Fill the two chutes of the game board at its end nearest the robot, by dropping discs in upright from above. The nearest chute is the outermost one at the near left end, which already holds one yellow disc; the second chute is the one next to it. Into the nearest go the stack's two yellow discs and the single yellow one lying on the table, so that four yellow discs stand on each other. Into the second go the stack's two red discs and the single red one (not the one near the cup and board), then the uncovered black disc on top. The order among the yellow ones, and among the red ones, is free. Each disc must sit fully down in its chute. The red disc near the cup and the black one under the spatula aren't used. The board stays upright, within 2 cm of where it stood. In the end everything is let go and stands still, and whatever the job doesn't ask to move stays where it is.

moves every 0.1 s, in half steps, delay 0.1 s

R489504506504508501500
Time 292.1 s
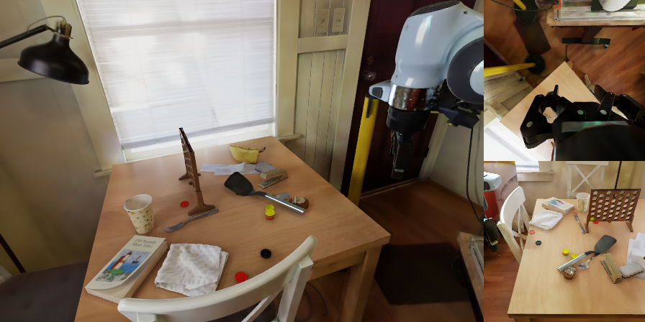C528 R589582387509599512462515409088e674477311

R479510510508516503500
R460518519516528504495
R445524529521538504495
R436530538524544504494
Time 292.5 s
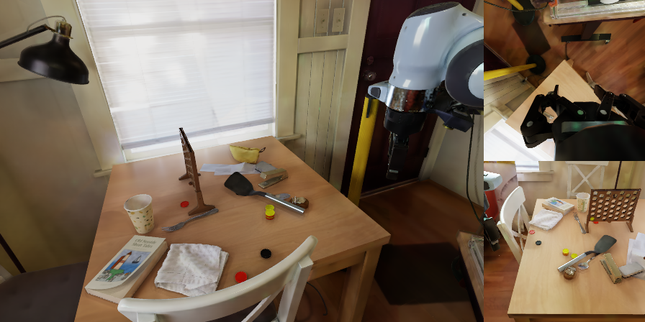C528 R587582387508599515454517413085e672477311

R430532543525548503500
R426532547525550506495
R423530550525552506500
R423530550525552506494
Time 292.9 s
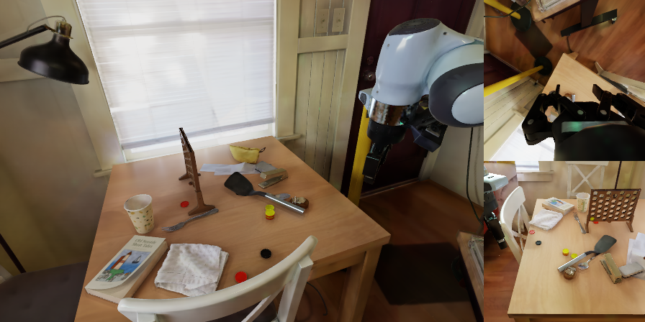C528 R578587391510596524435525428079e662474314

R420530550525550506500
R419530549525550506495
R416532549525550506500
R416532549525550509495
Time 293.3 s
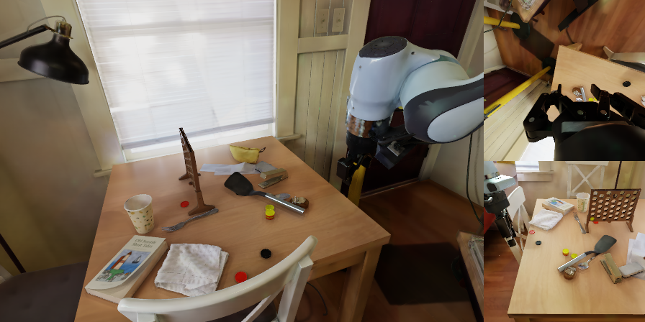C528 R569590396515593533419531450073e650473320

R418532547524552507500
R420532547524552507495
R423530547524552504500
R423530547524552504495
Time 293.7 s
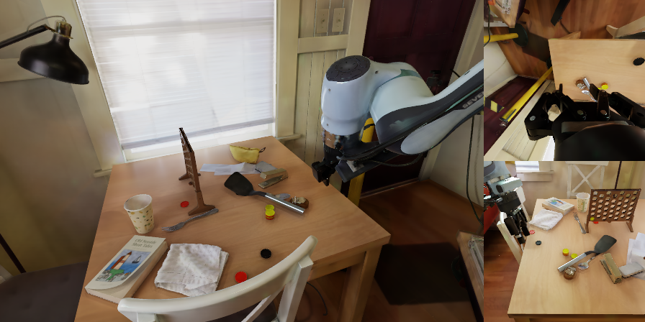C528 R559595400519590540408531476067e638475329

R422530546525552503500
R420530545525552503495
R419530543527552504500
R418530542527552504495
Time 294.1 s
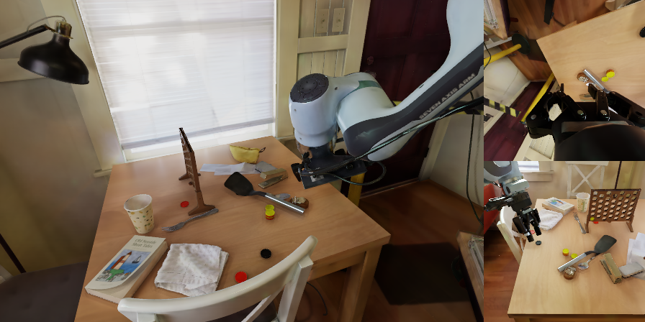C528 R549599406527585544404529503062e626479339

R419530540527552504500
R419528543527552504495
R419528543527552504500
R420528545528552503495
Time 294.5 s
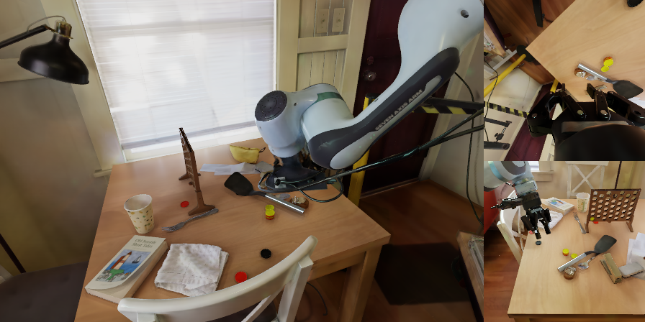C528 R539603410535581546408523530056e613487346

R420530545528552503500
R420530545528552503495
R419532543528554503500
R419542543528554503495
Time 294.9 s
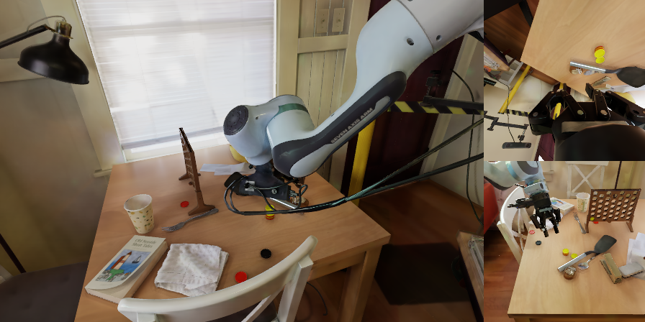C528 R530607415544577546418515555050e600498351

R418552539525554503500
R428568529520546503500
R439576524516538502500
R452572517513530502500
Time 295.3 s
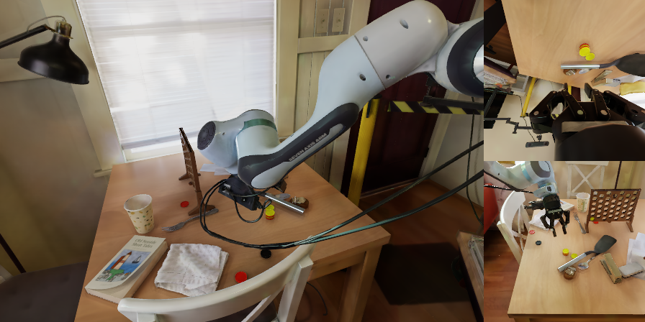C528 R521615420553572544432505573046e588514354

R462560512510524501500
R472540508507518501500
R479528504504514501500
R486520500503510500500
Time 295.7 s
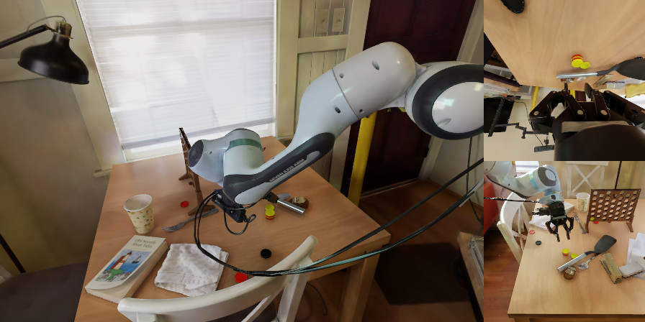C528 R517625422556571542439501579046e581527355

R489516497500508500500
R493516496500506500500
R496514496
R496514496
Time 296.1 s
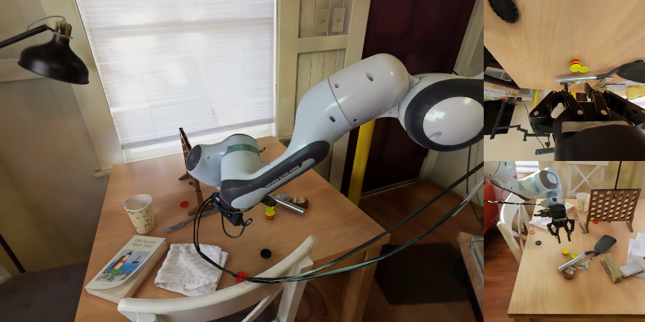C528 R516628423557571542441500580046e580532355

R496516496
R494512497
R494508497
R494504497
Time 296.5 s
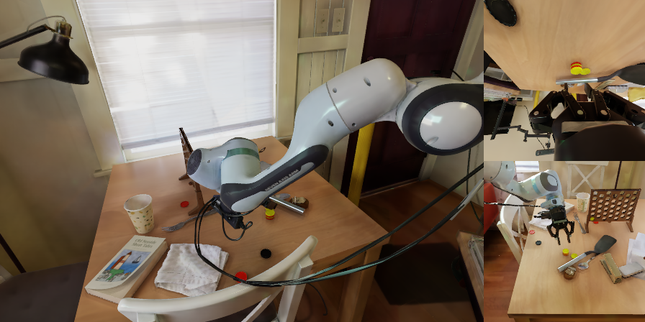C528 R516631422557571541441501581046e579533355

R493500496
R492498497
R492498497
R494498497
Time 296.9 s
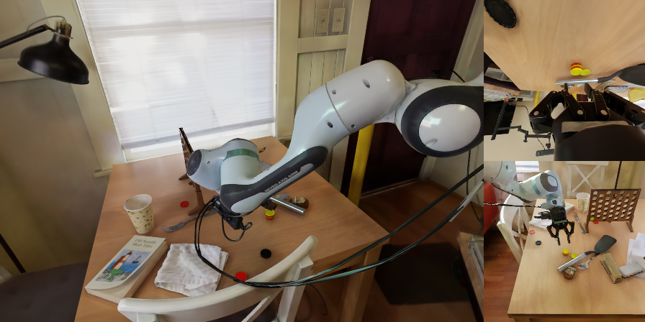C528 R516631422557571541441500581046e579534355

hold
hold
hold
hold
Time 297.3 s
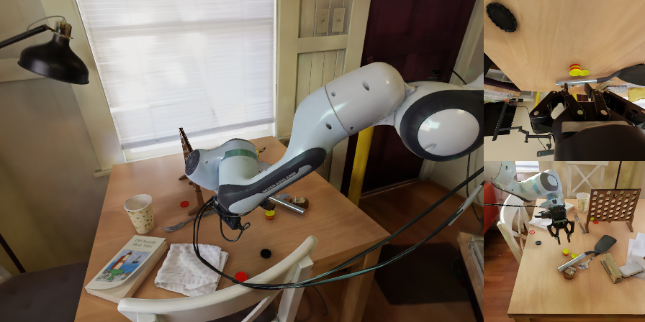C528 R515631422557571541442500582046e579535355

hold
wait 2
R503514506
R504528507
R504534510
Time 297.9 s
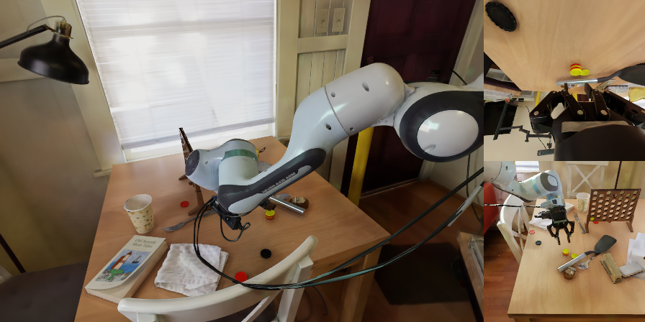C528 R515631422558571541442500582046e578536355

R503538511
R497536511
R494532511
R491528511
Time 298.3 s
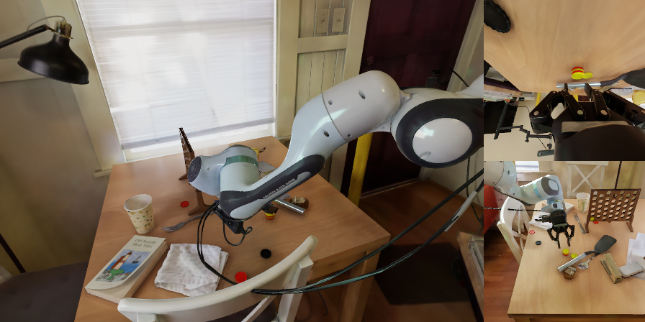C528 R517636423560570540443501582046e578538355

R490522510
R489522508
R489524508
R489528508
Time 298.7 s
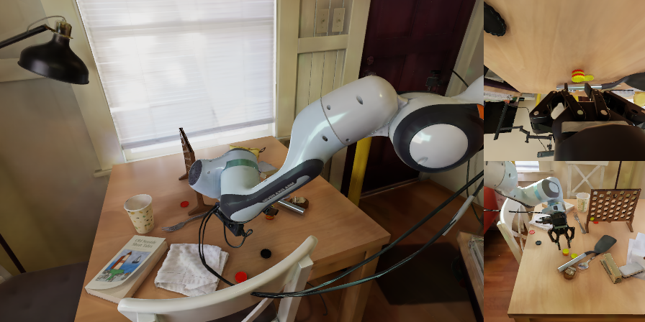C528 R517638423560569540443502582046e578540355

R489524508
R489520508
R487514507
R487510507500498506500
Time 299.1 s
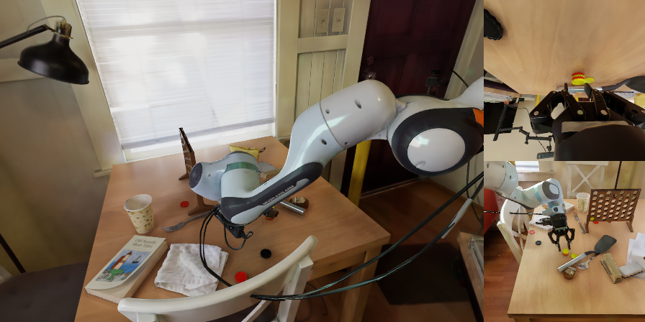C528 R517640423560569540443502582046e577542356

R491508506
R496506504
R499504501
hold
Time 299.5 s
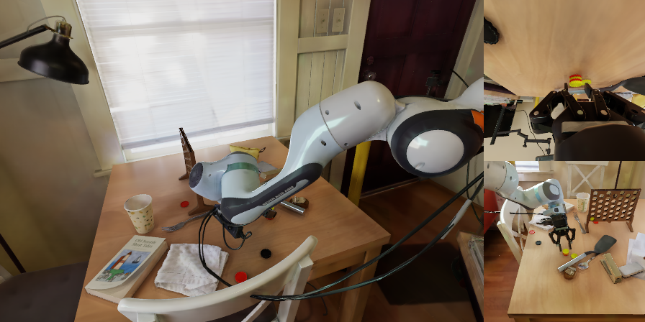C528 R516641424558571541442500582046e577542356

hold
hold
hold
R501500499500500500460
R501500499500500500460
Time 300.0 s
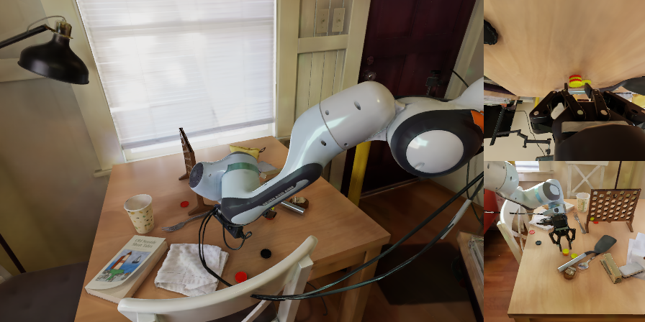C528 R516641424558571541442500582044e577542356

R501500499500500500460
R501500499500500500467
R501500499500500500469
R501500499500500500469
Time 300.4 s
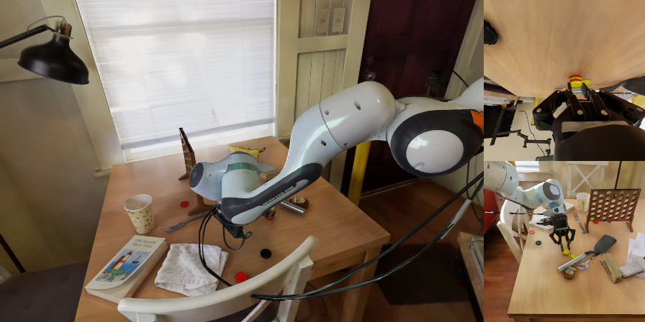C528 R516641424558571541442500582031e577542356

R501500499500500500469
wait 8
R501492499
R501486499
R501466499
R501448499
R499412501497500503490
R499382501496500507490
R490374504489502520490
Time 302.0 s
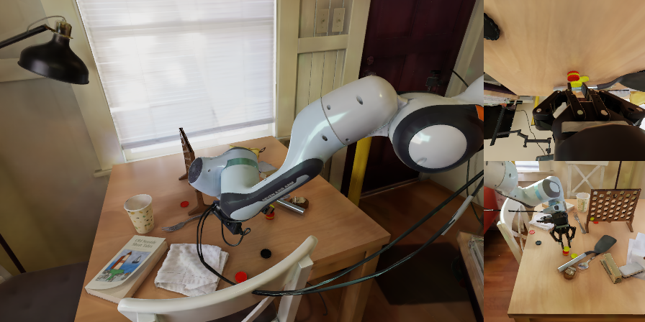C528 R514636425556572541443498582031e578539356

R484378507481502530490
R480398511477500539490
R480416517476498544490
R481434515476498544490
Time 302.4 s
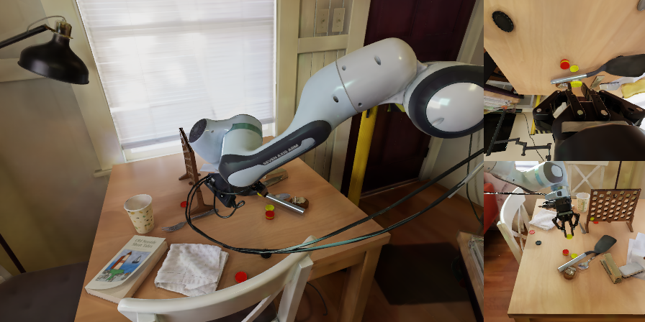C528 R509620427544582535445494583031e583526358

R482444513476498544490
R479450510476498544490
R476450510477498545490
R473450510477498545490
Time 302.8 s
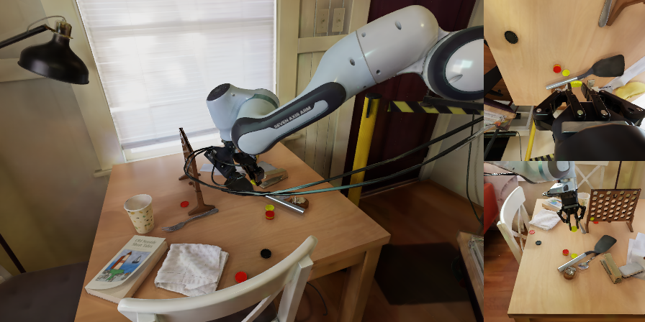C528 R503612431520595523448490585031e593514364

R474448511477498545490
R474448511477498545490
R473448513478498546490
R473448513480498545490
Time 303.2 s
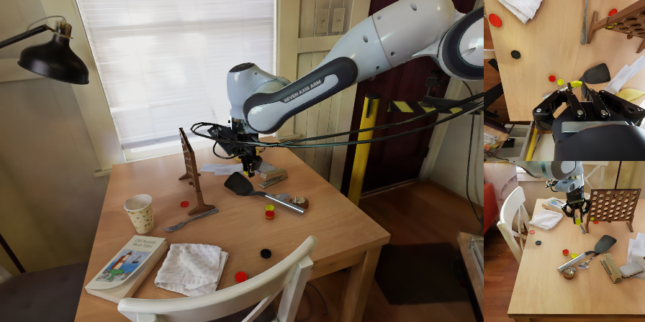C528 R497605434495599512453487587031e601509368

R473450513480498545490
R472450514480498545490
R469450514481498547490
R470450515481498547490
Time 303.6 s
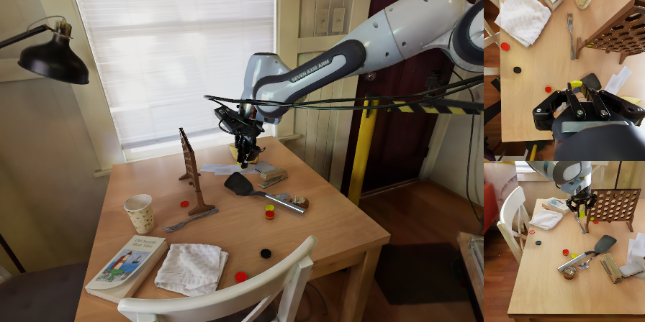C528 R492599436474596503457486589031e607507372

R469450517481498547490
R467450515481498547490
R464452518481498549490
R460456519481498549490
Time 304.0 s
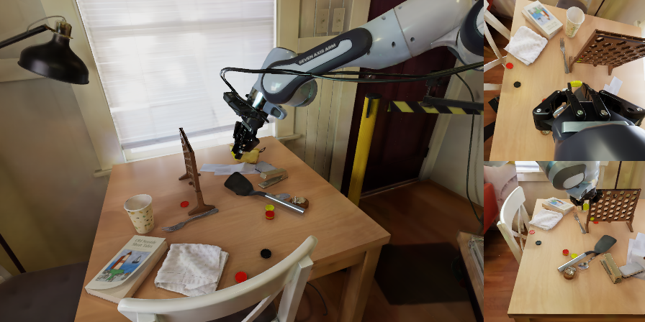C528 R487591439451587494462485591031e613506376

R456460524481498549490
R449464528480498551490
R440464531480500551490
R428468535483500548490
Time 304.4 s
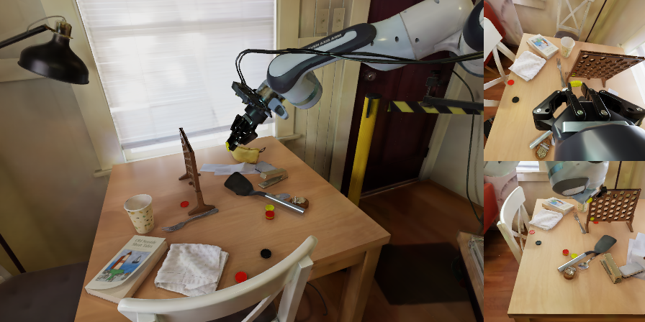C528 R482584441432572486466486593031e618509382

R422474540487500541490
R423482539488500534490
R428486538491500528490
R445492532496500521490
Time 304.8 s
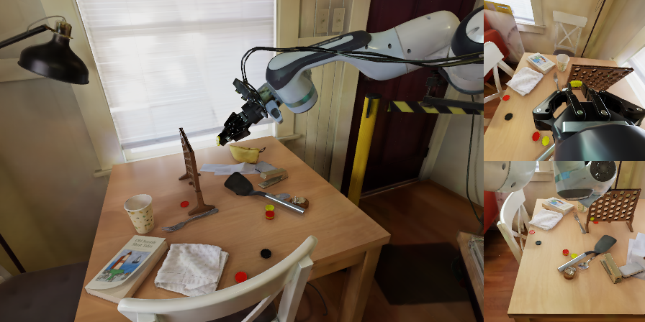C528 R474580443421558482469487594031e619517387

R450498526497498514490
R455500522499498510490
R457500519500498508490
R462502515500498506490
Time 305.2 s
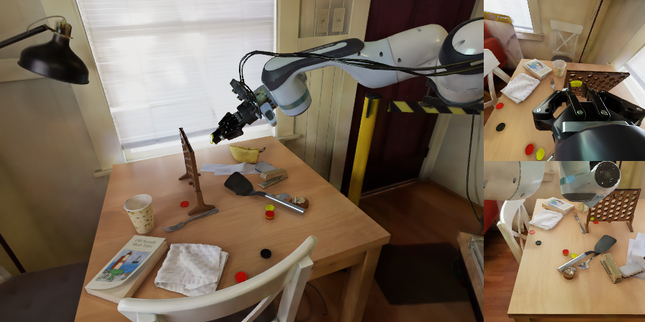C528 R469579446417553482471487595031e616523389

R467506515
R469508517
R472510517
R477512517
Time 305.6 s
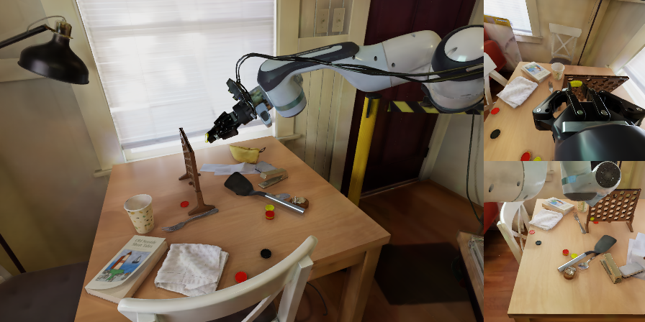C528 R465579446416551482472487595031e613526389

R484512513
R489512511
R493510510
R496510510
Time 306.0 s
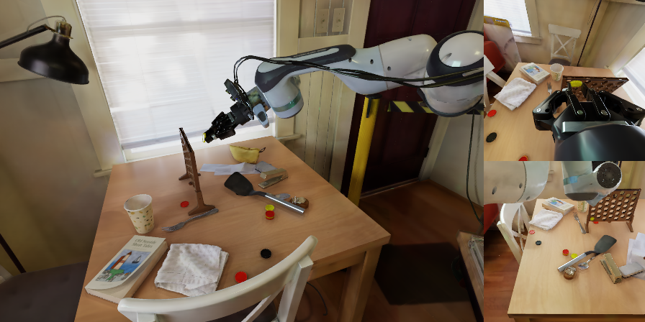C528 R463579447415550482472487595031e611528388

R497510508
R496508510
R496502513
R497498511
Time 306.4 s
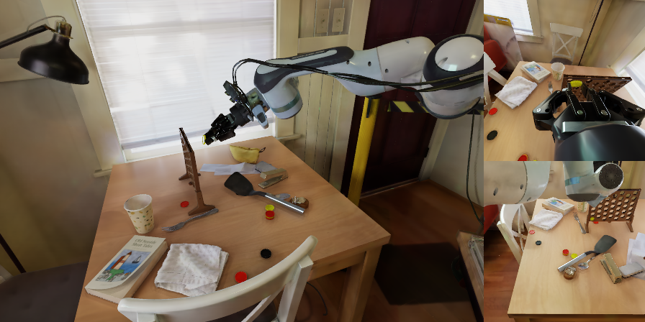C528 R463581447416551481470487595031e609529388

R500496508
R501496504
hold
hold
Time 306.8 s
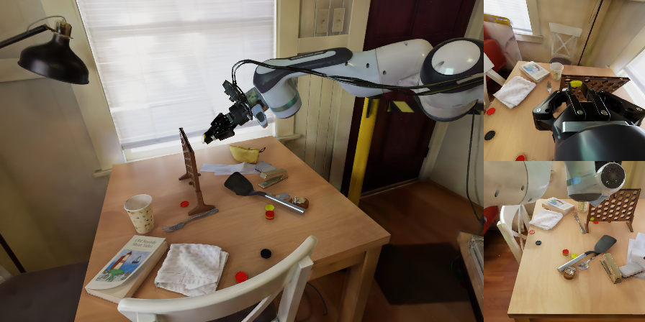C528 R462580449416551481470487595031e608530388

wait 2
R487500487500498500490
R476500479
R475500480
R470500481499498501490
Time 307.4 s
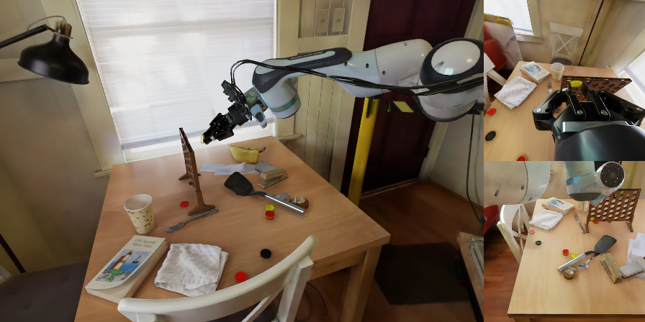C528 R461580447417551480470487594031e608531387

R470500487
R472502491501498501490
R476502496
R477502497
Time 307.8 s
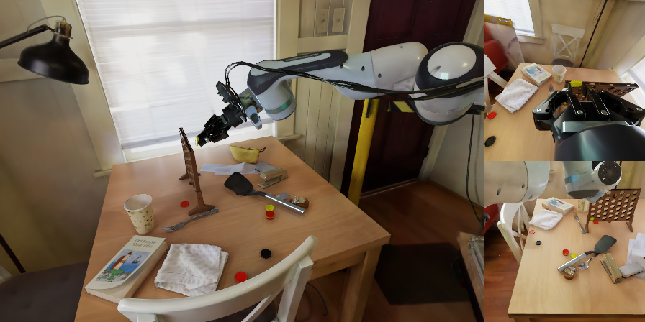C528 R457580443417551479468487594031e605532386

R479502498
R480502500
R480502500
R483502500
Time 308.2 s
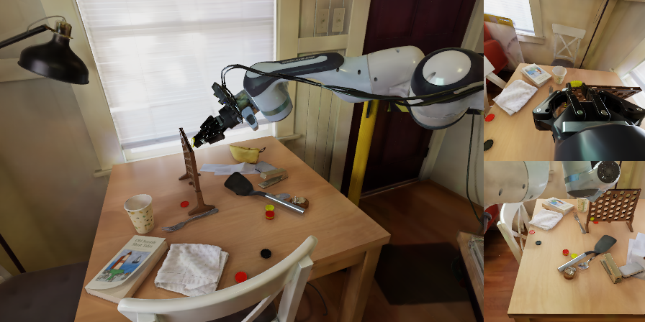C528 R454581442417551479468487594031e602534385

R487502501
R493502504
R497500506
R500500506
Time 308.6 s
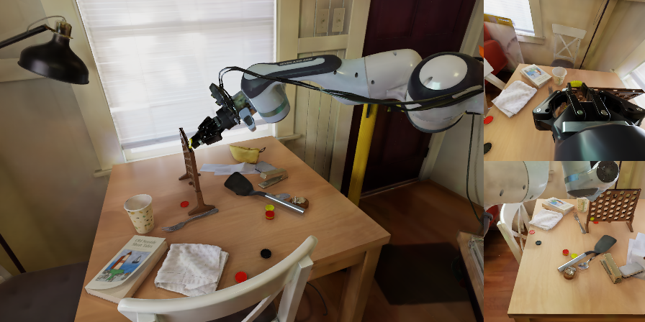C528 R452581442417551479468487594031e600536384

R500500506
hold
hold
hold
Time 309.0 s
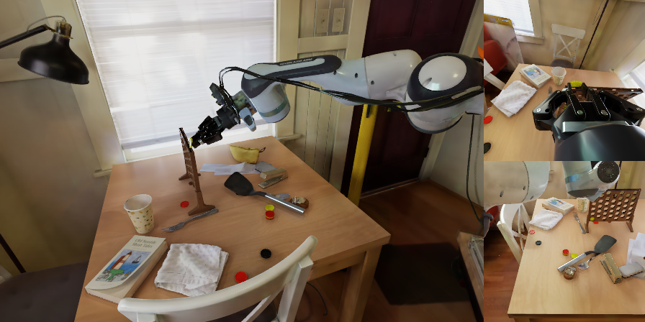C528 R452581442417551479468486594031e600536384

hold
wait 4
R500504500
R500510500
R500512500
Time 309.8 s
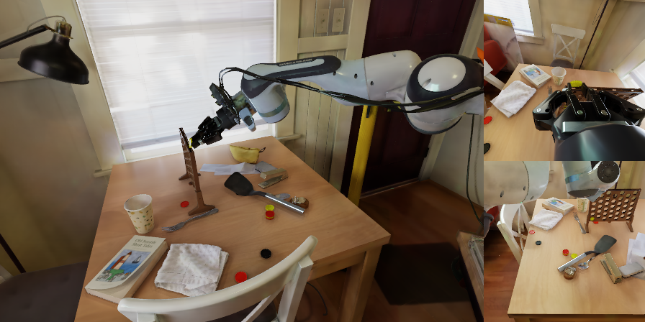C528 R452581442417551479468486594031e600536384

R500514500
R497514500
R497512500
R497508500
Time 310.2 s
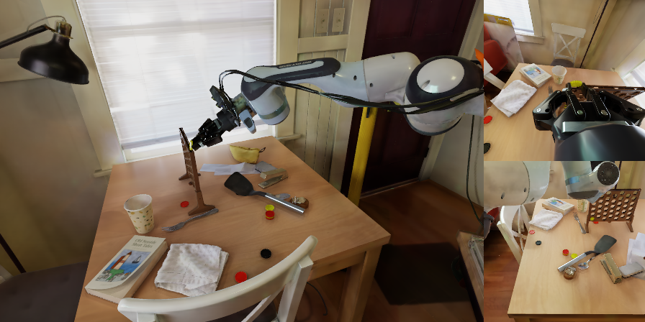C528 R452583442417551479468487594031e600537384

R499504501
hold
hold
hold
R499498501501500501514
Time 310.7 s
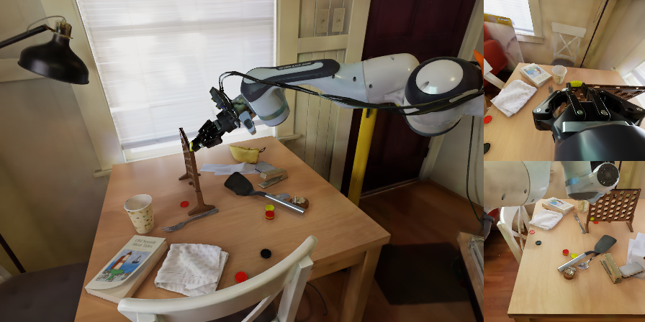C528 R452584442417551479468488594031e600538384

R499500501501500501513
R499500501501500501513
R499500501501500501507
hold
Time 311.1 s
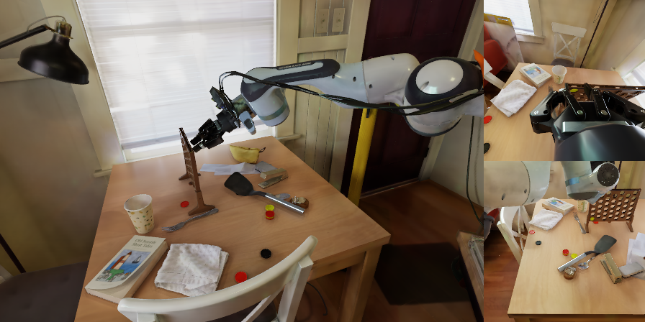C528 R452584442417551479468487594044e600538384

hold
hold
hold
hold
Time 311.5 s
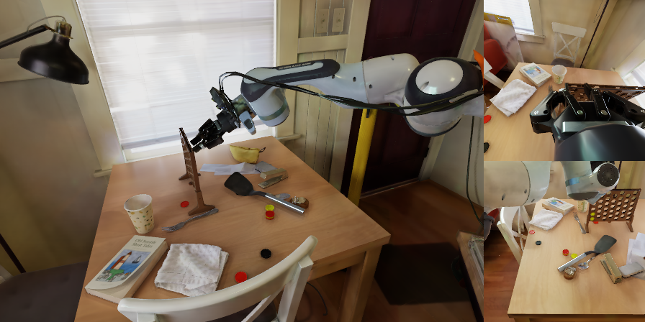C528 R452584442417551479468487594044e600538384

hold
hold
hold
hold
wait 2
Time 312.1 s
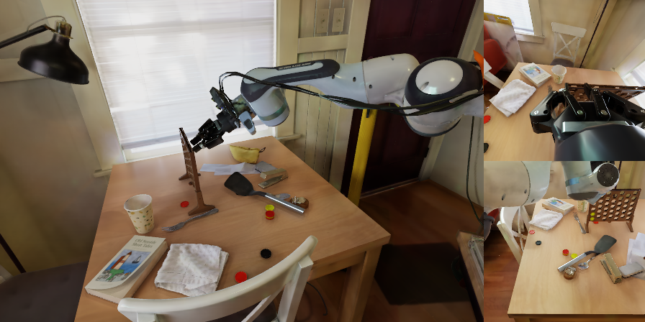C528 R452584442417551479468487594044e600537384

R523488495
R545478492
R577482481504498487500
R604488468510494473500
R602492464512494469500
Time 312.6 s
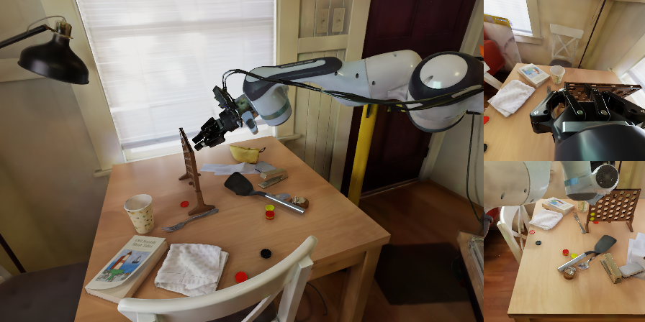C528 R455583444416551481470486594044e603534385

R601510460514496458500
R599532461517498449500
R599550461520498441500
R596556461522498437500
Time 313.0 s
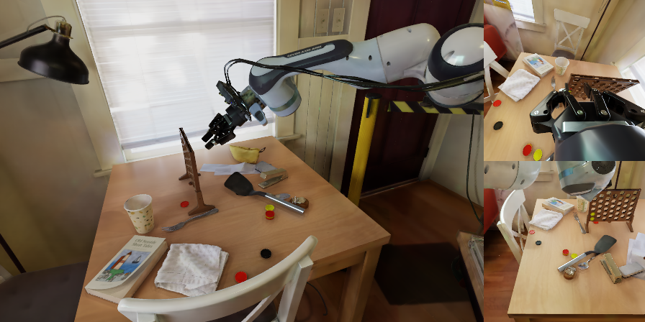C528 R465583440426566484465483592044e607521382

R596556464522498437500
R598552468522500437500
R599550473522500437500
R602550475522502437500
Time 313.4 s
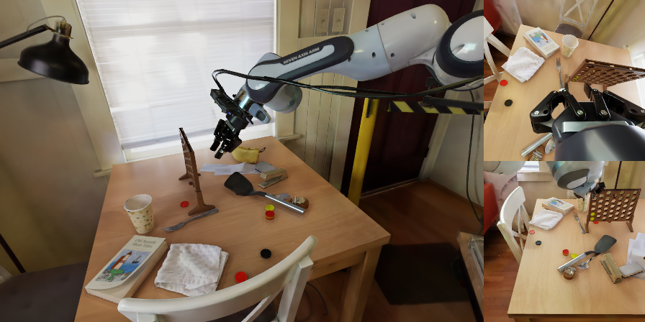C528 R472590437443582491459482589044e605515377

R602550478522502437500
R602548478522502437500
R602548481523504438500
R602544484523504438500
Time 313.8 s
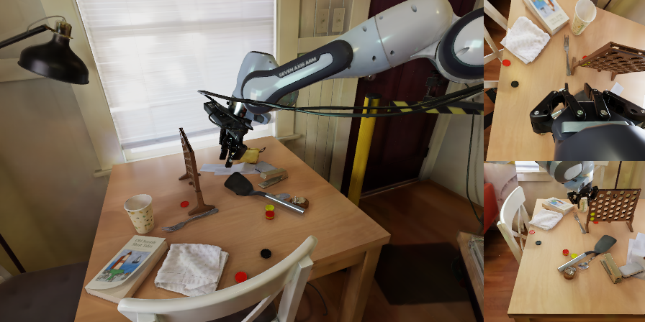C528 R480597433467594500453483587044e601512370

R601544485525504439500
R599540489525504439500
R596538492523504441500
R595536494525504442500
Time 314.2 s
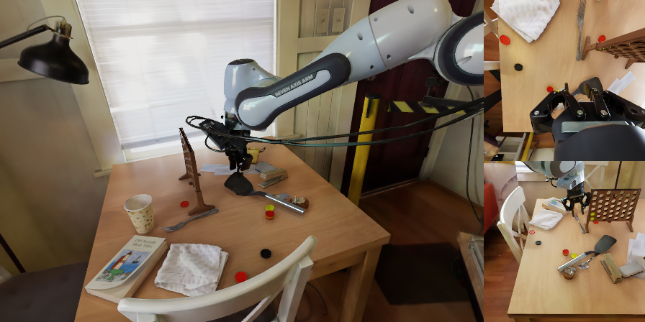C528 R489605429493599511448487584044e596511364

R591538498525504442500
R588542501526504441500
R583546502527504442500
R579548503527504442500
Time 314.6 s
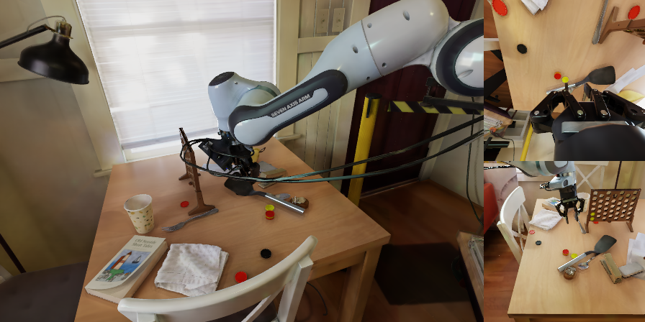C528 R499610426518596522444492582044e591513359

R578554505529504444500
R578556508529504444500
R571564512526504449500
R561566513523504458500
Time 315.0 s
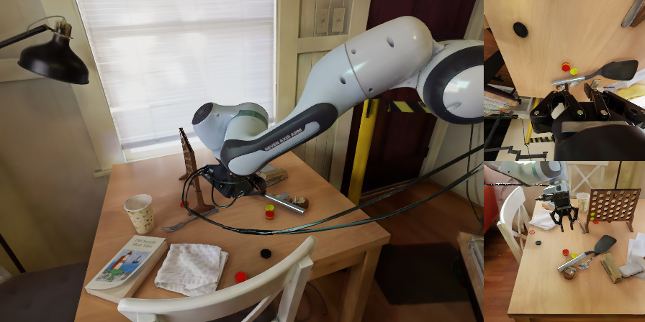C528 R508618423541585533441497581044e584521354

R551560517520504466500
R546550522517506472500
R539528523513506479500
R532518524510506485500
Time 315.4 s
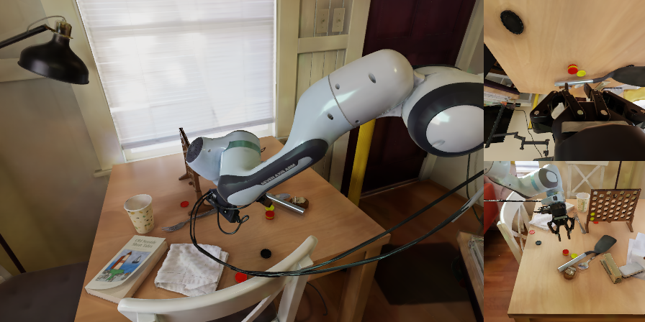C528 R512629421552576539440500580044e579530352

R528512523509506489500
R528510523507506490500
R528510520507506490500
R530512519507506490500
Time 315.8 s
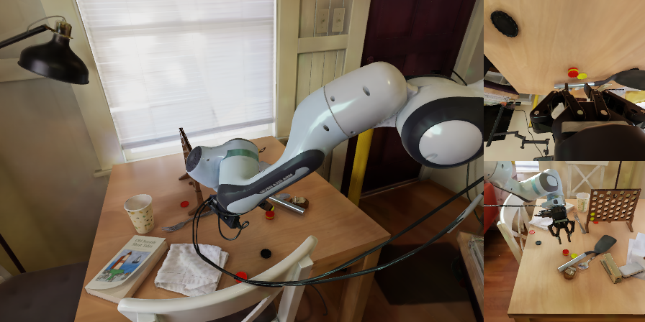C528 R512632422554575540440500580044e577534351

R530514519507506490500
R530514519507506490500
R528510517507504490500
R528504517507504490500
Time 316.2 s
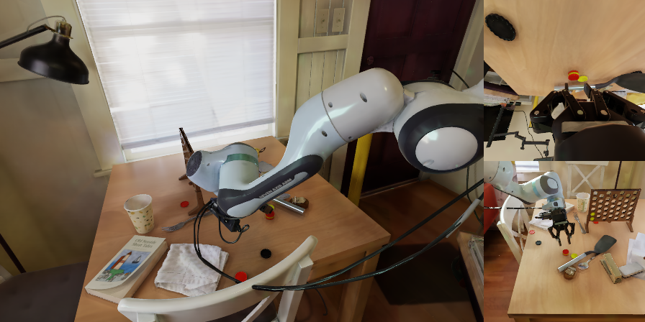C528 R513635422554574540441500580044e577536352

R528498517507504490500
R527494519506504492500
R528492520506506492500
R528492520506506492500
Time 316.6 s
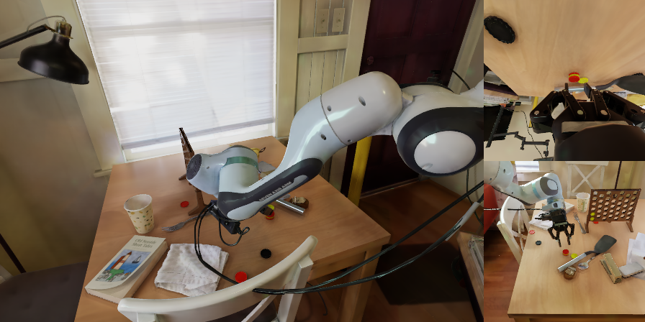C528 R512636422554574540440500580044e577538352

R530492519506506492500
R524496516506504494500
R517498511504504496500
R511500506
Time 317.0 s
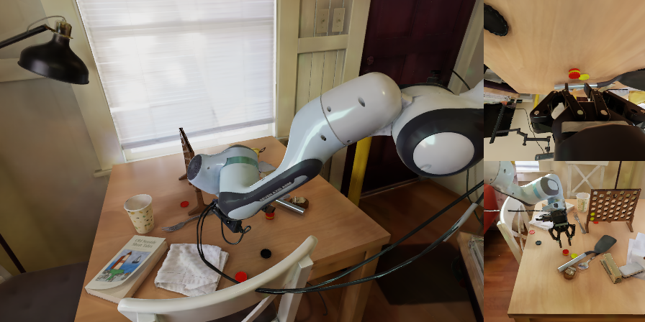C528 R515635424557571541442500581044e577538352

R504500501
hold
hold
hold
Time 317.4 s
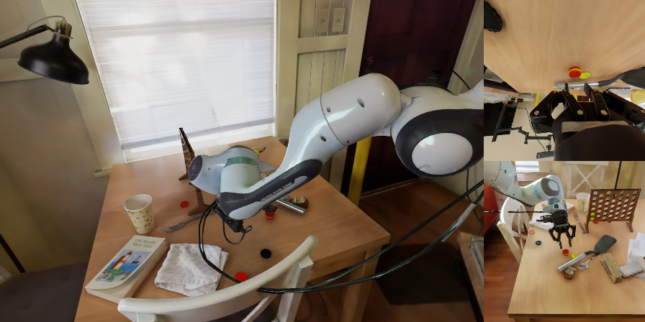C528 R516635425558570541443500582044e577538352

hold
hold
hold
hold
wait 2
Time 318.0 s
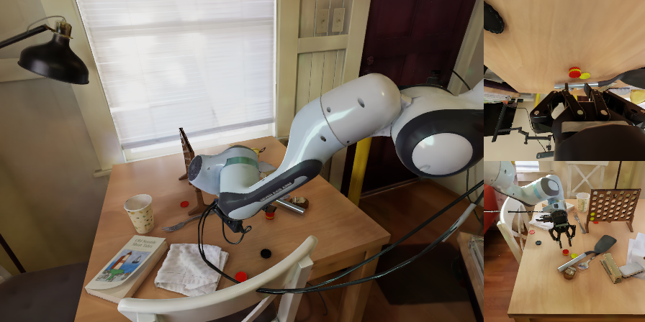C528 R516635424558570541443500582044e577539352

hold
R501512501
R501520501
R501524501
R499526501
R496526501
R496524501
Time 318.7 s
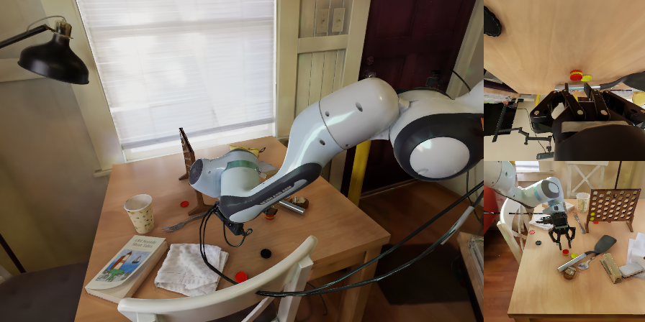C528 R517638424559570540443501582044e576540352

R494518503
R494518503
R491518503
R491516503
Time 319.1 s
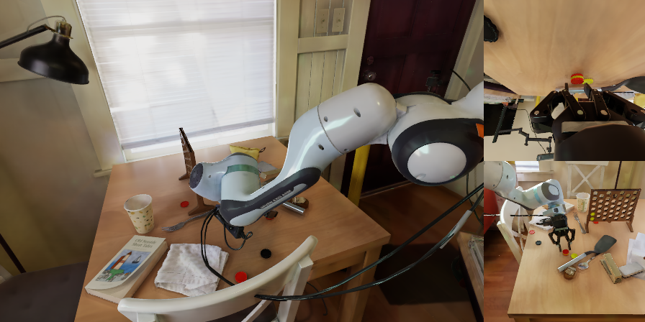C528 R517641424559570540443501582044e576542352

R491512503
R491510503
R493506504
R494504503
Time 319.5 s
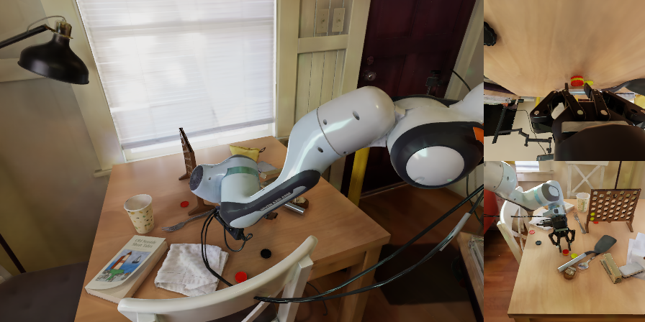C528 R517642424559570540443501582044e576543353

R494504503
R494504503
R496504501
hold
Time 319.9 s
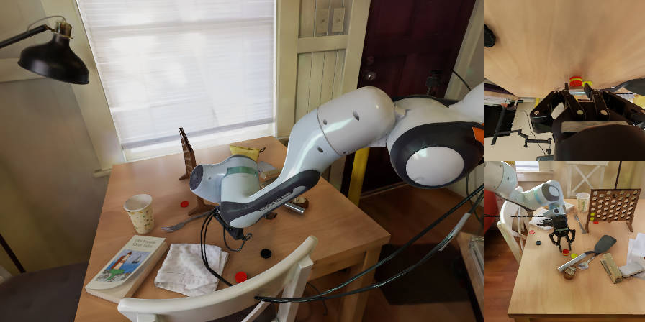C528 R516642424558570541443500582044e576543353

hold
hold
hold
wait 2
R503500500500500500460
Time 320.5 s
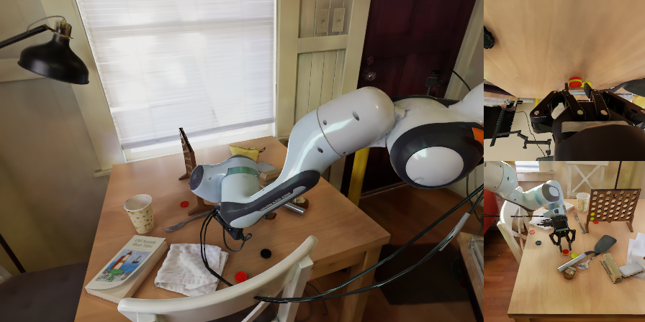C528 R516643424558570541442500582044e576544353

R503500500500500500460
R501500499500500500460
R503500497499500499469
R503500497499500499469
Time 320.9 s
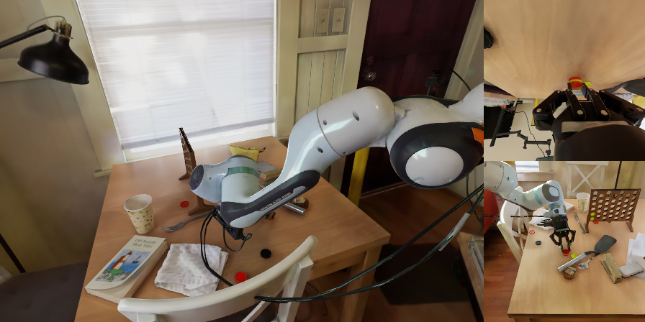C528 R516643425558570541442500582031e576544353

R503500497499500499469
hold
hold
hold
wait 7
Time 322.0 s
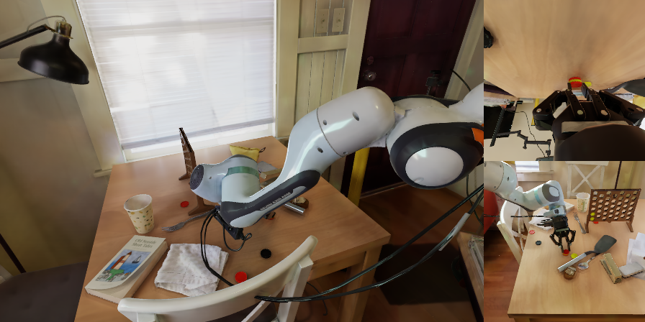C528 R516643425558571541443500582031e576544353

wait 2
R500492497
R500486497
R501466499
R501446499
R497408503499500504490
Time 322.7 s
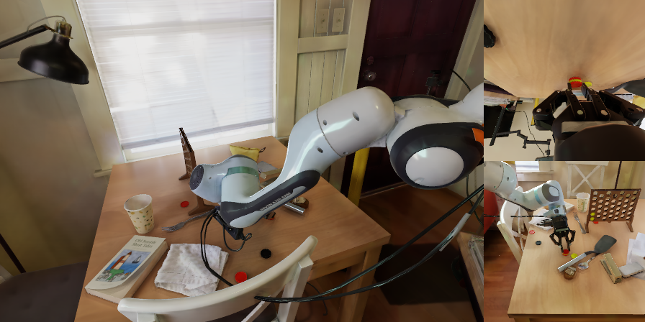C528 R516642424558571541442501582031e576543353

R493376504497500508490
R480366511493500524490
R472368517487500535490
R463392522483500545490
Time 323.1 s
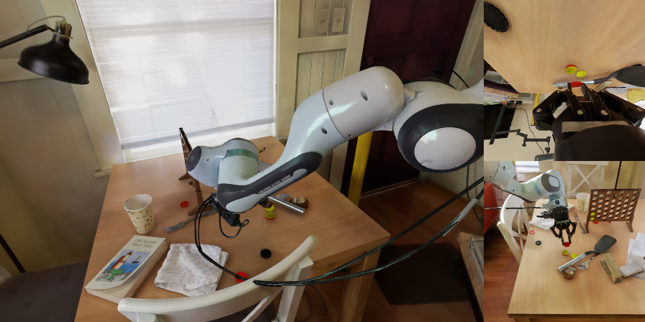C528 R513630425554575539442499582031e578534353

R460414528480500551490
R459434527480500554490
R456446524480498554490
R453448521481498555490
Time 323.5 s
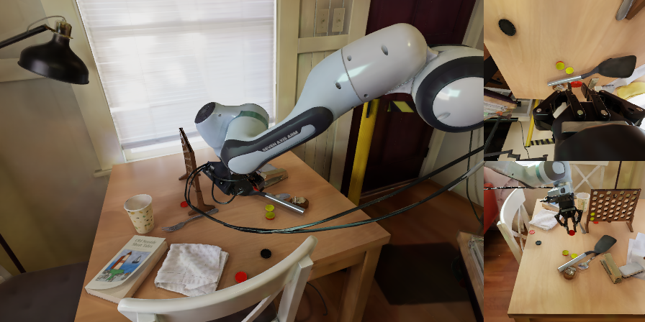C528 R506618429535588531444493583031e585521356

R450446518481498555490
R449442517483498554490
R449438519483498554490
R449436519483498554490
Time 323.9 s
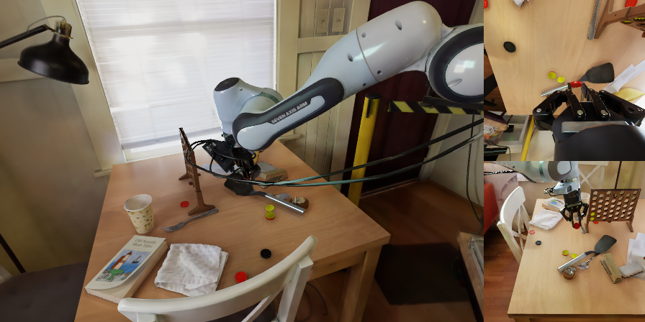C528 R498612433510597522447487584031e592514361

R448436521483498554490
R449436522483500554490
R449436522483500554490
R447436524483500554490
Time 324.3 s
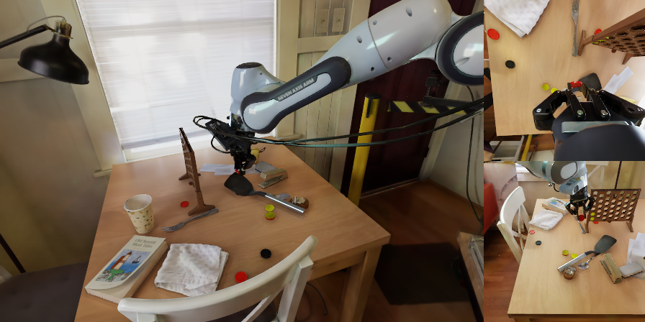C528 R490605436484598512451482585031e598510366

R447434524484500555490
R447434526485500554490
R447434526485500554490
R445434529485500554490
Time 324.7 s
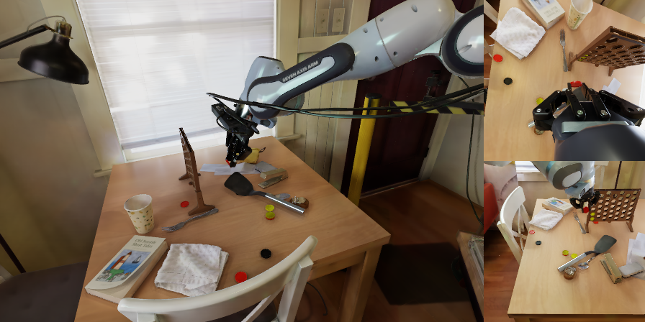C528 R482598438459591502457479588031e603510371

R442438532484500555490
R440440536484502555490
R437442542484502555490
R429440548485502556490
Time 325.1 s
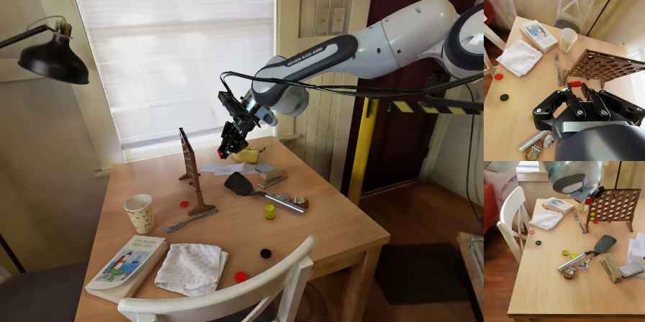C528 R475591440438578493461477589031e608512377

R423436553484504558490
R413442557487504552490
R413452560488506545490
R417460559491506537490
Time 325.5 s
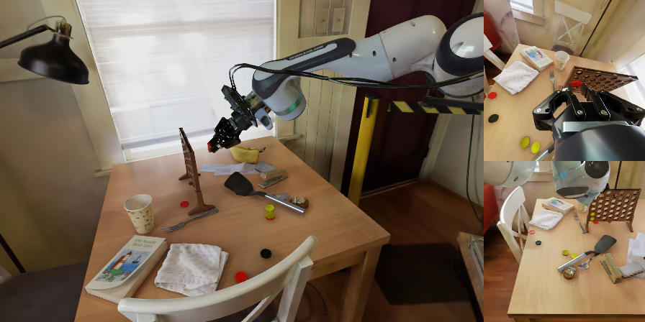C528 R466585442422561486466477591031e609520383

R426466556493506530490
R444470549496506524490
R453474543497504517490
R463476539498504513490
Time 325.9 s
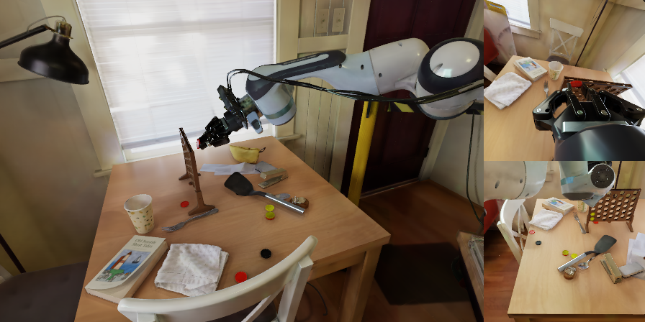C528 R457583445415551486470476592031e605530385

R467476538499504510490
R473480538499504507490
R477484537500504506490
R480486537
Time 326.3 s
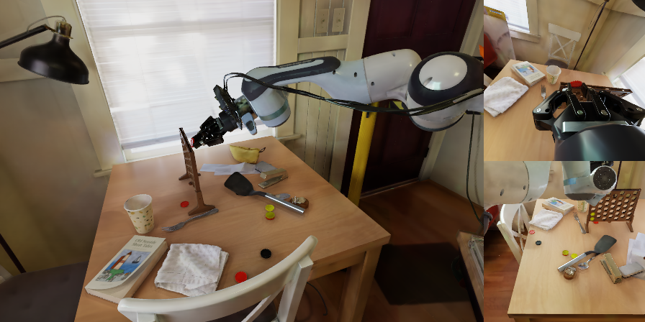C528 R452582446413547485471476593031e600536384

R481488538
R486490537
R493490535
R500490534
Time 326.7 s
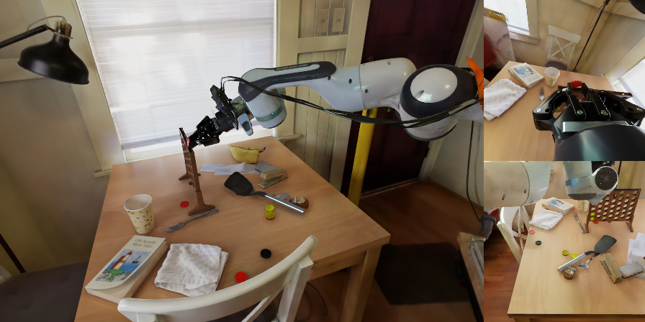C528 R449582446412546485471475592031e597541382

R505490534
R508490534
R508490531
R507488530
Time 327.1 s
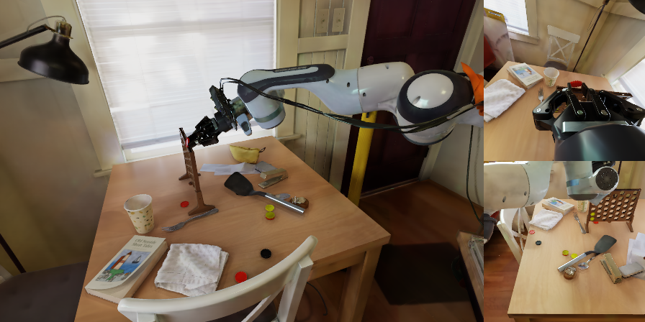C528 R448582447413546485471475592031e595543381

R504488524
R501488516
R500492508
R499496501
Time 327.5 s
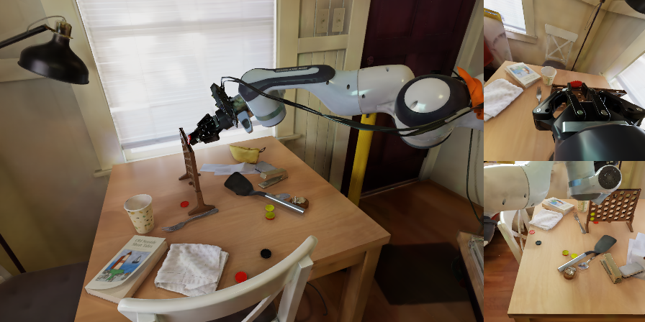C528 R449581451413547487473475593031e595545381

hold
hold
hold
hold
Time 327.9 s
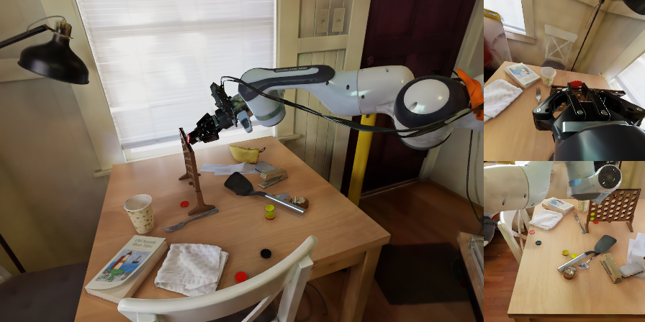C528 R449581451412546487473475593031e594545381

hold
R503504500
R500508500
R500510500
R500512500
R500512500
R500510500
R500508500
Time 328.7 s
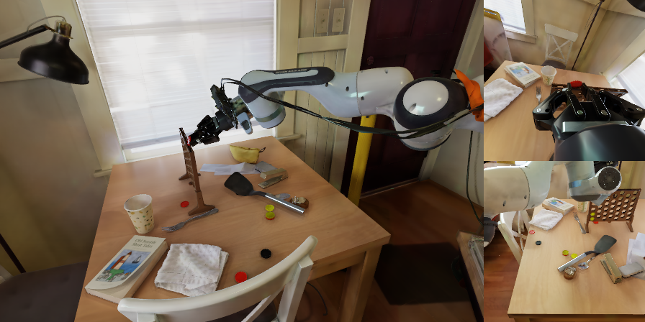C528 R449583451413547487473476593031e594546381

R499508501
R499504501
hold
hold
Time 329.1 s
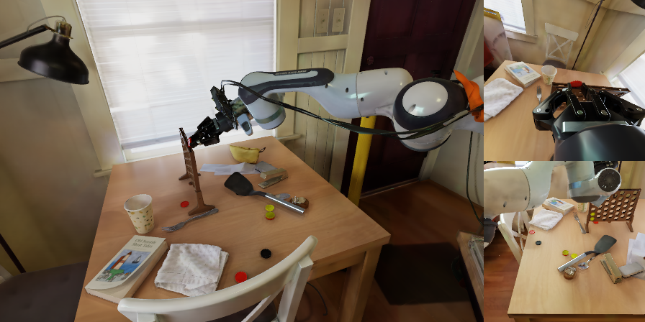C528 R449584450413547486473476593031e594546381

hold
hold
R499500501501498501514
R499500501501498501513
R500500500501498501513
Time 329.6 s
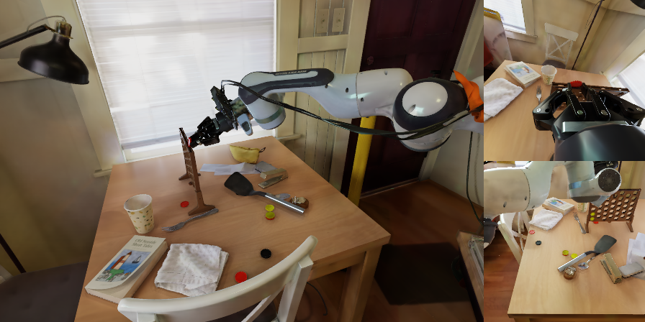C528 R449584451413547487473476593034e594546381

R500500500501498501507
hold
hold
hold
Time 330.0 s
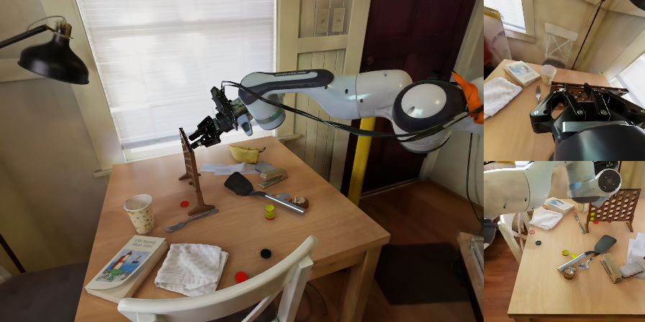C528 R449584451413547487473475593044e594547380

hold
hold
hold
hold
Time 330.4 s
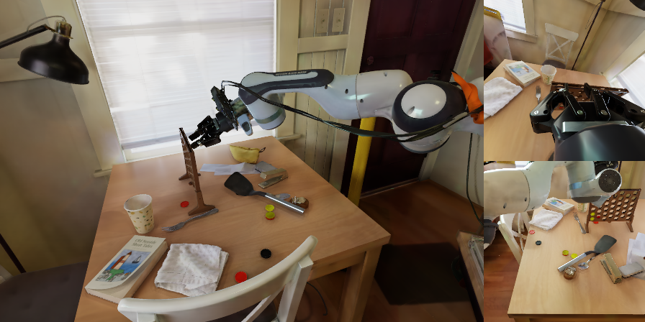C528 R449584451413547486472475593044e594547381

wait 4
R521490493
R543480489
R572484482503502489500
R598488474509502475500
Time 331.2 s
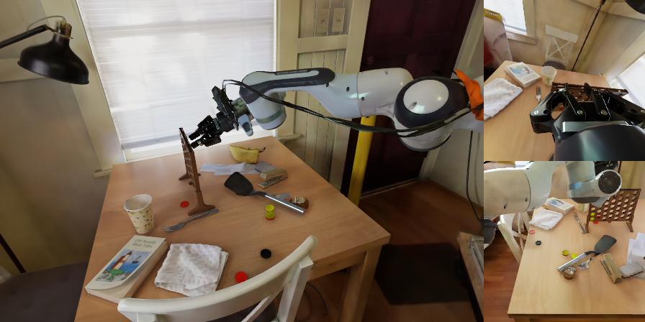C528 R450583451412545486473475593044e596544382

R598494468510502470500
R598512463513502459500
R601538465516504451500
R599554470517508444500
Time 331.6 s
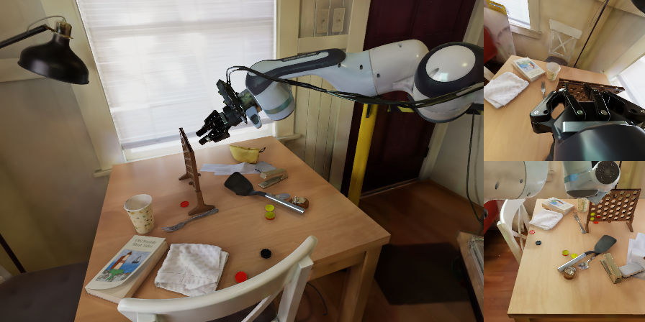C528 R458580447417553486468474591044e604530384

R598560474520508441500
R595556474522508439500
R595552477520508441500
R596546478520508441500
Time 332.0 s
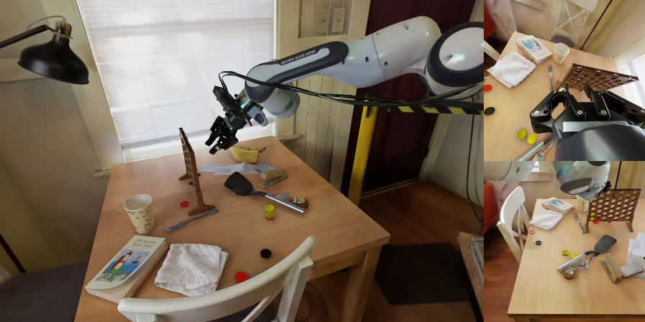C528 R467588443432573492461474588044e604519379

R598544482522510442500
R599542484522510442500
R598540485520510444500
R598538485522510445500
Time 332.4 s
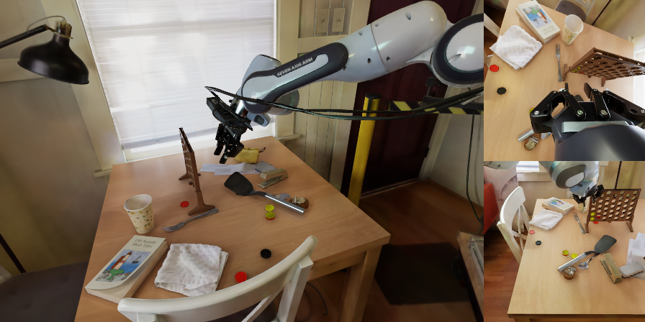C528 R475596438454589501454476586044e600514372

R596536487520508446500
R595534488520508446500
R593534487522508448500
R591532489522508448500
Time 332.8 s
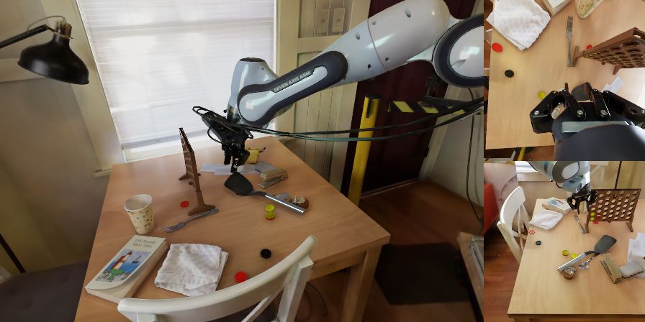C528 R484603434479597509449481584044e596512365

R588530489523508449500
R584528491523508449500
R581530494523508449500
R576534495524506451500
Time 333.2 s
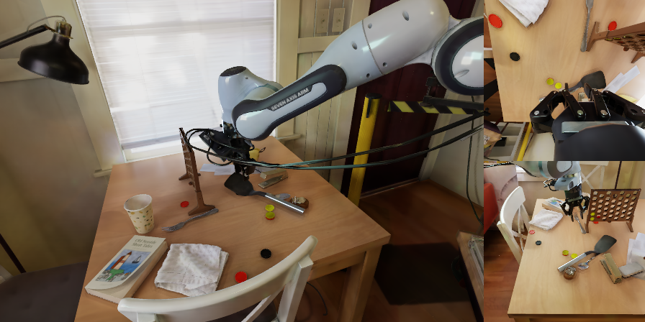C528 R494608430504598519445487582044e592512360

R571538501524506451500
R566542502524506451500
R564542502524506451500
R562548503526504452500
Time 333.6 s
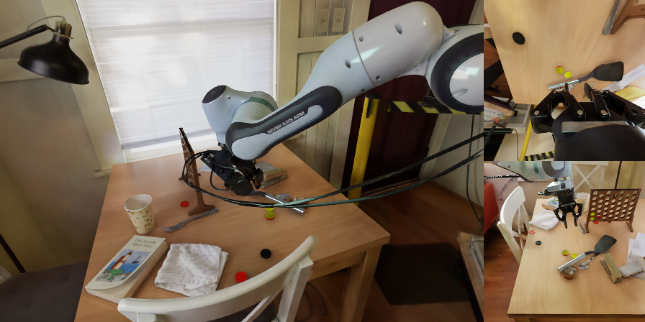C528 R504614426529592528442493581044e587516354

R559554503526504452500
R552564507523504458500
R542564512520504466500
R531560517516502476500
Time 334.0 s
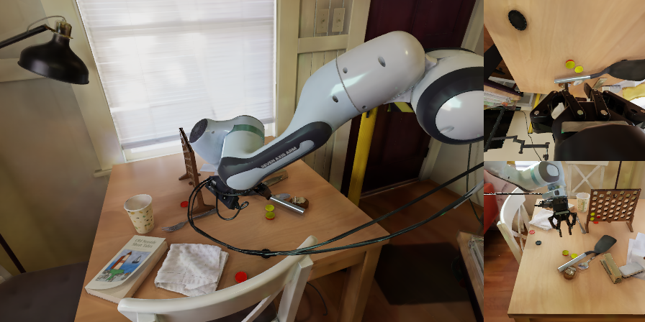C528 R512623422549580536441500581044e580525351

R527548521514502480500
R521530524511502486500
R515520524510504493500
R511516523507504496500
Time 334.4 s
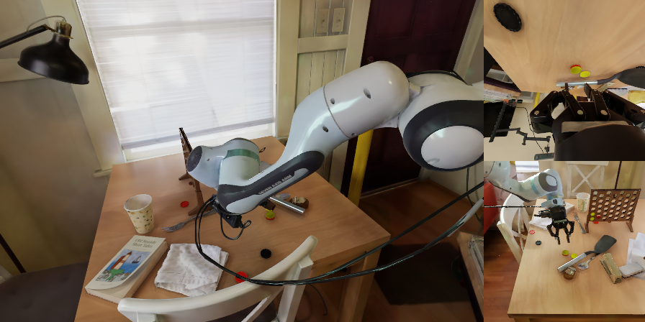C528 R515632421556573539441502581044e577533349

R510512521509504497500
R510512521506502497500
R511514520506502497500
R511514520506502497500
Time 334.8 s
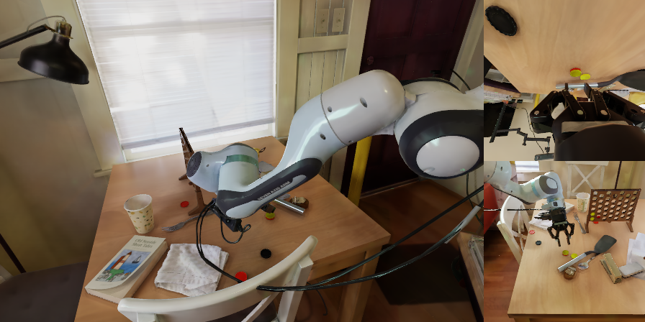C528 R515635422557572539441502581044e576536349

R511516520506502497500
R511510520507502499500
R511506520507502499500
R508500520507502499500
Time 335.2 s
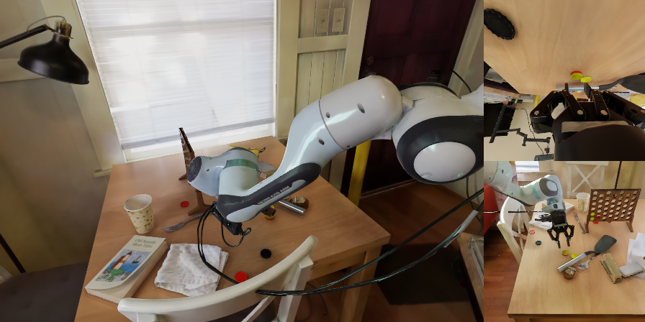C528 R515637422557572539441502581044e576538350

R507496521506502500500
R507496521506502500500
R508496520506502500500
R508498517
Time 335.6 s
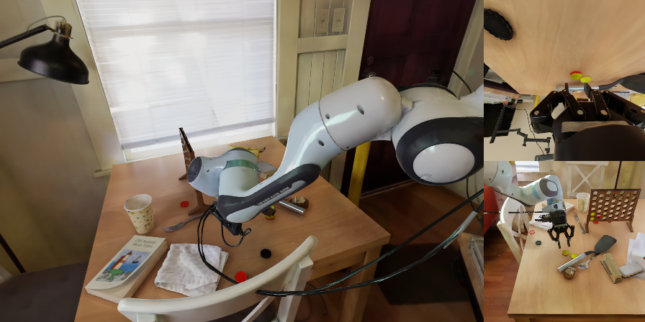C528 R515637422557572540442502581044e576539350

R506500511
R503502506
hold
hold
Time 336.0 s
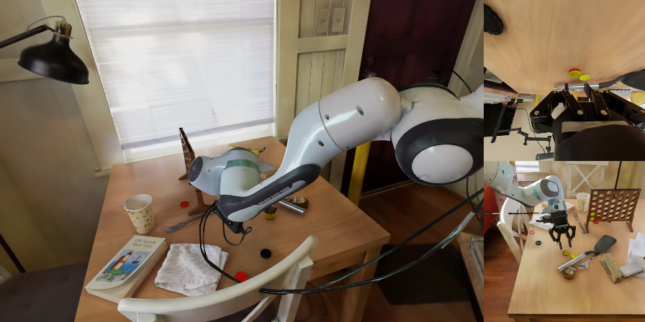C528 R516637424558571541442500582044e576539350

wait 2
R499512499
R499520499
R499524499
R499526499
R499526499
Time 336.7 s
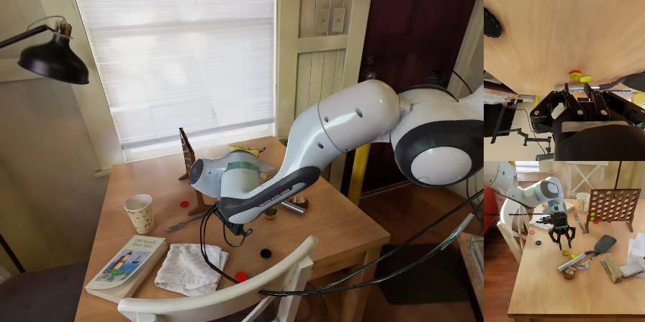C528 R516639424558571541442500582044e575540350

R497524500
R494522500
R494522500
R493516501
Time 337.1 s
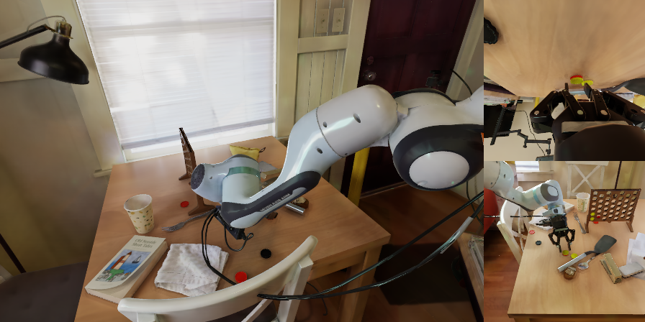C528 R517642424558570541442500582044e575541350

R493512501
R493506501
R493504501
R494502503
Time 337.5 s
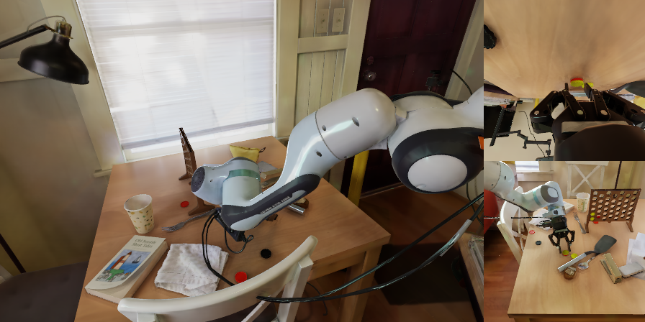C528 R517643424558570541442500582044e575543350

R496502501
R499504501
hold
hold
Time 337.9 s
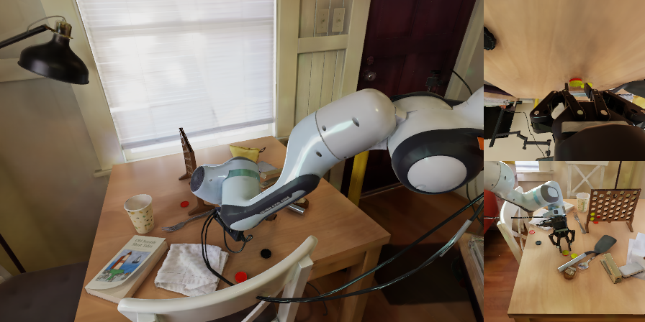C528 R516643424558571541442500581044e575543350

hold
hold
hold
hold
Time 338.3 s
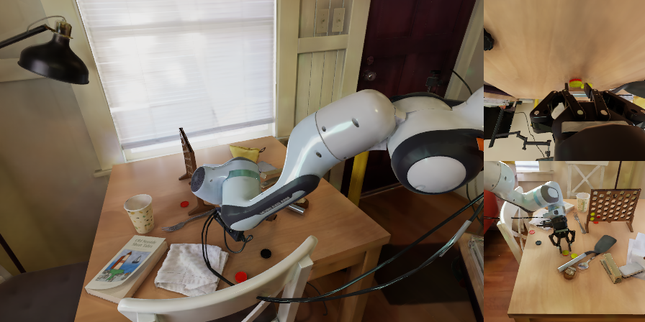C528 R516644424558571541442500581044e575543350

hold
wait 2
R500500497499500499460
R499500499499500499460
R499500499499500499460
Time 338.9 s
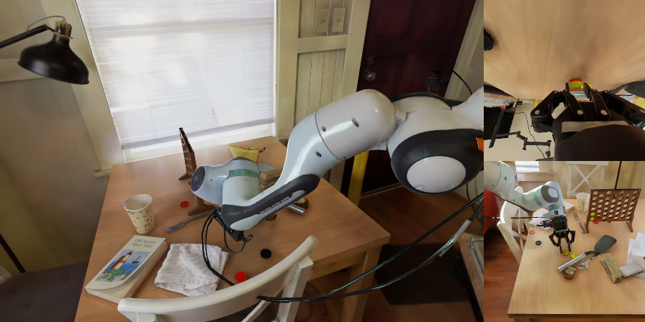C528 R516644424557571541442500582036e575543350

R501500499499500499469
R501500499499500499469
R504500499499500499469
hold
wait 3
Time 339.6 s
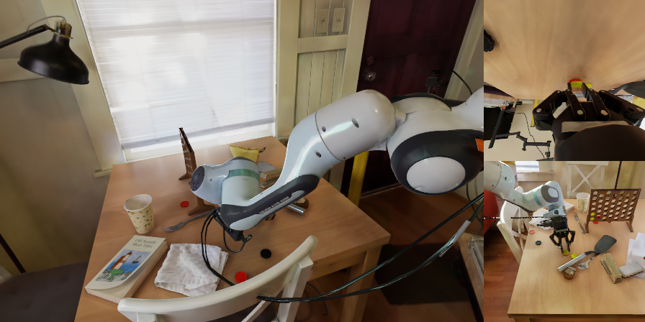C528 R516644424557571541442500581031e575543350

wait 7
R500492497
R499486499
R499466499
R499448499
R494410500500500503490
R492378500499500507490
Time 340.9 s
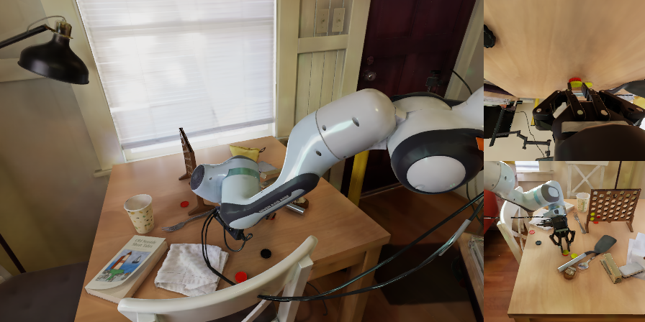C528 R516642424558571540442501582031e575542350

R479368504493502521490
R472372505486502534490
R467392507480502542490
R465416510477500548490
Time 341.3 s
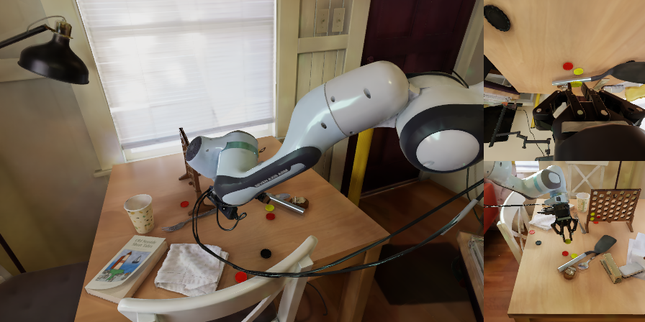C528 R511626426551577537443498582031e578533351

R463434508477500551490
R460446505478500552490
R459450501478500552490
R458448500478500552490
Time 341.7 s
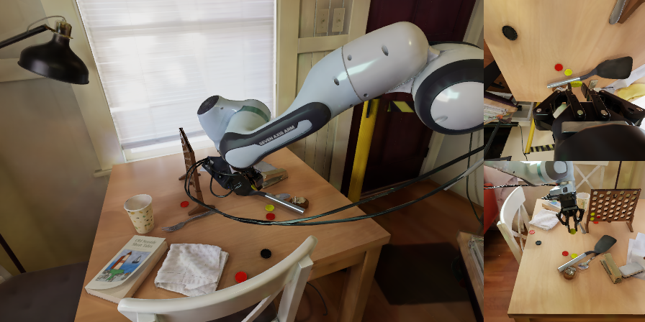C528 R504617430531591527446494584031e584521355

R456446498478500552490
R456444498478500552490
R455442500478500552490
R456442501480502551490
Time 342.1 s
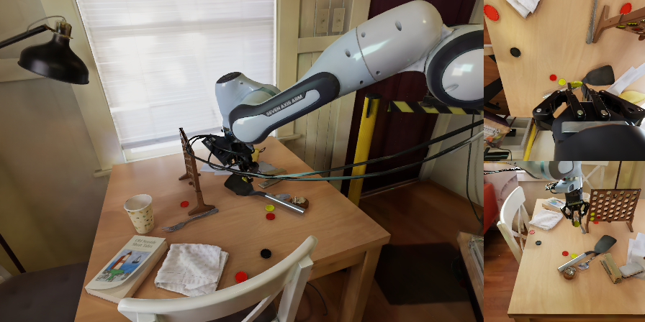C528 R496611432507599515449490585031e591514360

R456442501480502551490
R456442501481502552490
R456442501481502552490
R456440501483502551490
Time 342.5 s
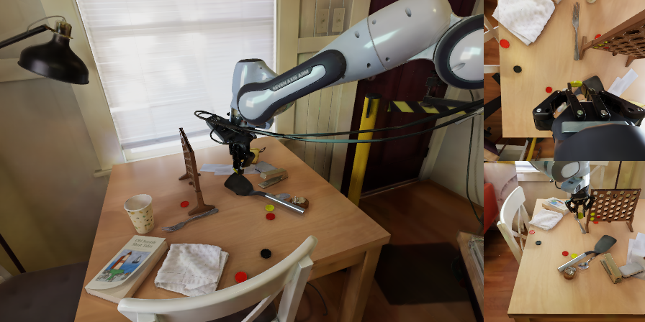C528 R489604434481598503453488587031e597511365

R458440502481502549490
R456440504483502548490
R456440504483504548490
R453442507484504549490
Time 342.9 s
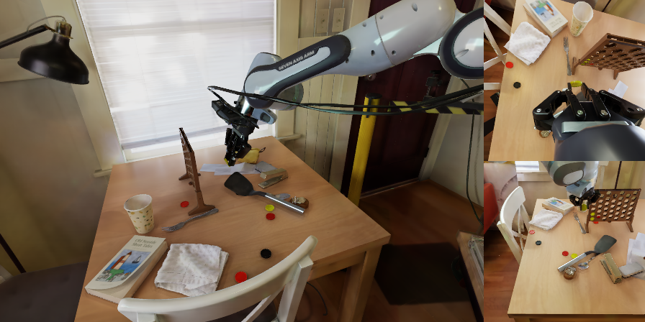C528 R481596436457590493457487589031e602510370

R452446508483504551490
R449450511481504549490
R443456514481506549490
R435458519481506549490
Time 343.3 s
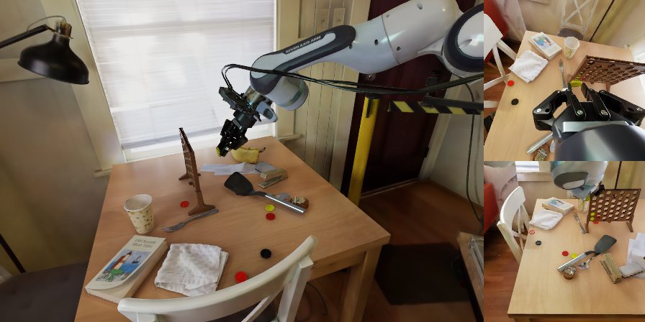C528 R475587437436575484461487591031e606511375

R421464522484506544490
R415472525488506537490
R416480523491506528490
R423486522493506524490
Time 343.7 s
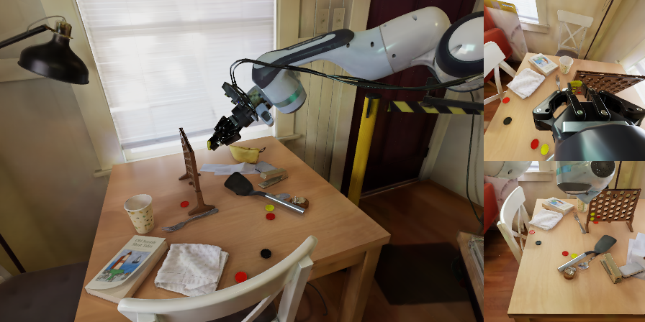C528 R467582439422559478465487593031e607517380

R439490518497506517490
R448494515497504511490
R452496511499504507490
R455494508
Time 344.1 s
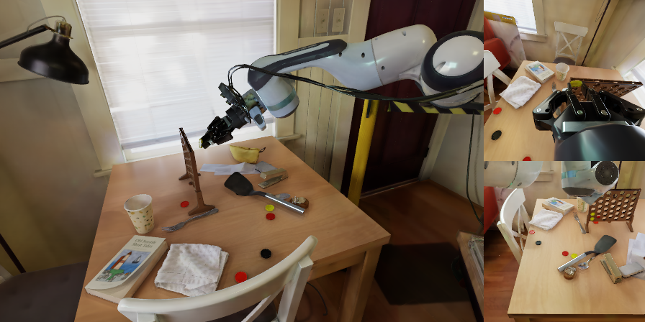C528 R460581441418552478467487594031e604525382

R458496502
R462500501
R466502503
R469506503
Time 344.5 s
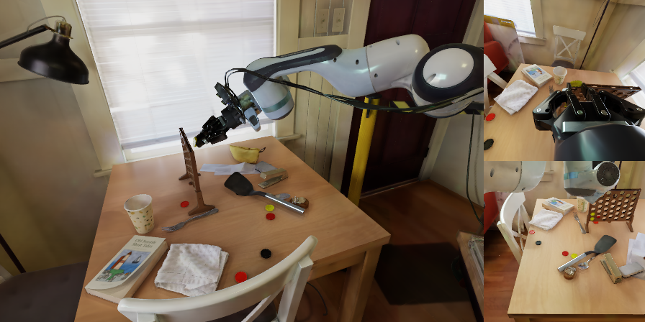C528 R456580442416549478468486594031e601530382

R475506503
R482506501
R486506500
R490504499500502494490
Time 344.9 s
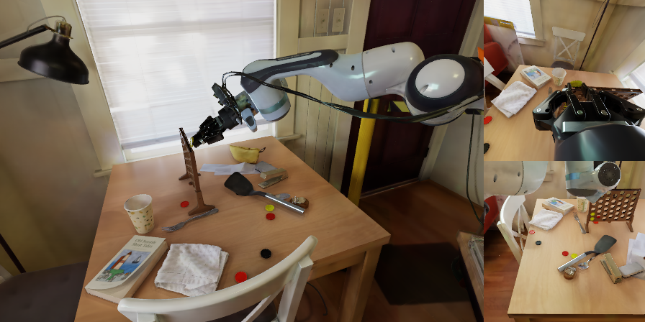C528 R453581443415549478468486594031e598533381

R493504499500502494490
R493504496500502494490
R493504496500502494490
R496502496
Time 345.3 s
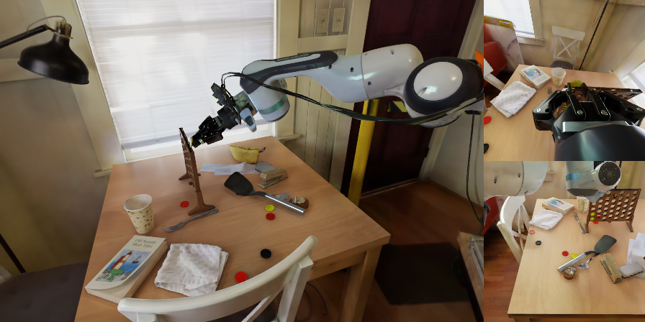C528 R452581443416550479468486594031e598534381

hold
hold
R503502503
R503502503
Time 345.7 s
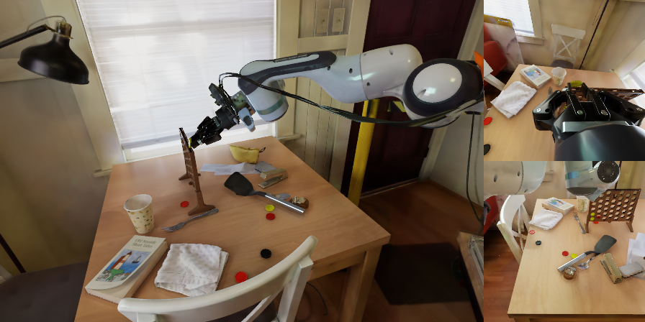C528 R452581442417551479468487594031e597535380

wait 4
R500504500
R501508499
R501512499
R500512500
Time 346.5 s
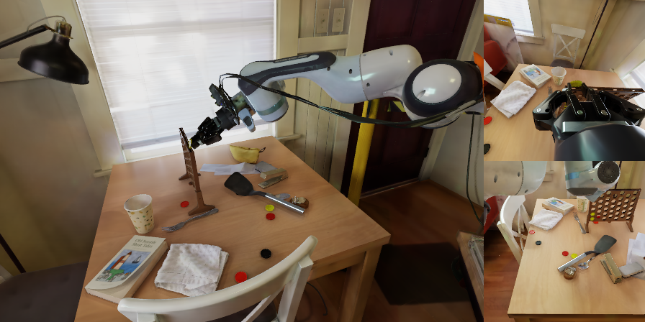C528 R452582442417551479468487594031e597535380

R500512500
R500512500
R500508500
hold
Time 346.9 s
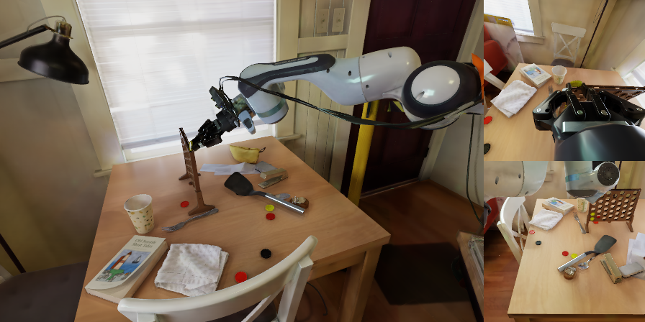C528 R452584442417551479468488594031e597536380

hold
hold
hold
R500498503503500503514
R499498501503500503513
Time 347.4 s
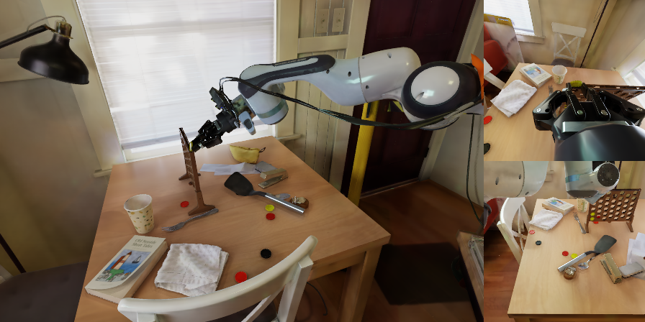C528 R452584442417552479468488594031e597536380

R499498501501500501513
R497498500500500503507
hold
hold
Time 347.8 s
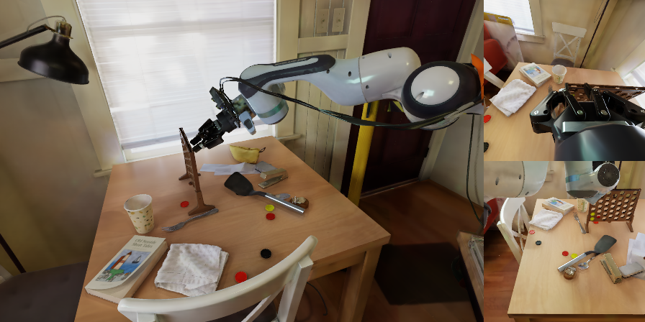C528 R452584442417551479468487594044e597536381

hold
hold
hold
hold
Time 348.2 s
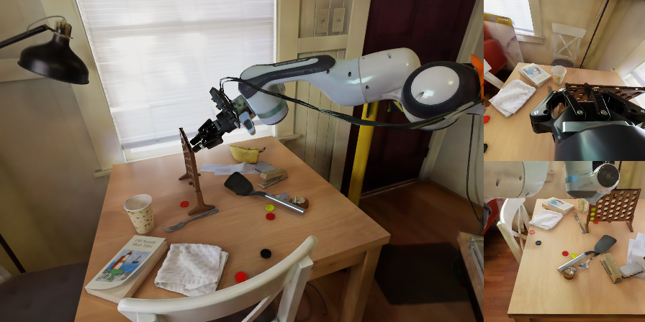C528 R452584442417551479468487594044e597536381

hold
hold
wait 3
R524490496
R547478490500500497500
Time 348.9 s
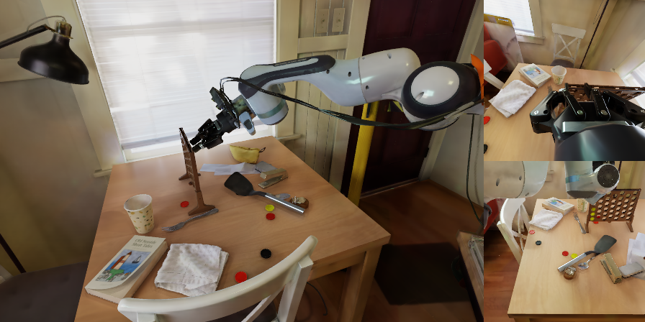C528 R452584442416550479468487594044e597535381

R578484482506500486500
R602490473512498472500
R598494465512498469500
R596512464517498458500
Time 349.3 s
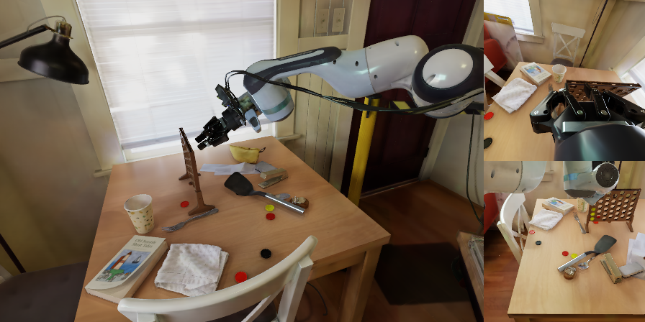C528 R459581442418553480468485593044e602526381

R595534465520498449500
R594550470523500441500
R589554471523502438500
R586552474523502438500
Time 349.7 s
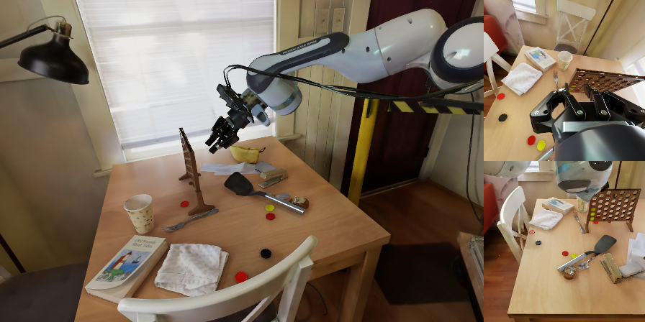C528 R467586439429569484463483591044e604516378

R586548474523502438500
R588544478523502438500
R591540481523502438500
R591538484522502439500
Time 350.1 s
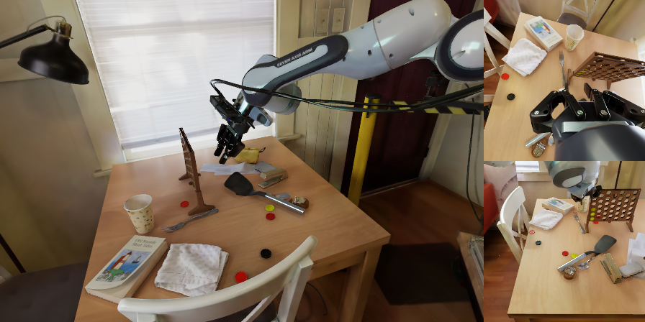C528 R475594435450586493457482589044e601512371

R591538487522504439500
R589536488523504441500
R588536489526504441500
R588532489526504441500
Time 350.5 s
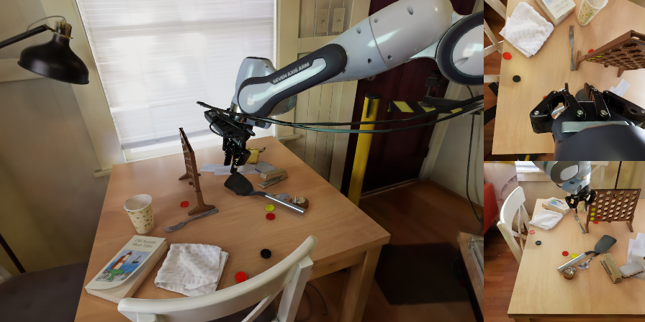C528 R484602432474597502451485586044e597510365

R586530491526504441500
R583530494527506442500
R579532498529506444500
R575536502529504444500
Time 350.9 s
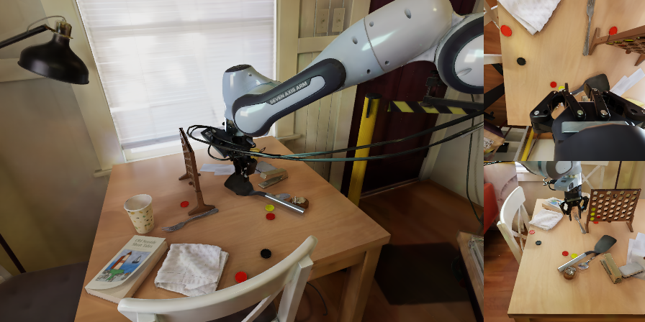C528 R494608427501599512446490584044e592511359

R571536506530504445500
R568534509530504445500
R564532510533504445500
R562536512533504445500
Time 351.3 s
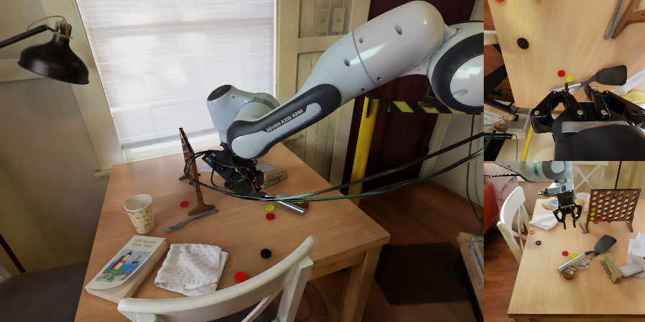C528 R504616424525594523443496582044e587515354

R559540512533502445500
R549548513532502452500
R539550517529502461500
R531544520526502469500
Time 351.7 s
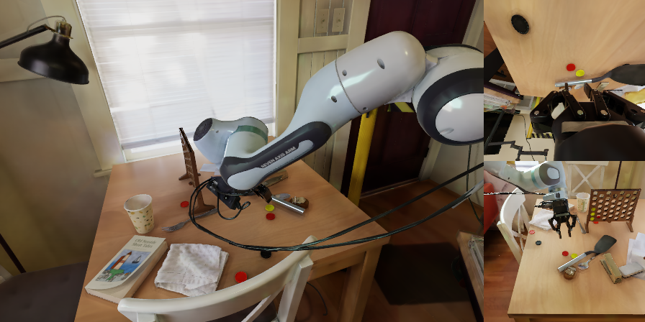C528 R512626422546583532441501581044e580524350

R525532523523504475500
R518510524520504480500
R511500526518504487500
R505494526516504490500
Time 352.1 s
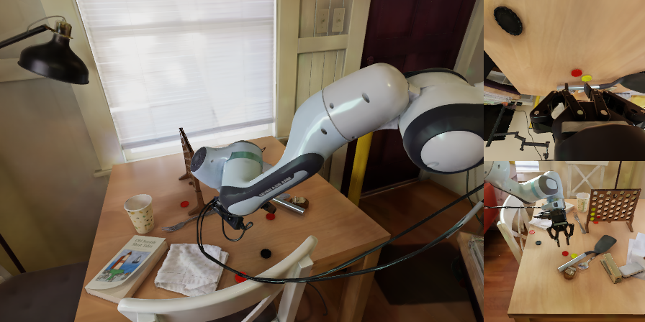C528 R515635421554576537441503581044e576533348

R505492523516504493500
R505492523513504493500
R507494521513504493500
R507494521513504493500
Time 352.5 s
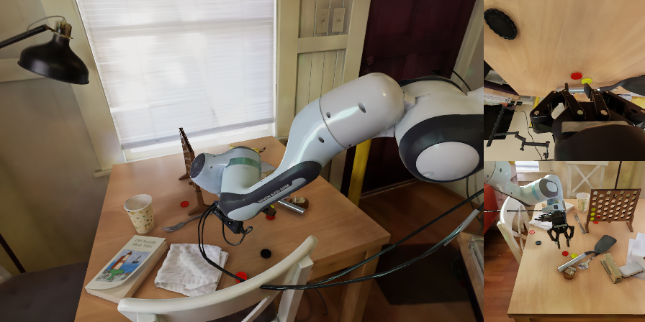C528 R515638422555575537441503581044e576537348

R507494521513504493500
R507492518514504494500
R507486518513504496500
R505480520513504496500
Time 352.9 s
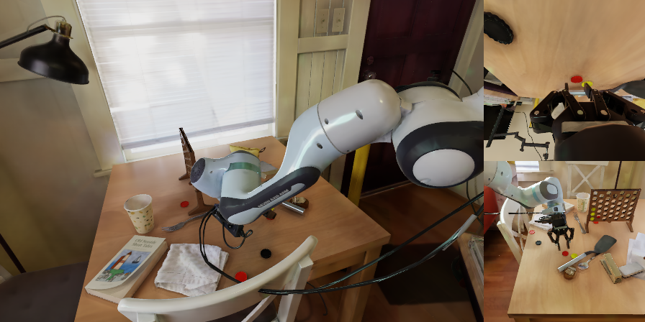C528 R515641422556574538441503581044e575539349

R505476520513502496500
R504474521513502496500
R505476520513502496500
R505476520513502496500
R504478516510502496500
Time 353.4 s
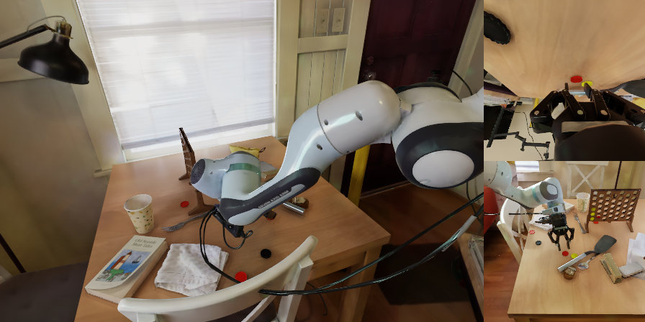C528 R516640422556573539441502581044e575539348

R503484509507502496500
R501492504
hold
hold
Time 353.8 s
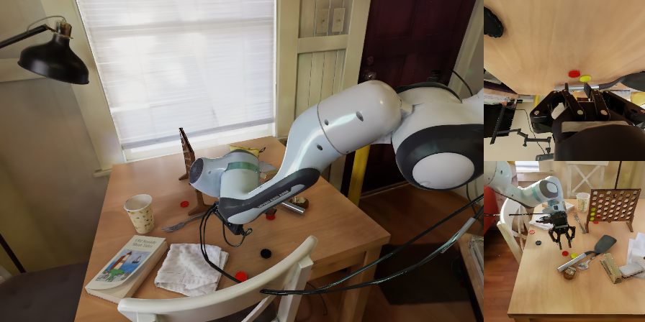C528 R516638424558571541442500582044e575539348

hold
hold
hold
hold
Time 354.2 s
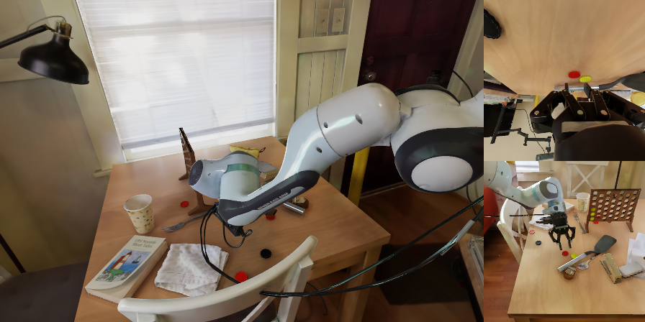C528 R516638424558570541442500582044e575540348

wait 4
R501510499
R503520497
R503524497
R503528497
R500528500
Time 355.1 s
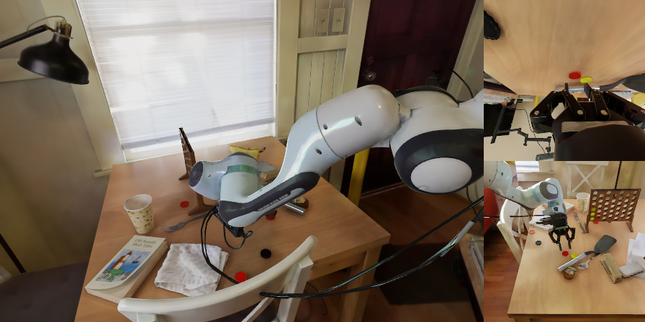C528 R517640424558570541442500582044e575541348

R497528500
R494522500
R493524501
R490524501
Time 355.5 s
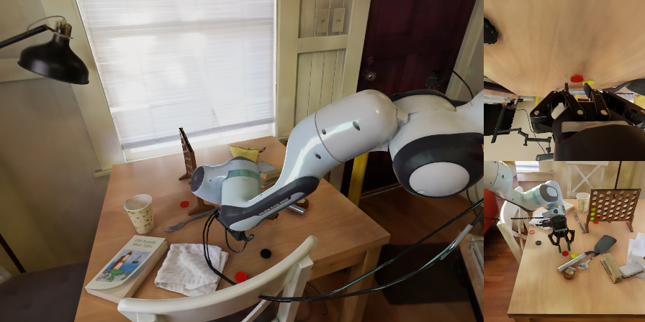C528 R518642424559569541442501582044e574543348

R490522501
R490520501
R491516503
R489512503499500507500
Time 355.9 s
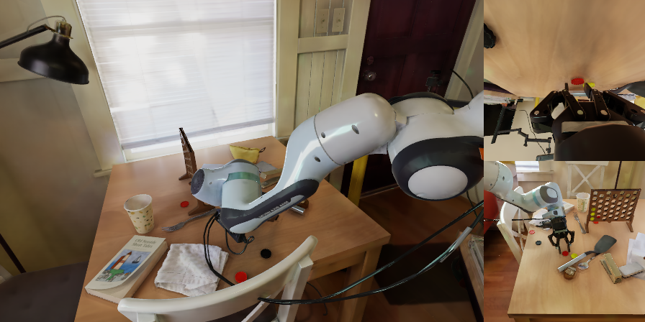C528 R518644423560569541442501582044e574544348

R489512503499500507500
R491510503
R494510503
R497508500
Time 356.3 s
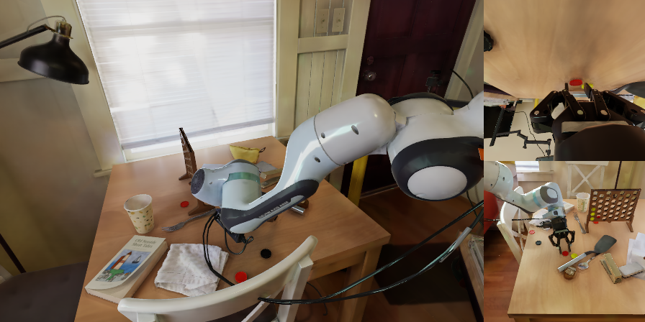C528 R517644424558570542442500581044e574544348

R499506496
R500504494
R500502494
R500500494
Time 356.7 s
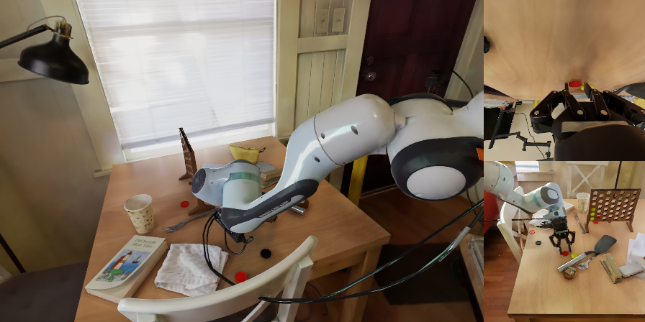C528 R516645424557571541442500581044e574544349

hold
hold
hold
hold
R503498500499500499460
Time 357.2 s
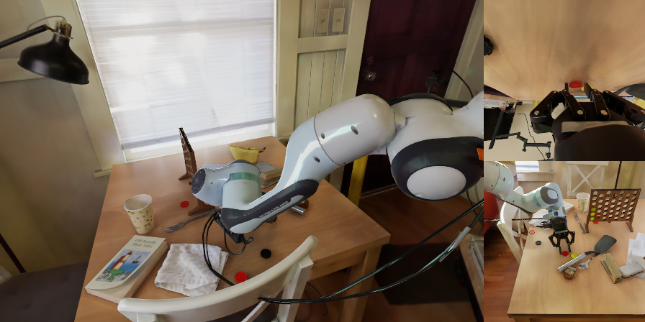C528 R516645424557571541442500582044e574544349

R503498500499500499460
R503498500499500499460
R503498500499500499469
R503498500499500499469
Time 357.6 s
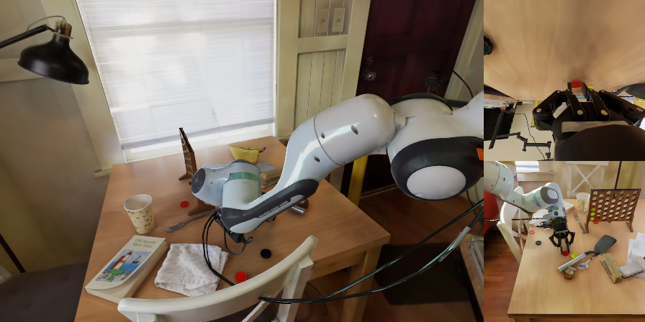C528 R516645424557571541442500582031e574544349

R501498499499500499469
hold
hold
hold
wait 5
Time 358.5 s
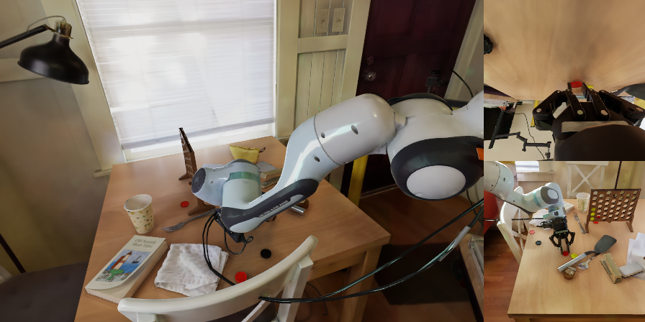C528 R516645424558571540442500582031e574544349

hold
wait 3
R500492503
R500486503
R500468503
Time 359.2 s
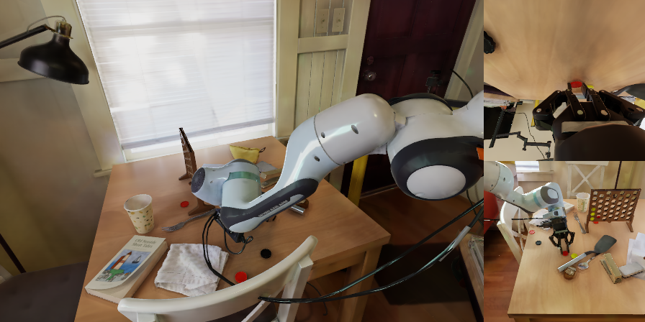C528 R516645424558571540442501582031e574544349

R501450501
R497414503500500503490
R494384506499500507490
R483378511493500521490
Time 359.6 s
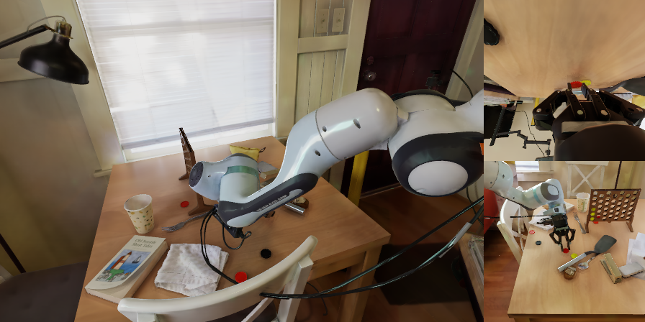C528 R515639424557572540442500582031e575541349

R476382513487500535490
R470406515483500545490
R467428518480500551490
R466448514478498552490
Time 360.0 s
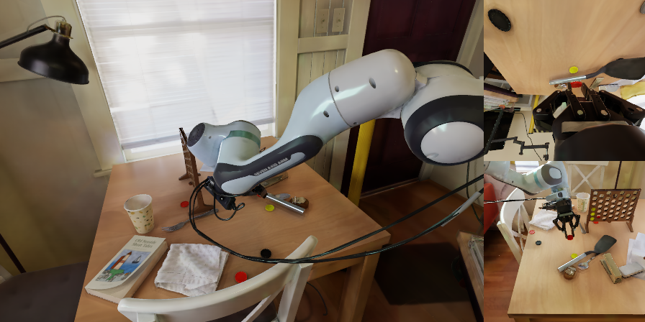C528 R508622428545582536443495582031e579529350

R463458511478498552490
R462462507480498554490
R459460507481498552490
R459458507481498552490
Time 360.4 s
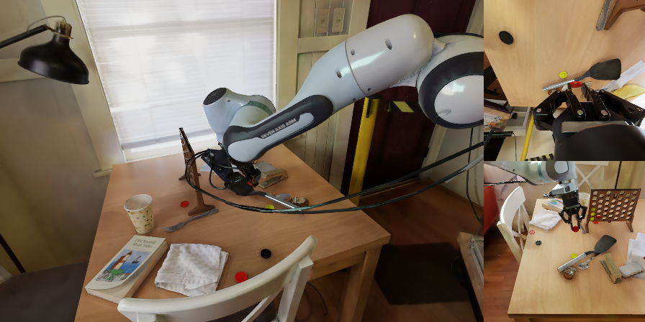C528 R501615432522594527445489583031e586518355

R459456507481500552490
R459454507481500552490
R458454508481500552490
R459454510483500554490
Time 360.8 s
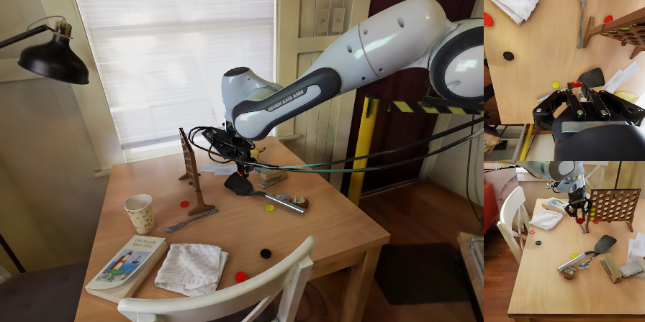C528 R493608435497598517449484584031e592513360

R457454511483500554490
R459456510484500552490
R459456510483500551490
R457456511483502551490
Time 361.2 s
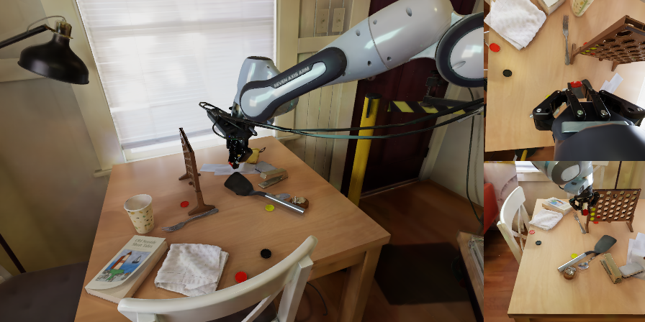C528 R484600439470595507453479586031e598510365

R457454514483502551490
R456456515484502549490
R453460518484504549490
R450466521484504549490
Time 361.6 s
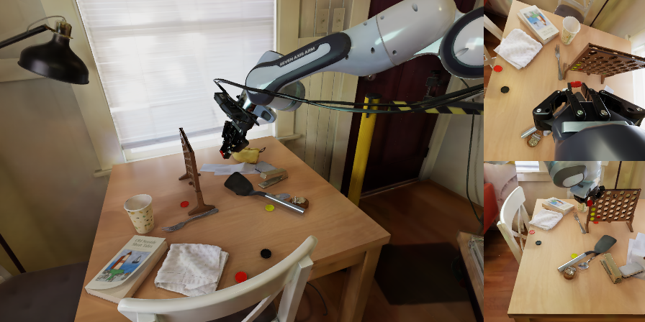C528 R477591441446584497458477588031e603510371

R447470524484504549490
R439472529484504552490
R430472535484506552490
R419482538485506545490
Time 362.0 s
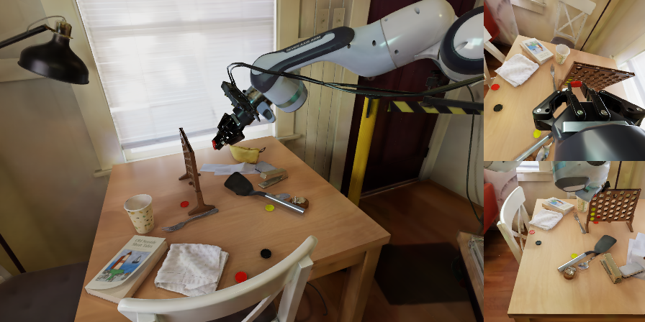C528 R471583443427567489464475590031e606514377

R416492537487506535490
R418502533490506527490
R425508523491506523490
R440512514493504515490
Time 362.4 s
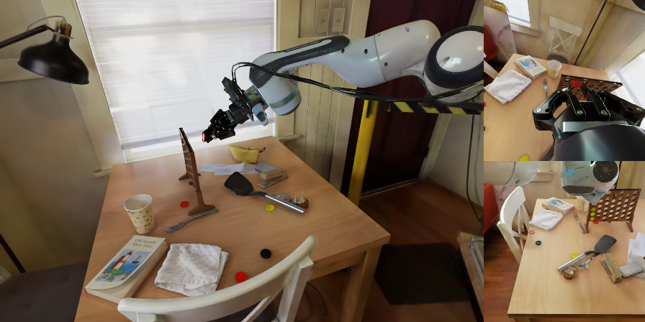C528 R462578448416552487470474592031e605523382

R448516507496502510490
R453518504496502504490
R458518502
R460522500
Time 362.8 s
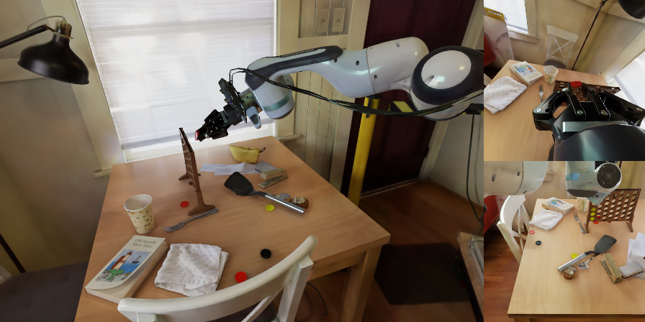C528 R456578450412546486472474592031e601531383

R465526501
R466528500499502496490
R469530500499504496490
R473530498497504494490
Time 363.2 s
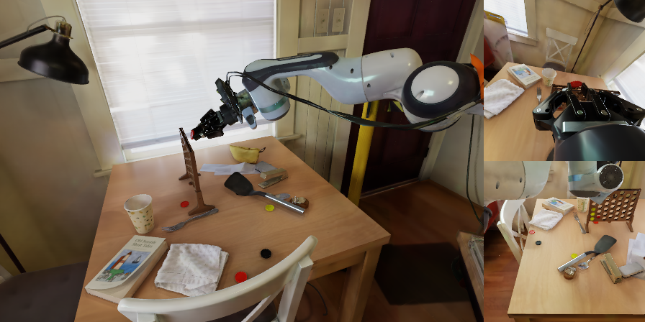C528 R452577451411544486472474592031e597537382

R479530496499504493490
R484528496497502491490
R487526493497502491490
R490526493497502491490
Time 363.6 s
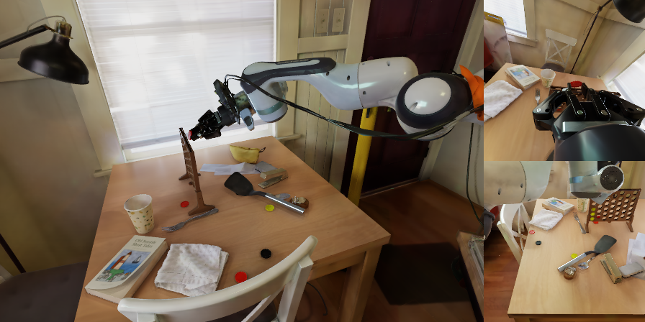C528 R450578452411543486472474592031e595542380

R490526493500504492490
R490524490499504493490
R493516493
R496508499
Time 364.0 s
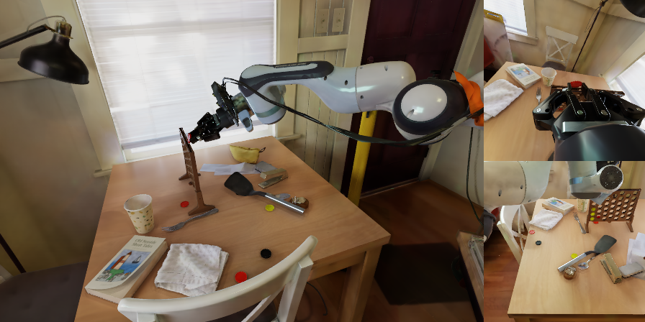C528 R449580450412546485472475593031e593544379

R500500506
R503498509
R503498509
R501500504
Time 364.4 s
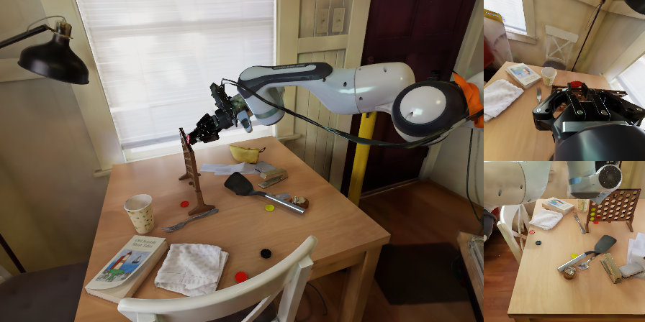C528 R449581450412546486473476593031e593544379

hold
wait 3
R501506499
R501510499
R501514499
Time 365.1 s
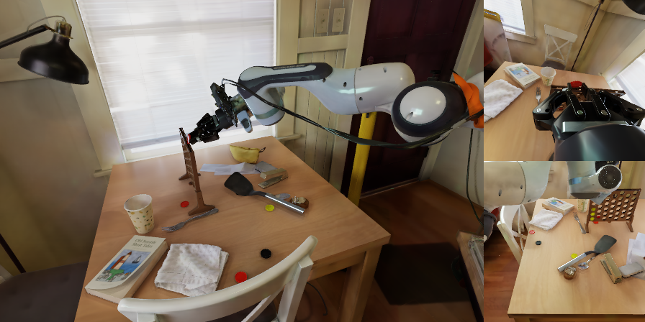C528 R449581451412546487473476593031e593545379

R499514499
R499512499
R499510499
R499506499
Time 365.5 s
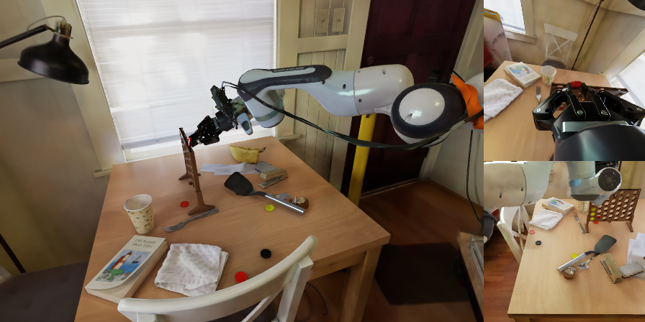C528 R449583451413547487473476593031e593545379

hold
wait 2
R499496499
R499496499
R499496499
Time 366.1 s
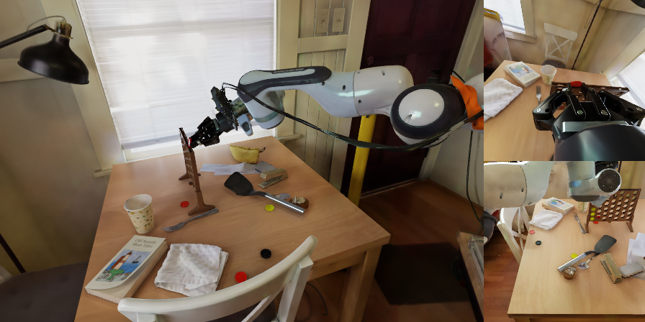C528 R449584451413547487473476593031e593546379

R499496499
hold
hold
hold
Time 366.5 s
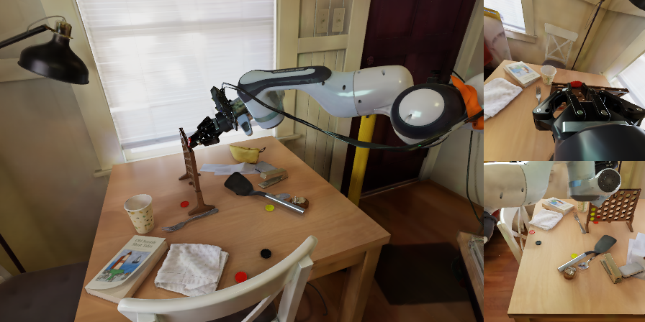C528 R449584451412547487473475593031e593546379

hold
hold
R500500500500500500514
R500500500500500500513
R500500500500500500513
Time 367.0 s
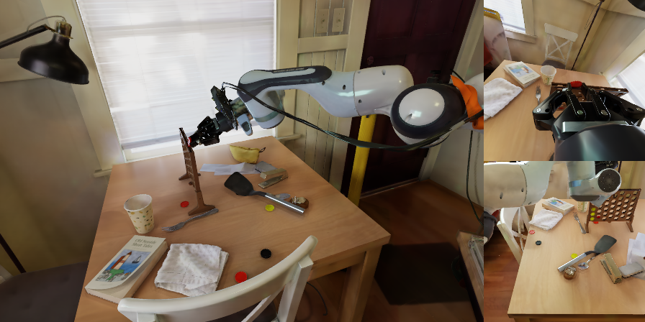C528 R449584451412546487473475593034e593546379

R500500500500500500507
hold
hold
hold
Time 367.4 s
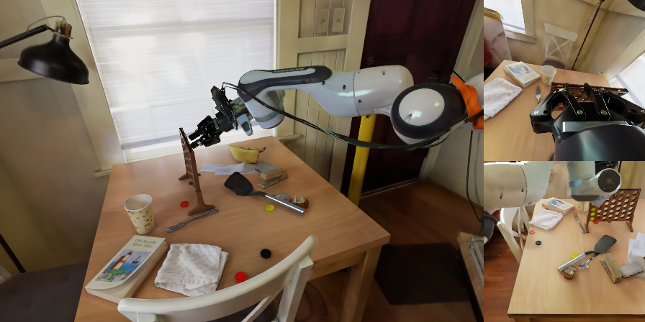C528 R449584451412546487473475593044e593546379

hold
hold
hold
hold
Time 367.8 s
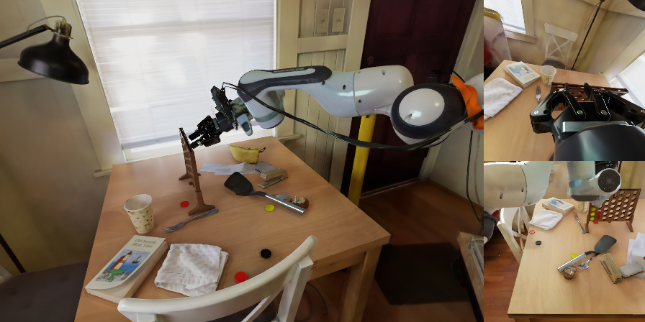C528 R449584451412546487473475593044e593545379

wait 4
R520490495
R541480490
R572484482504498487500
R598486471507496473500
R595490465507496470500
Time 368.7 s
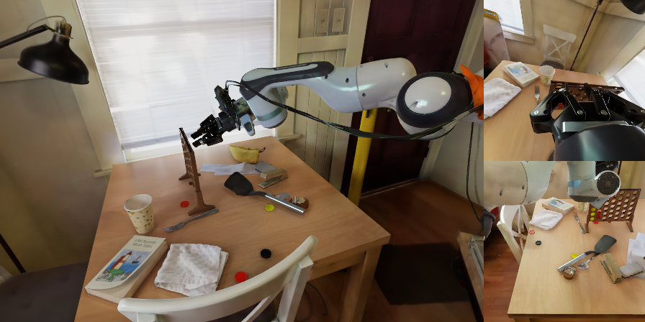C528 R452583452412546488474474593044e596539381

R595508463512496460500
R595530465517498452500
R592550468520500444500
R589554471520502441500
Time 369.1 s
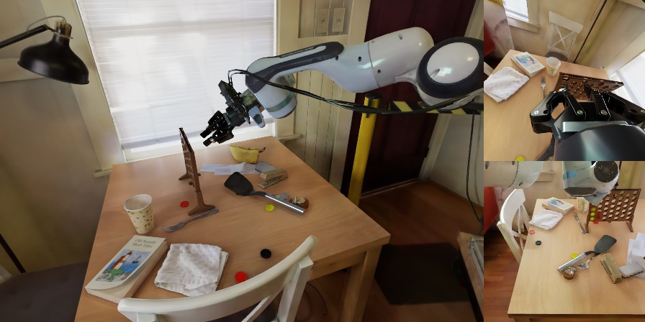C528 R462583449419558489468472591044e602525381

R585550472520504441500
R584546474520504441500
R586544477519502442500
R588542478517502441500
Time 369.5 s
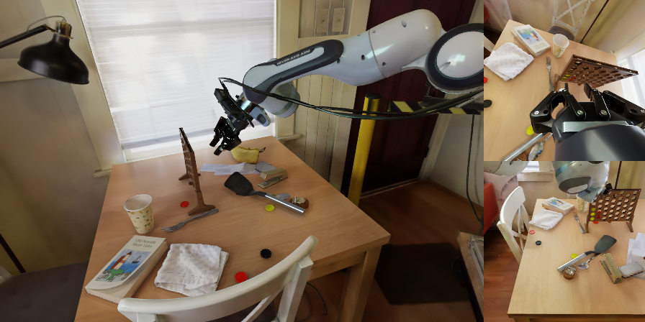C528 R470591446436577497460471587044e601517375

R591540481517504441500
R591538484519504442500
R588538484519504442500
R588536484520504444500
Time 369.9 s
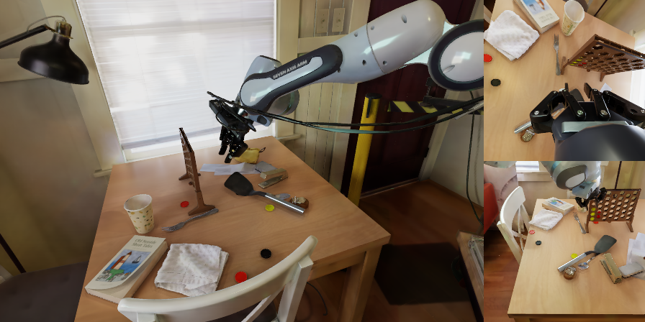C528 R479598443458591505452474584044e597514369

R586536485520504444500
R588534487520506444500
R586532488522506445500
R585530489522506445500
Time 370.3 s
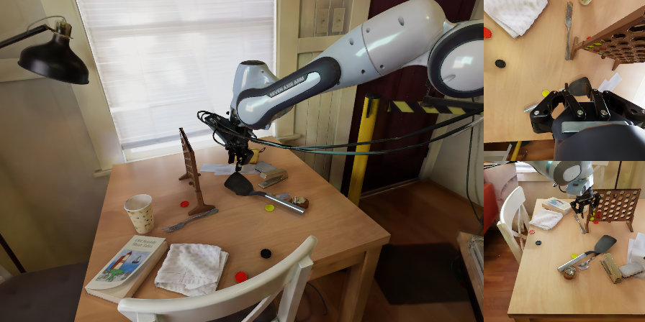C528 R487605440482597514445479581044e593513363

R582532492524506445500
R579534495524504445500
R576538498526504446500
R574538501526504446500
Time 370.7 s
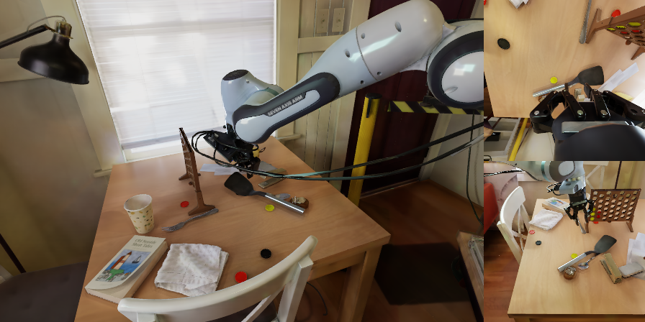C528 R497611437507597523440485579044e589514358

R569536505526504446500
R566534508529504446500
R562538509529504446500
R562544509532504447500
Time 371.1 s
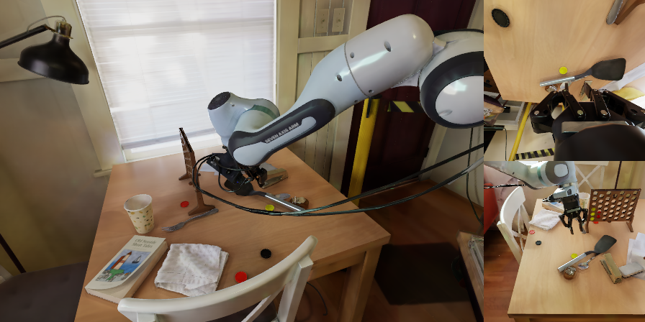C528 R507618434530590532437494577044e584519353

R551552512527504454500
R539554514526504463500
R530548519521504470500
R524534521520502478500
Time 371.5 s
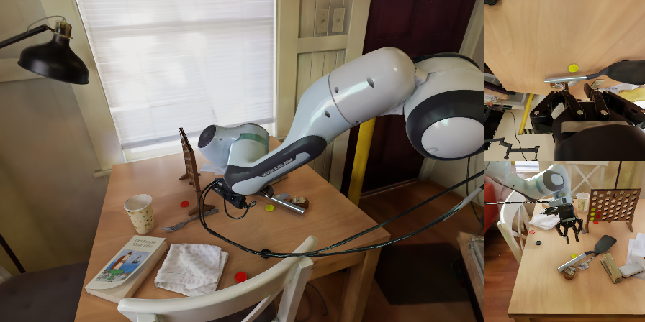C528 R514629432547579539436500577044e579529350

R518516521517502483500
R513506521514504489500
R510500518513504490500
R508498517511504492500
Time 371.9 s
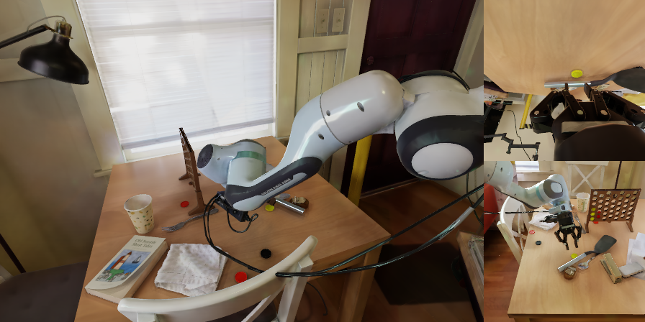C528 R516636433552575542435502576044e576536350

R508498517510504493500
R508500517510504493500
R508500517511504494500
R508502517511504494500
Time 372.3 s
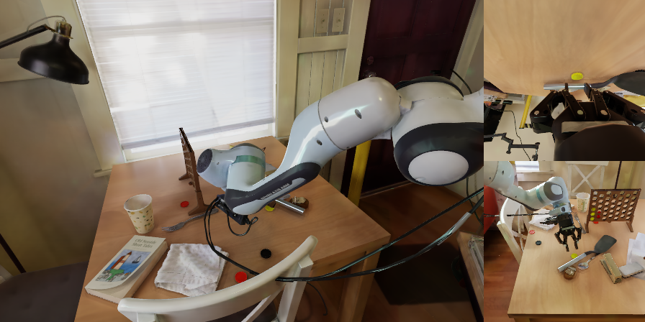C528 R516638433552574542435502576044e576538350

R508498517511504494500
R508492517510504496500
R507486518510504496500
R506482517510504496500
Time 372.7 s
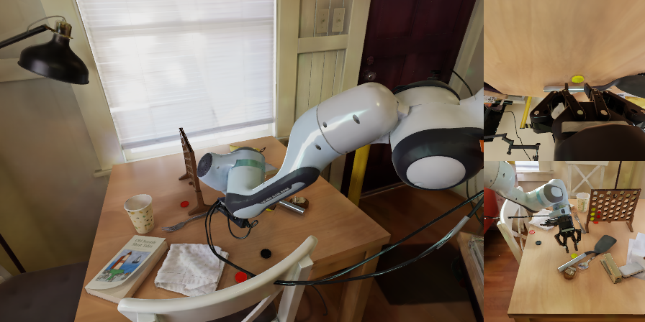C528 R516640433553574542436502577044e575540350

R506482517510504496500
R507482516509504494500
R508486514507502496500
R506492509506502497500
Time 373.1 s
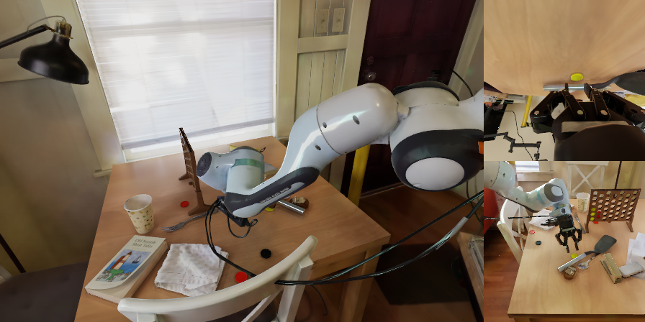C528 R516639434554572543436501577044e575540350

R503496506
hold
hold
hold
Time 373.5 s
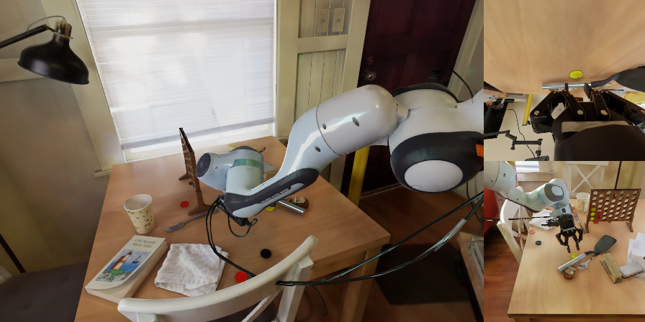C528 R517638435555571545437500578044e575541350

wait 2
R500510500
R500520503
R499524504
R499526504
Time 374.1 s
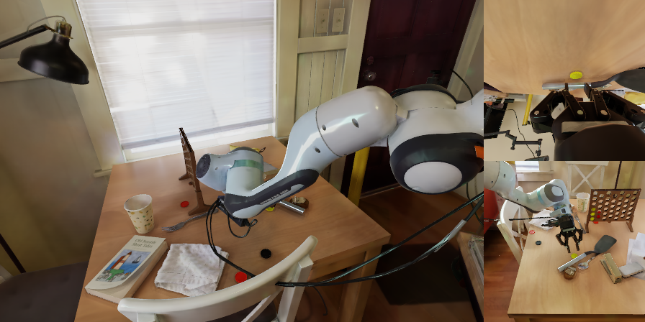C528 R517639435555570545437500578044e575542350

R497526506
R497526506
R497518506
R497518506
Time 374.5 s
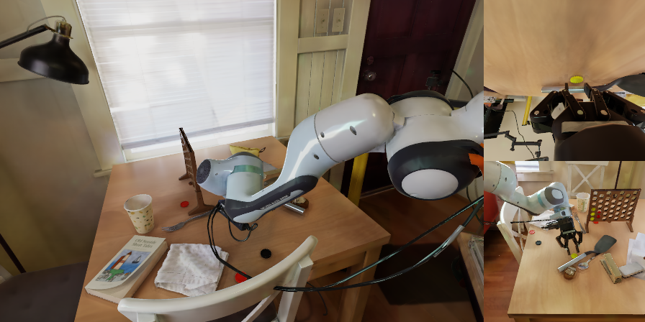C528 R517643435556570545437500577044e575545351

R496520504
R496516504
R496514501
R496510501
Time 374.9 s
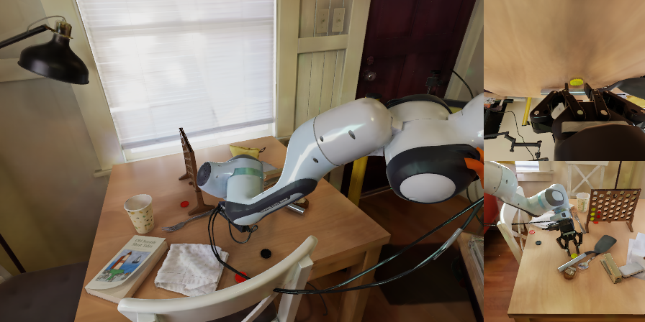C528 R517644435556570545437500577044e575547351

R496506501
R497506503
R499504501
R499506501
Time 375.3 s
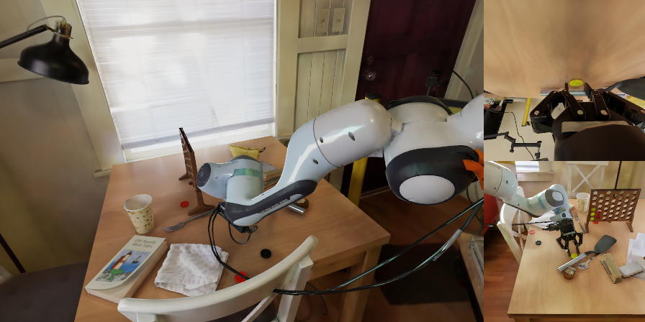C528 R517644436555570546437500577044e575547351

R499506499
R497506497
R496506496
R496506496
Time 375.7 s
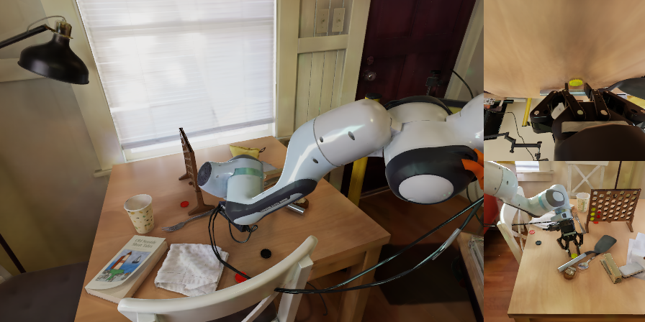C528 R517644436556570545437500578044e575547351

R496504496
R496502499
R497502500
hold
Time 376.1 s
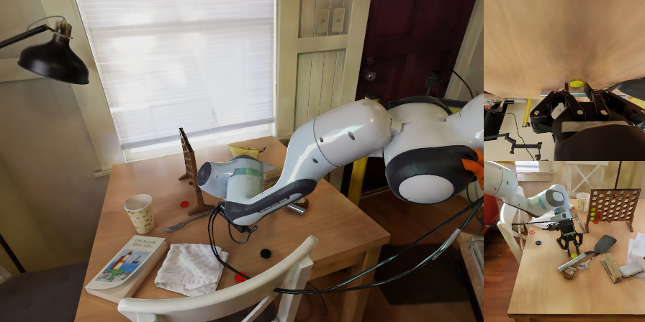C528 R517645435555570544437500578044e575547351

hold
hold
hold
hold
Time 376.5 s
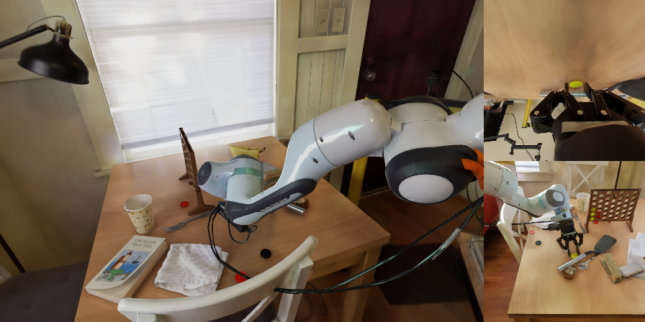C528 R517645436555571544437500578044e575547351

hold
R500500500499498499460
R501500501499498499460
R501500501499498499460
R501500501500498500469
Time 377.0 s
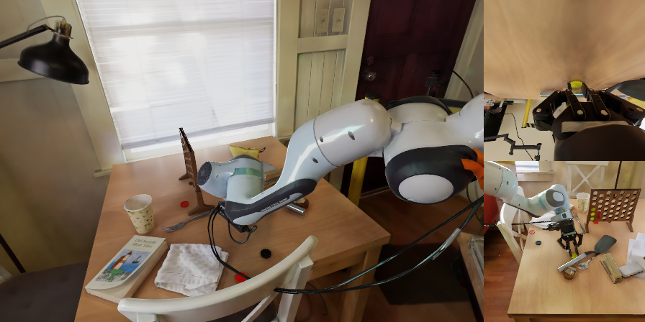C528 R517645436555571544437500578031e575547352

R501500501500500500469
R501500501500500500469
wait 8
R501492499
R501486499
R501466499
R501448499
R499410499499500501490
R497380497497500506490
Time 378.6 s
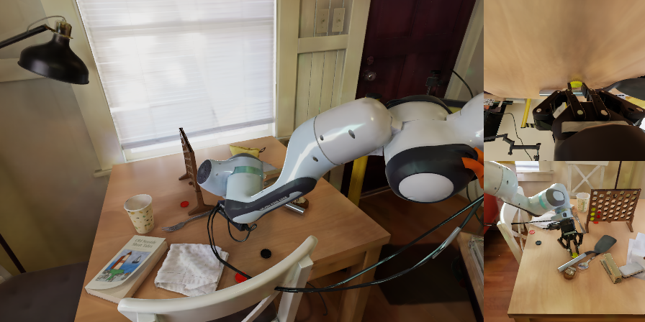C528 R516643436554571545437500577031e575546352

R487370496490502518490
R480372491484504530490
R473392487477506539490
R472414486473506544490
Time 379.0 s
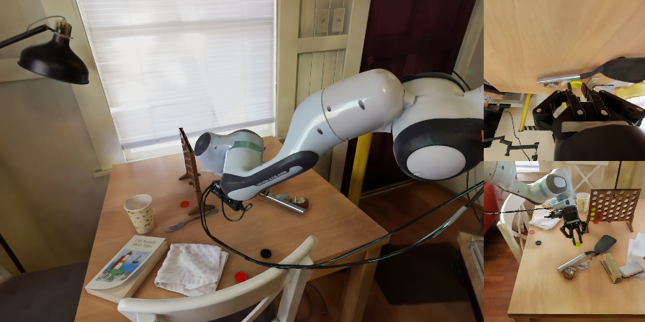C528 R511627438546578543437495577031e577535352

R469434483471506545490
R468444481471504545490
R466450480473504546490
R463450480473504546490
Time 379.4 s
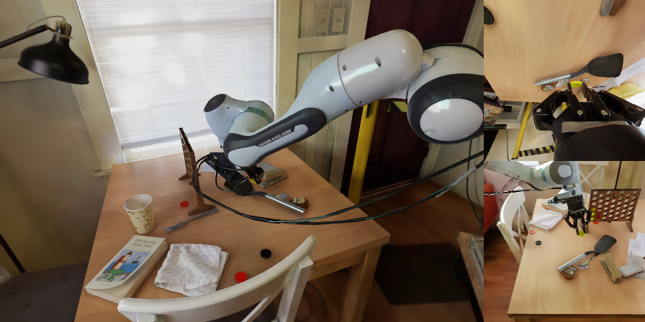C528 R504617440527591531440490579031e583523356

R462448478473504546490
R462446478473504546490
R462444478473504546490
R462444478473504546490
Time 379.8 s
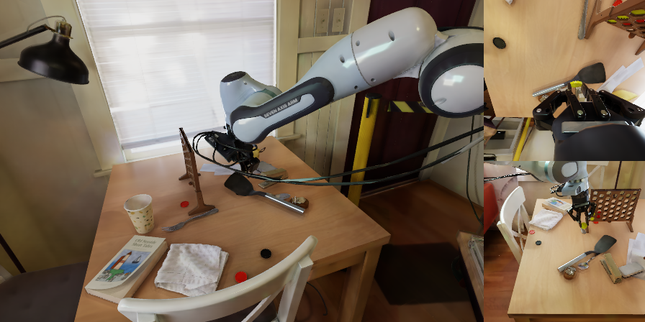C528 R496611440503598520445485582031e589516360

R462446478473504546490
R462446478473502546490
R462446478474502545490
R459446478474502545490
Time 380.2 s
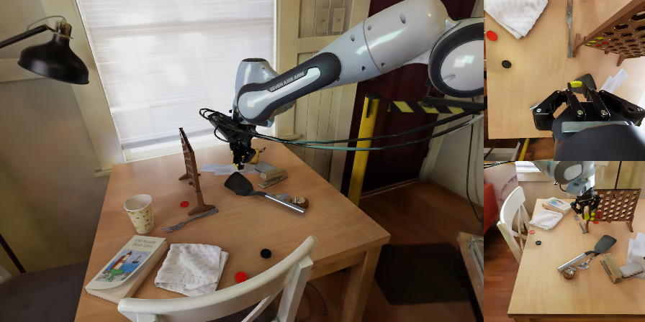C528 R489603441478597507450483585031e595512364

R459446478473502544490
R458446477474502545490
R458446480474502545490
R458448480474502545490
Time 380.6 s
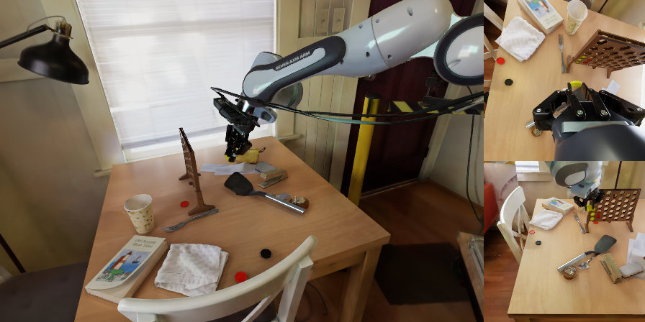C528 R481595441455589496456482588031e600511369

R455448480474502545490
R453448481474502545490
R444452485474502545490
R435456488473502546490
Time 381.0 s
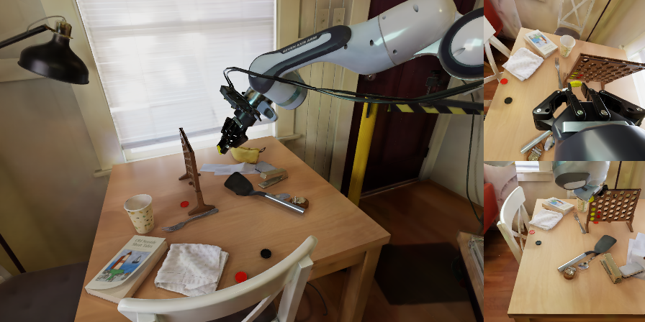C528 R475587441435575487462483591031e604511373

R424468494477502542490
R417476501481502535490
R417484504486502528490
R421486505487502524490
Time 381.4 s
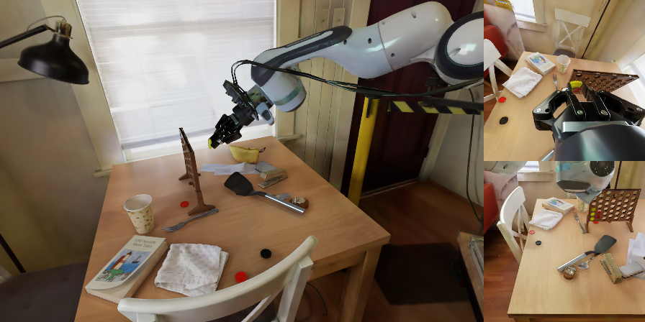C528 R467581441422560482467485593031e605515378

R438490502489500517490
R445494501491500511490
R451496498496498507490
R451498493494498506490
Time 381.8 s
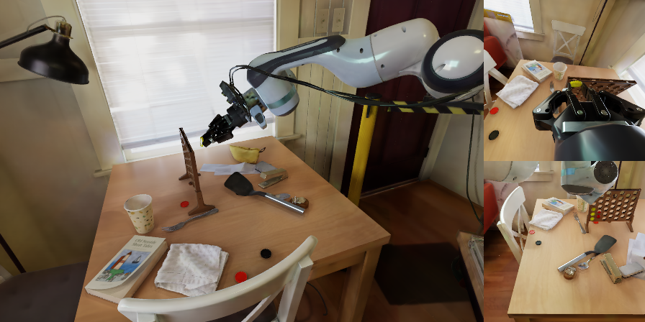C528 R461580443417553481469485594031e602522380

R455500488494498503490
R458502488493496501490
R460504488494496500490
R463504488494496497490
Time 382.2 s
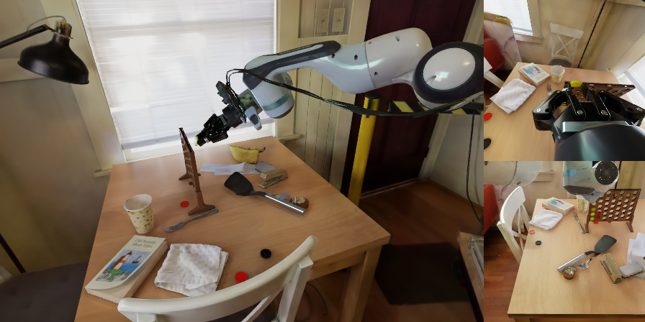C528 R456580444416550482470484594031e600527380

R470506487494496497490
R477508486494496494490
R483508483494496494490
R489506483494496494490
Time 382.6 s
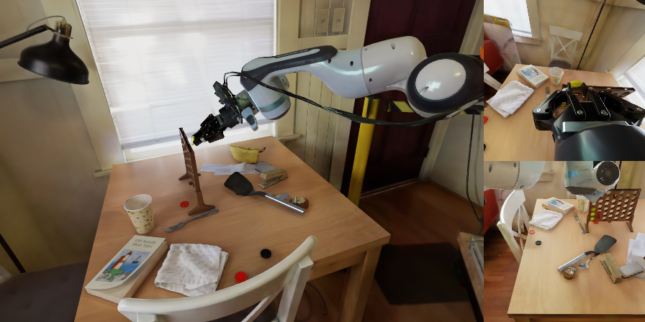C528 R454580445415549482470484594031e597531379

R490506482494496494490
R490506482494496494490
R492506483496496496490
R492504489
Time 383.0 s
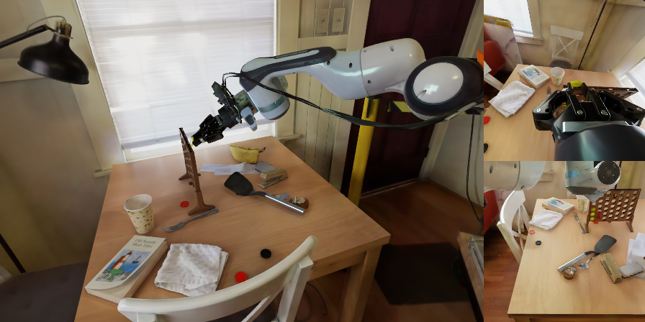C528 R453580443416550480469486594031e597532379

R496504496
hold
R503500503
R503498503
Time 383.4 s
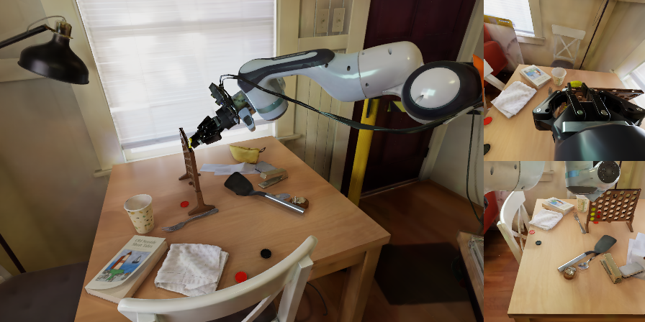C528 R452581442416551479468487594031e595534379

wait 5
R501504499
R501510499
R501514499
R501516499
R501516499
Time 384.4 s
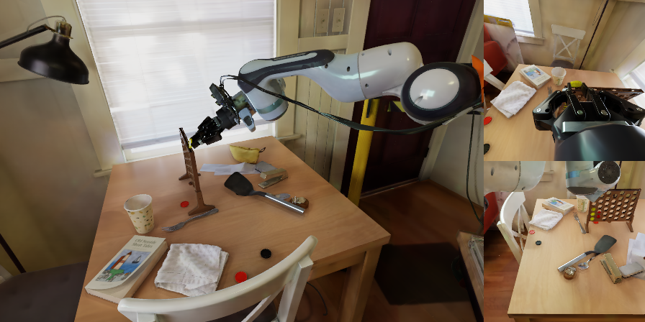C528 R452581443416551479468487594031e595534379

R500514500
R500510500
R500506500
hold
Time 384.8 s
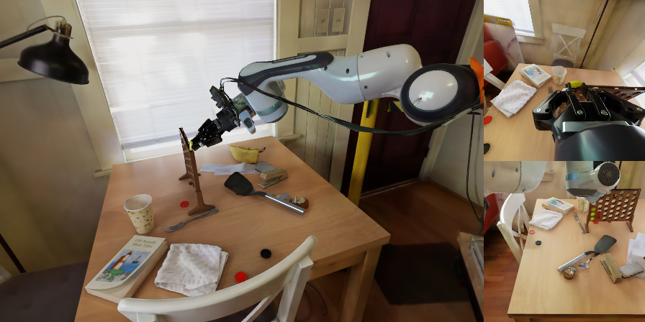C528 R452583442417551478468488594031e595535379

hold
hold
R500502500501500501514
R500502500501500501513
R500502500501500501513
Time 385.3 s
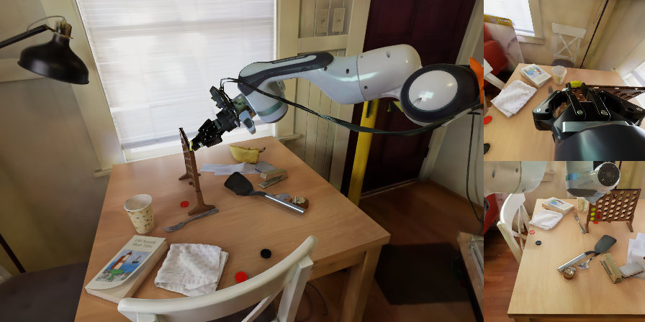C528 R452583442417551478468488594034e595535379

R500500500501500501507
R500500500
hold
hold
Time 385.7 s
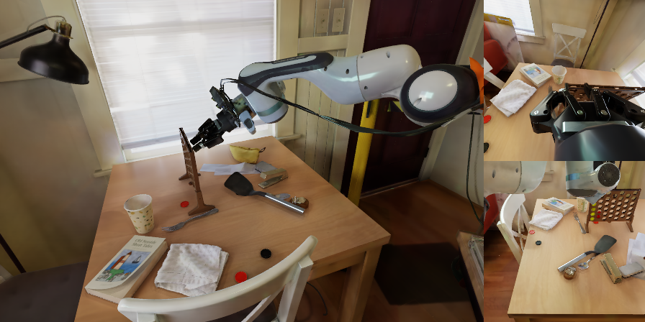C528 R452584442417551478468487594044e595535379

hold
hold
hold
hold
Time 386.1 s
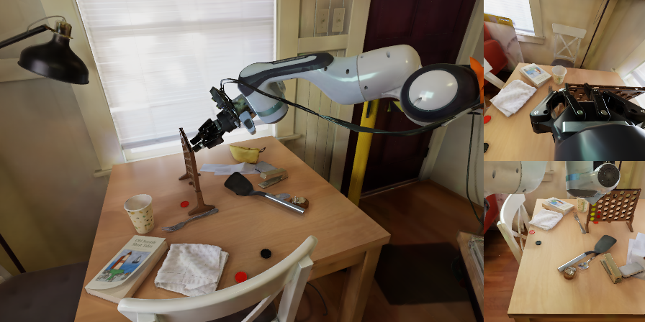C528 R452584442417551478468487594044e595535379

hold
hold
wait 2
R524488496
R547478490
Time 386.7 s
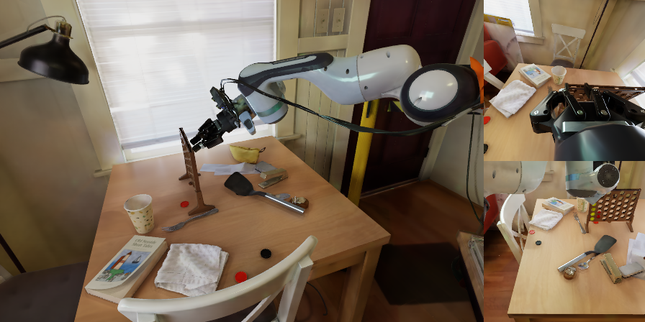C528 R452584442416550479468487594044e596534379

R568476472511490506500
R585476455523480511500
R578490443531472514500
R570506437535468516500
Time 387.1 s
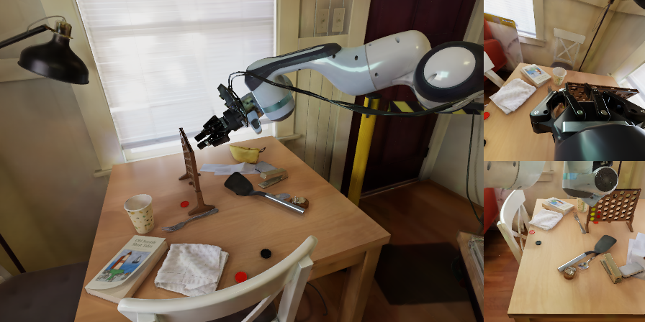C528 R458580441414546478465479591044e602526381

R553520437538466516500
R539526440539466517500
R530526445538466519500
R526524449537468520500
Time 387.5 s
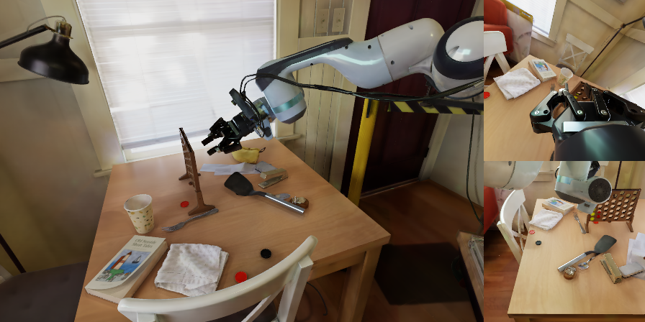C528 R465583433414542471454459579044e610519384

R524520454537468523500
R522518456537466523500
R520518458535466524500
R517518458534464526500
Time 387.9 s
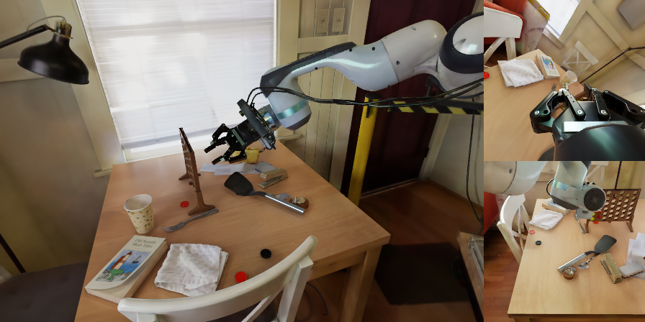C528 R468587425415539466448440560044e614519386

R517520458534464526500
R517522458535462527500
R519524459535462527500
R519524459535462527500
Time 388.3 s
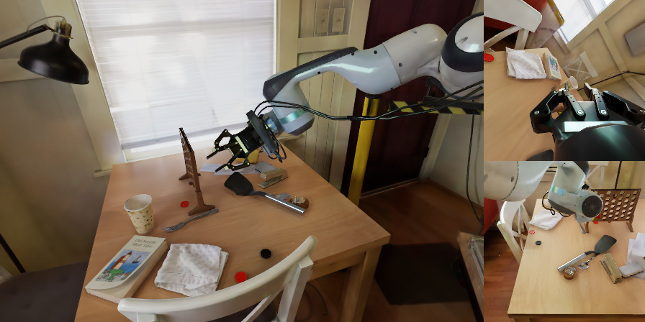C528 R470590418416536459448424539044e616519387

R517524461534462526500
R517524461534460526500
R519524462534460526500
R519526462537460526500
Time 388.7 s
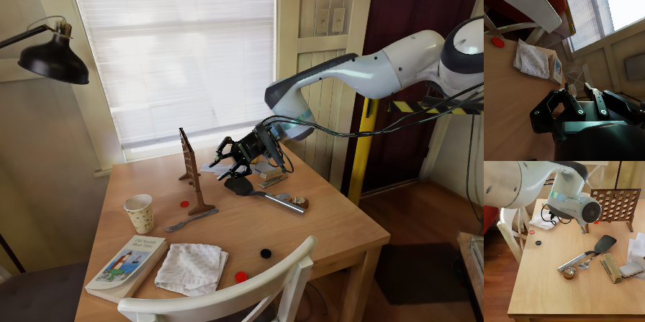C528 R472593412420534451454413515044e618521389

R519526462537462526500
R520526461537462526500
R520526461534462526500
R522526462534460526500
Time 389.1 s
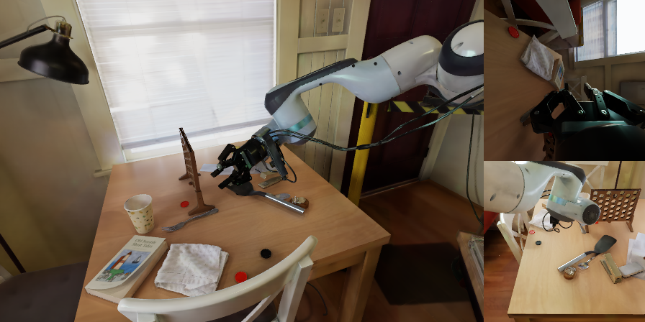C528 R474597405425535444464407490044e618523390

R522528462535460524500
R522528465535462524500
R522528465535462524500
R523528463535462524500
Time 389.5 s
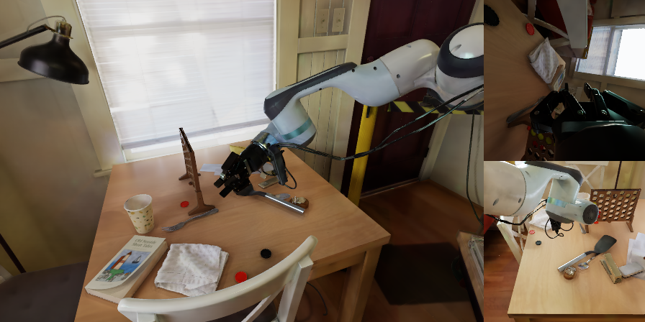C528 R476600398431537438479408468044e618525391

R523528463537462526500
R523530463537462526500
R523530463535460524500
R524530465535460524500
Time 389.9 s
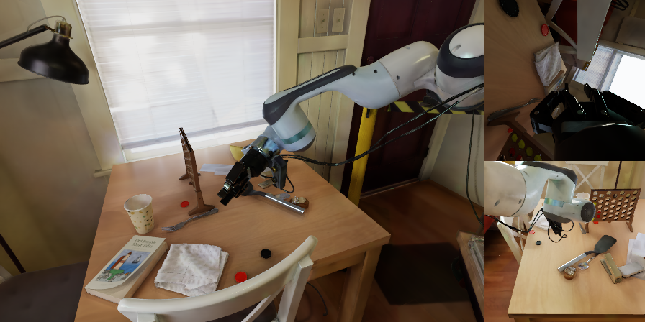C528 R479604392437541434498414449044e618525391

R524530465535462524500
R523532466535462524500
R522532465537462523500
R523532466538462524500
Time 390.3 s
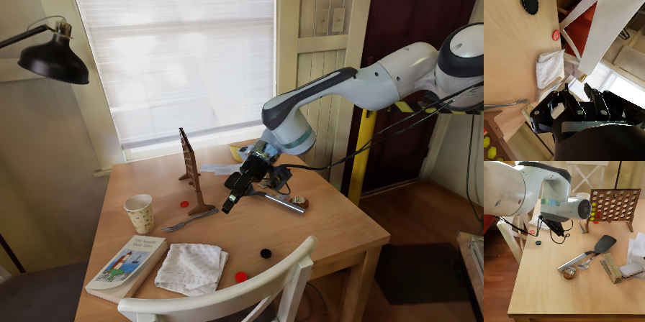C528 R481608385443545431519426436044e618525391

R521532468539464523500
R520532469541464524500
R520534472542466523500
R520532472542466523500
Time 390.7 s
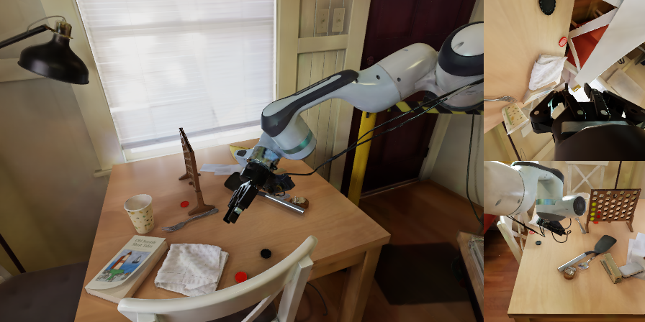C528 R484612378450550430540441430044e617524391

R521532473542466523500
R523530475544466522500
R524532476545466523500
R524534476545466523500
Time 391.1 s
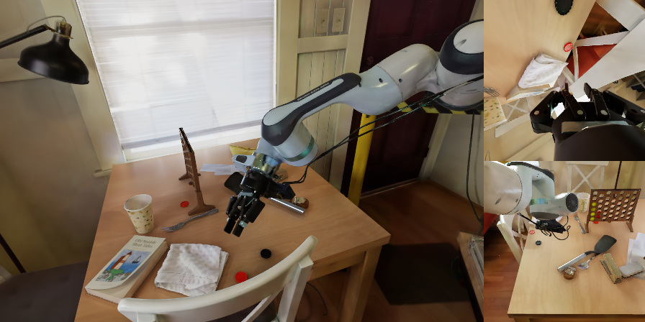C528 R485616371454556431558460429044e617524390

R526540475545466523500
R526546475545466523500
R523558480542470520500
R518562487537474517500
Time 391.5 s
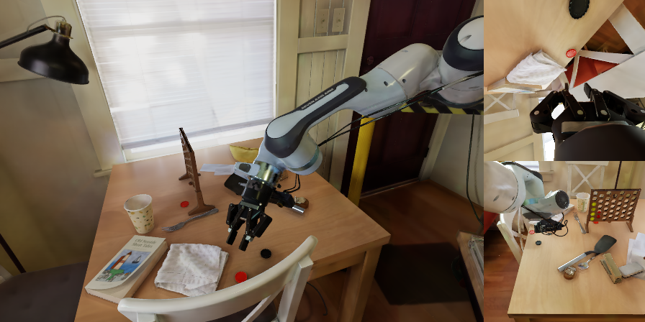C528 R488622365457563435573482434044e617522389

R513562493531478512500
R508556500525484509500
R501552507520490506500
R497548514514494503500
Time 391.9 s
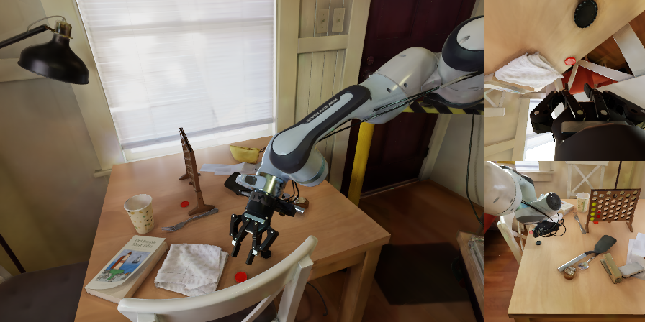C528 R491629361459568439580495441044e617522389

R494544517510496501500
R491540517507498501500
R489540517507498501500
R489538517507498501500
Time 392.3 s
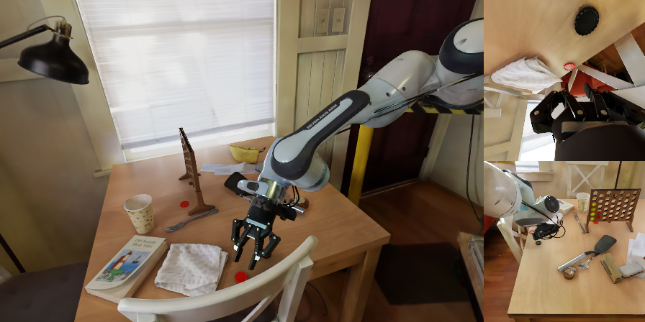C528 R492632361460569440582497442044e616523389

R487538515507498501500
R486536517507498501500
R484530518507498501500
R484524518506498500500
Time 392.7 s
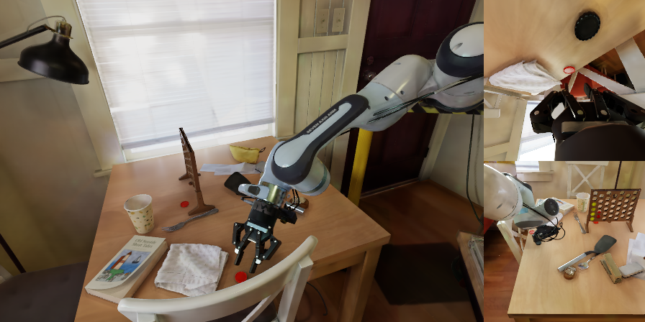C528 R492635360460569440582498443044e616525390

R483520520506500500500
R483518520506500500500
R483518520506500500500
R483518520506500500500
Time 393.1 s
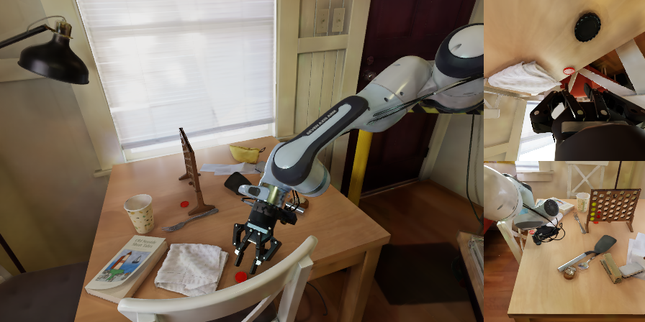C528 R492636361460569440582499443044e615525390

R484516515
R487512510
R493508504
R497502503
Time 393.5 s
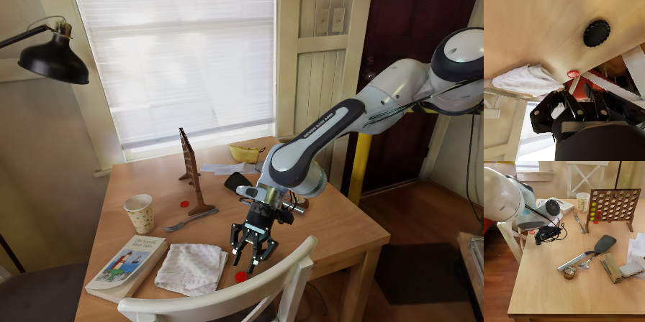C528 R490638363459570442582500443044e614527390

hold
R503496500
R503496500
R504496499
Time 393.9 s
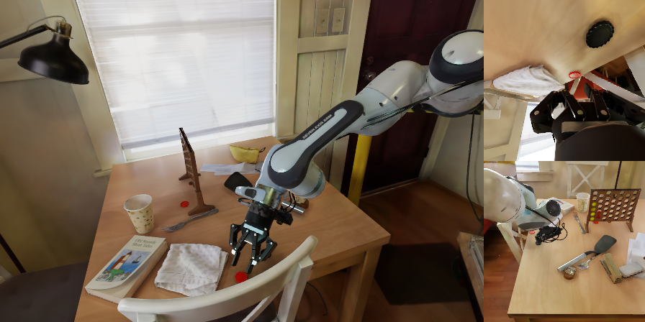C528 R490638363459570442582500443044e613528390

R504496499
R504496499
R504496499
R504496499
R504496499
R504496499
R504496499
R504496499
R504496499
R504496499
R504498499
R506498500
R504498501
hold
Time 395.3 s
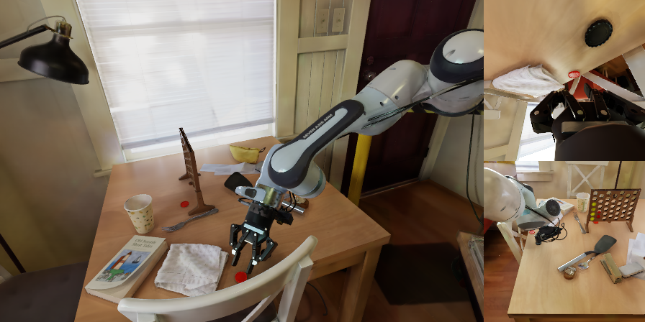C528 R490638363460571442582500443044e613527390

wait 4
R497512500
R496520501
R494524503
R494530503
R491536503
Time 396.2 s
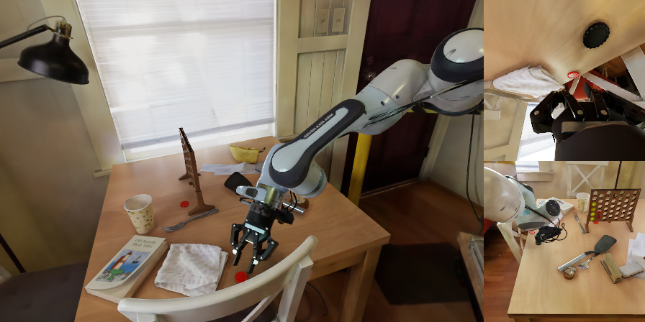C528 R491638363460571442582500443044e614527390

R490538501
R489540500
R486542500
R483536503
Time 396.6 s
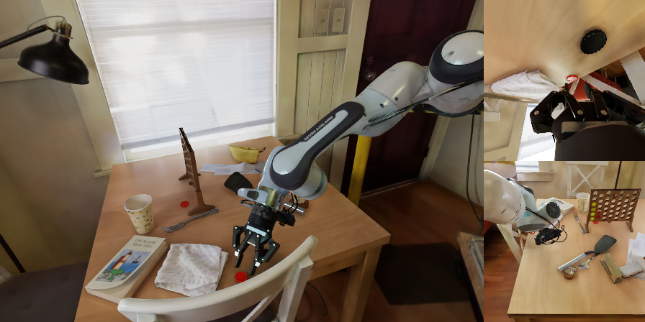C528 R492641363460571442582498443044e614528390

R480532503
R479526504
R479522504
R480522505
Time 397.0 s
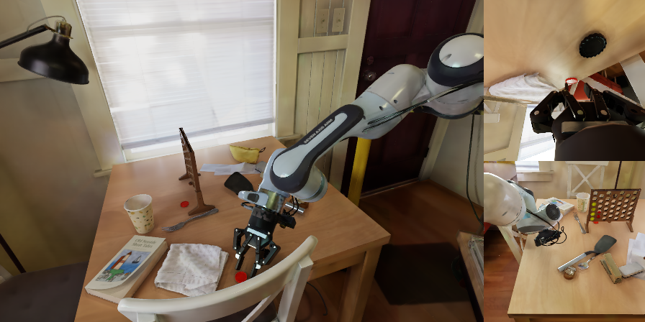C528 R492642363461571441582498442044e613529390

R480522505
R482520504
R486516503
R493508501
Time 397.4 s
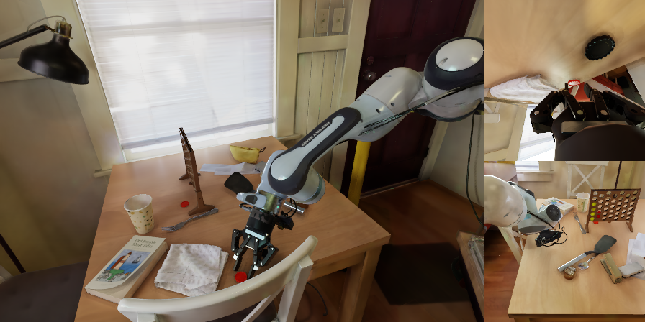C528 R491644363460571442582499442044e612531390

hold
R501496501
R503494503
R503494500
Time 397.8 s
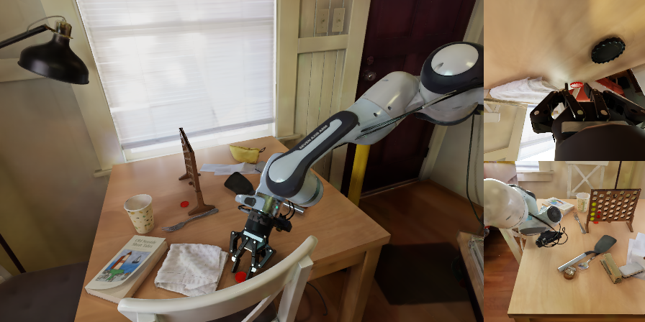C528 R489646363459570442582500443044e611533390

R504494499
R504496499
R506496497
R506496497
R506496497
R506496497
R506496497
R506496497
R504496499
R504496499
R504496501
R504496501
hold
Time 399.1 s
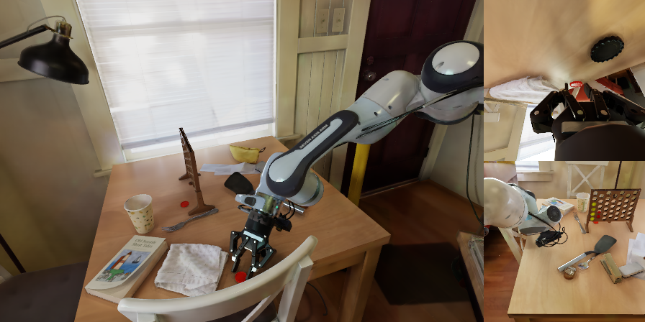C528 R490645363460571442582500443044e611532390

hold
hold
hold
hold
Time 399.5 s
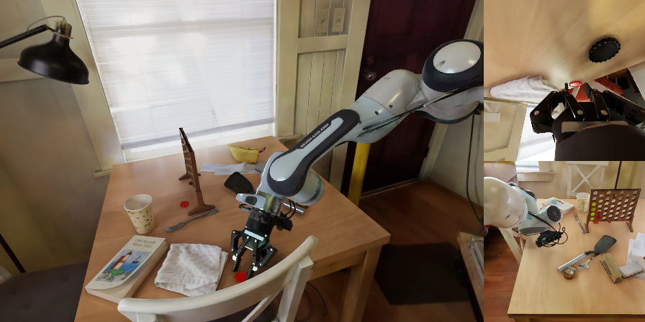C528 R490645363460571442582500443044e612532390

R497502497
R494504497
R494504497
R496504499
R496504499
R496504499
R496504499
R496504499
R496504499
R496504499
R496504499
R497504500
R496504501
R497504503
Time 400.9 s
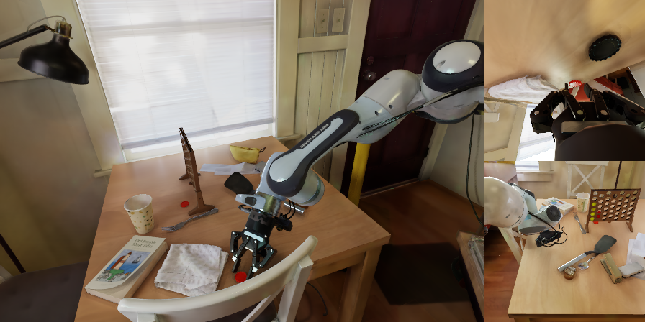C528 R490645363460571442582500443044e612532390

R497504503
R497502503
R497502503
R497502503
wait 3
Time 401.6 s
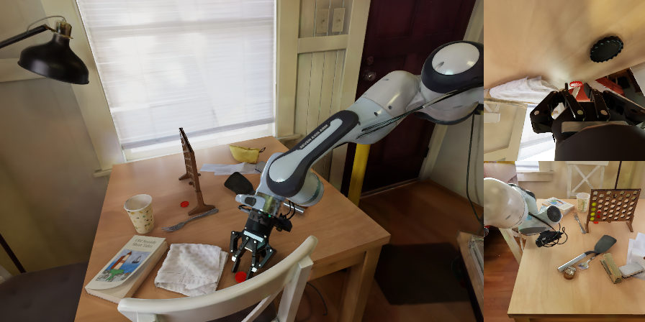C528 R490645363459570442582500443044e611532390

R500500500500500500460
R500500500500500500460
R500500500500500500460
R500500500500500500469
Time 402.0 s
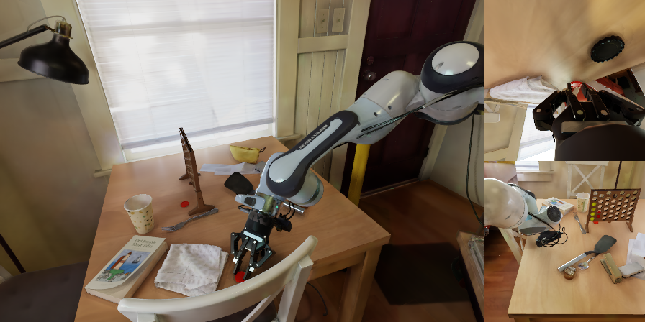C528 R489645363459571442582500443031e611533390

R501500499500500500469
R501500499500500500469
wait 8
R500492500
R500486500
R500464500
R501444499
R501408507497504497490
R503378514492506494490
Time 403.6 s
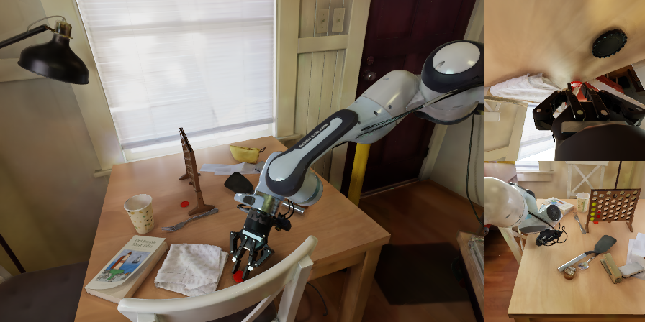C528 R488643363459570442582500442031e612531390

R510378527480514486490
R514390537472520480490
R512414544465526476490
R505434548462530476490
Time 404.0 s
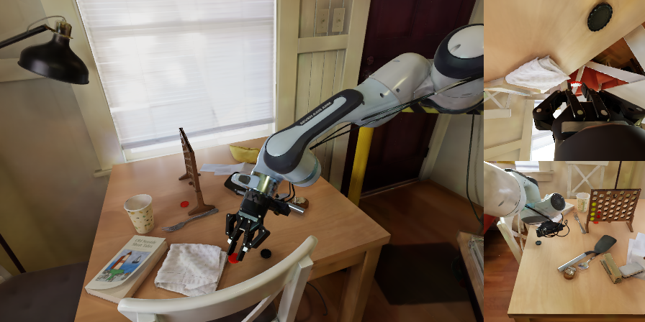C528 R486628367457567440576491436031e614525389

R498446547459530476490
R494452545458530477490
R491456545456530478490
R487458547456532478490
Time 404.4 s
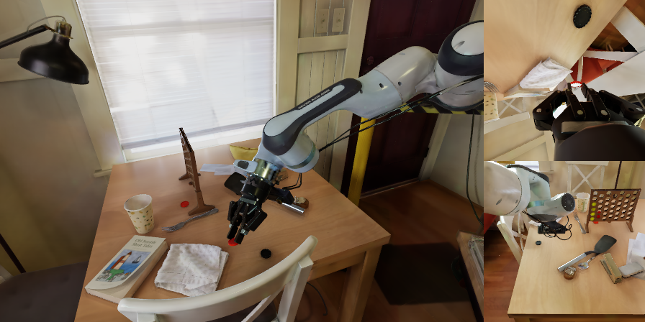C528 R486621374454561435560467427031e616525390

R485462548454532478490
R485462548454532478490
R484462549455530480490
R484462549455530480490
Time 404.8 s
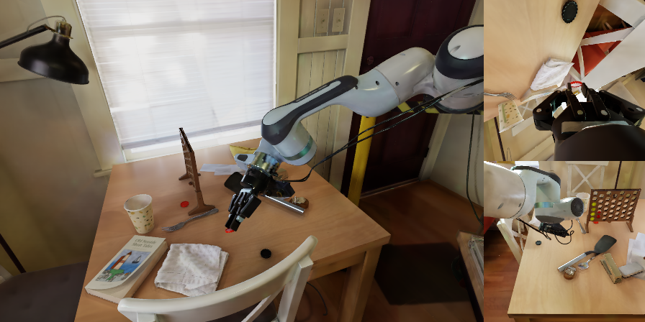C528 R484617380450554433544449426031e617526391

R484460549455532480490
R484458549455532480490
R485458551455532480490
R485458551455530480490
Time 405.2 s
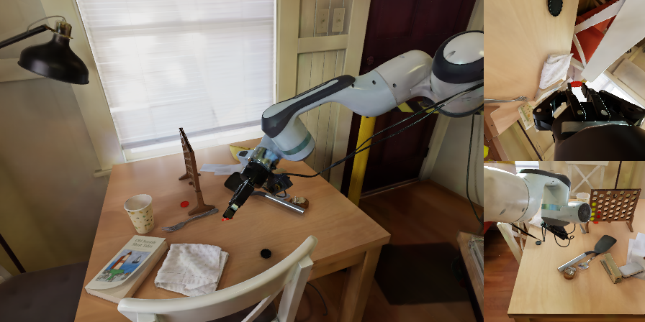C528 R481613387443547432525431432031e617529392

R487458552453530481490
R488458551453530481490
R488458551453532481490
R488460551455532480490
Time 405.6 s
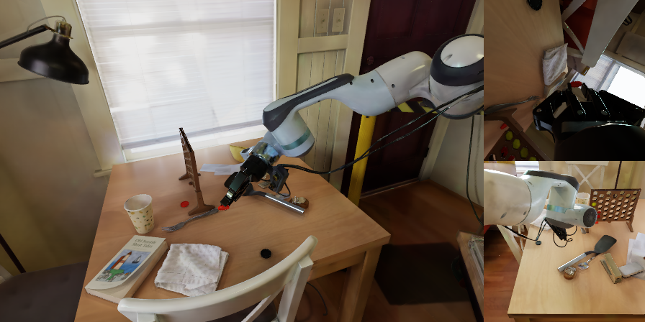C528 R478609395436539434504416446031e617530393

R488458551456532481490
R487458552456532481490
R487460555456532481490
R487462558458534480490
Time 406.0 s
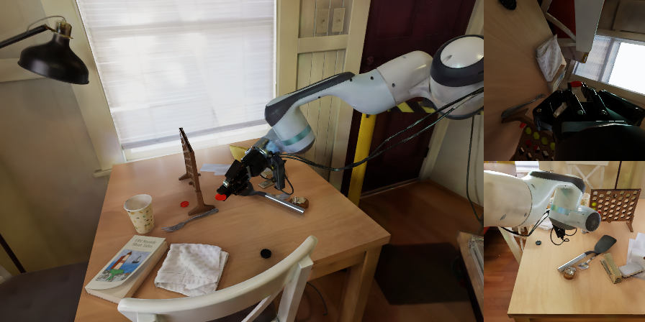C528 R477604401430534437489408463031e618530393

R485464559459534478490
R485464559459536478490
R485462559459536478490
R487462558459534478490
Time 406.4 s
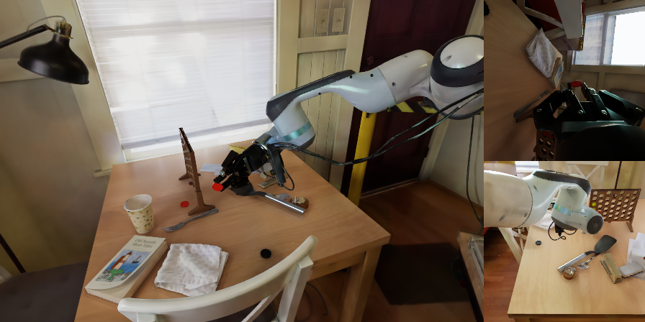C528 R474601409423529443475404485031e618530393

R488460556461534477490
R488460556459534476490
R488458556461534474490
R488458556461534474490
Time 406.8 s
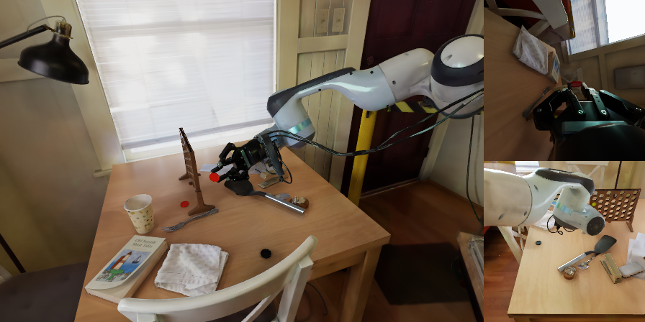C528 R472597416417527451464407510031e618530393

R487460555462534473490
R487460555462536473490
R488460554462536473490
R488460554461536474490
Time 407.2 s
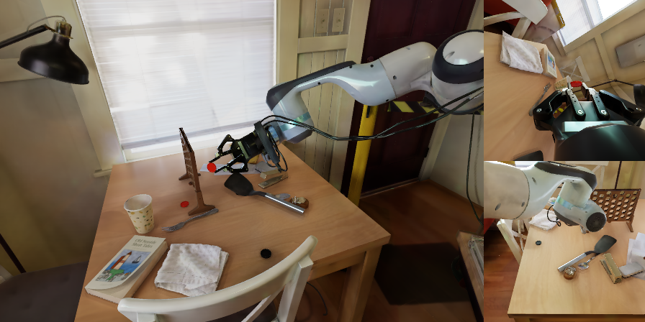C528 R469593424413528460457416534031e617527391

R488460554461534474490
R490460555462534476490
R488462556462536476490
R488462556459536476490
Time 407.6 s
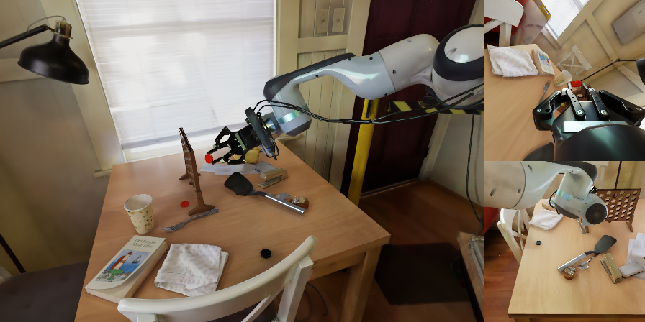C528 R467589431411532468455430556031e614524389

R487462555459536476490
R487462555459536476490
R481462558459536476490
R477464559459536476490
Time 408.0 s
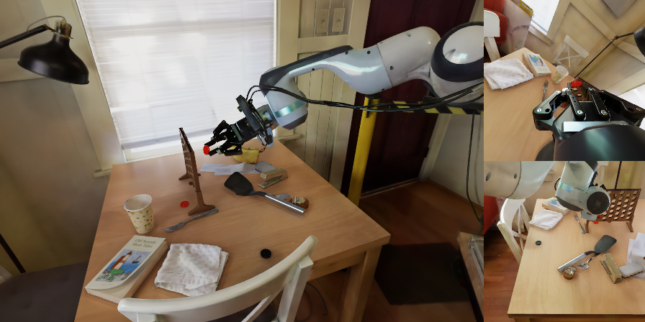C528 R465585438410537477459449576031e610522386

R463470556465534478490
R456478552472528480490
R453486546476524484490
R456494541480518489490
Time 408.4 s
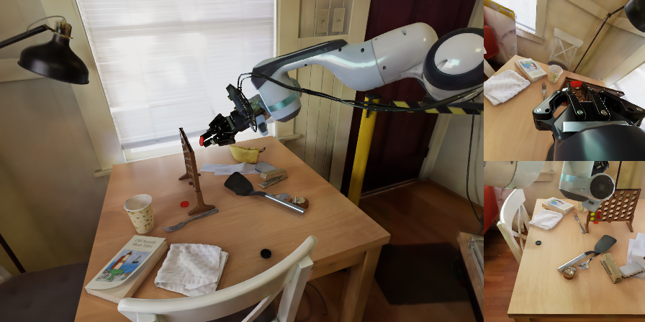C528 R460580445411544484467467588031e604523382

R460506534486512494490
R467512529489506497490
R472514525493502499490
R477512522493500499490
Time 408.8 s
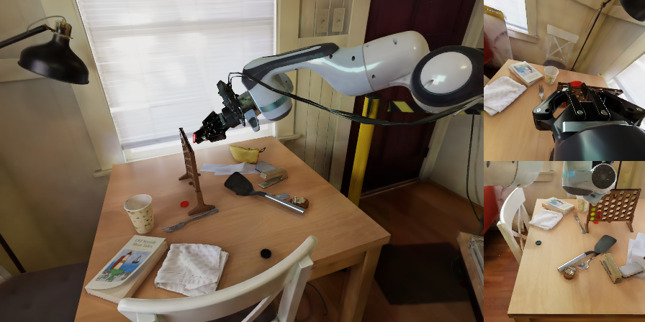C528 R454579448412546487472472592031e598529379

R479510521
R480508517
R480508517
R484508515
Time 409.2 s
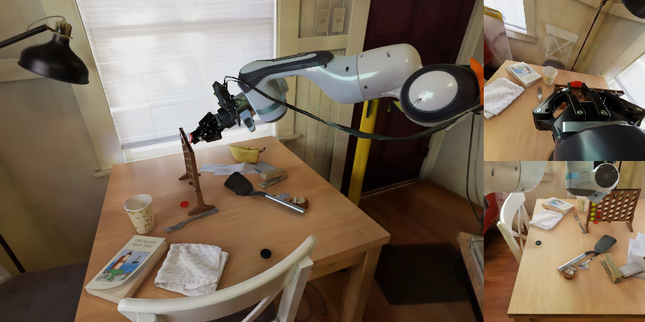C528 R451580449412547487472473592031e595535378

R491508514
R498508513
R504508513
R507506510
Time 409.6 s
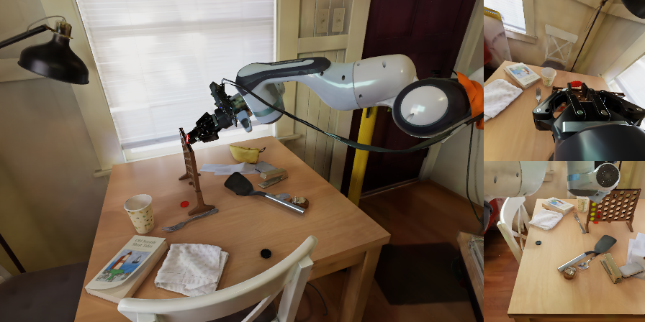C528 R449580449412546487473473592031e592541378

R507506510
R507506507
R504504507e501504501
R503502503
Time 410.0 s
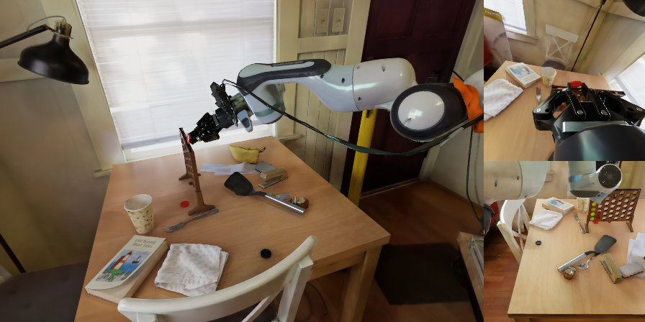C528 R449580451413546486472475593031e592543378

hold
hold
hold
hold
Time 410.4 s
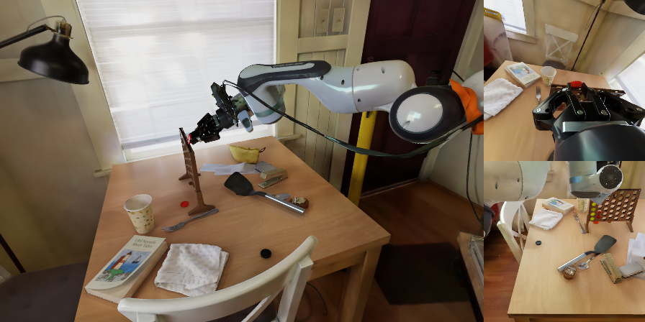C528 R449581451413547486472475593031e592544378

R500502497
R497508497
R499512499
R499514499
R499514499
R499512499
R497508500
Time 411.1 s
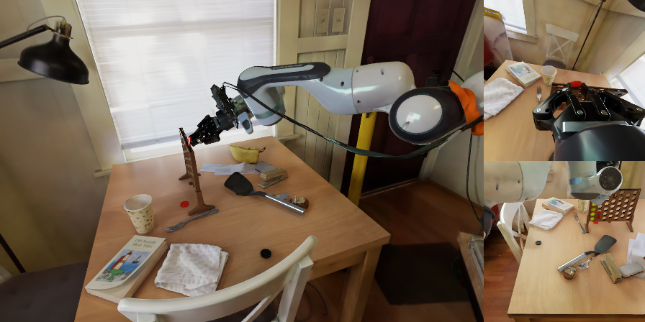C528 R449583451413547486472476593031e592545378

R499504501
hold
hold
hold
R499502501501502501514
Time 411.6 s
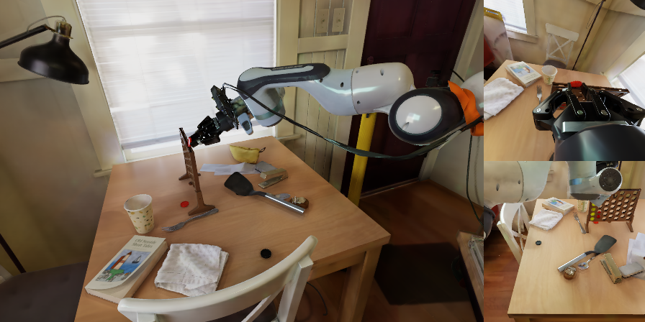C528 R449583450413547486472476593031e592545378

R499502501501502501513
R500502503501502501513
R500500503501502501507
R501502504
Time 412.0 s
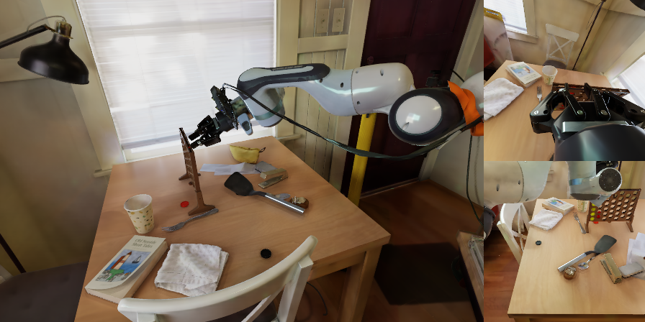C528 R449583450413547486472476593044e592545378

R500502503
hold
hold
hold
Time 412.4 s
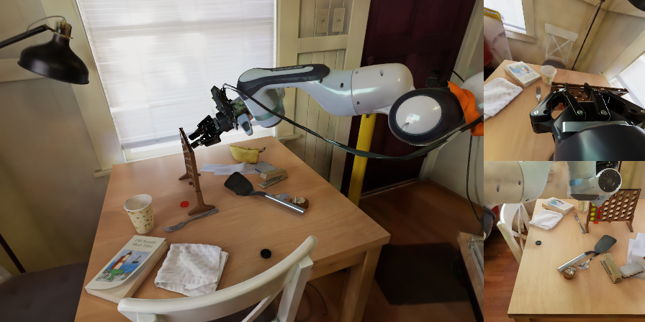C528 R449584451412546487473475593044e592545378

hold
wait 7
R524486493
R547476488501498501500
R574476472513488504500
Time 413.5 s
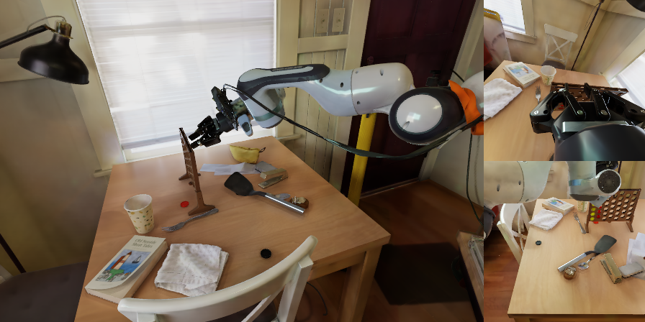C528 R449583451412545487474475593044e593543379

R594476456523478506500
R580486455520480503500
R573504448525478503500
R561518445530476504500
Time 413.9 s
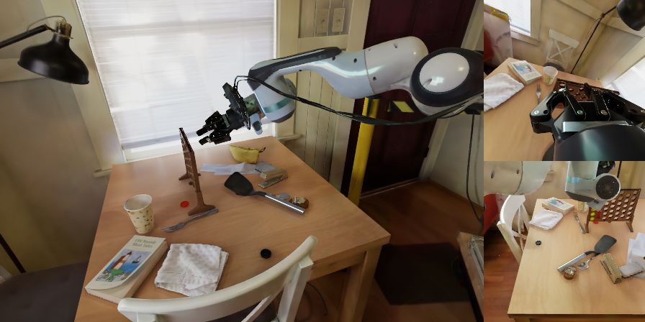C528 R458579449410540484469465589044e602529383

R550526442537472509500
R547530445540468512500
R543528452541468513500
R541524456539468514500
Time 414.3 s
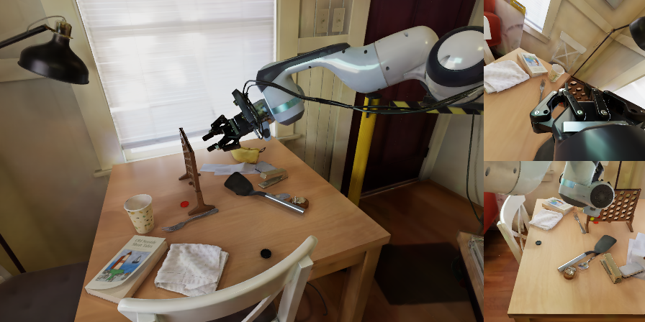C528 R464583441410538479460448576044e609523385

R540520458538466516500
R539516456539466517500
R539516456538464519500
R539516456538464519500
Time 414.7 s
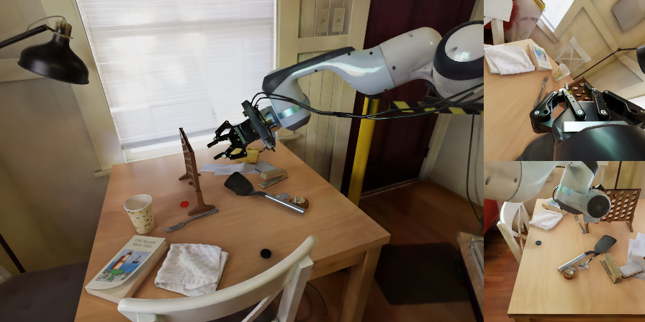C528 R469588435411536472454429554044e614522388

R539518456538464519500
R537518458538462519500
R537520458539462517500
R536522459539462517500
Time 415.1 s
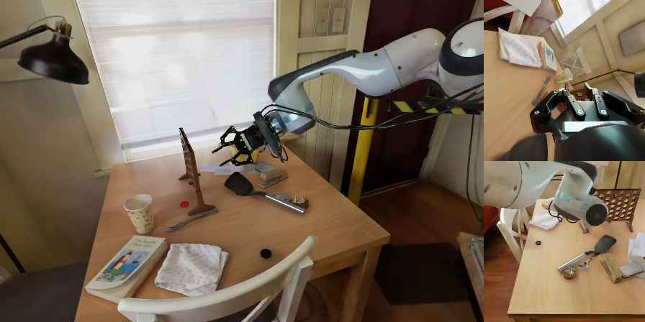C528 R473591429413534465454418533044e618522389

R536524459539462517500
R536526459539462517500
R536526462538462519500
R536526462538462519500
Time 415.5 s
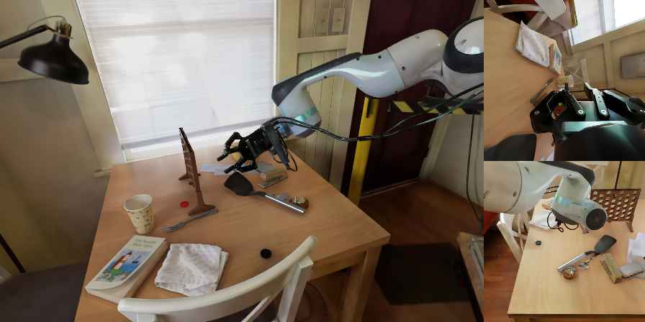C528 R477594423416535458458409508044e621521391

R536528465539462520500
R536528465539462520500
R536528465539462520500
R536528465538462519500
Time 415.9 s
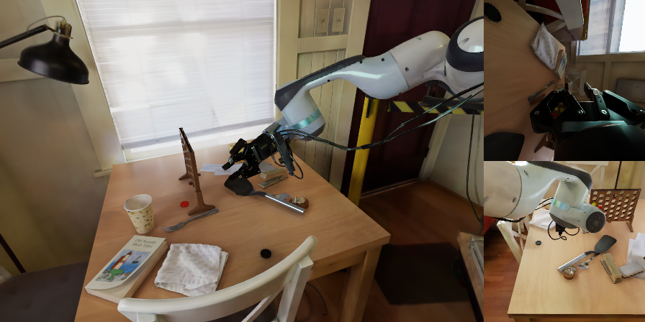C528 R482598417421537451468407482044e623521392

R536528465538462519500
R536528465538462519500
R536528465538462519500
R536528465538462519500
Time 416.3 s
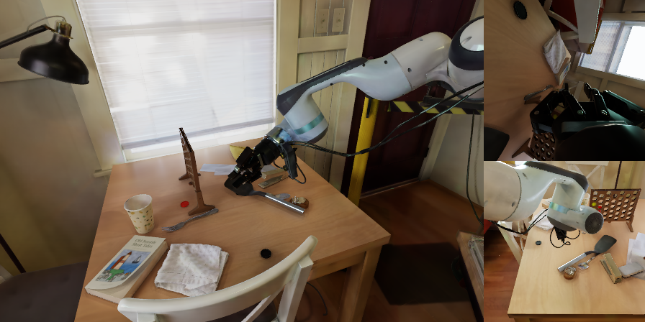C528 R486602411426540446481411459044e625521392

R537528466539462520500
R537528466541462519500
R538528468541462519500e509488497
R540526469539462517500
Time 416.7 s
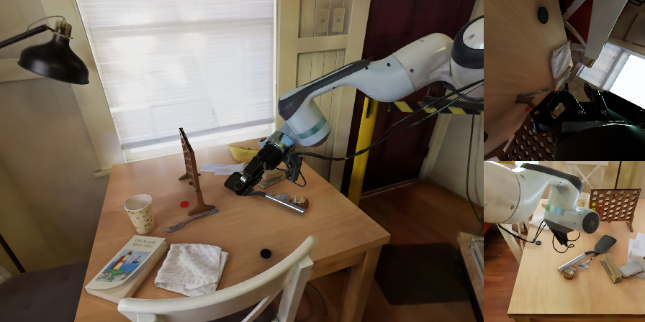C528 R489606405431544442499420441044e626521393

R540526469541464516500
R543526469542464514500
R546524469545464515500
R545524472547464516500
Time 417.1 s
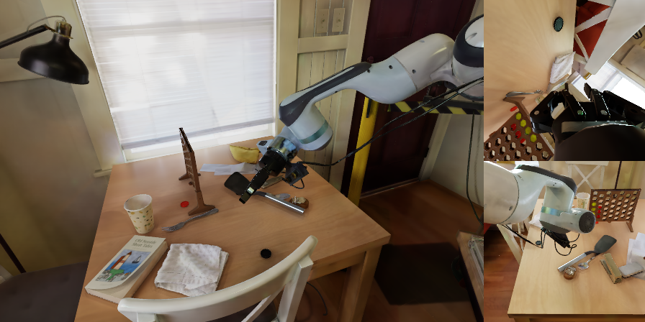C528 R493610398437548439518432428044e627520392

R543526475547466516500
R543526475548466515500
R541528476548466515500
R541528476548466515500
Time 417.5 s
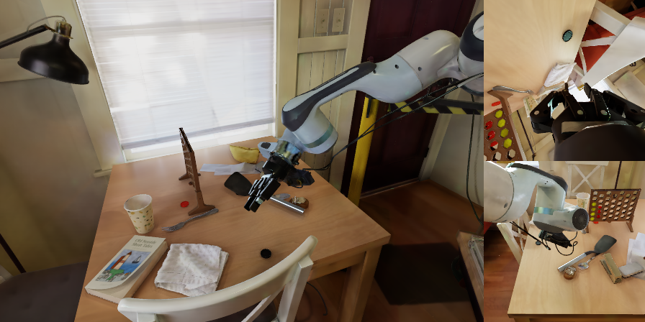C528 R498614392442554439537451421044e629517392

R541528476547466516500
R541530479547468516500
R541536479548468517500
R541542479548468517500
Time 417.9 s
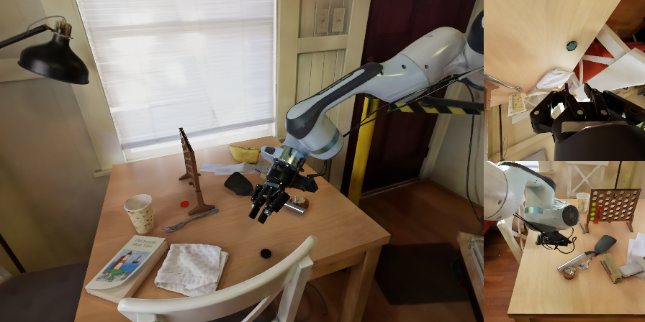C528 R502619387446561442554471421044e630515391

R537554483542470514500
R531558489537474512500
R524556496531480509500
R517552503524484507500
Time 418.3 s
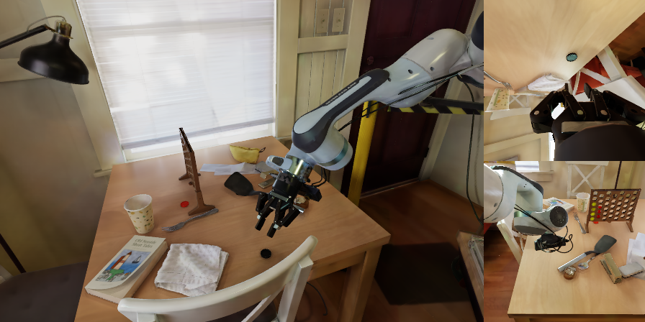C528 R507626381449567446566490426044e631514390

R510548510518490504500
R501544516511494503500
R496540518508496503500
R491536517507498501500
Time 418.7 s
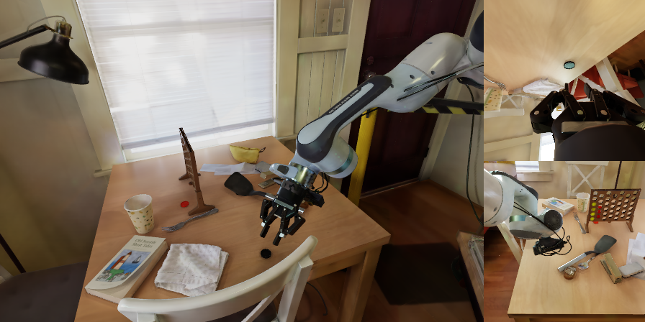C528 R510631380450569448570497429044e631514391

R489536517507498501500
R489534517507498501500
R489534517506498500500
R487530518506498500500
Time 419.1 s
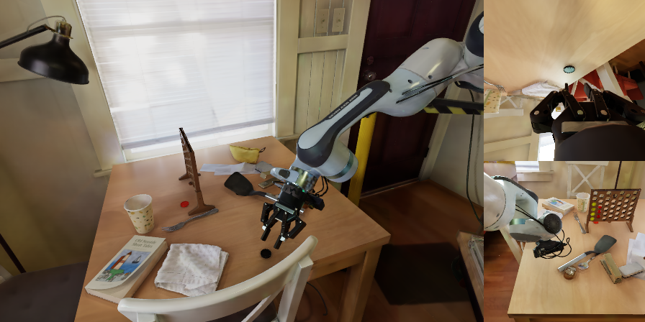C528 R511635379450570448570498429044e631516392

R486526520
R484520521
R484516521
R483516522
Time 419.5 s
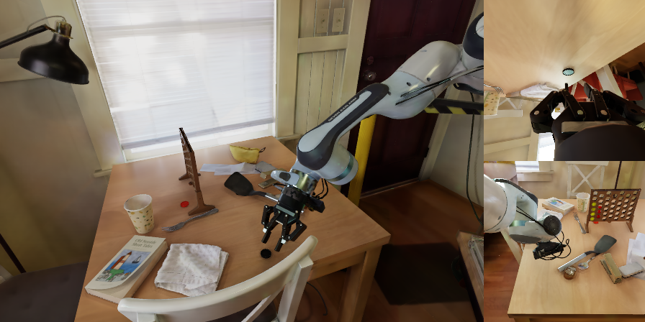C528 R511636379450570448571498429044e630517392

R483514522
R484514518
R487510513
R491506506
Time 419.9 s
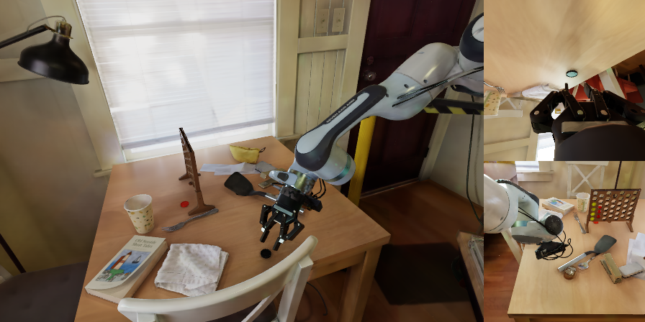C528 R509637381450571450571500430044e629518392

hold
hold
R503496500
R504496499
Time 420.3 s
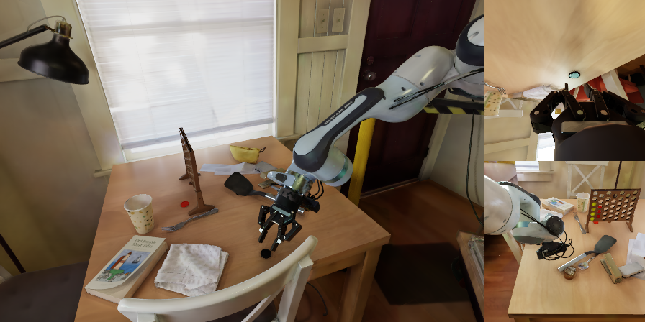C528 R508638382450571450571500430044e629520393

R504496499
R503506500
R501516501
R500520503
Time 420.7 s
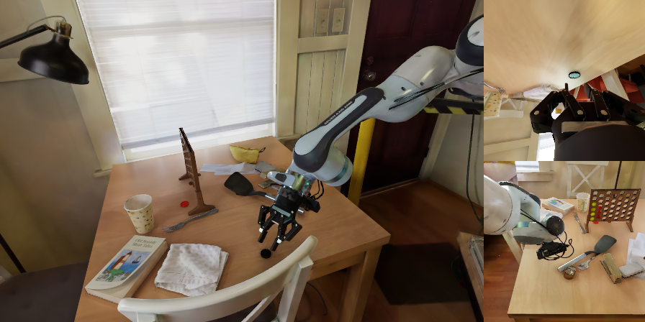C528 R508639382450571450571500430044e628520393

R500524503
R497524503
R494524503
R494524503
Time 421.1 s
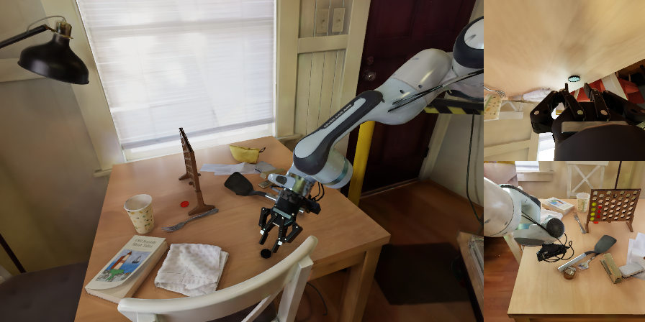C528 R509641382451571450571499429044e628521393

R493524501
R494520500
R494514500
R496508501
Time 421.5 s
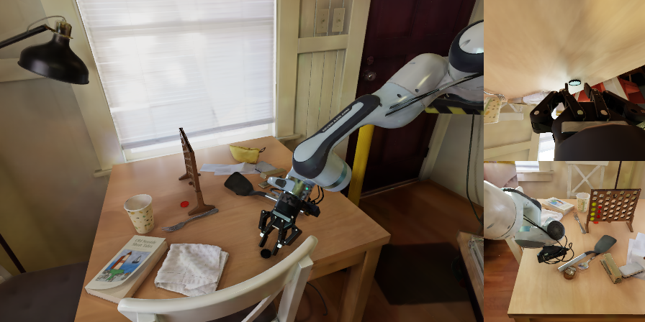C528 R509644382451571450570499429044e627523394

R496506501
R497504503
R497504500
hold
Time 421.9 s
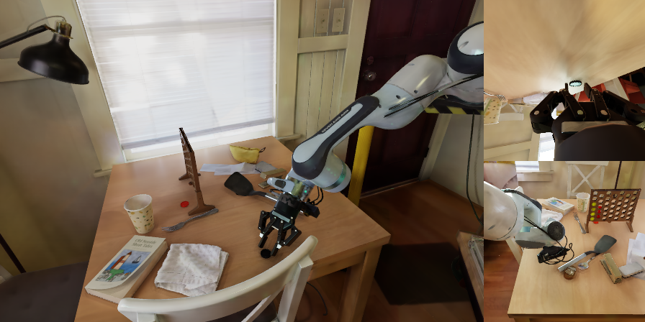C528 R508644383451571450570499429044e627524394

hold
hold
hold
hold
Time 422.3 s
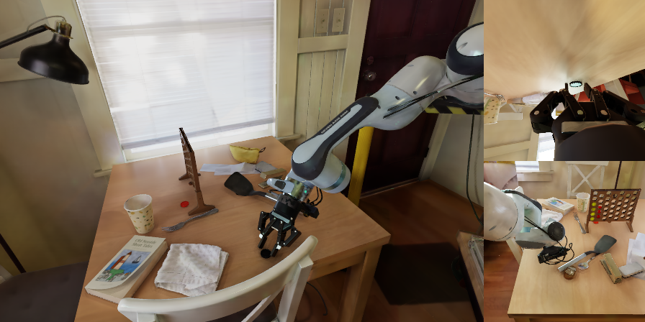C528 R508645383450571450571500430044e627524394

hold
hold
R500498500500500500460
R500498500500500500460
R500498500500500500460
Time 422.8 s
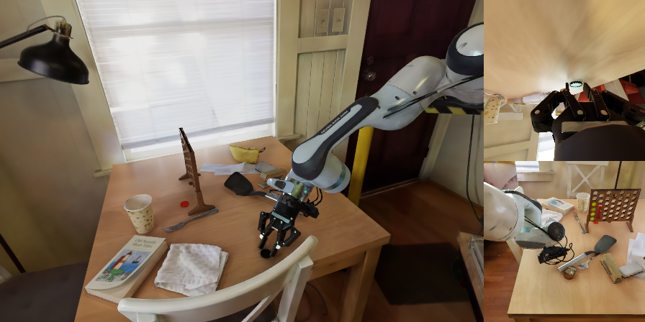C528 R508645383450571450571500430036e627524394

R500498500500500500469
R500498500500500500470
R501498499500500500470
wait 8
R501498499500500500514
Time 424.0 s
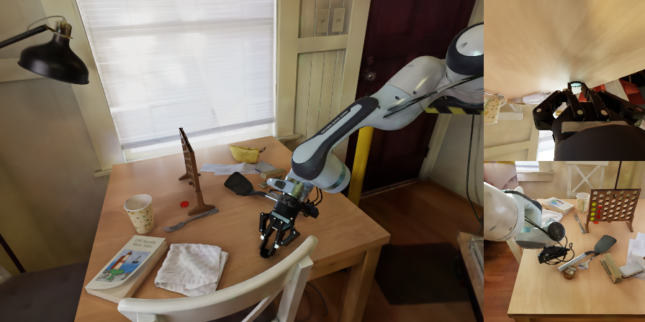C528 R508645383450571450571500430030e627524394

R501498499500500500514
R501498499500500500514
R501498499500500500507
hold
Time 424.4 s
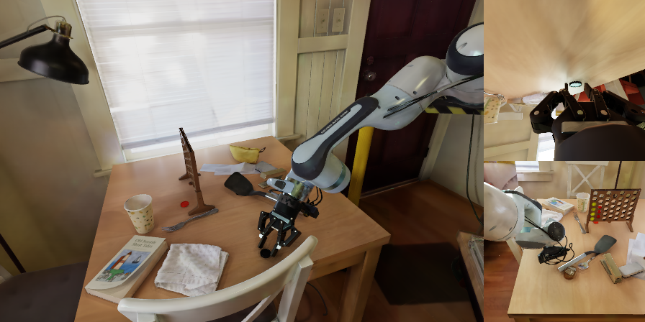C528 R508645383450571450571500430044e627524394

hold
hold
hold
hold
hold
hold
hold
hold
hold
hold
R500500500
R497502497
R497502497
R497502497
R497502500
R497502500
R497502500
R497502500
R497502500
R497502500
R497502500
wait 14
R499502499500500500460
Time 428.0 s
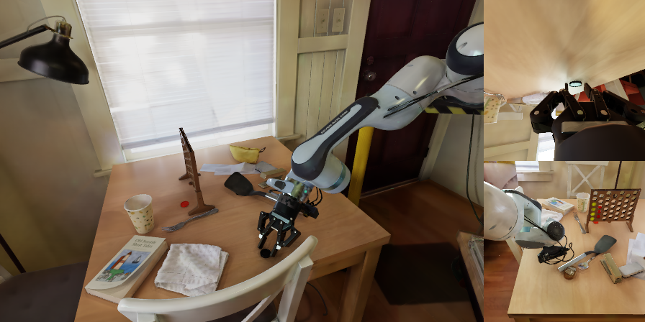C528 R508645382450571450571500430044e626524394

R499502499500500500460
R499502499500500500460
R500500500500502500469
R500500500499502501469
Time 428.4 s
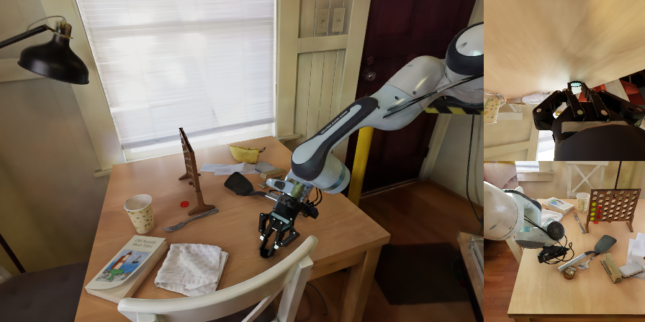C528 R508645382450571450571500430031e626524394

R500500500500502500469
hold
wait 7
R501500499499498501514
R501500499497498500513
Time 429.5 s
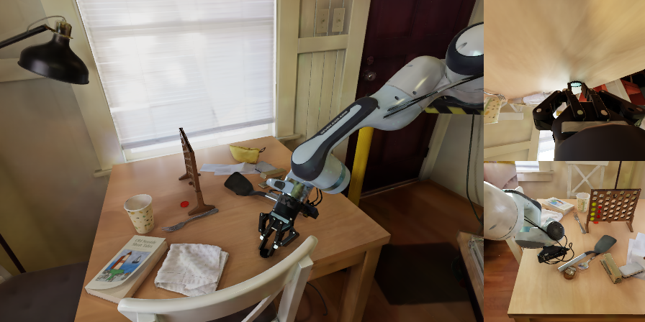C528 R508645382450571451571500429031e626524394

R501500499497498500513
R501500499499498501507
hold
R500496503
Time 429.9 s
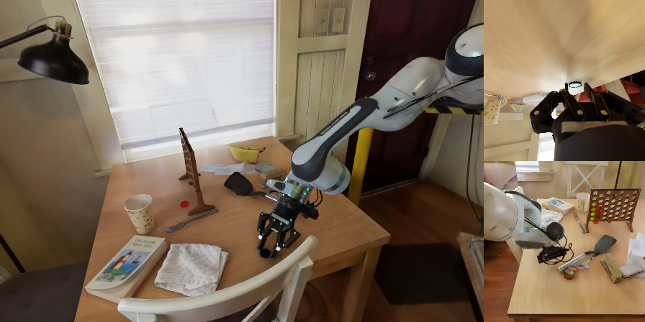C528 R508646382450571450571500429044e626525394

R500496503
R500496503
R500496503
hold
hold
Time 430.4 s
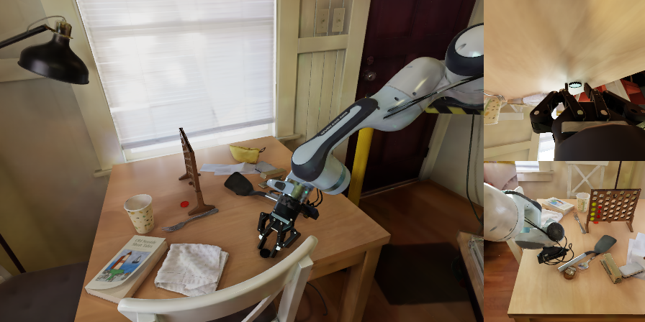C528 R508645382450571450570500429044e626525394

hold
hold
hold
hold
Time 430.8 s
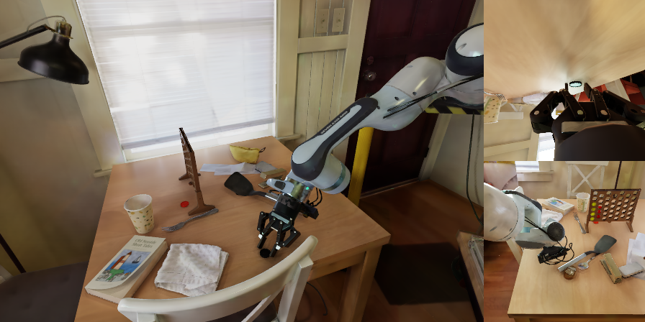C528 R508645382450571450571500429044e627525395

hold
R499502499
R497504497
R497504497
R497502497
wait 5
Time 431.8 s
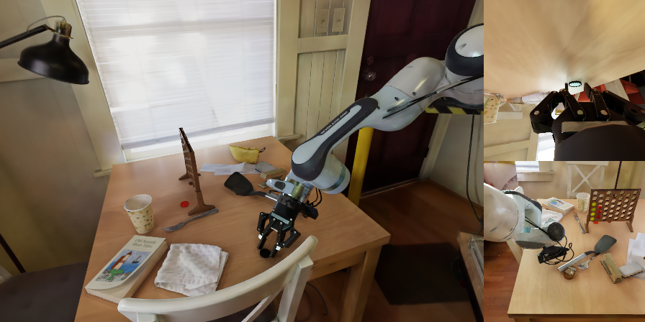C528 R508645382450570449571500430044e627525395

hold
R499502501501502499460
R499502501501502499460
R499502501501502499460
R499502501501502499469
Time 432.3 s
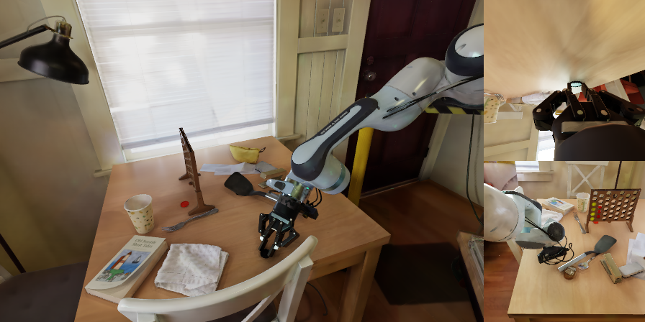C528 R508645382450570449571500430031e627525395

R499502501501502499469
R499502501501502499469
hold
hold
hold
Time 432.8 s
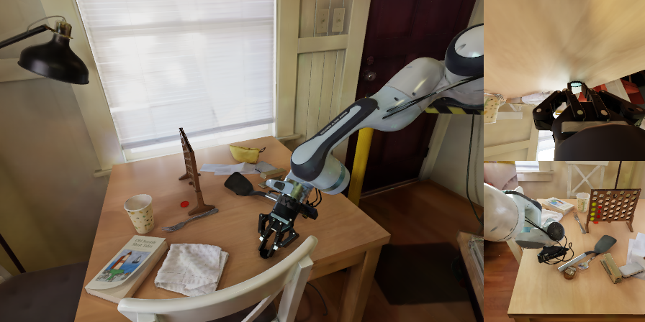C528 R507645382450570449571500430031e626525395

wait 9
R503494500
R503488500
R503468500
R503450500
R501414504496502499490
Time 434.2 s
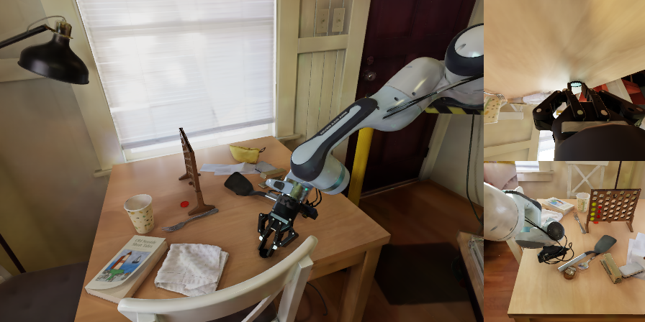C528 R507645382450571450570500429031e626524394

R500382503490504496490
R499376507479512490490
R500384514469520486490
R496408521461526483490
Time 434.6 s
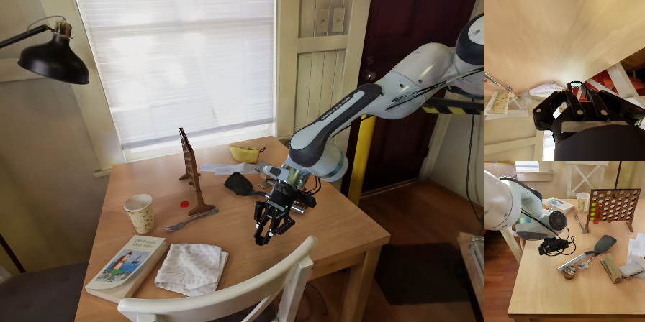C528 R504633385449570451567496426031e627519392

R488426525456528484490
R484440527453530484490
R481448530453530484490
R477452531452530485490
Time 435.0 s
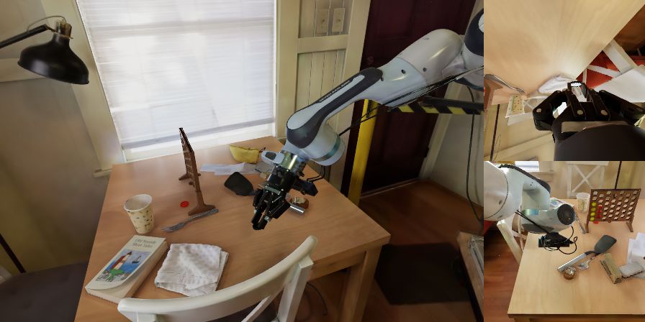C528 R502624389447566447553477418031e628515390

R474454531452530485490
R469458531453530487490
R464460529452530488490
R463462528452530488490
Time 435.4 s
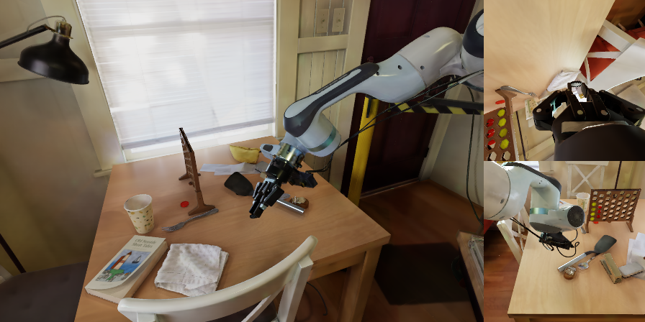C528 R500618396443560444533454417031e628516391

R462460529451530487490
R463460531451530487490
R463460534452530488490
R463458534452530488490
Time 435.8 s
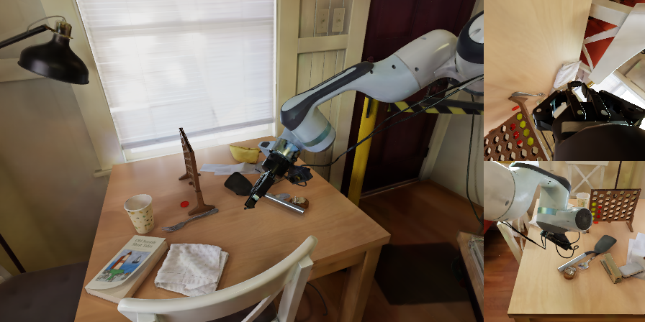C528 R496615400440555443516438423031e627518391

R464458535451532490490
R466458534451532490490
R466458534451532490490
R467458535452530488490
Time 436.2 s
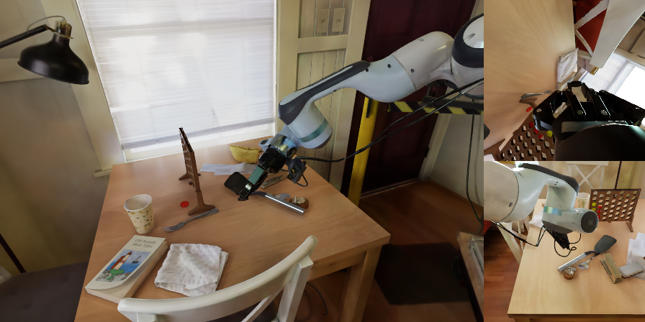C528 R492611406434549444498424436031e626520392

R467458535452530488490
R466458536452530488490
R467458535451530490490
R467458535451530490490
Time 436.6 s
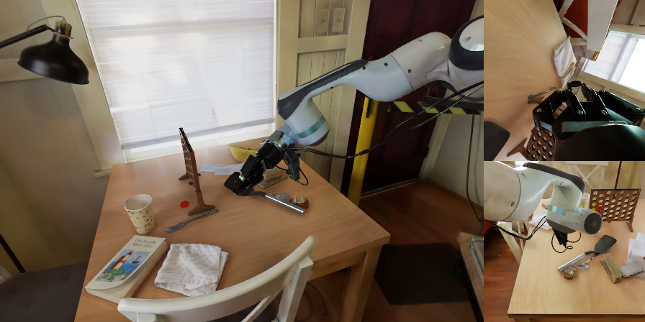C528 R488606411428545447481414454031e624521392

R467460538452530491490
R469460539453532490490
R467462541453532490490
R467462541455534488490
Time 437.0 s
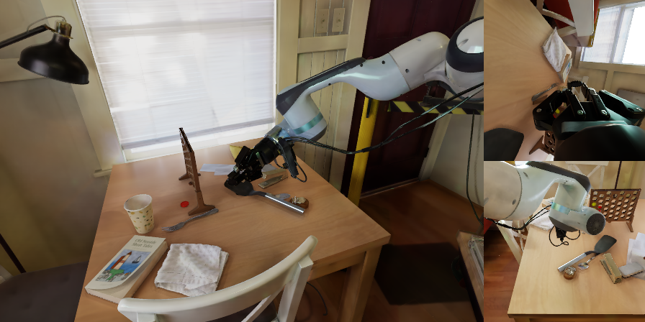C528 R484602416423540450468408476031e623521392

R464464544455534488490
R466464545455534485490
R466464545455534485490
R467464546455536485490
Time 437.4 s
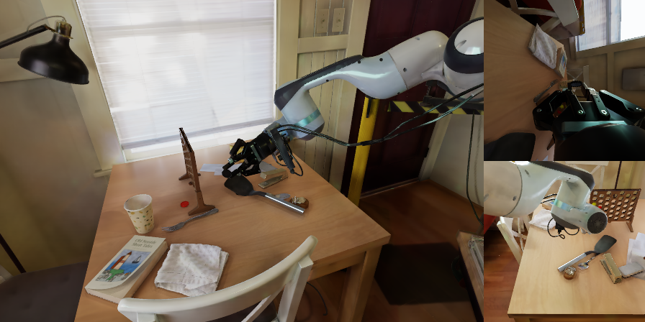C528 R480598421419537455458409501031e621521391

R467464546456536487490
R470464546458536486490
R471464545456536484490
R474464545456536484490
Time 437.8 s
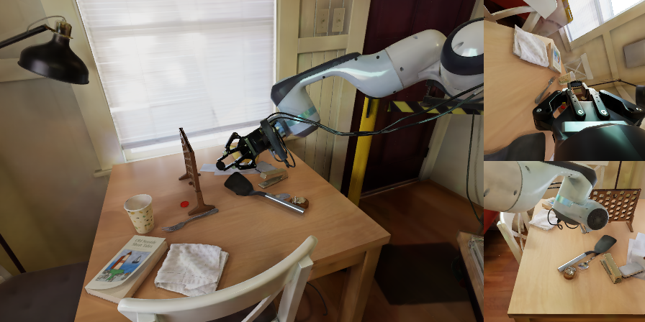C528 R476594427415536462453416527031e619521390

R476462544456536484490
R476462544456534484490
R477462545456534484490
R477462545456536484490
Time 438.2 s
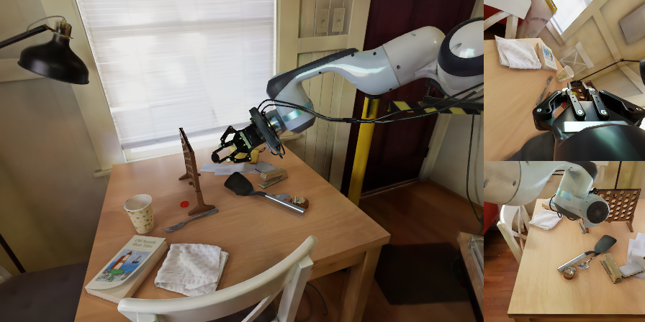C528 R472590433412537469452428550031e616521388

R477462545456536484490
R476464544456536484490
R474466545456536484490
R469468545456536484490
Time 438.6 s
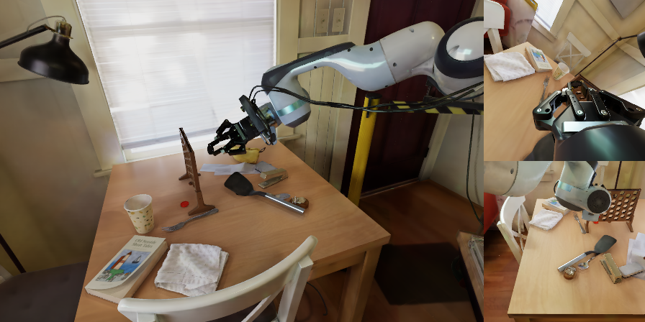C528 R468585439411540477457444571031e612520385

R463472548456536484490
R453480546462532484490
R447488543466526486490
R445496541473520490490
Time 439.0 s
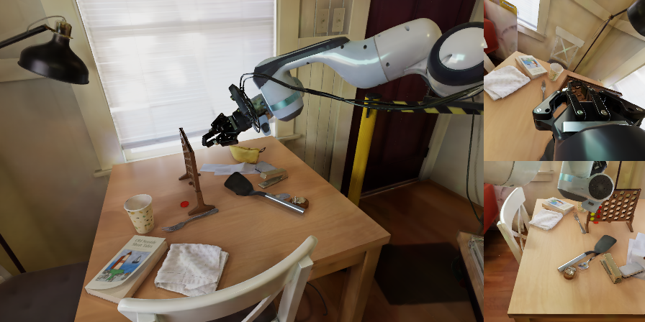C528 R462580444412544484466463586031e606521381

R452508536477516494490
R457520531482510498490
R467526527486504500490
R474526525487502501490
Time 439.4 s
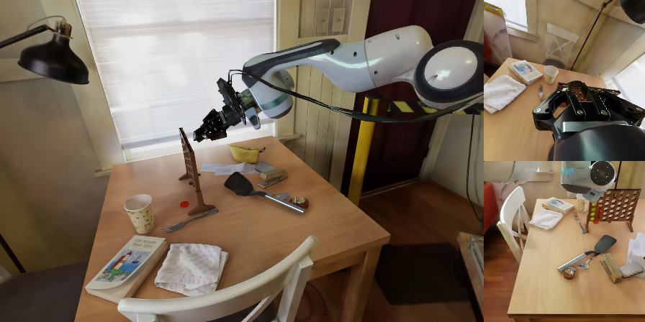C528 R455577447413547489472470591031e599526378

R480524522490500501490
R481522521490498501490
R483522517490498501490
R483522517490498501490
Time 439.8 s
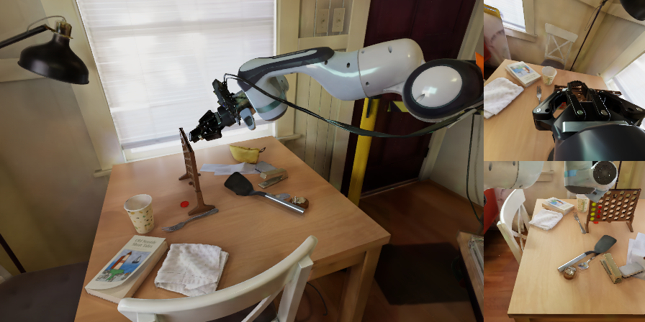C528 R451578449413547489473472592031e595533378

R489524517490500501490
R496524516493500501490
R503524514493498501490
R507522513493498501490
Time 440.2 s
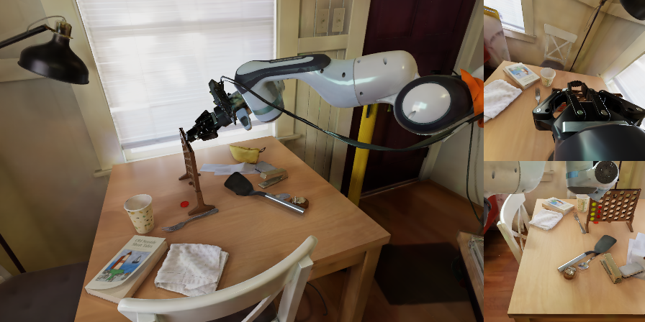C528 R448578449412547489473472592031e592539377

R510522513492498500490
R511522511492498500490
R511520511494498500490
R510514510
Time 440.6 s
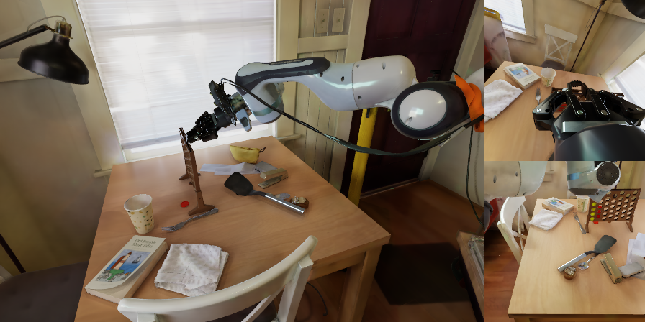C528 R448580450412547487473474593031e592542377

R506506506
hold
R500494497
R499494496
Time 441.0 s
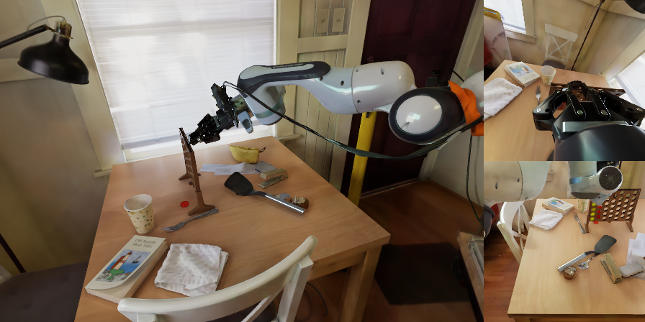C528 R450582451412547487473475593031e592544378

R499496496
R500498497
hold
hold
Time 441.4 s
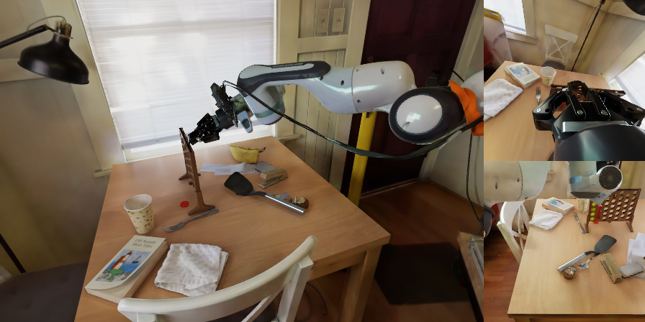C528 R449581451412546486472475593031e592544378

hold
R501504499
R501508499
R500512497
R500514497
R501516499
R500516500
R500516500
R500516500
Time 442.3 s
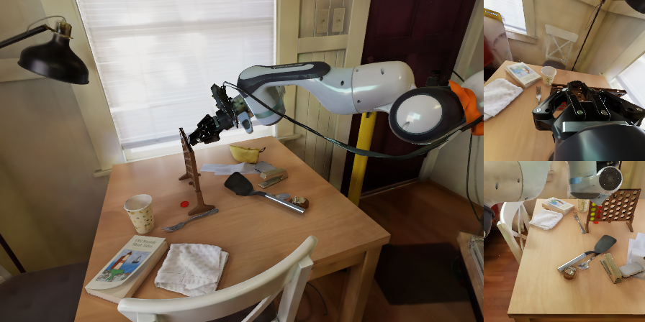C528 R449582451412546486472476593031e592545378

R500514500
R499510501
R499508501
R499508501
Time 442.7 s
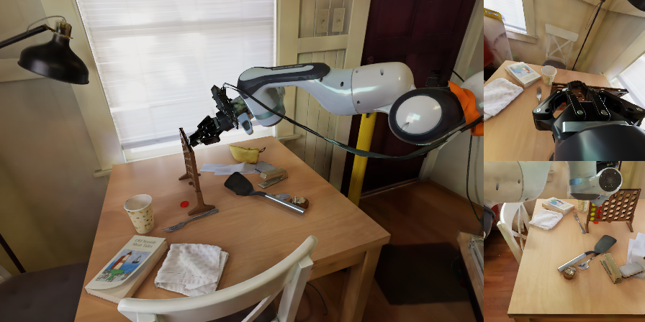C528 R449583451413546486472476593031e592545378

R499508501
R499506501
R499504501
hold
hold
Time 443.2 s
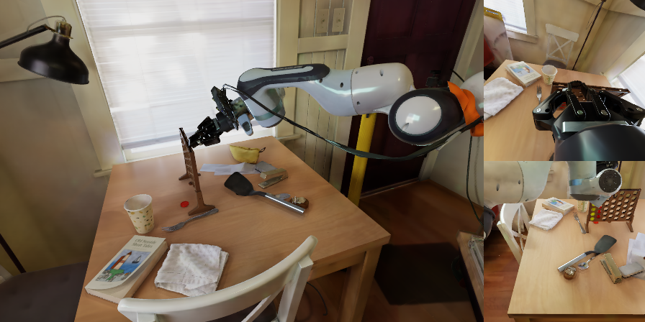C528 R449584450413547486472476593031e592545378

hold
hold
hold
hold
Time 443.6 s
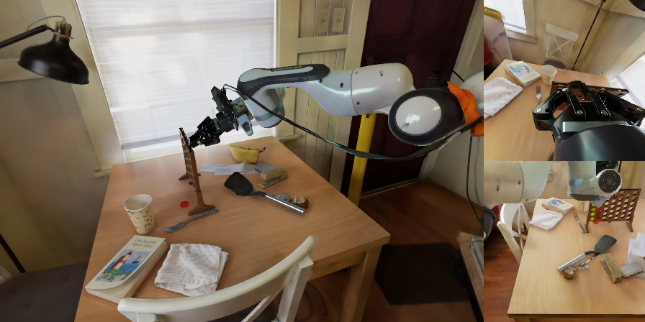C528 R449584451412546486472475593031e592545378

hold
hold
R500500500499500499514
R500500500499500499513
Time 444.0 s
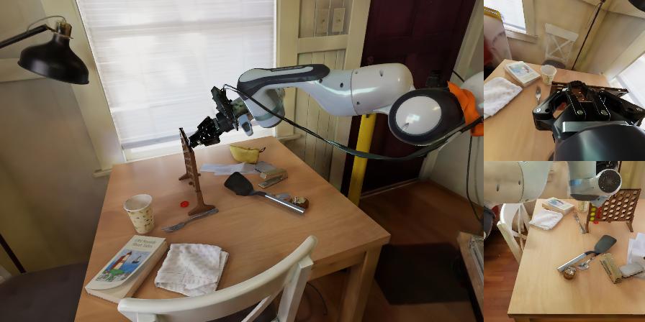C528 R449584451412546487472475593031e592545378

R500500500499500499513
R500500500499500499507
hold
hold
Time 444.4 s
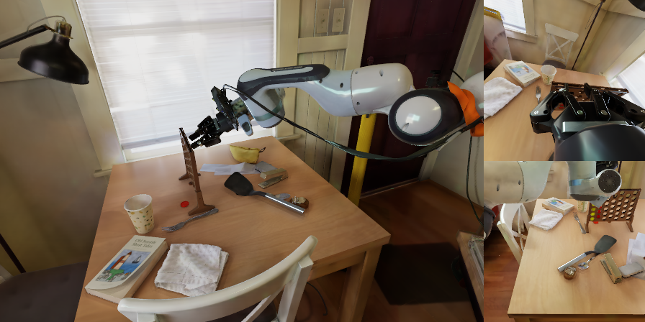C528 R449584451412546486472475593044e592545378

hold
hold
hold
hold
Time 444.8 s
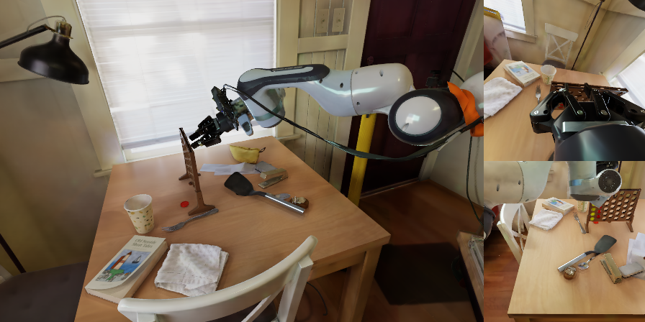C528 R449584451412546487473475593044e592545378

R499500496
R499502496
R499502496
hold
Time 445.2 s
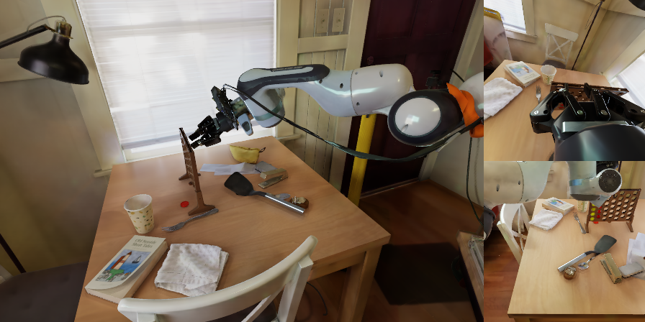C528 R449584451413547486473476593044e592546378

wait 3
R523490509
R544482516
R573480523503500494500
R595478522504500490500
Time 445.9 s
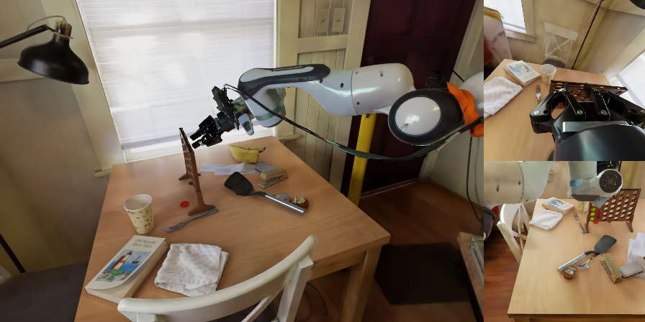C528 R452584454413548487473475593044e594543379

R606476516506498486500
R610482504507498482500
R606490494507498479500
R598500488509498477500
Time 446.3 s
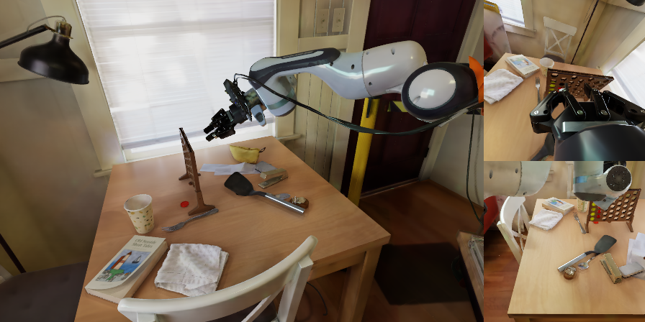C528 R463581459415552489472475593044e599533382

R588506484507498479500
R574508481507498482500
R565508481507496485500
R558508482506496486500
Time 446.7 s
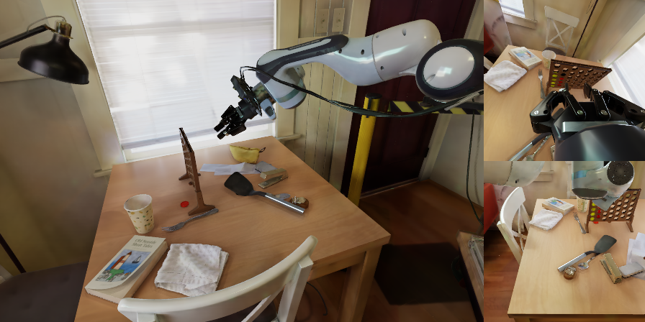C528 R473581461420559490470475592044e604523382

R552506485506498489500
R550504485504498490500
R547502485504498490500
R544500485506496492500
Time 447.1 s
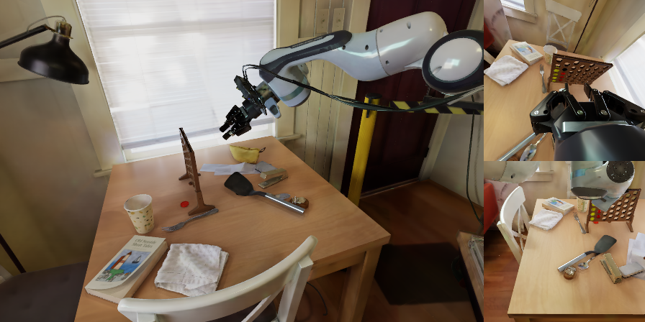C528 R477582461422562491469475592044e606520381

R544500485506496492500
R537498483504496493500
R533498482503498494500
R526498480503496494500
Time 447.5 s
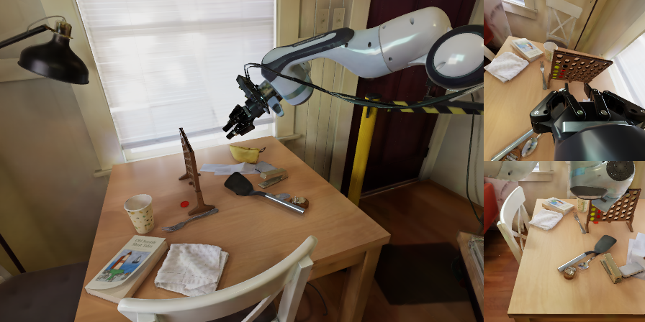C528 R479582462424564492469475592044e607518381

R523500480
R521500482
R521500482
R520502480
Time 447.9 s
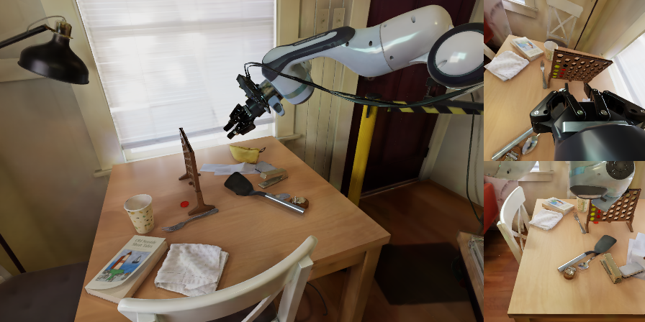C528 R480581462424565492468474591044e607517380

R517508480
R513518482
R507522487
R501518493
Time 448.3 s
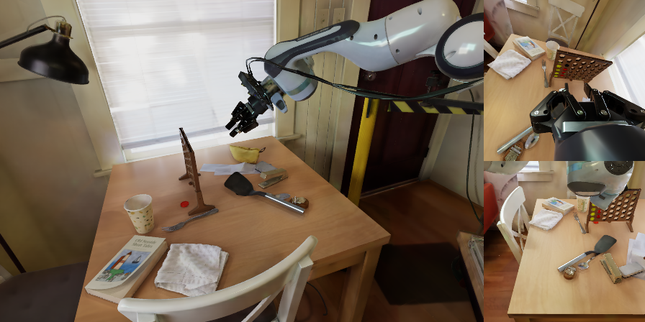C528 R483580460425566492467474591044e609513379

R497510500
R494500503
R493496504
R491494506
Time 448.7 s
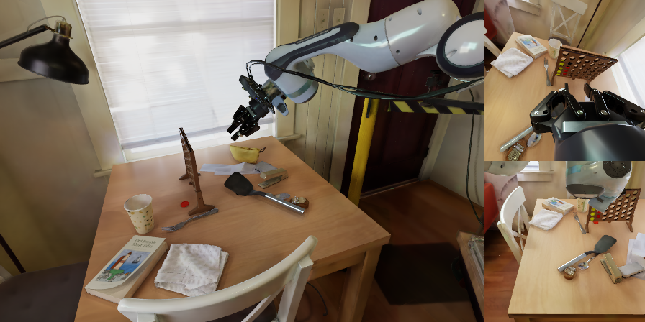C528 R483582459426567491466475590044e609513379

R491494506
R491494506
R491494506
R493496504
R494498506
R496502504
R497502503
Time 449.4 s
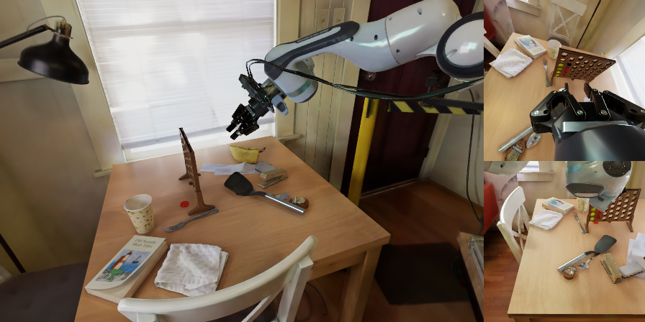C528 R483581459426567491466474590044e609513379

R497504503
R497504503
R497504503
R497504503
R499502501
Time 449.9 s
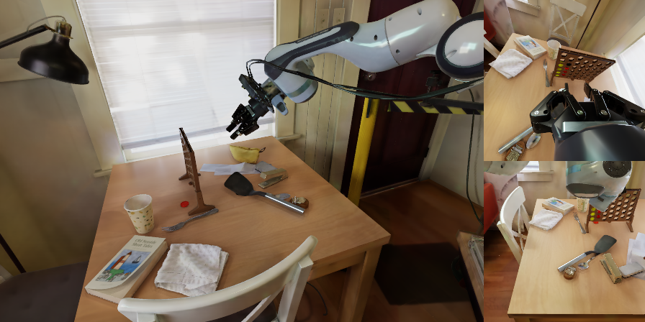C528 R483582459426566491466474591044e609513379

hold
hold
hold
hold
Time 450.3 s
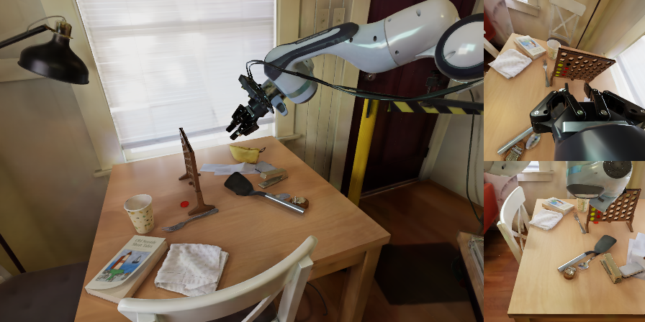C528 R483582459425566491467474591044e609514379

hold
hold
hold
hold
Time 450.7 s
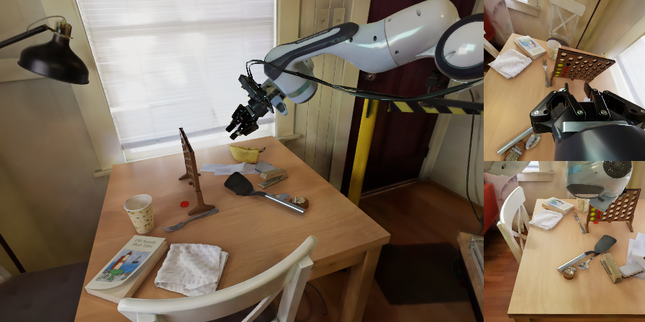C528 R482582459425566491467474591044e609514379

hold
hold
hold
hold
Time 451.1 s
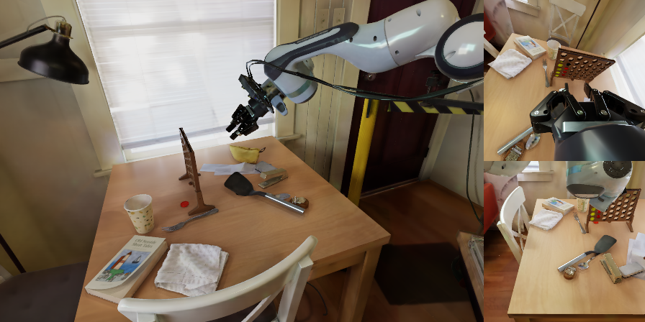C528 R482582459425566491467474591044e609514379

hold
hold
hold
hold
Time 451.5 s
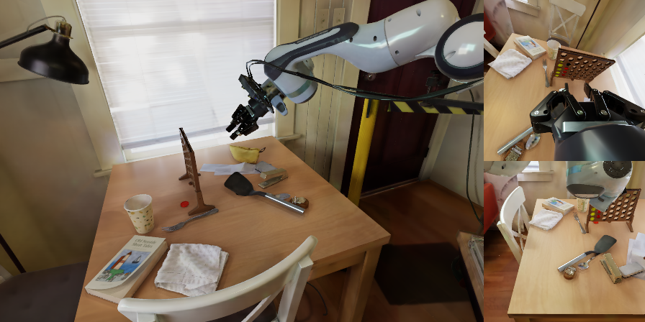C528 R482582459425566491467474591044e609514379

done
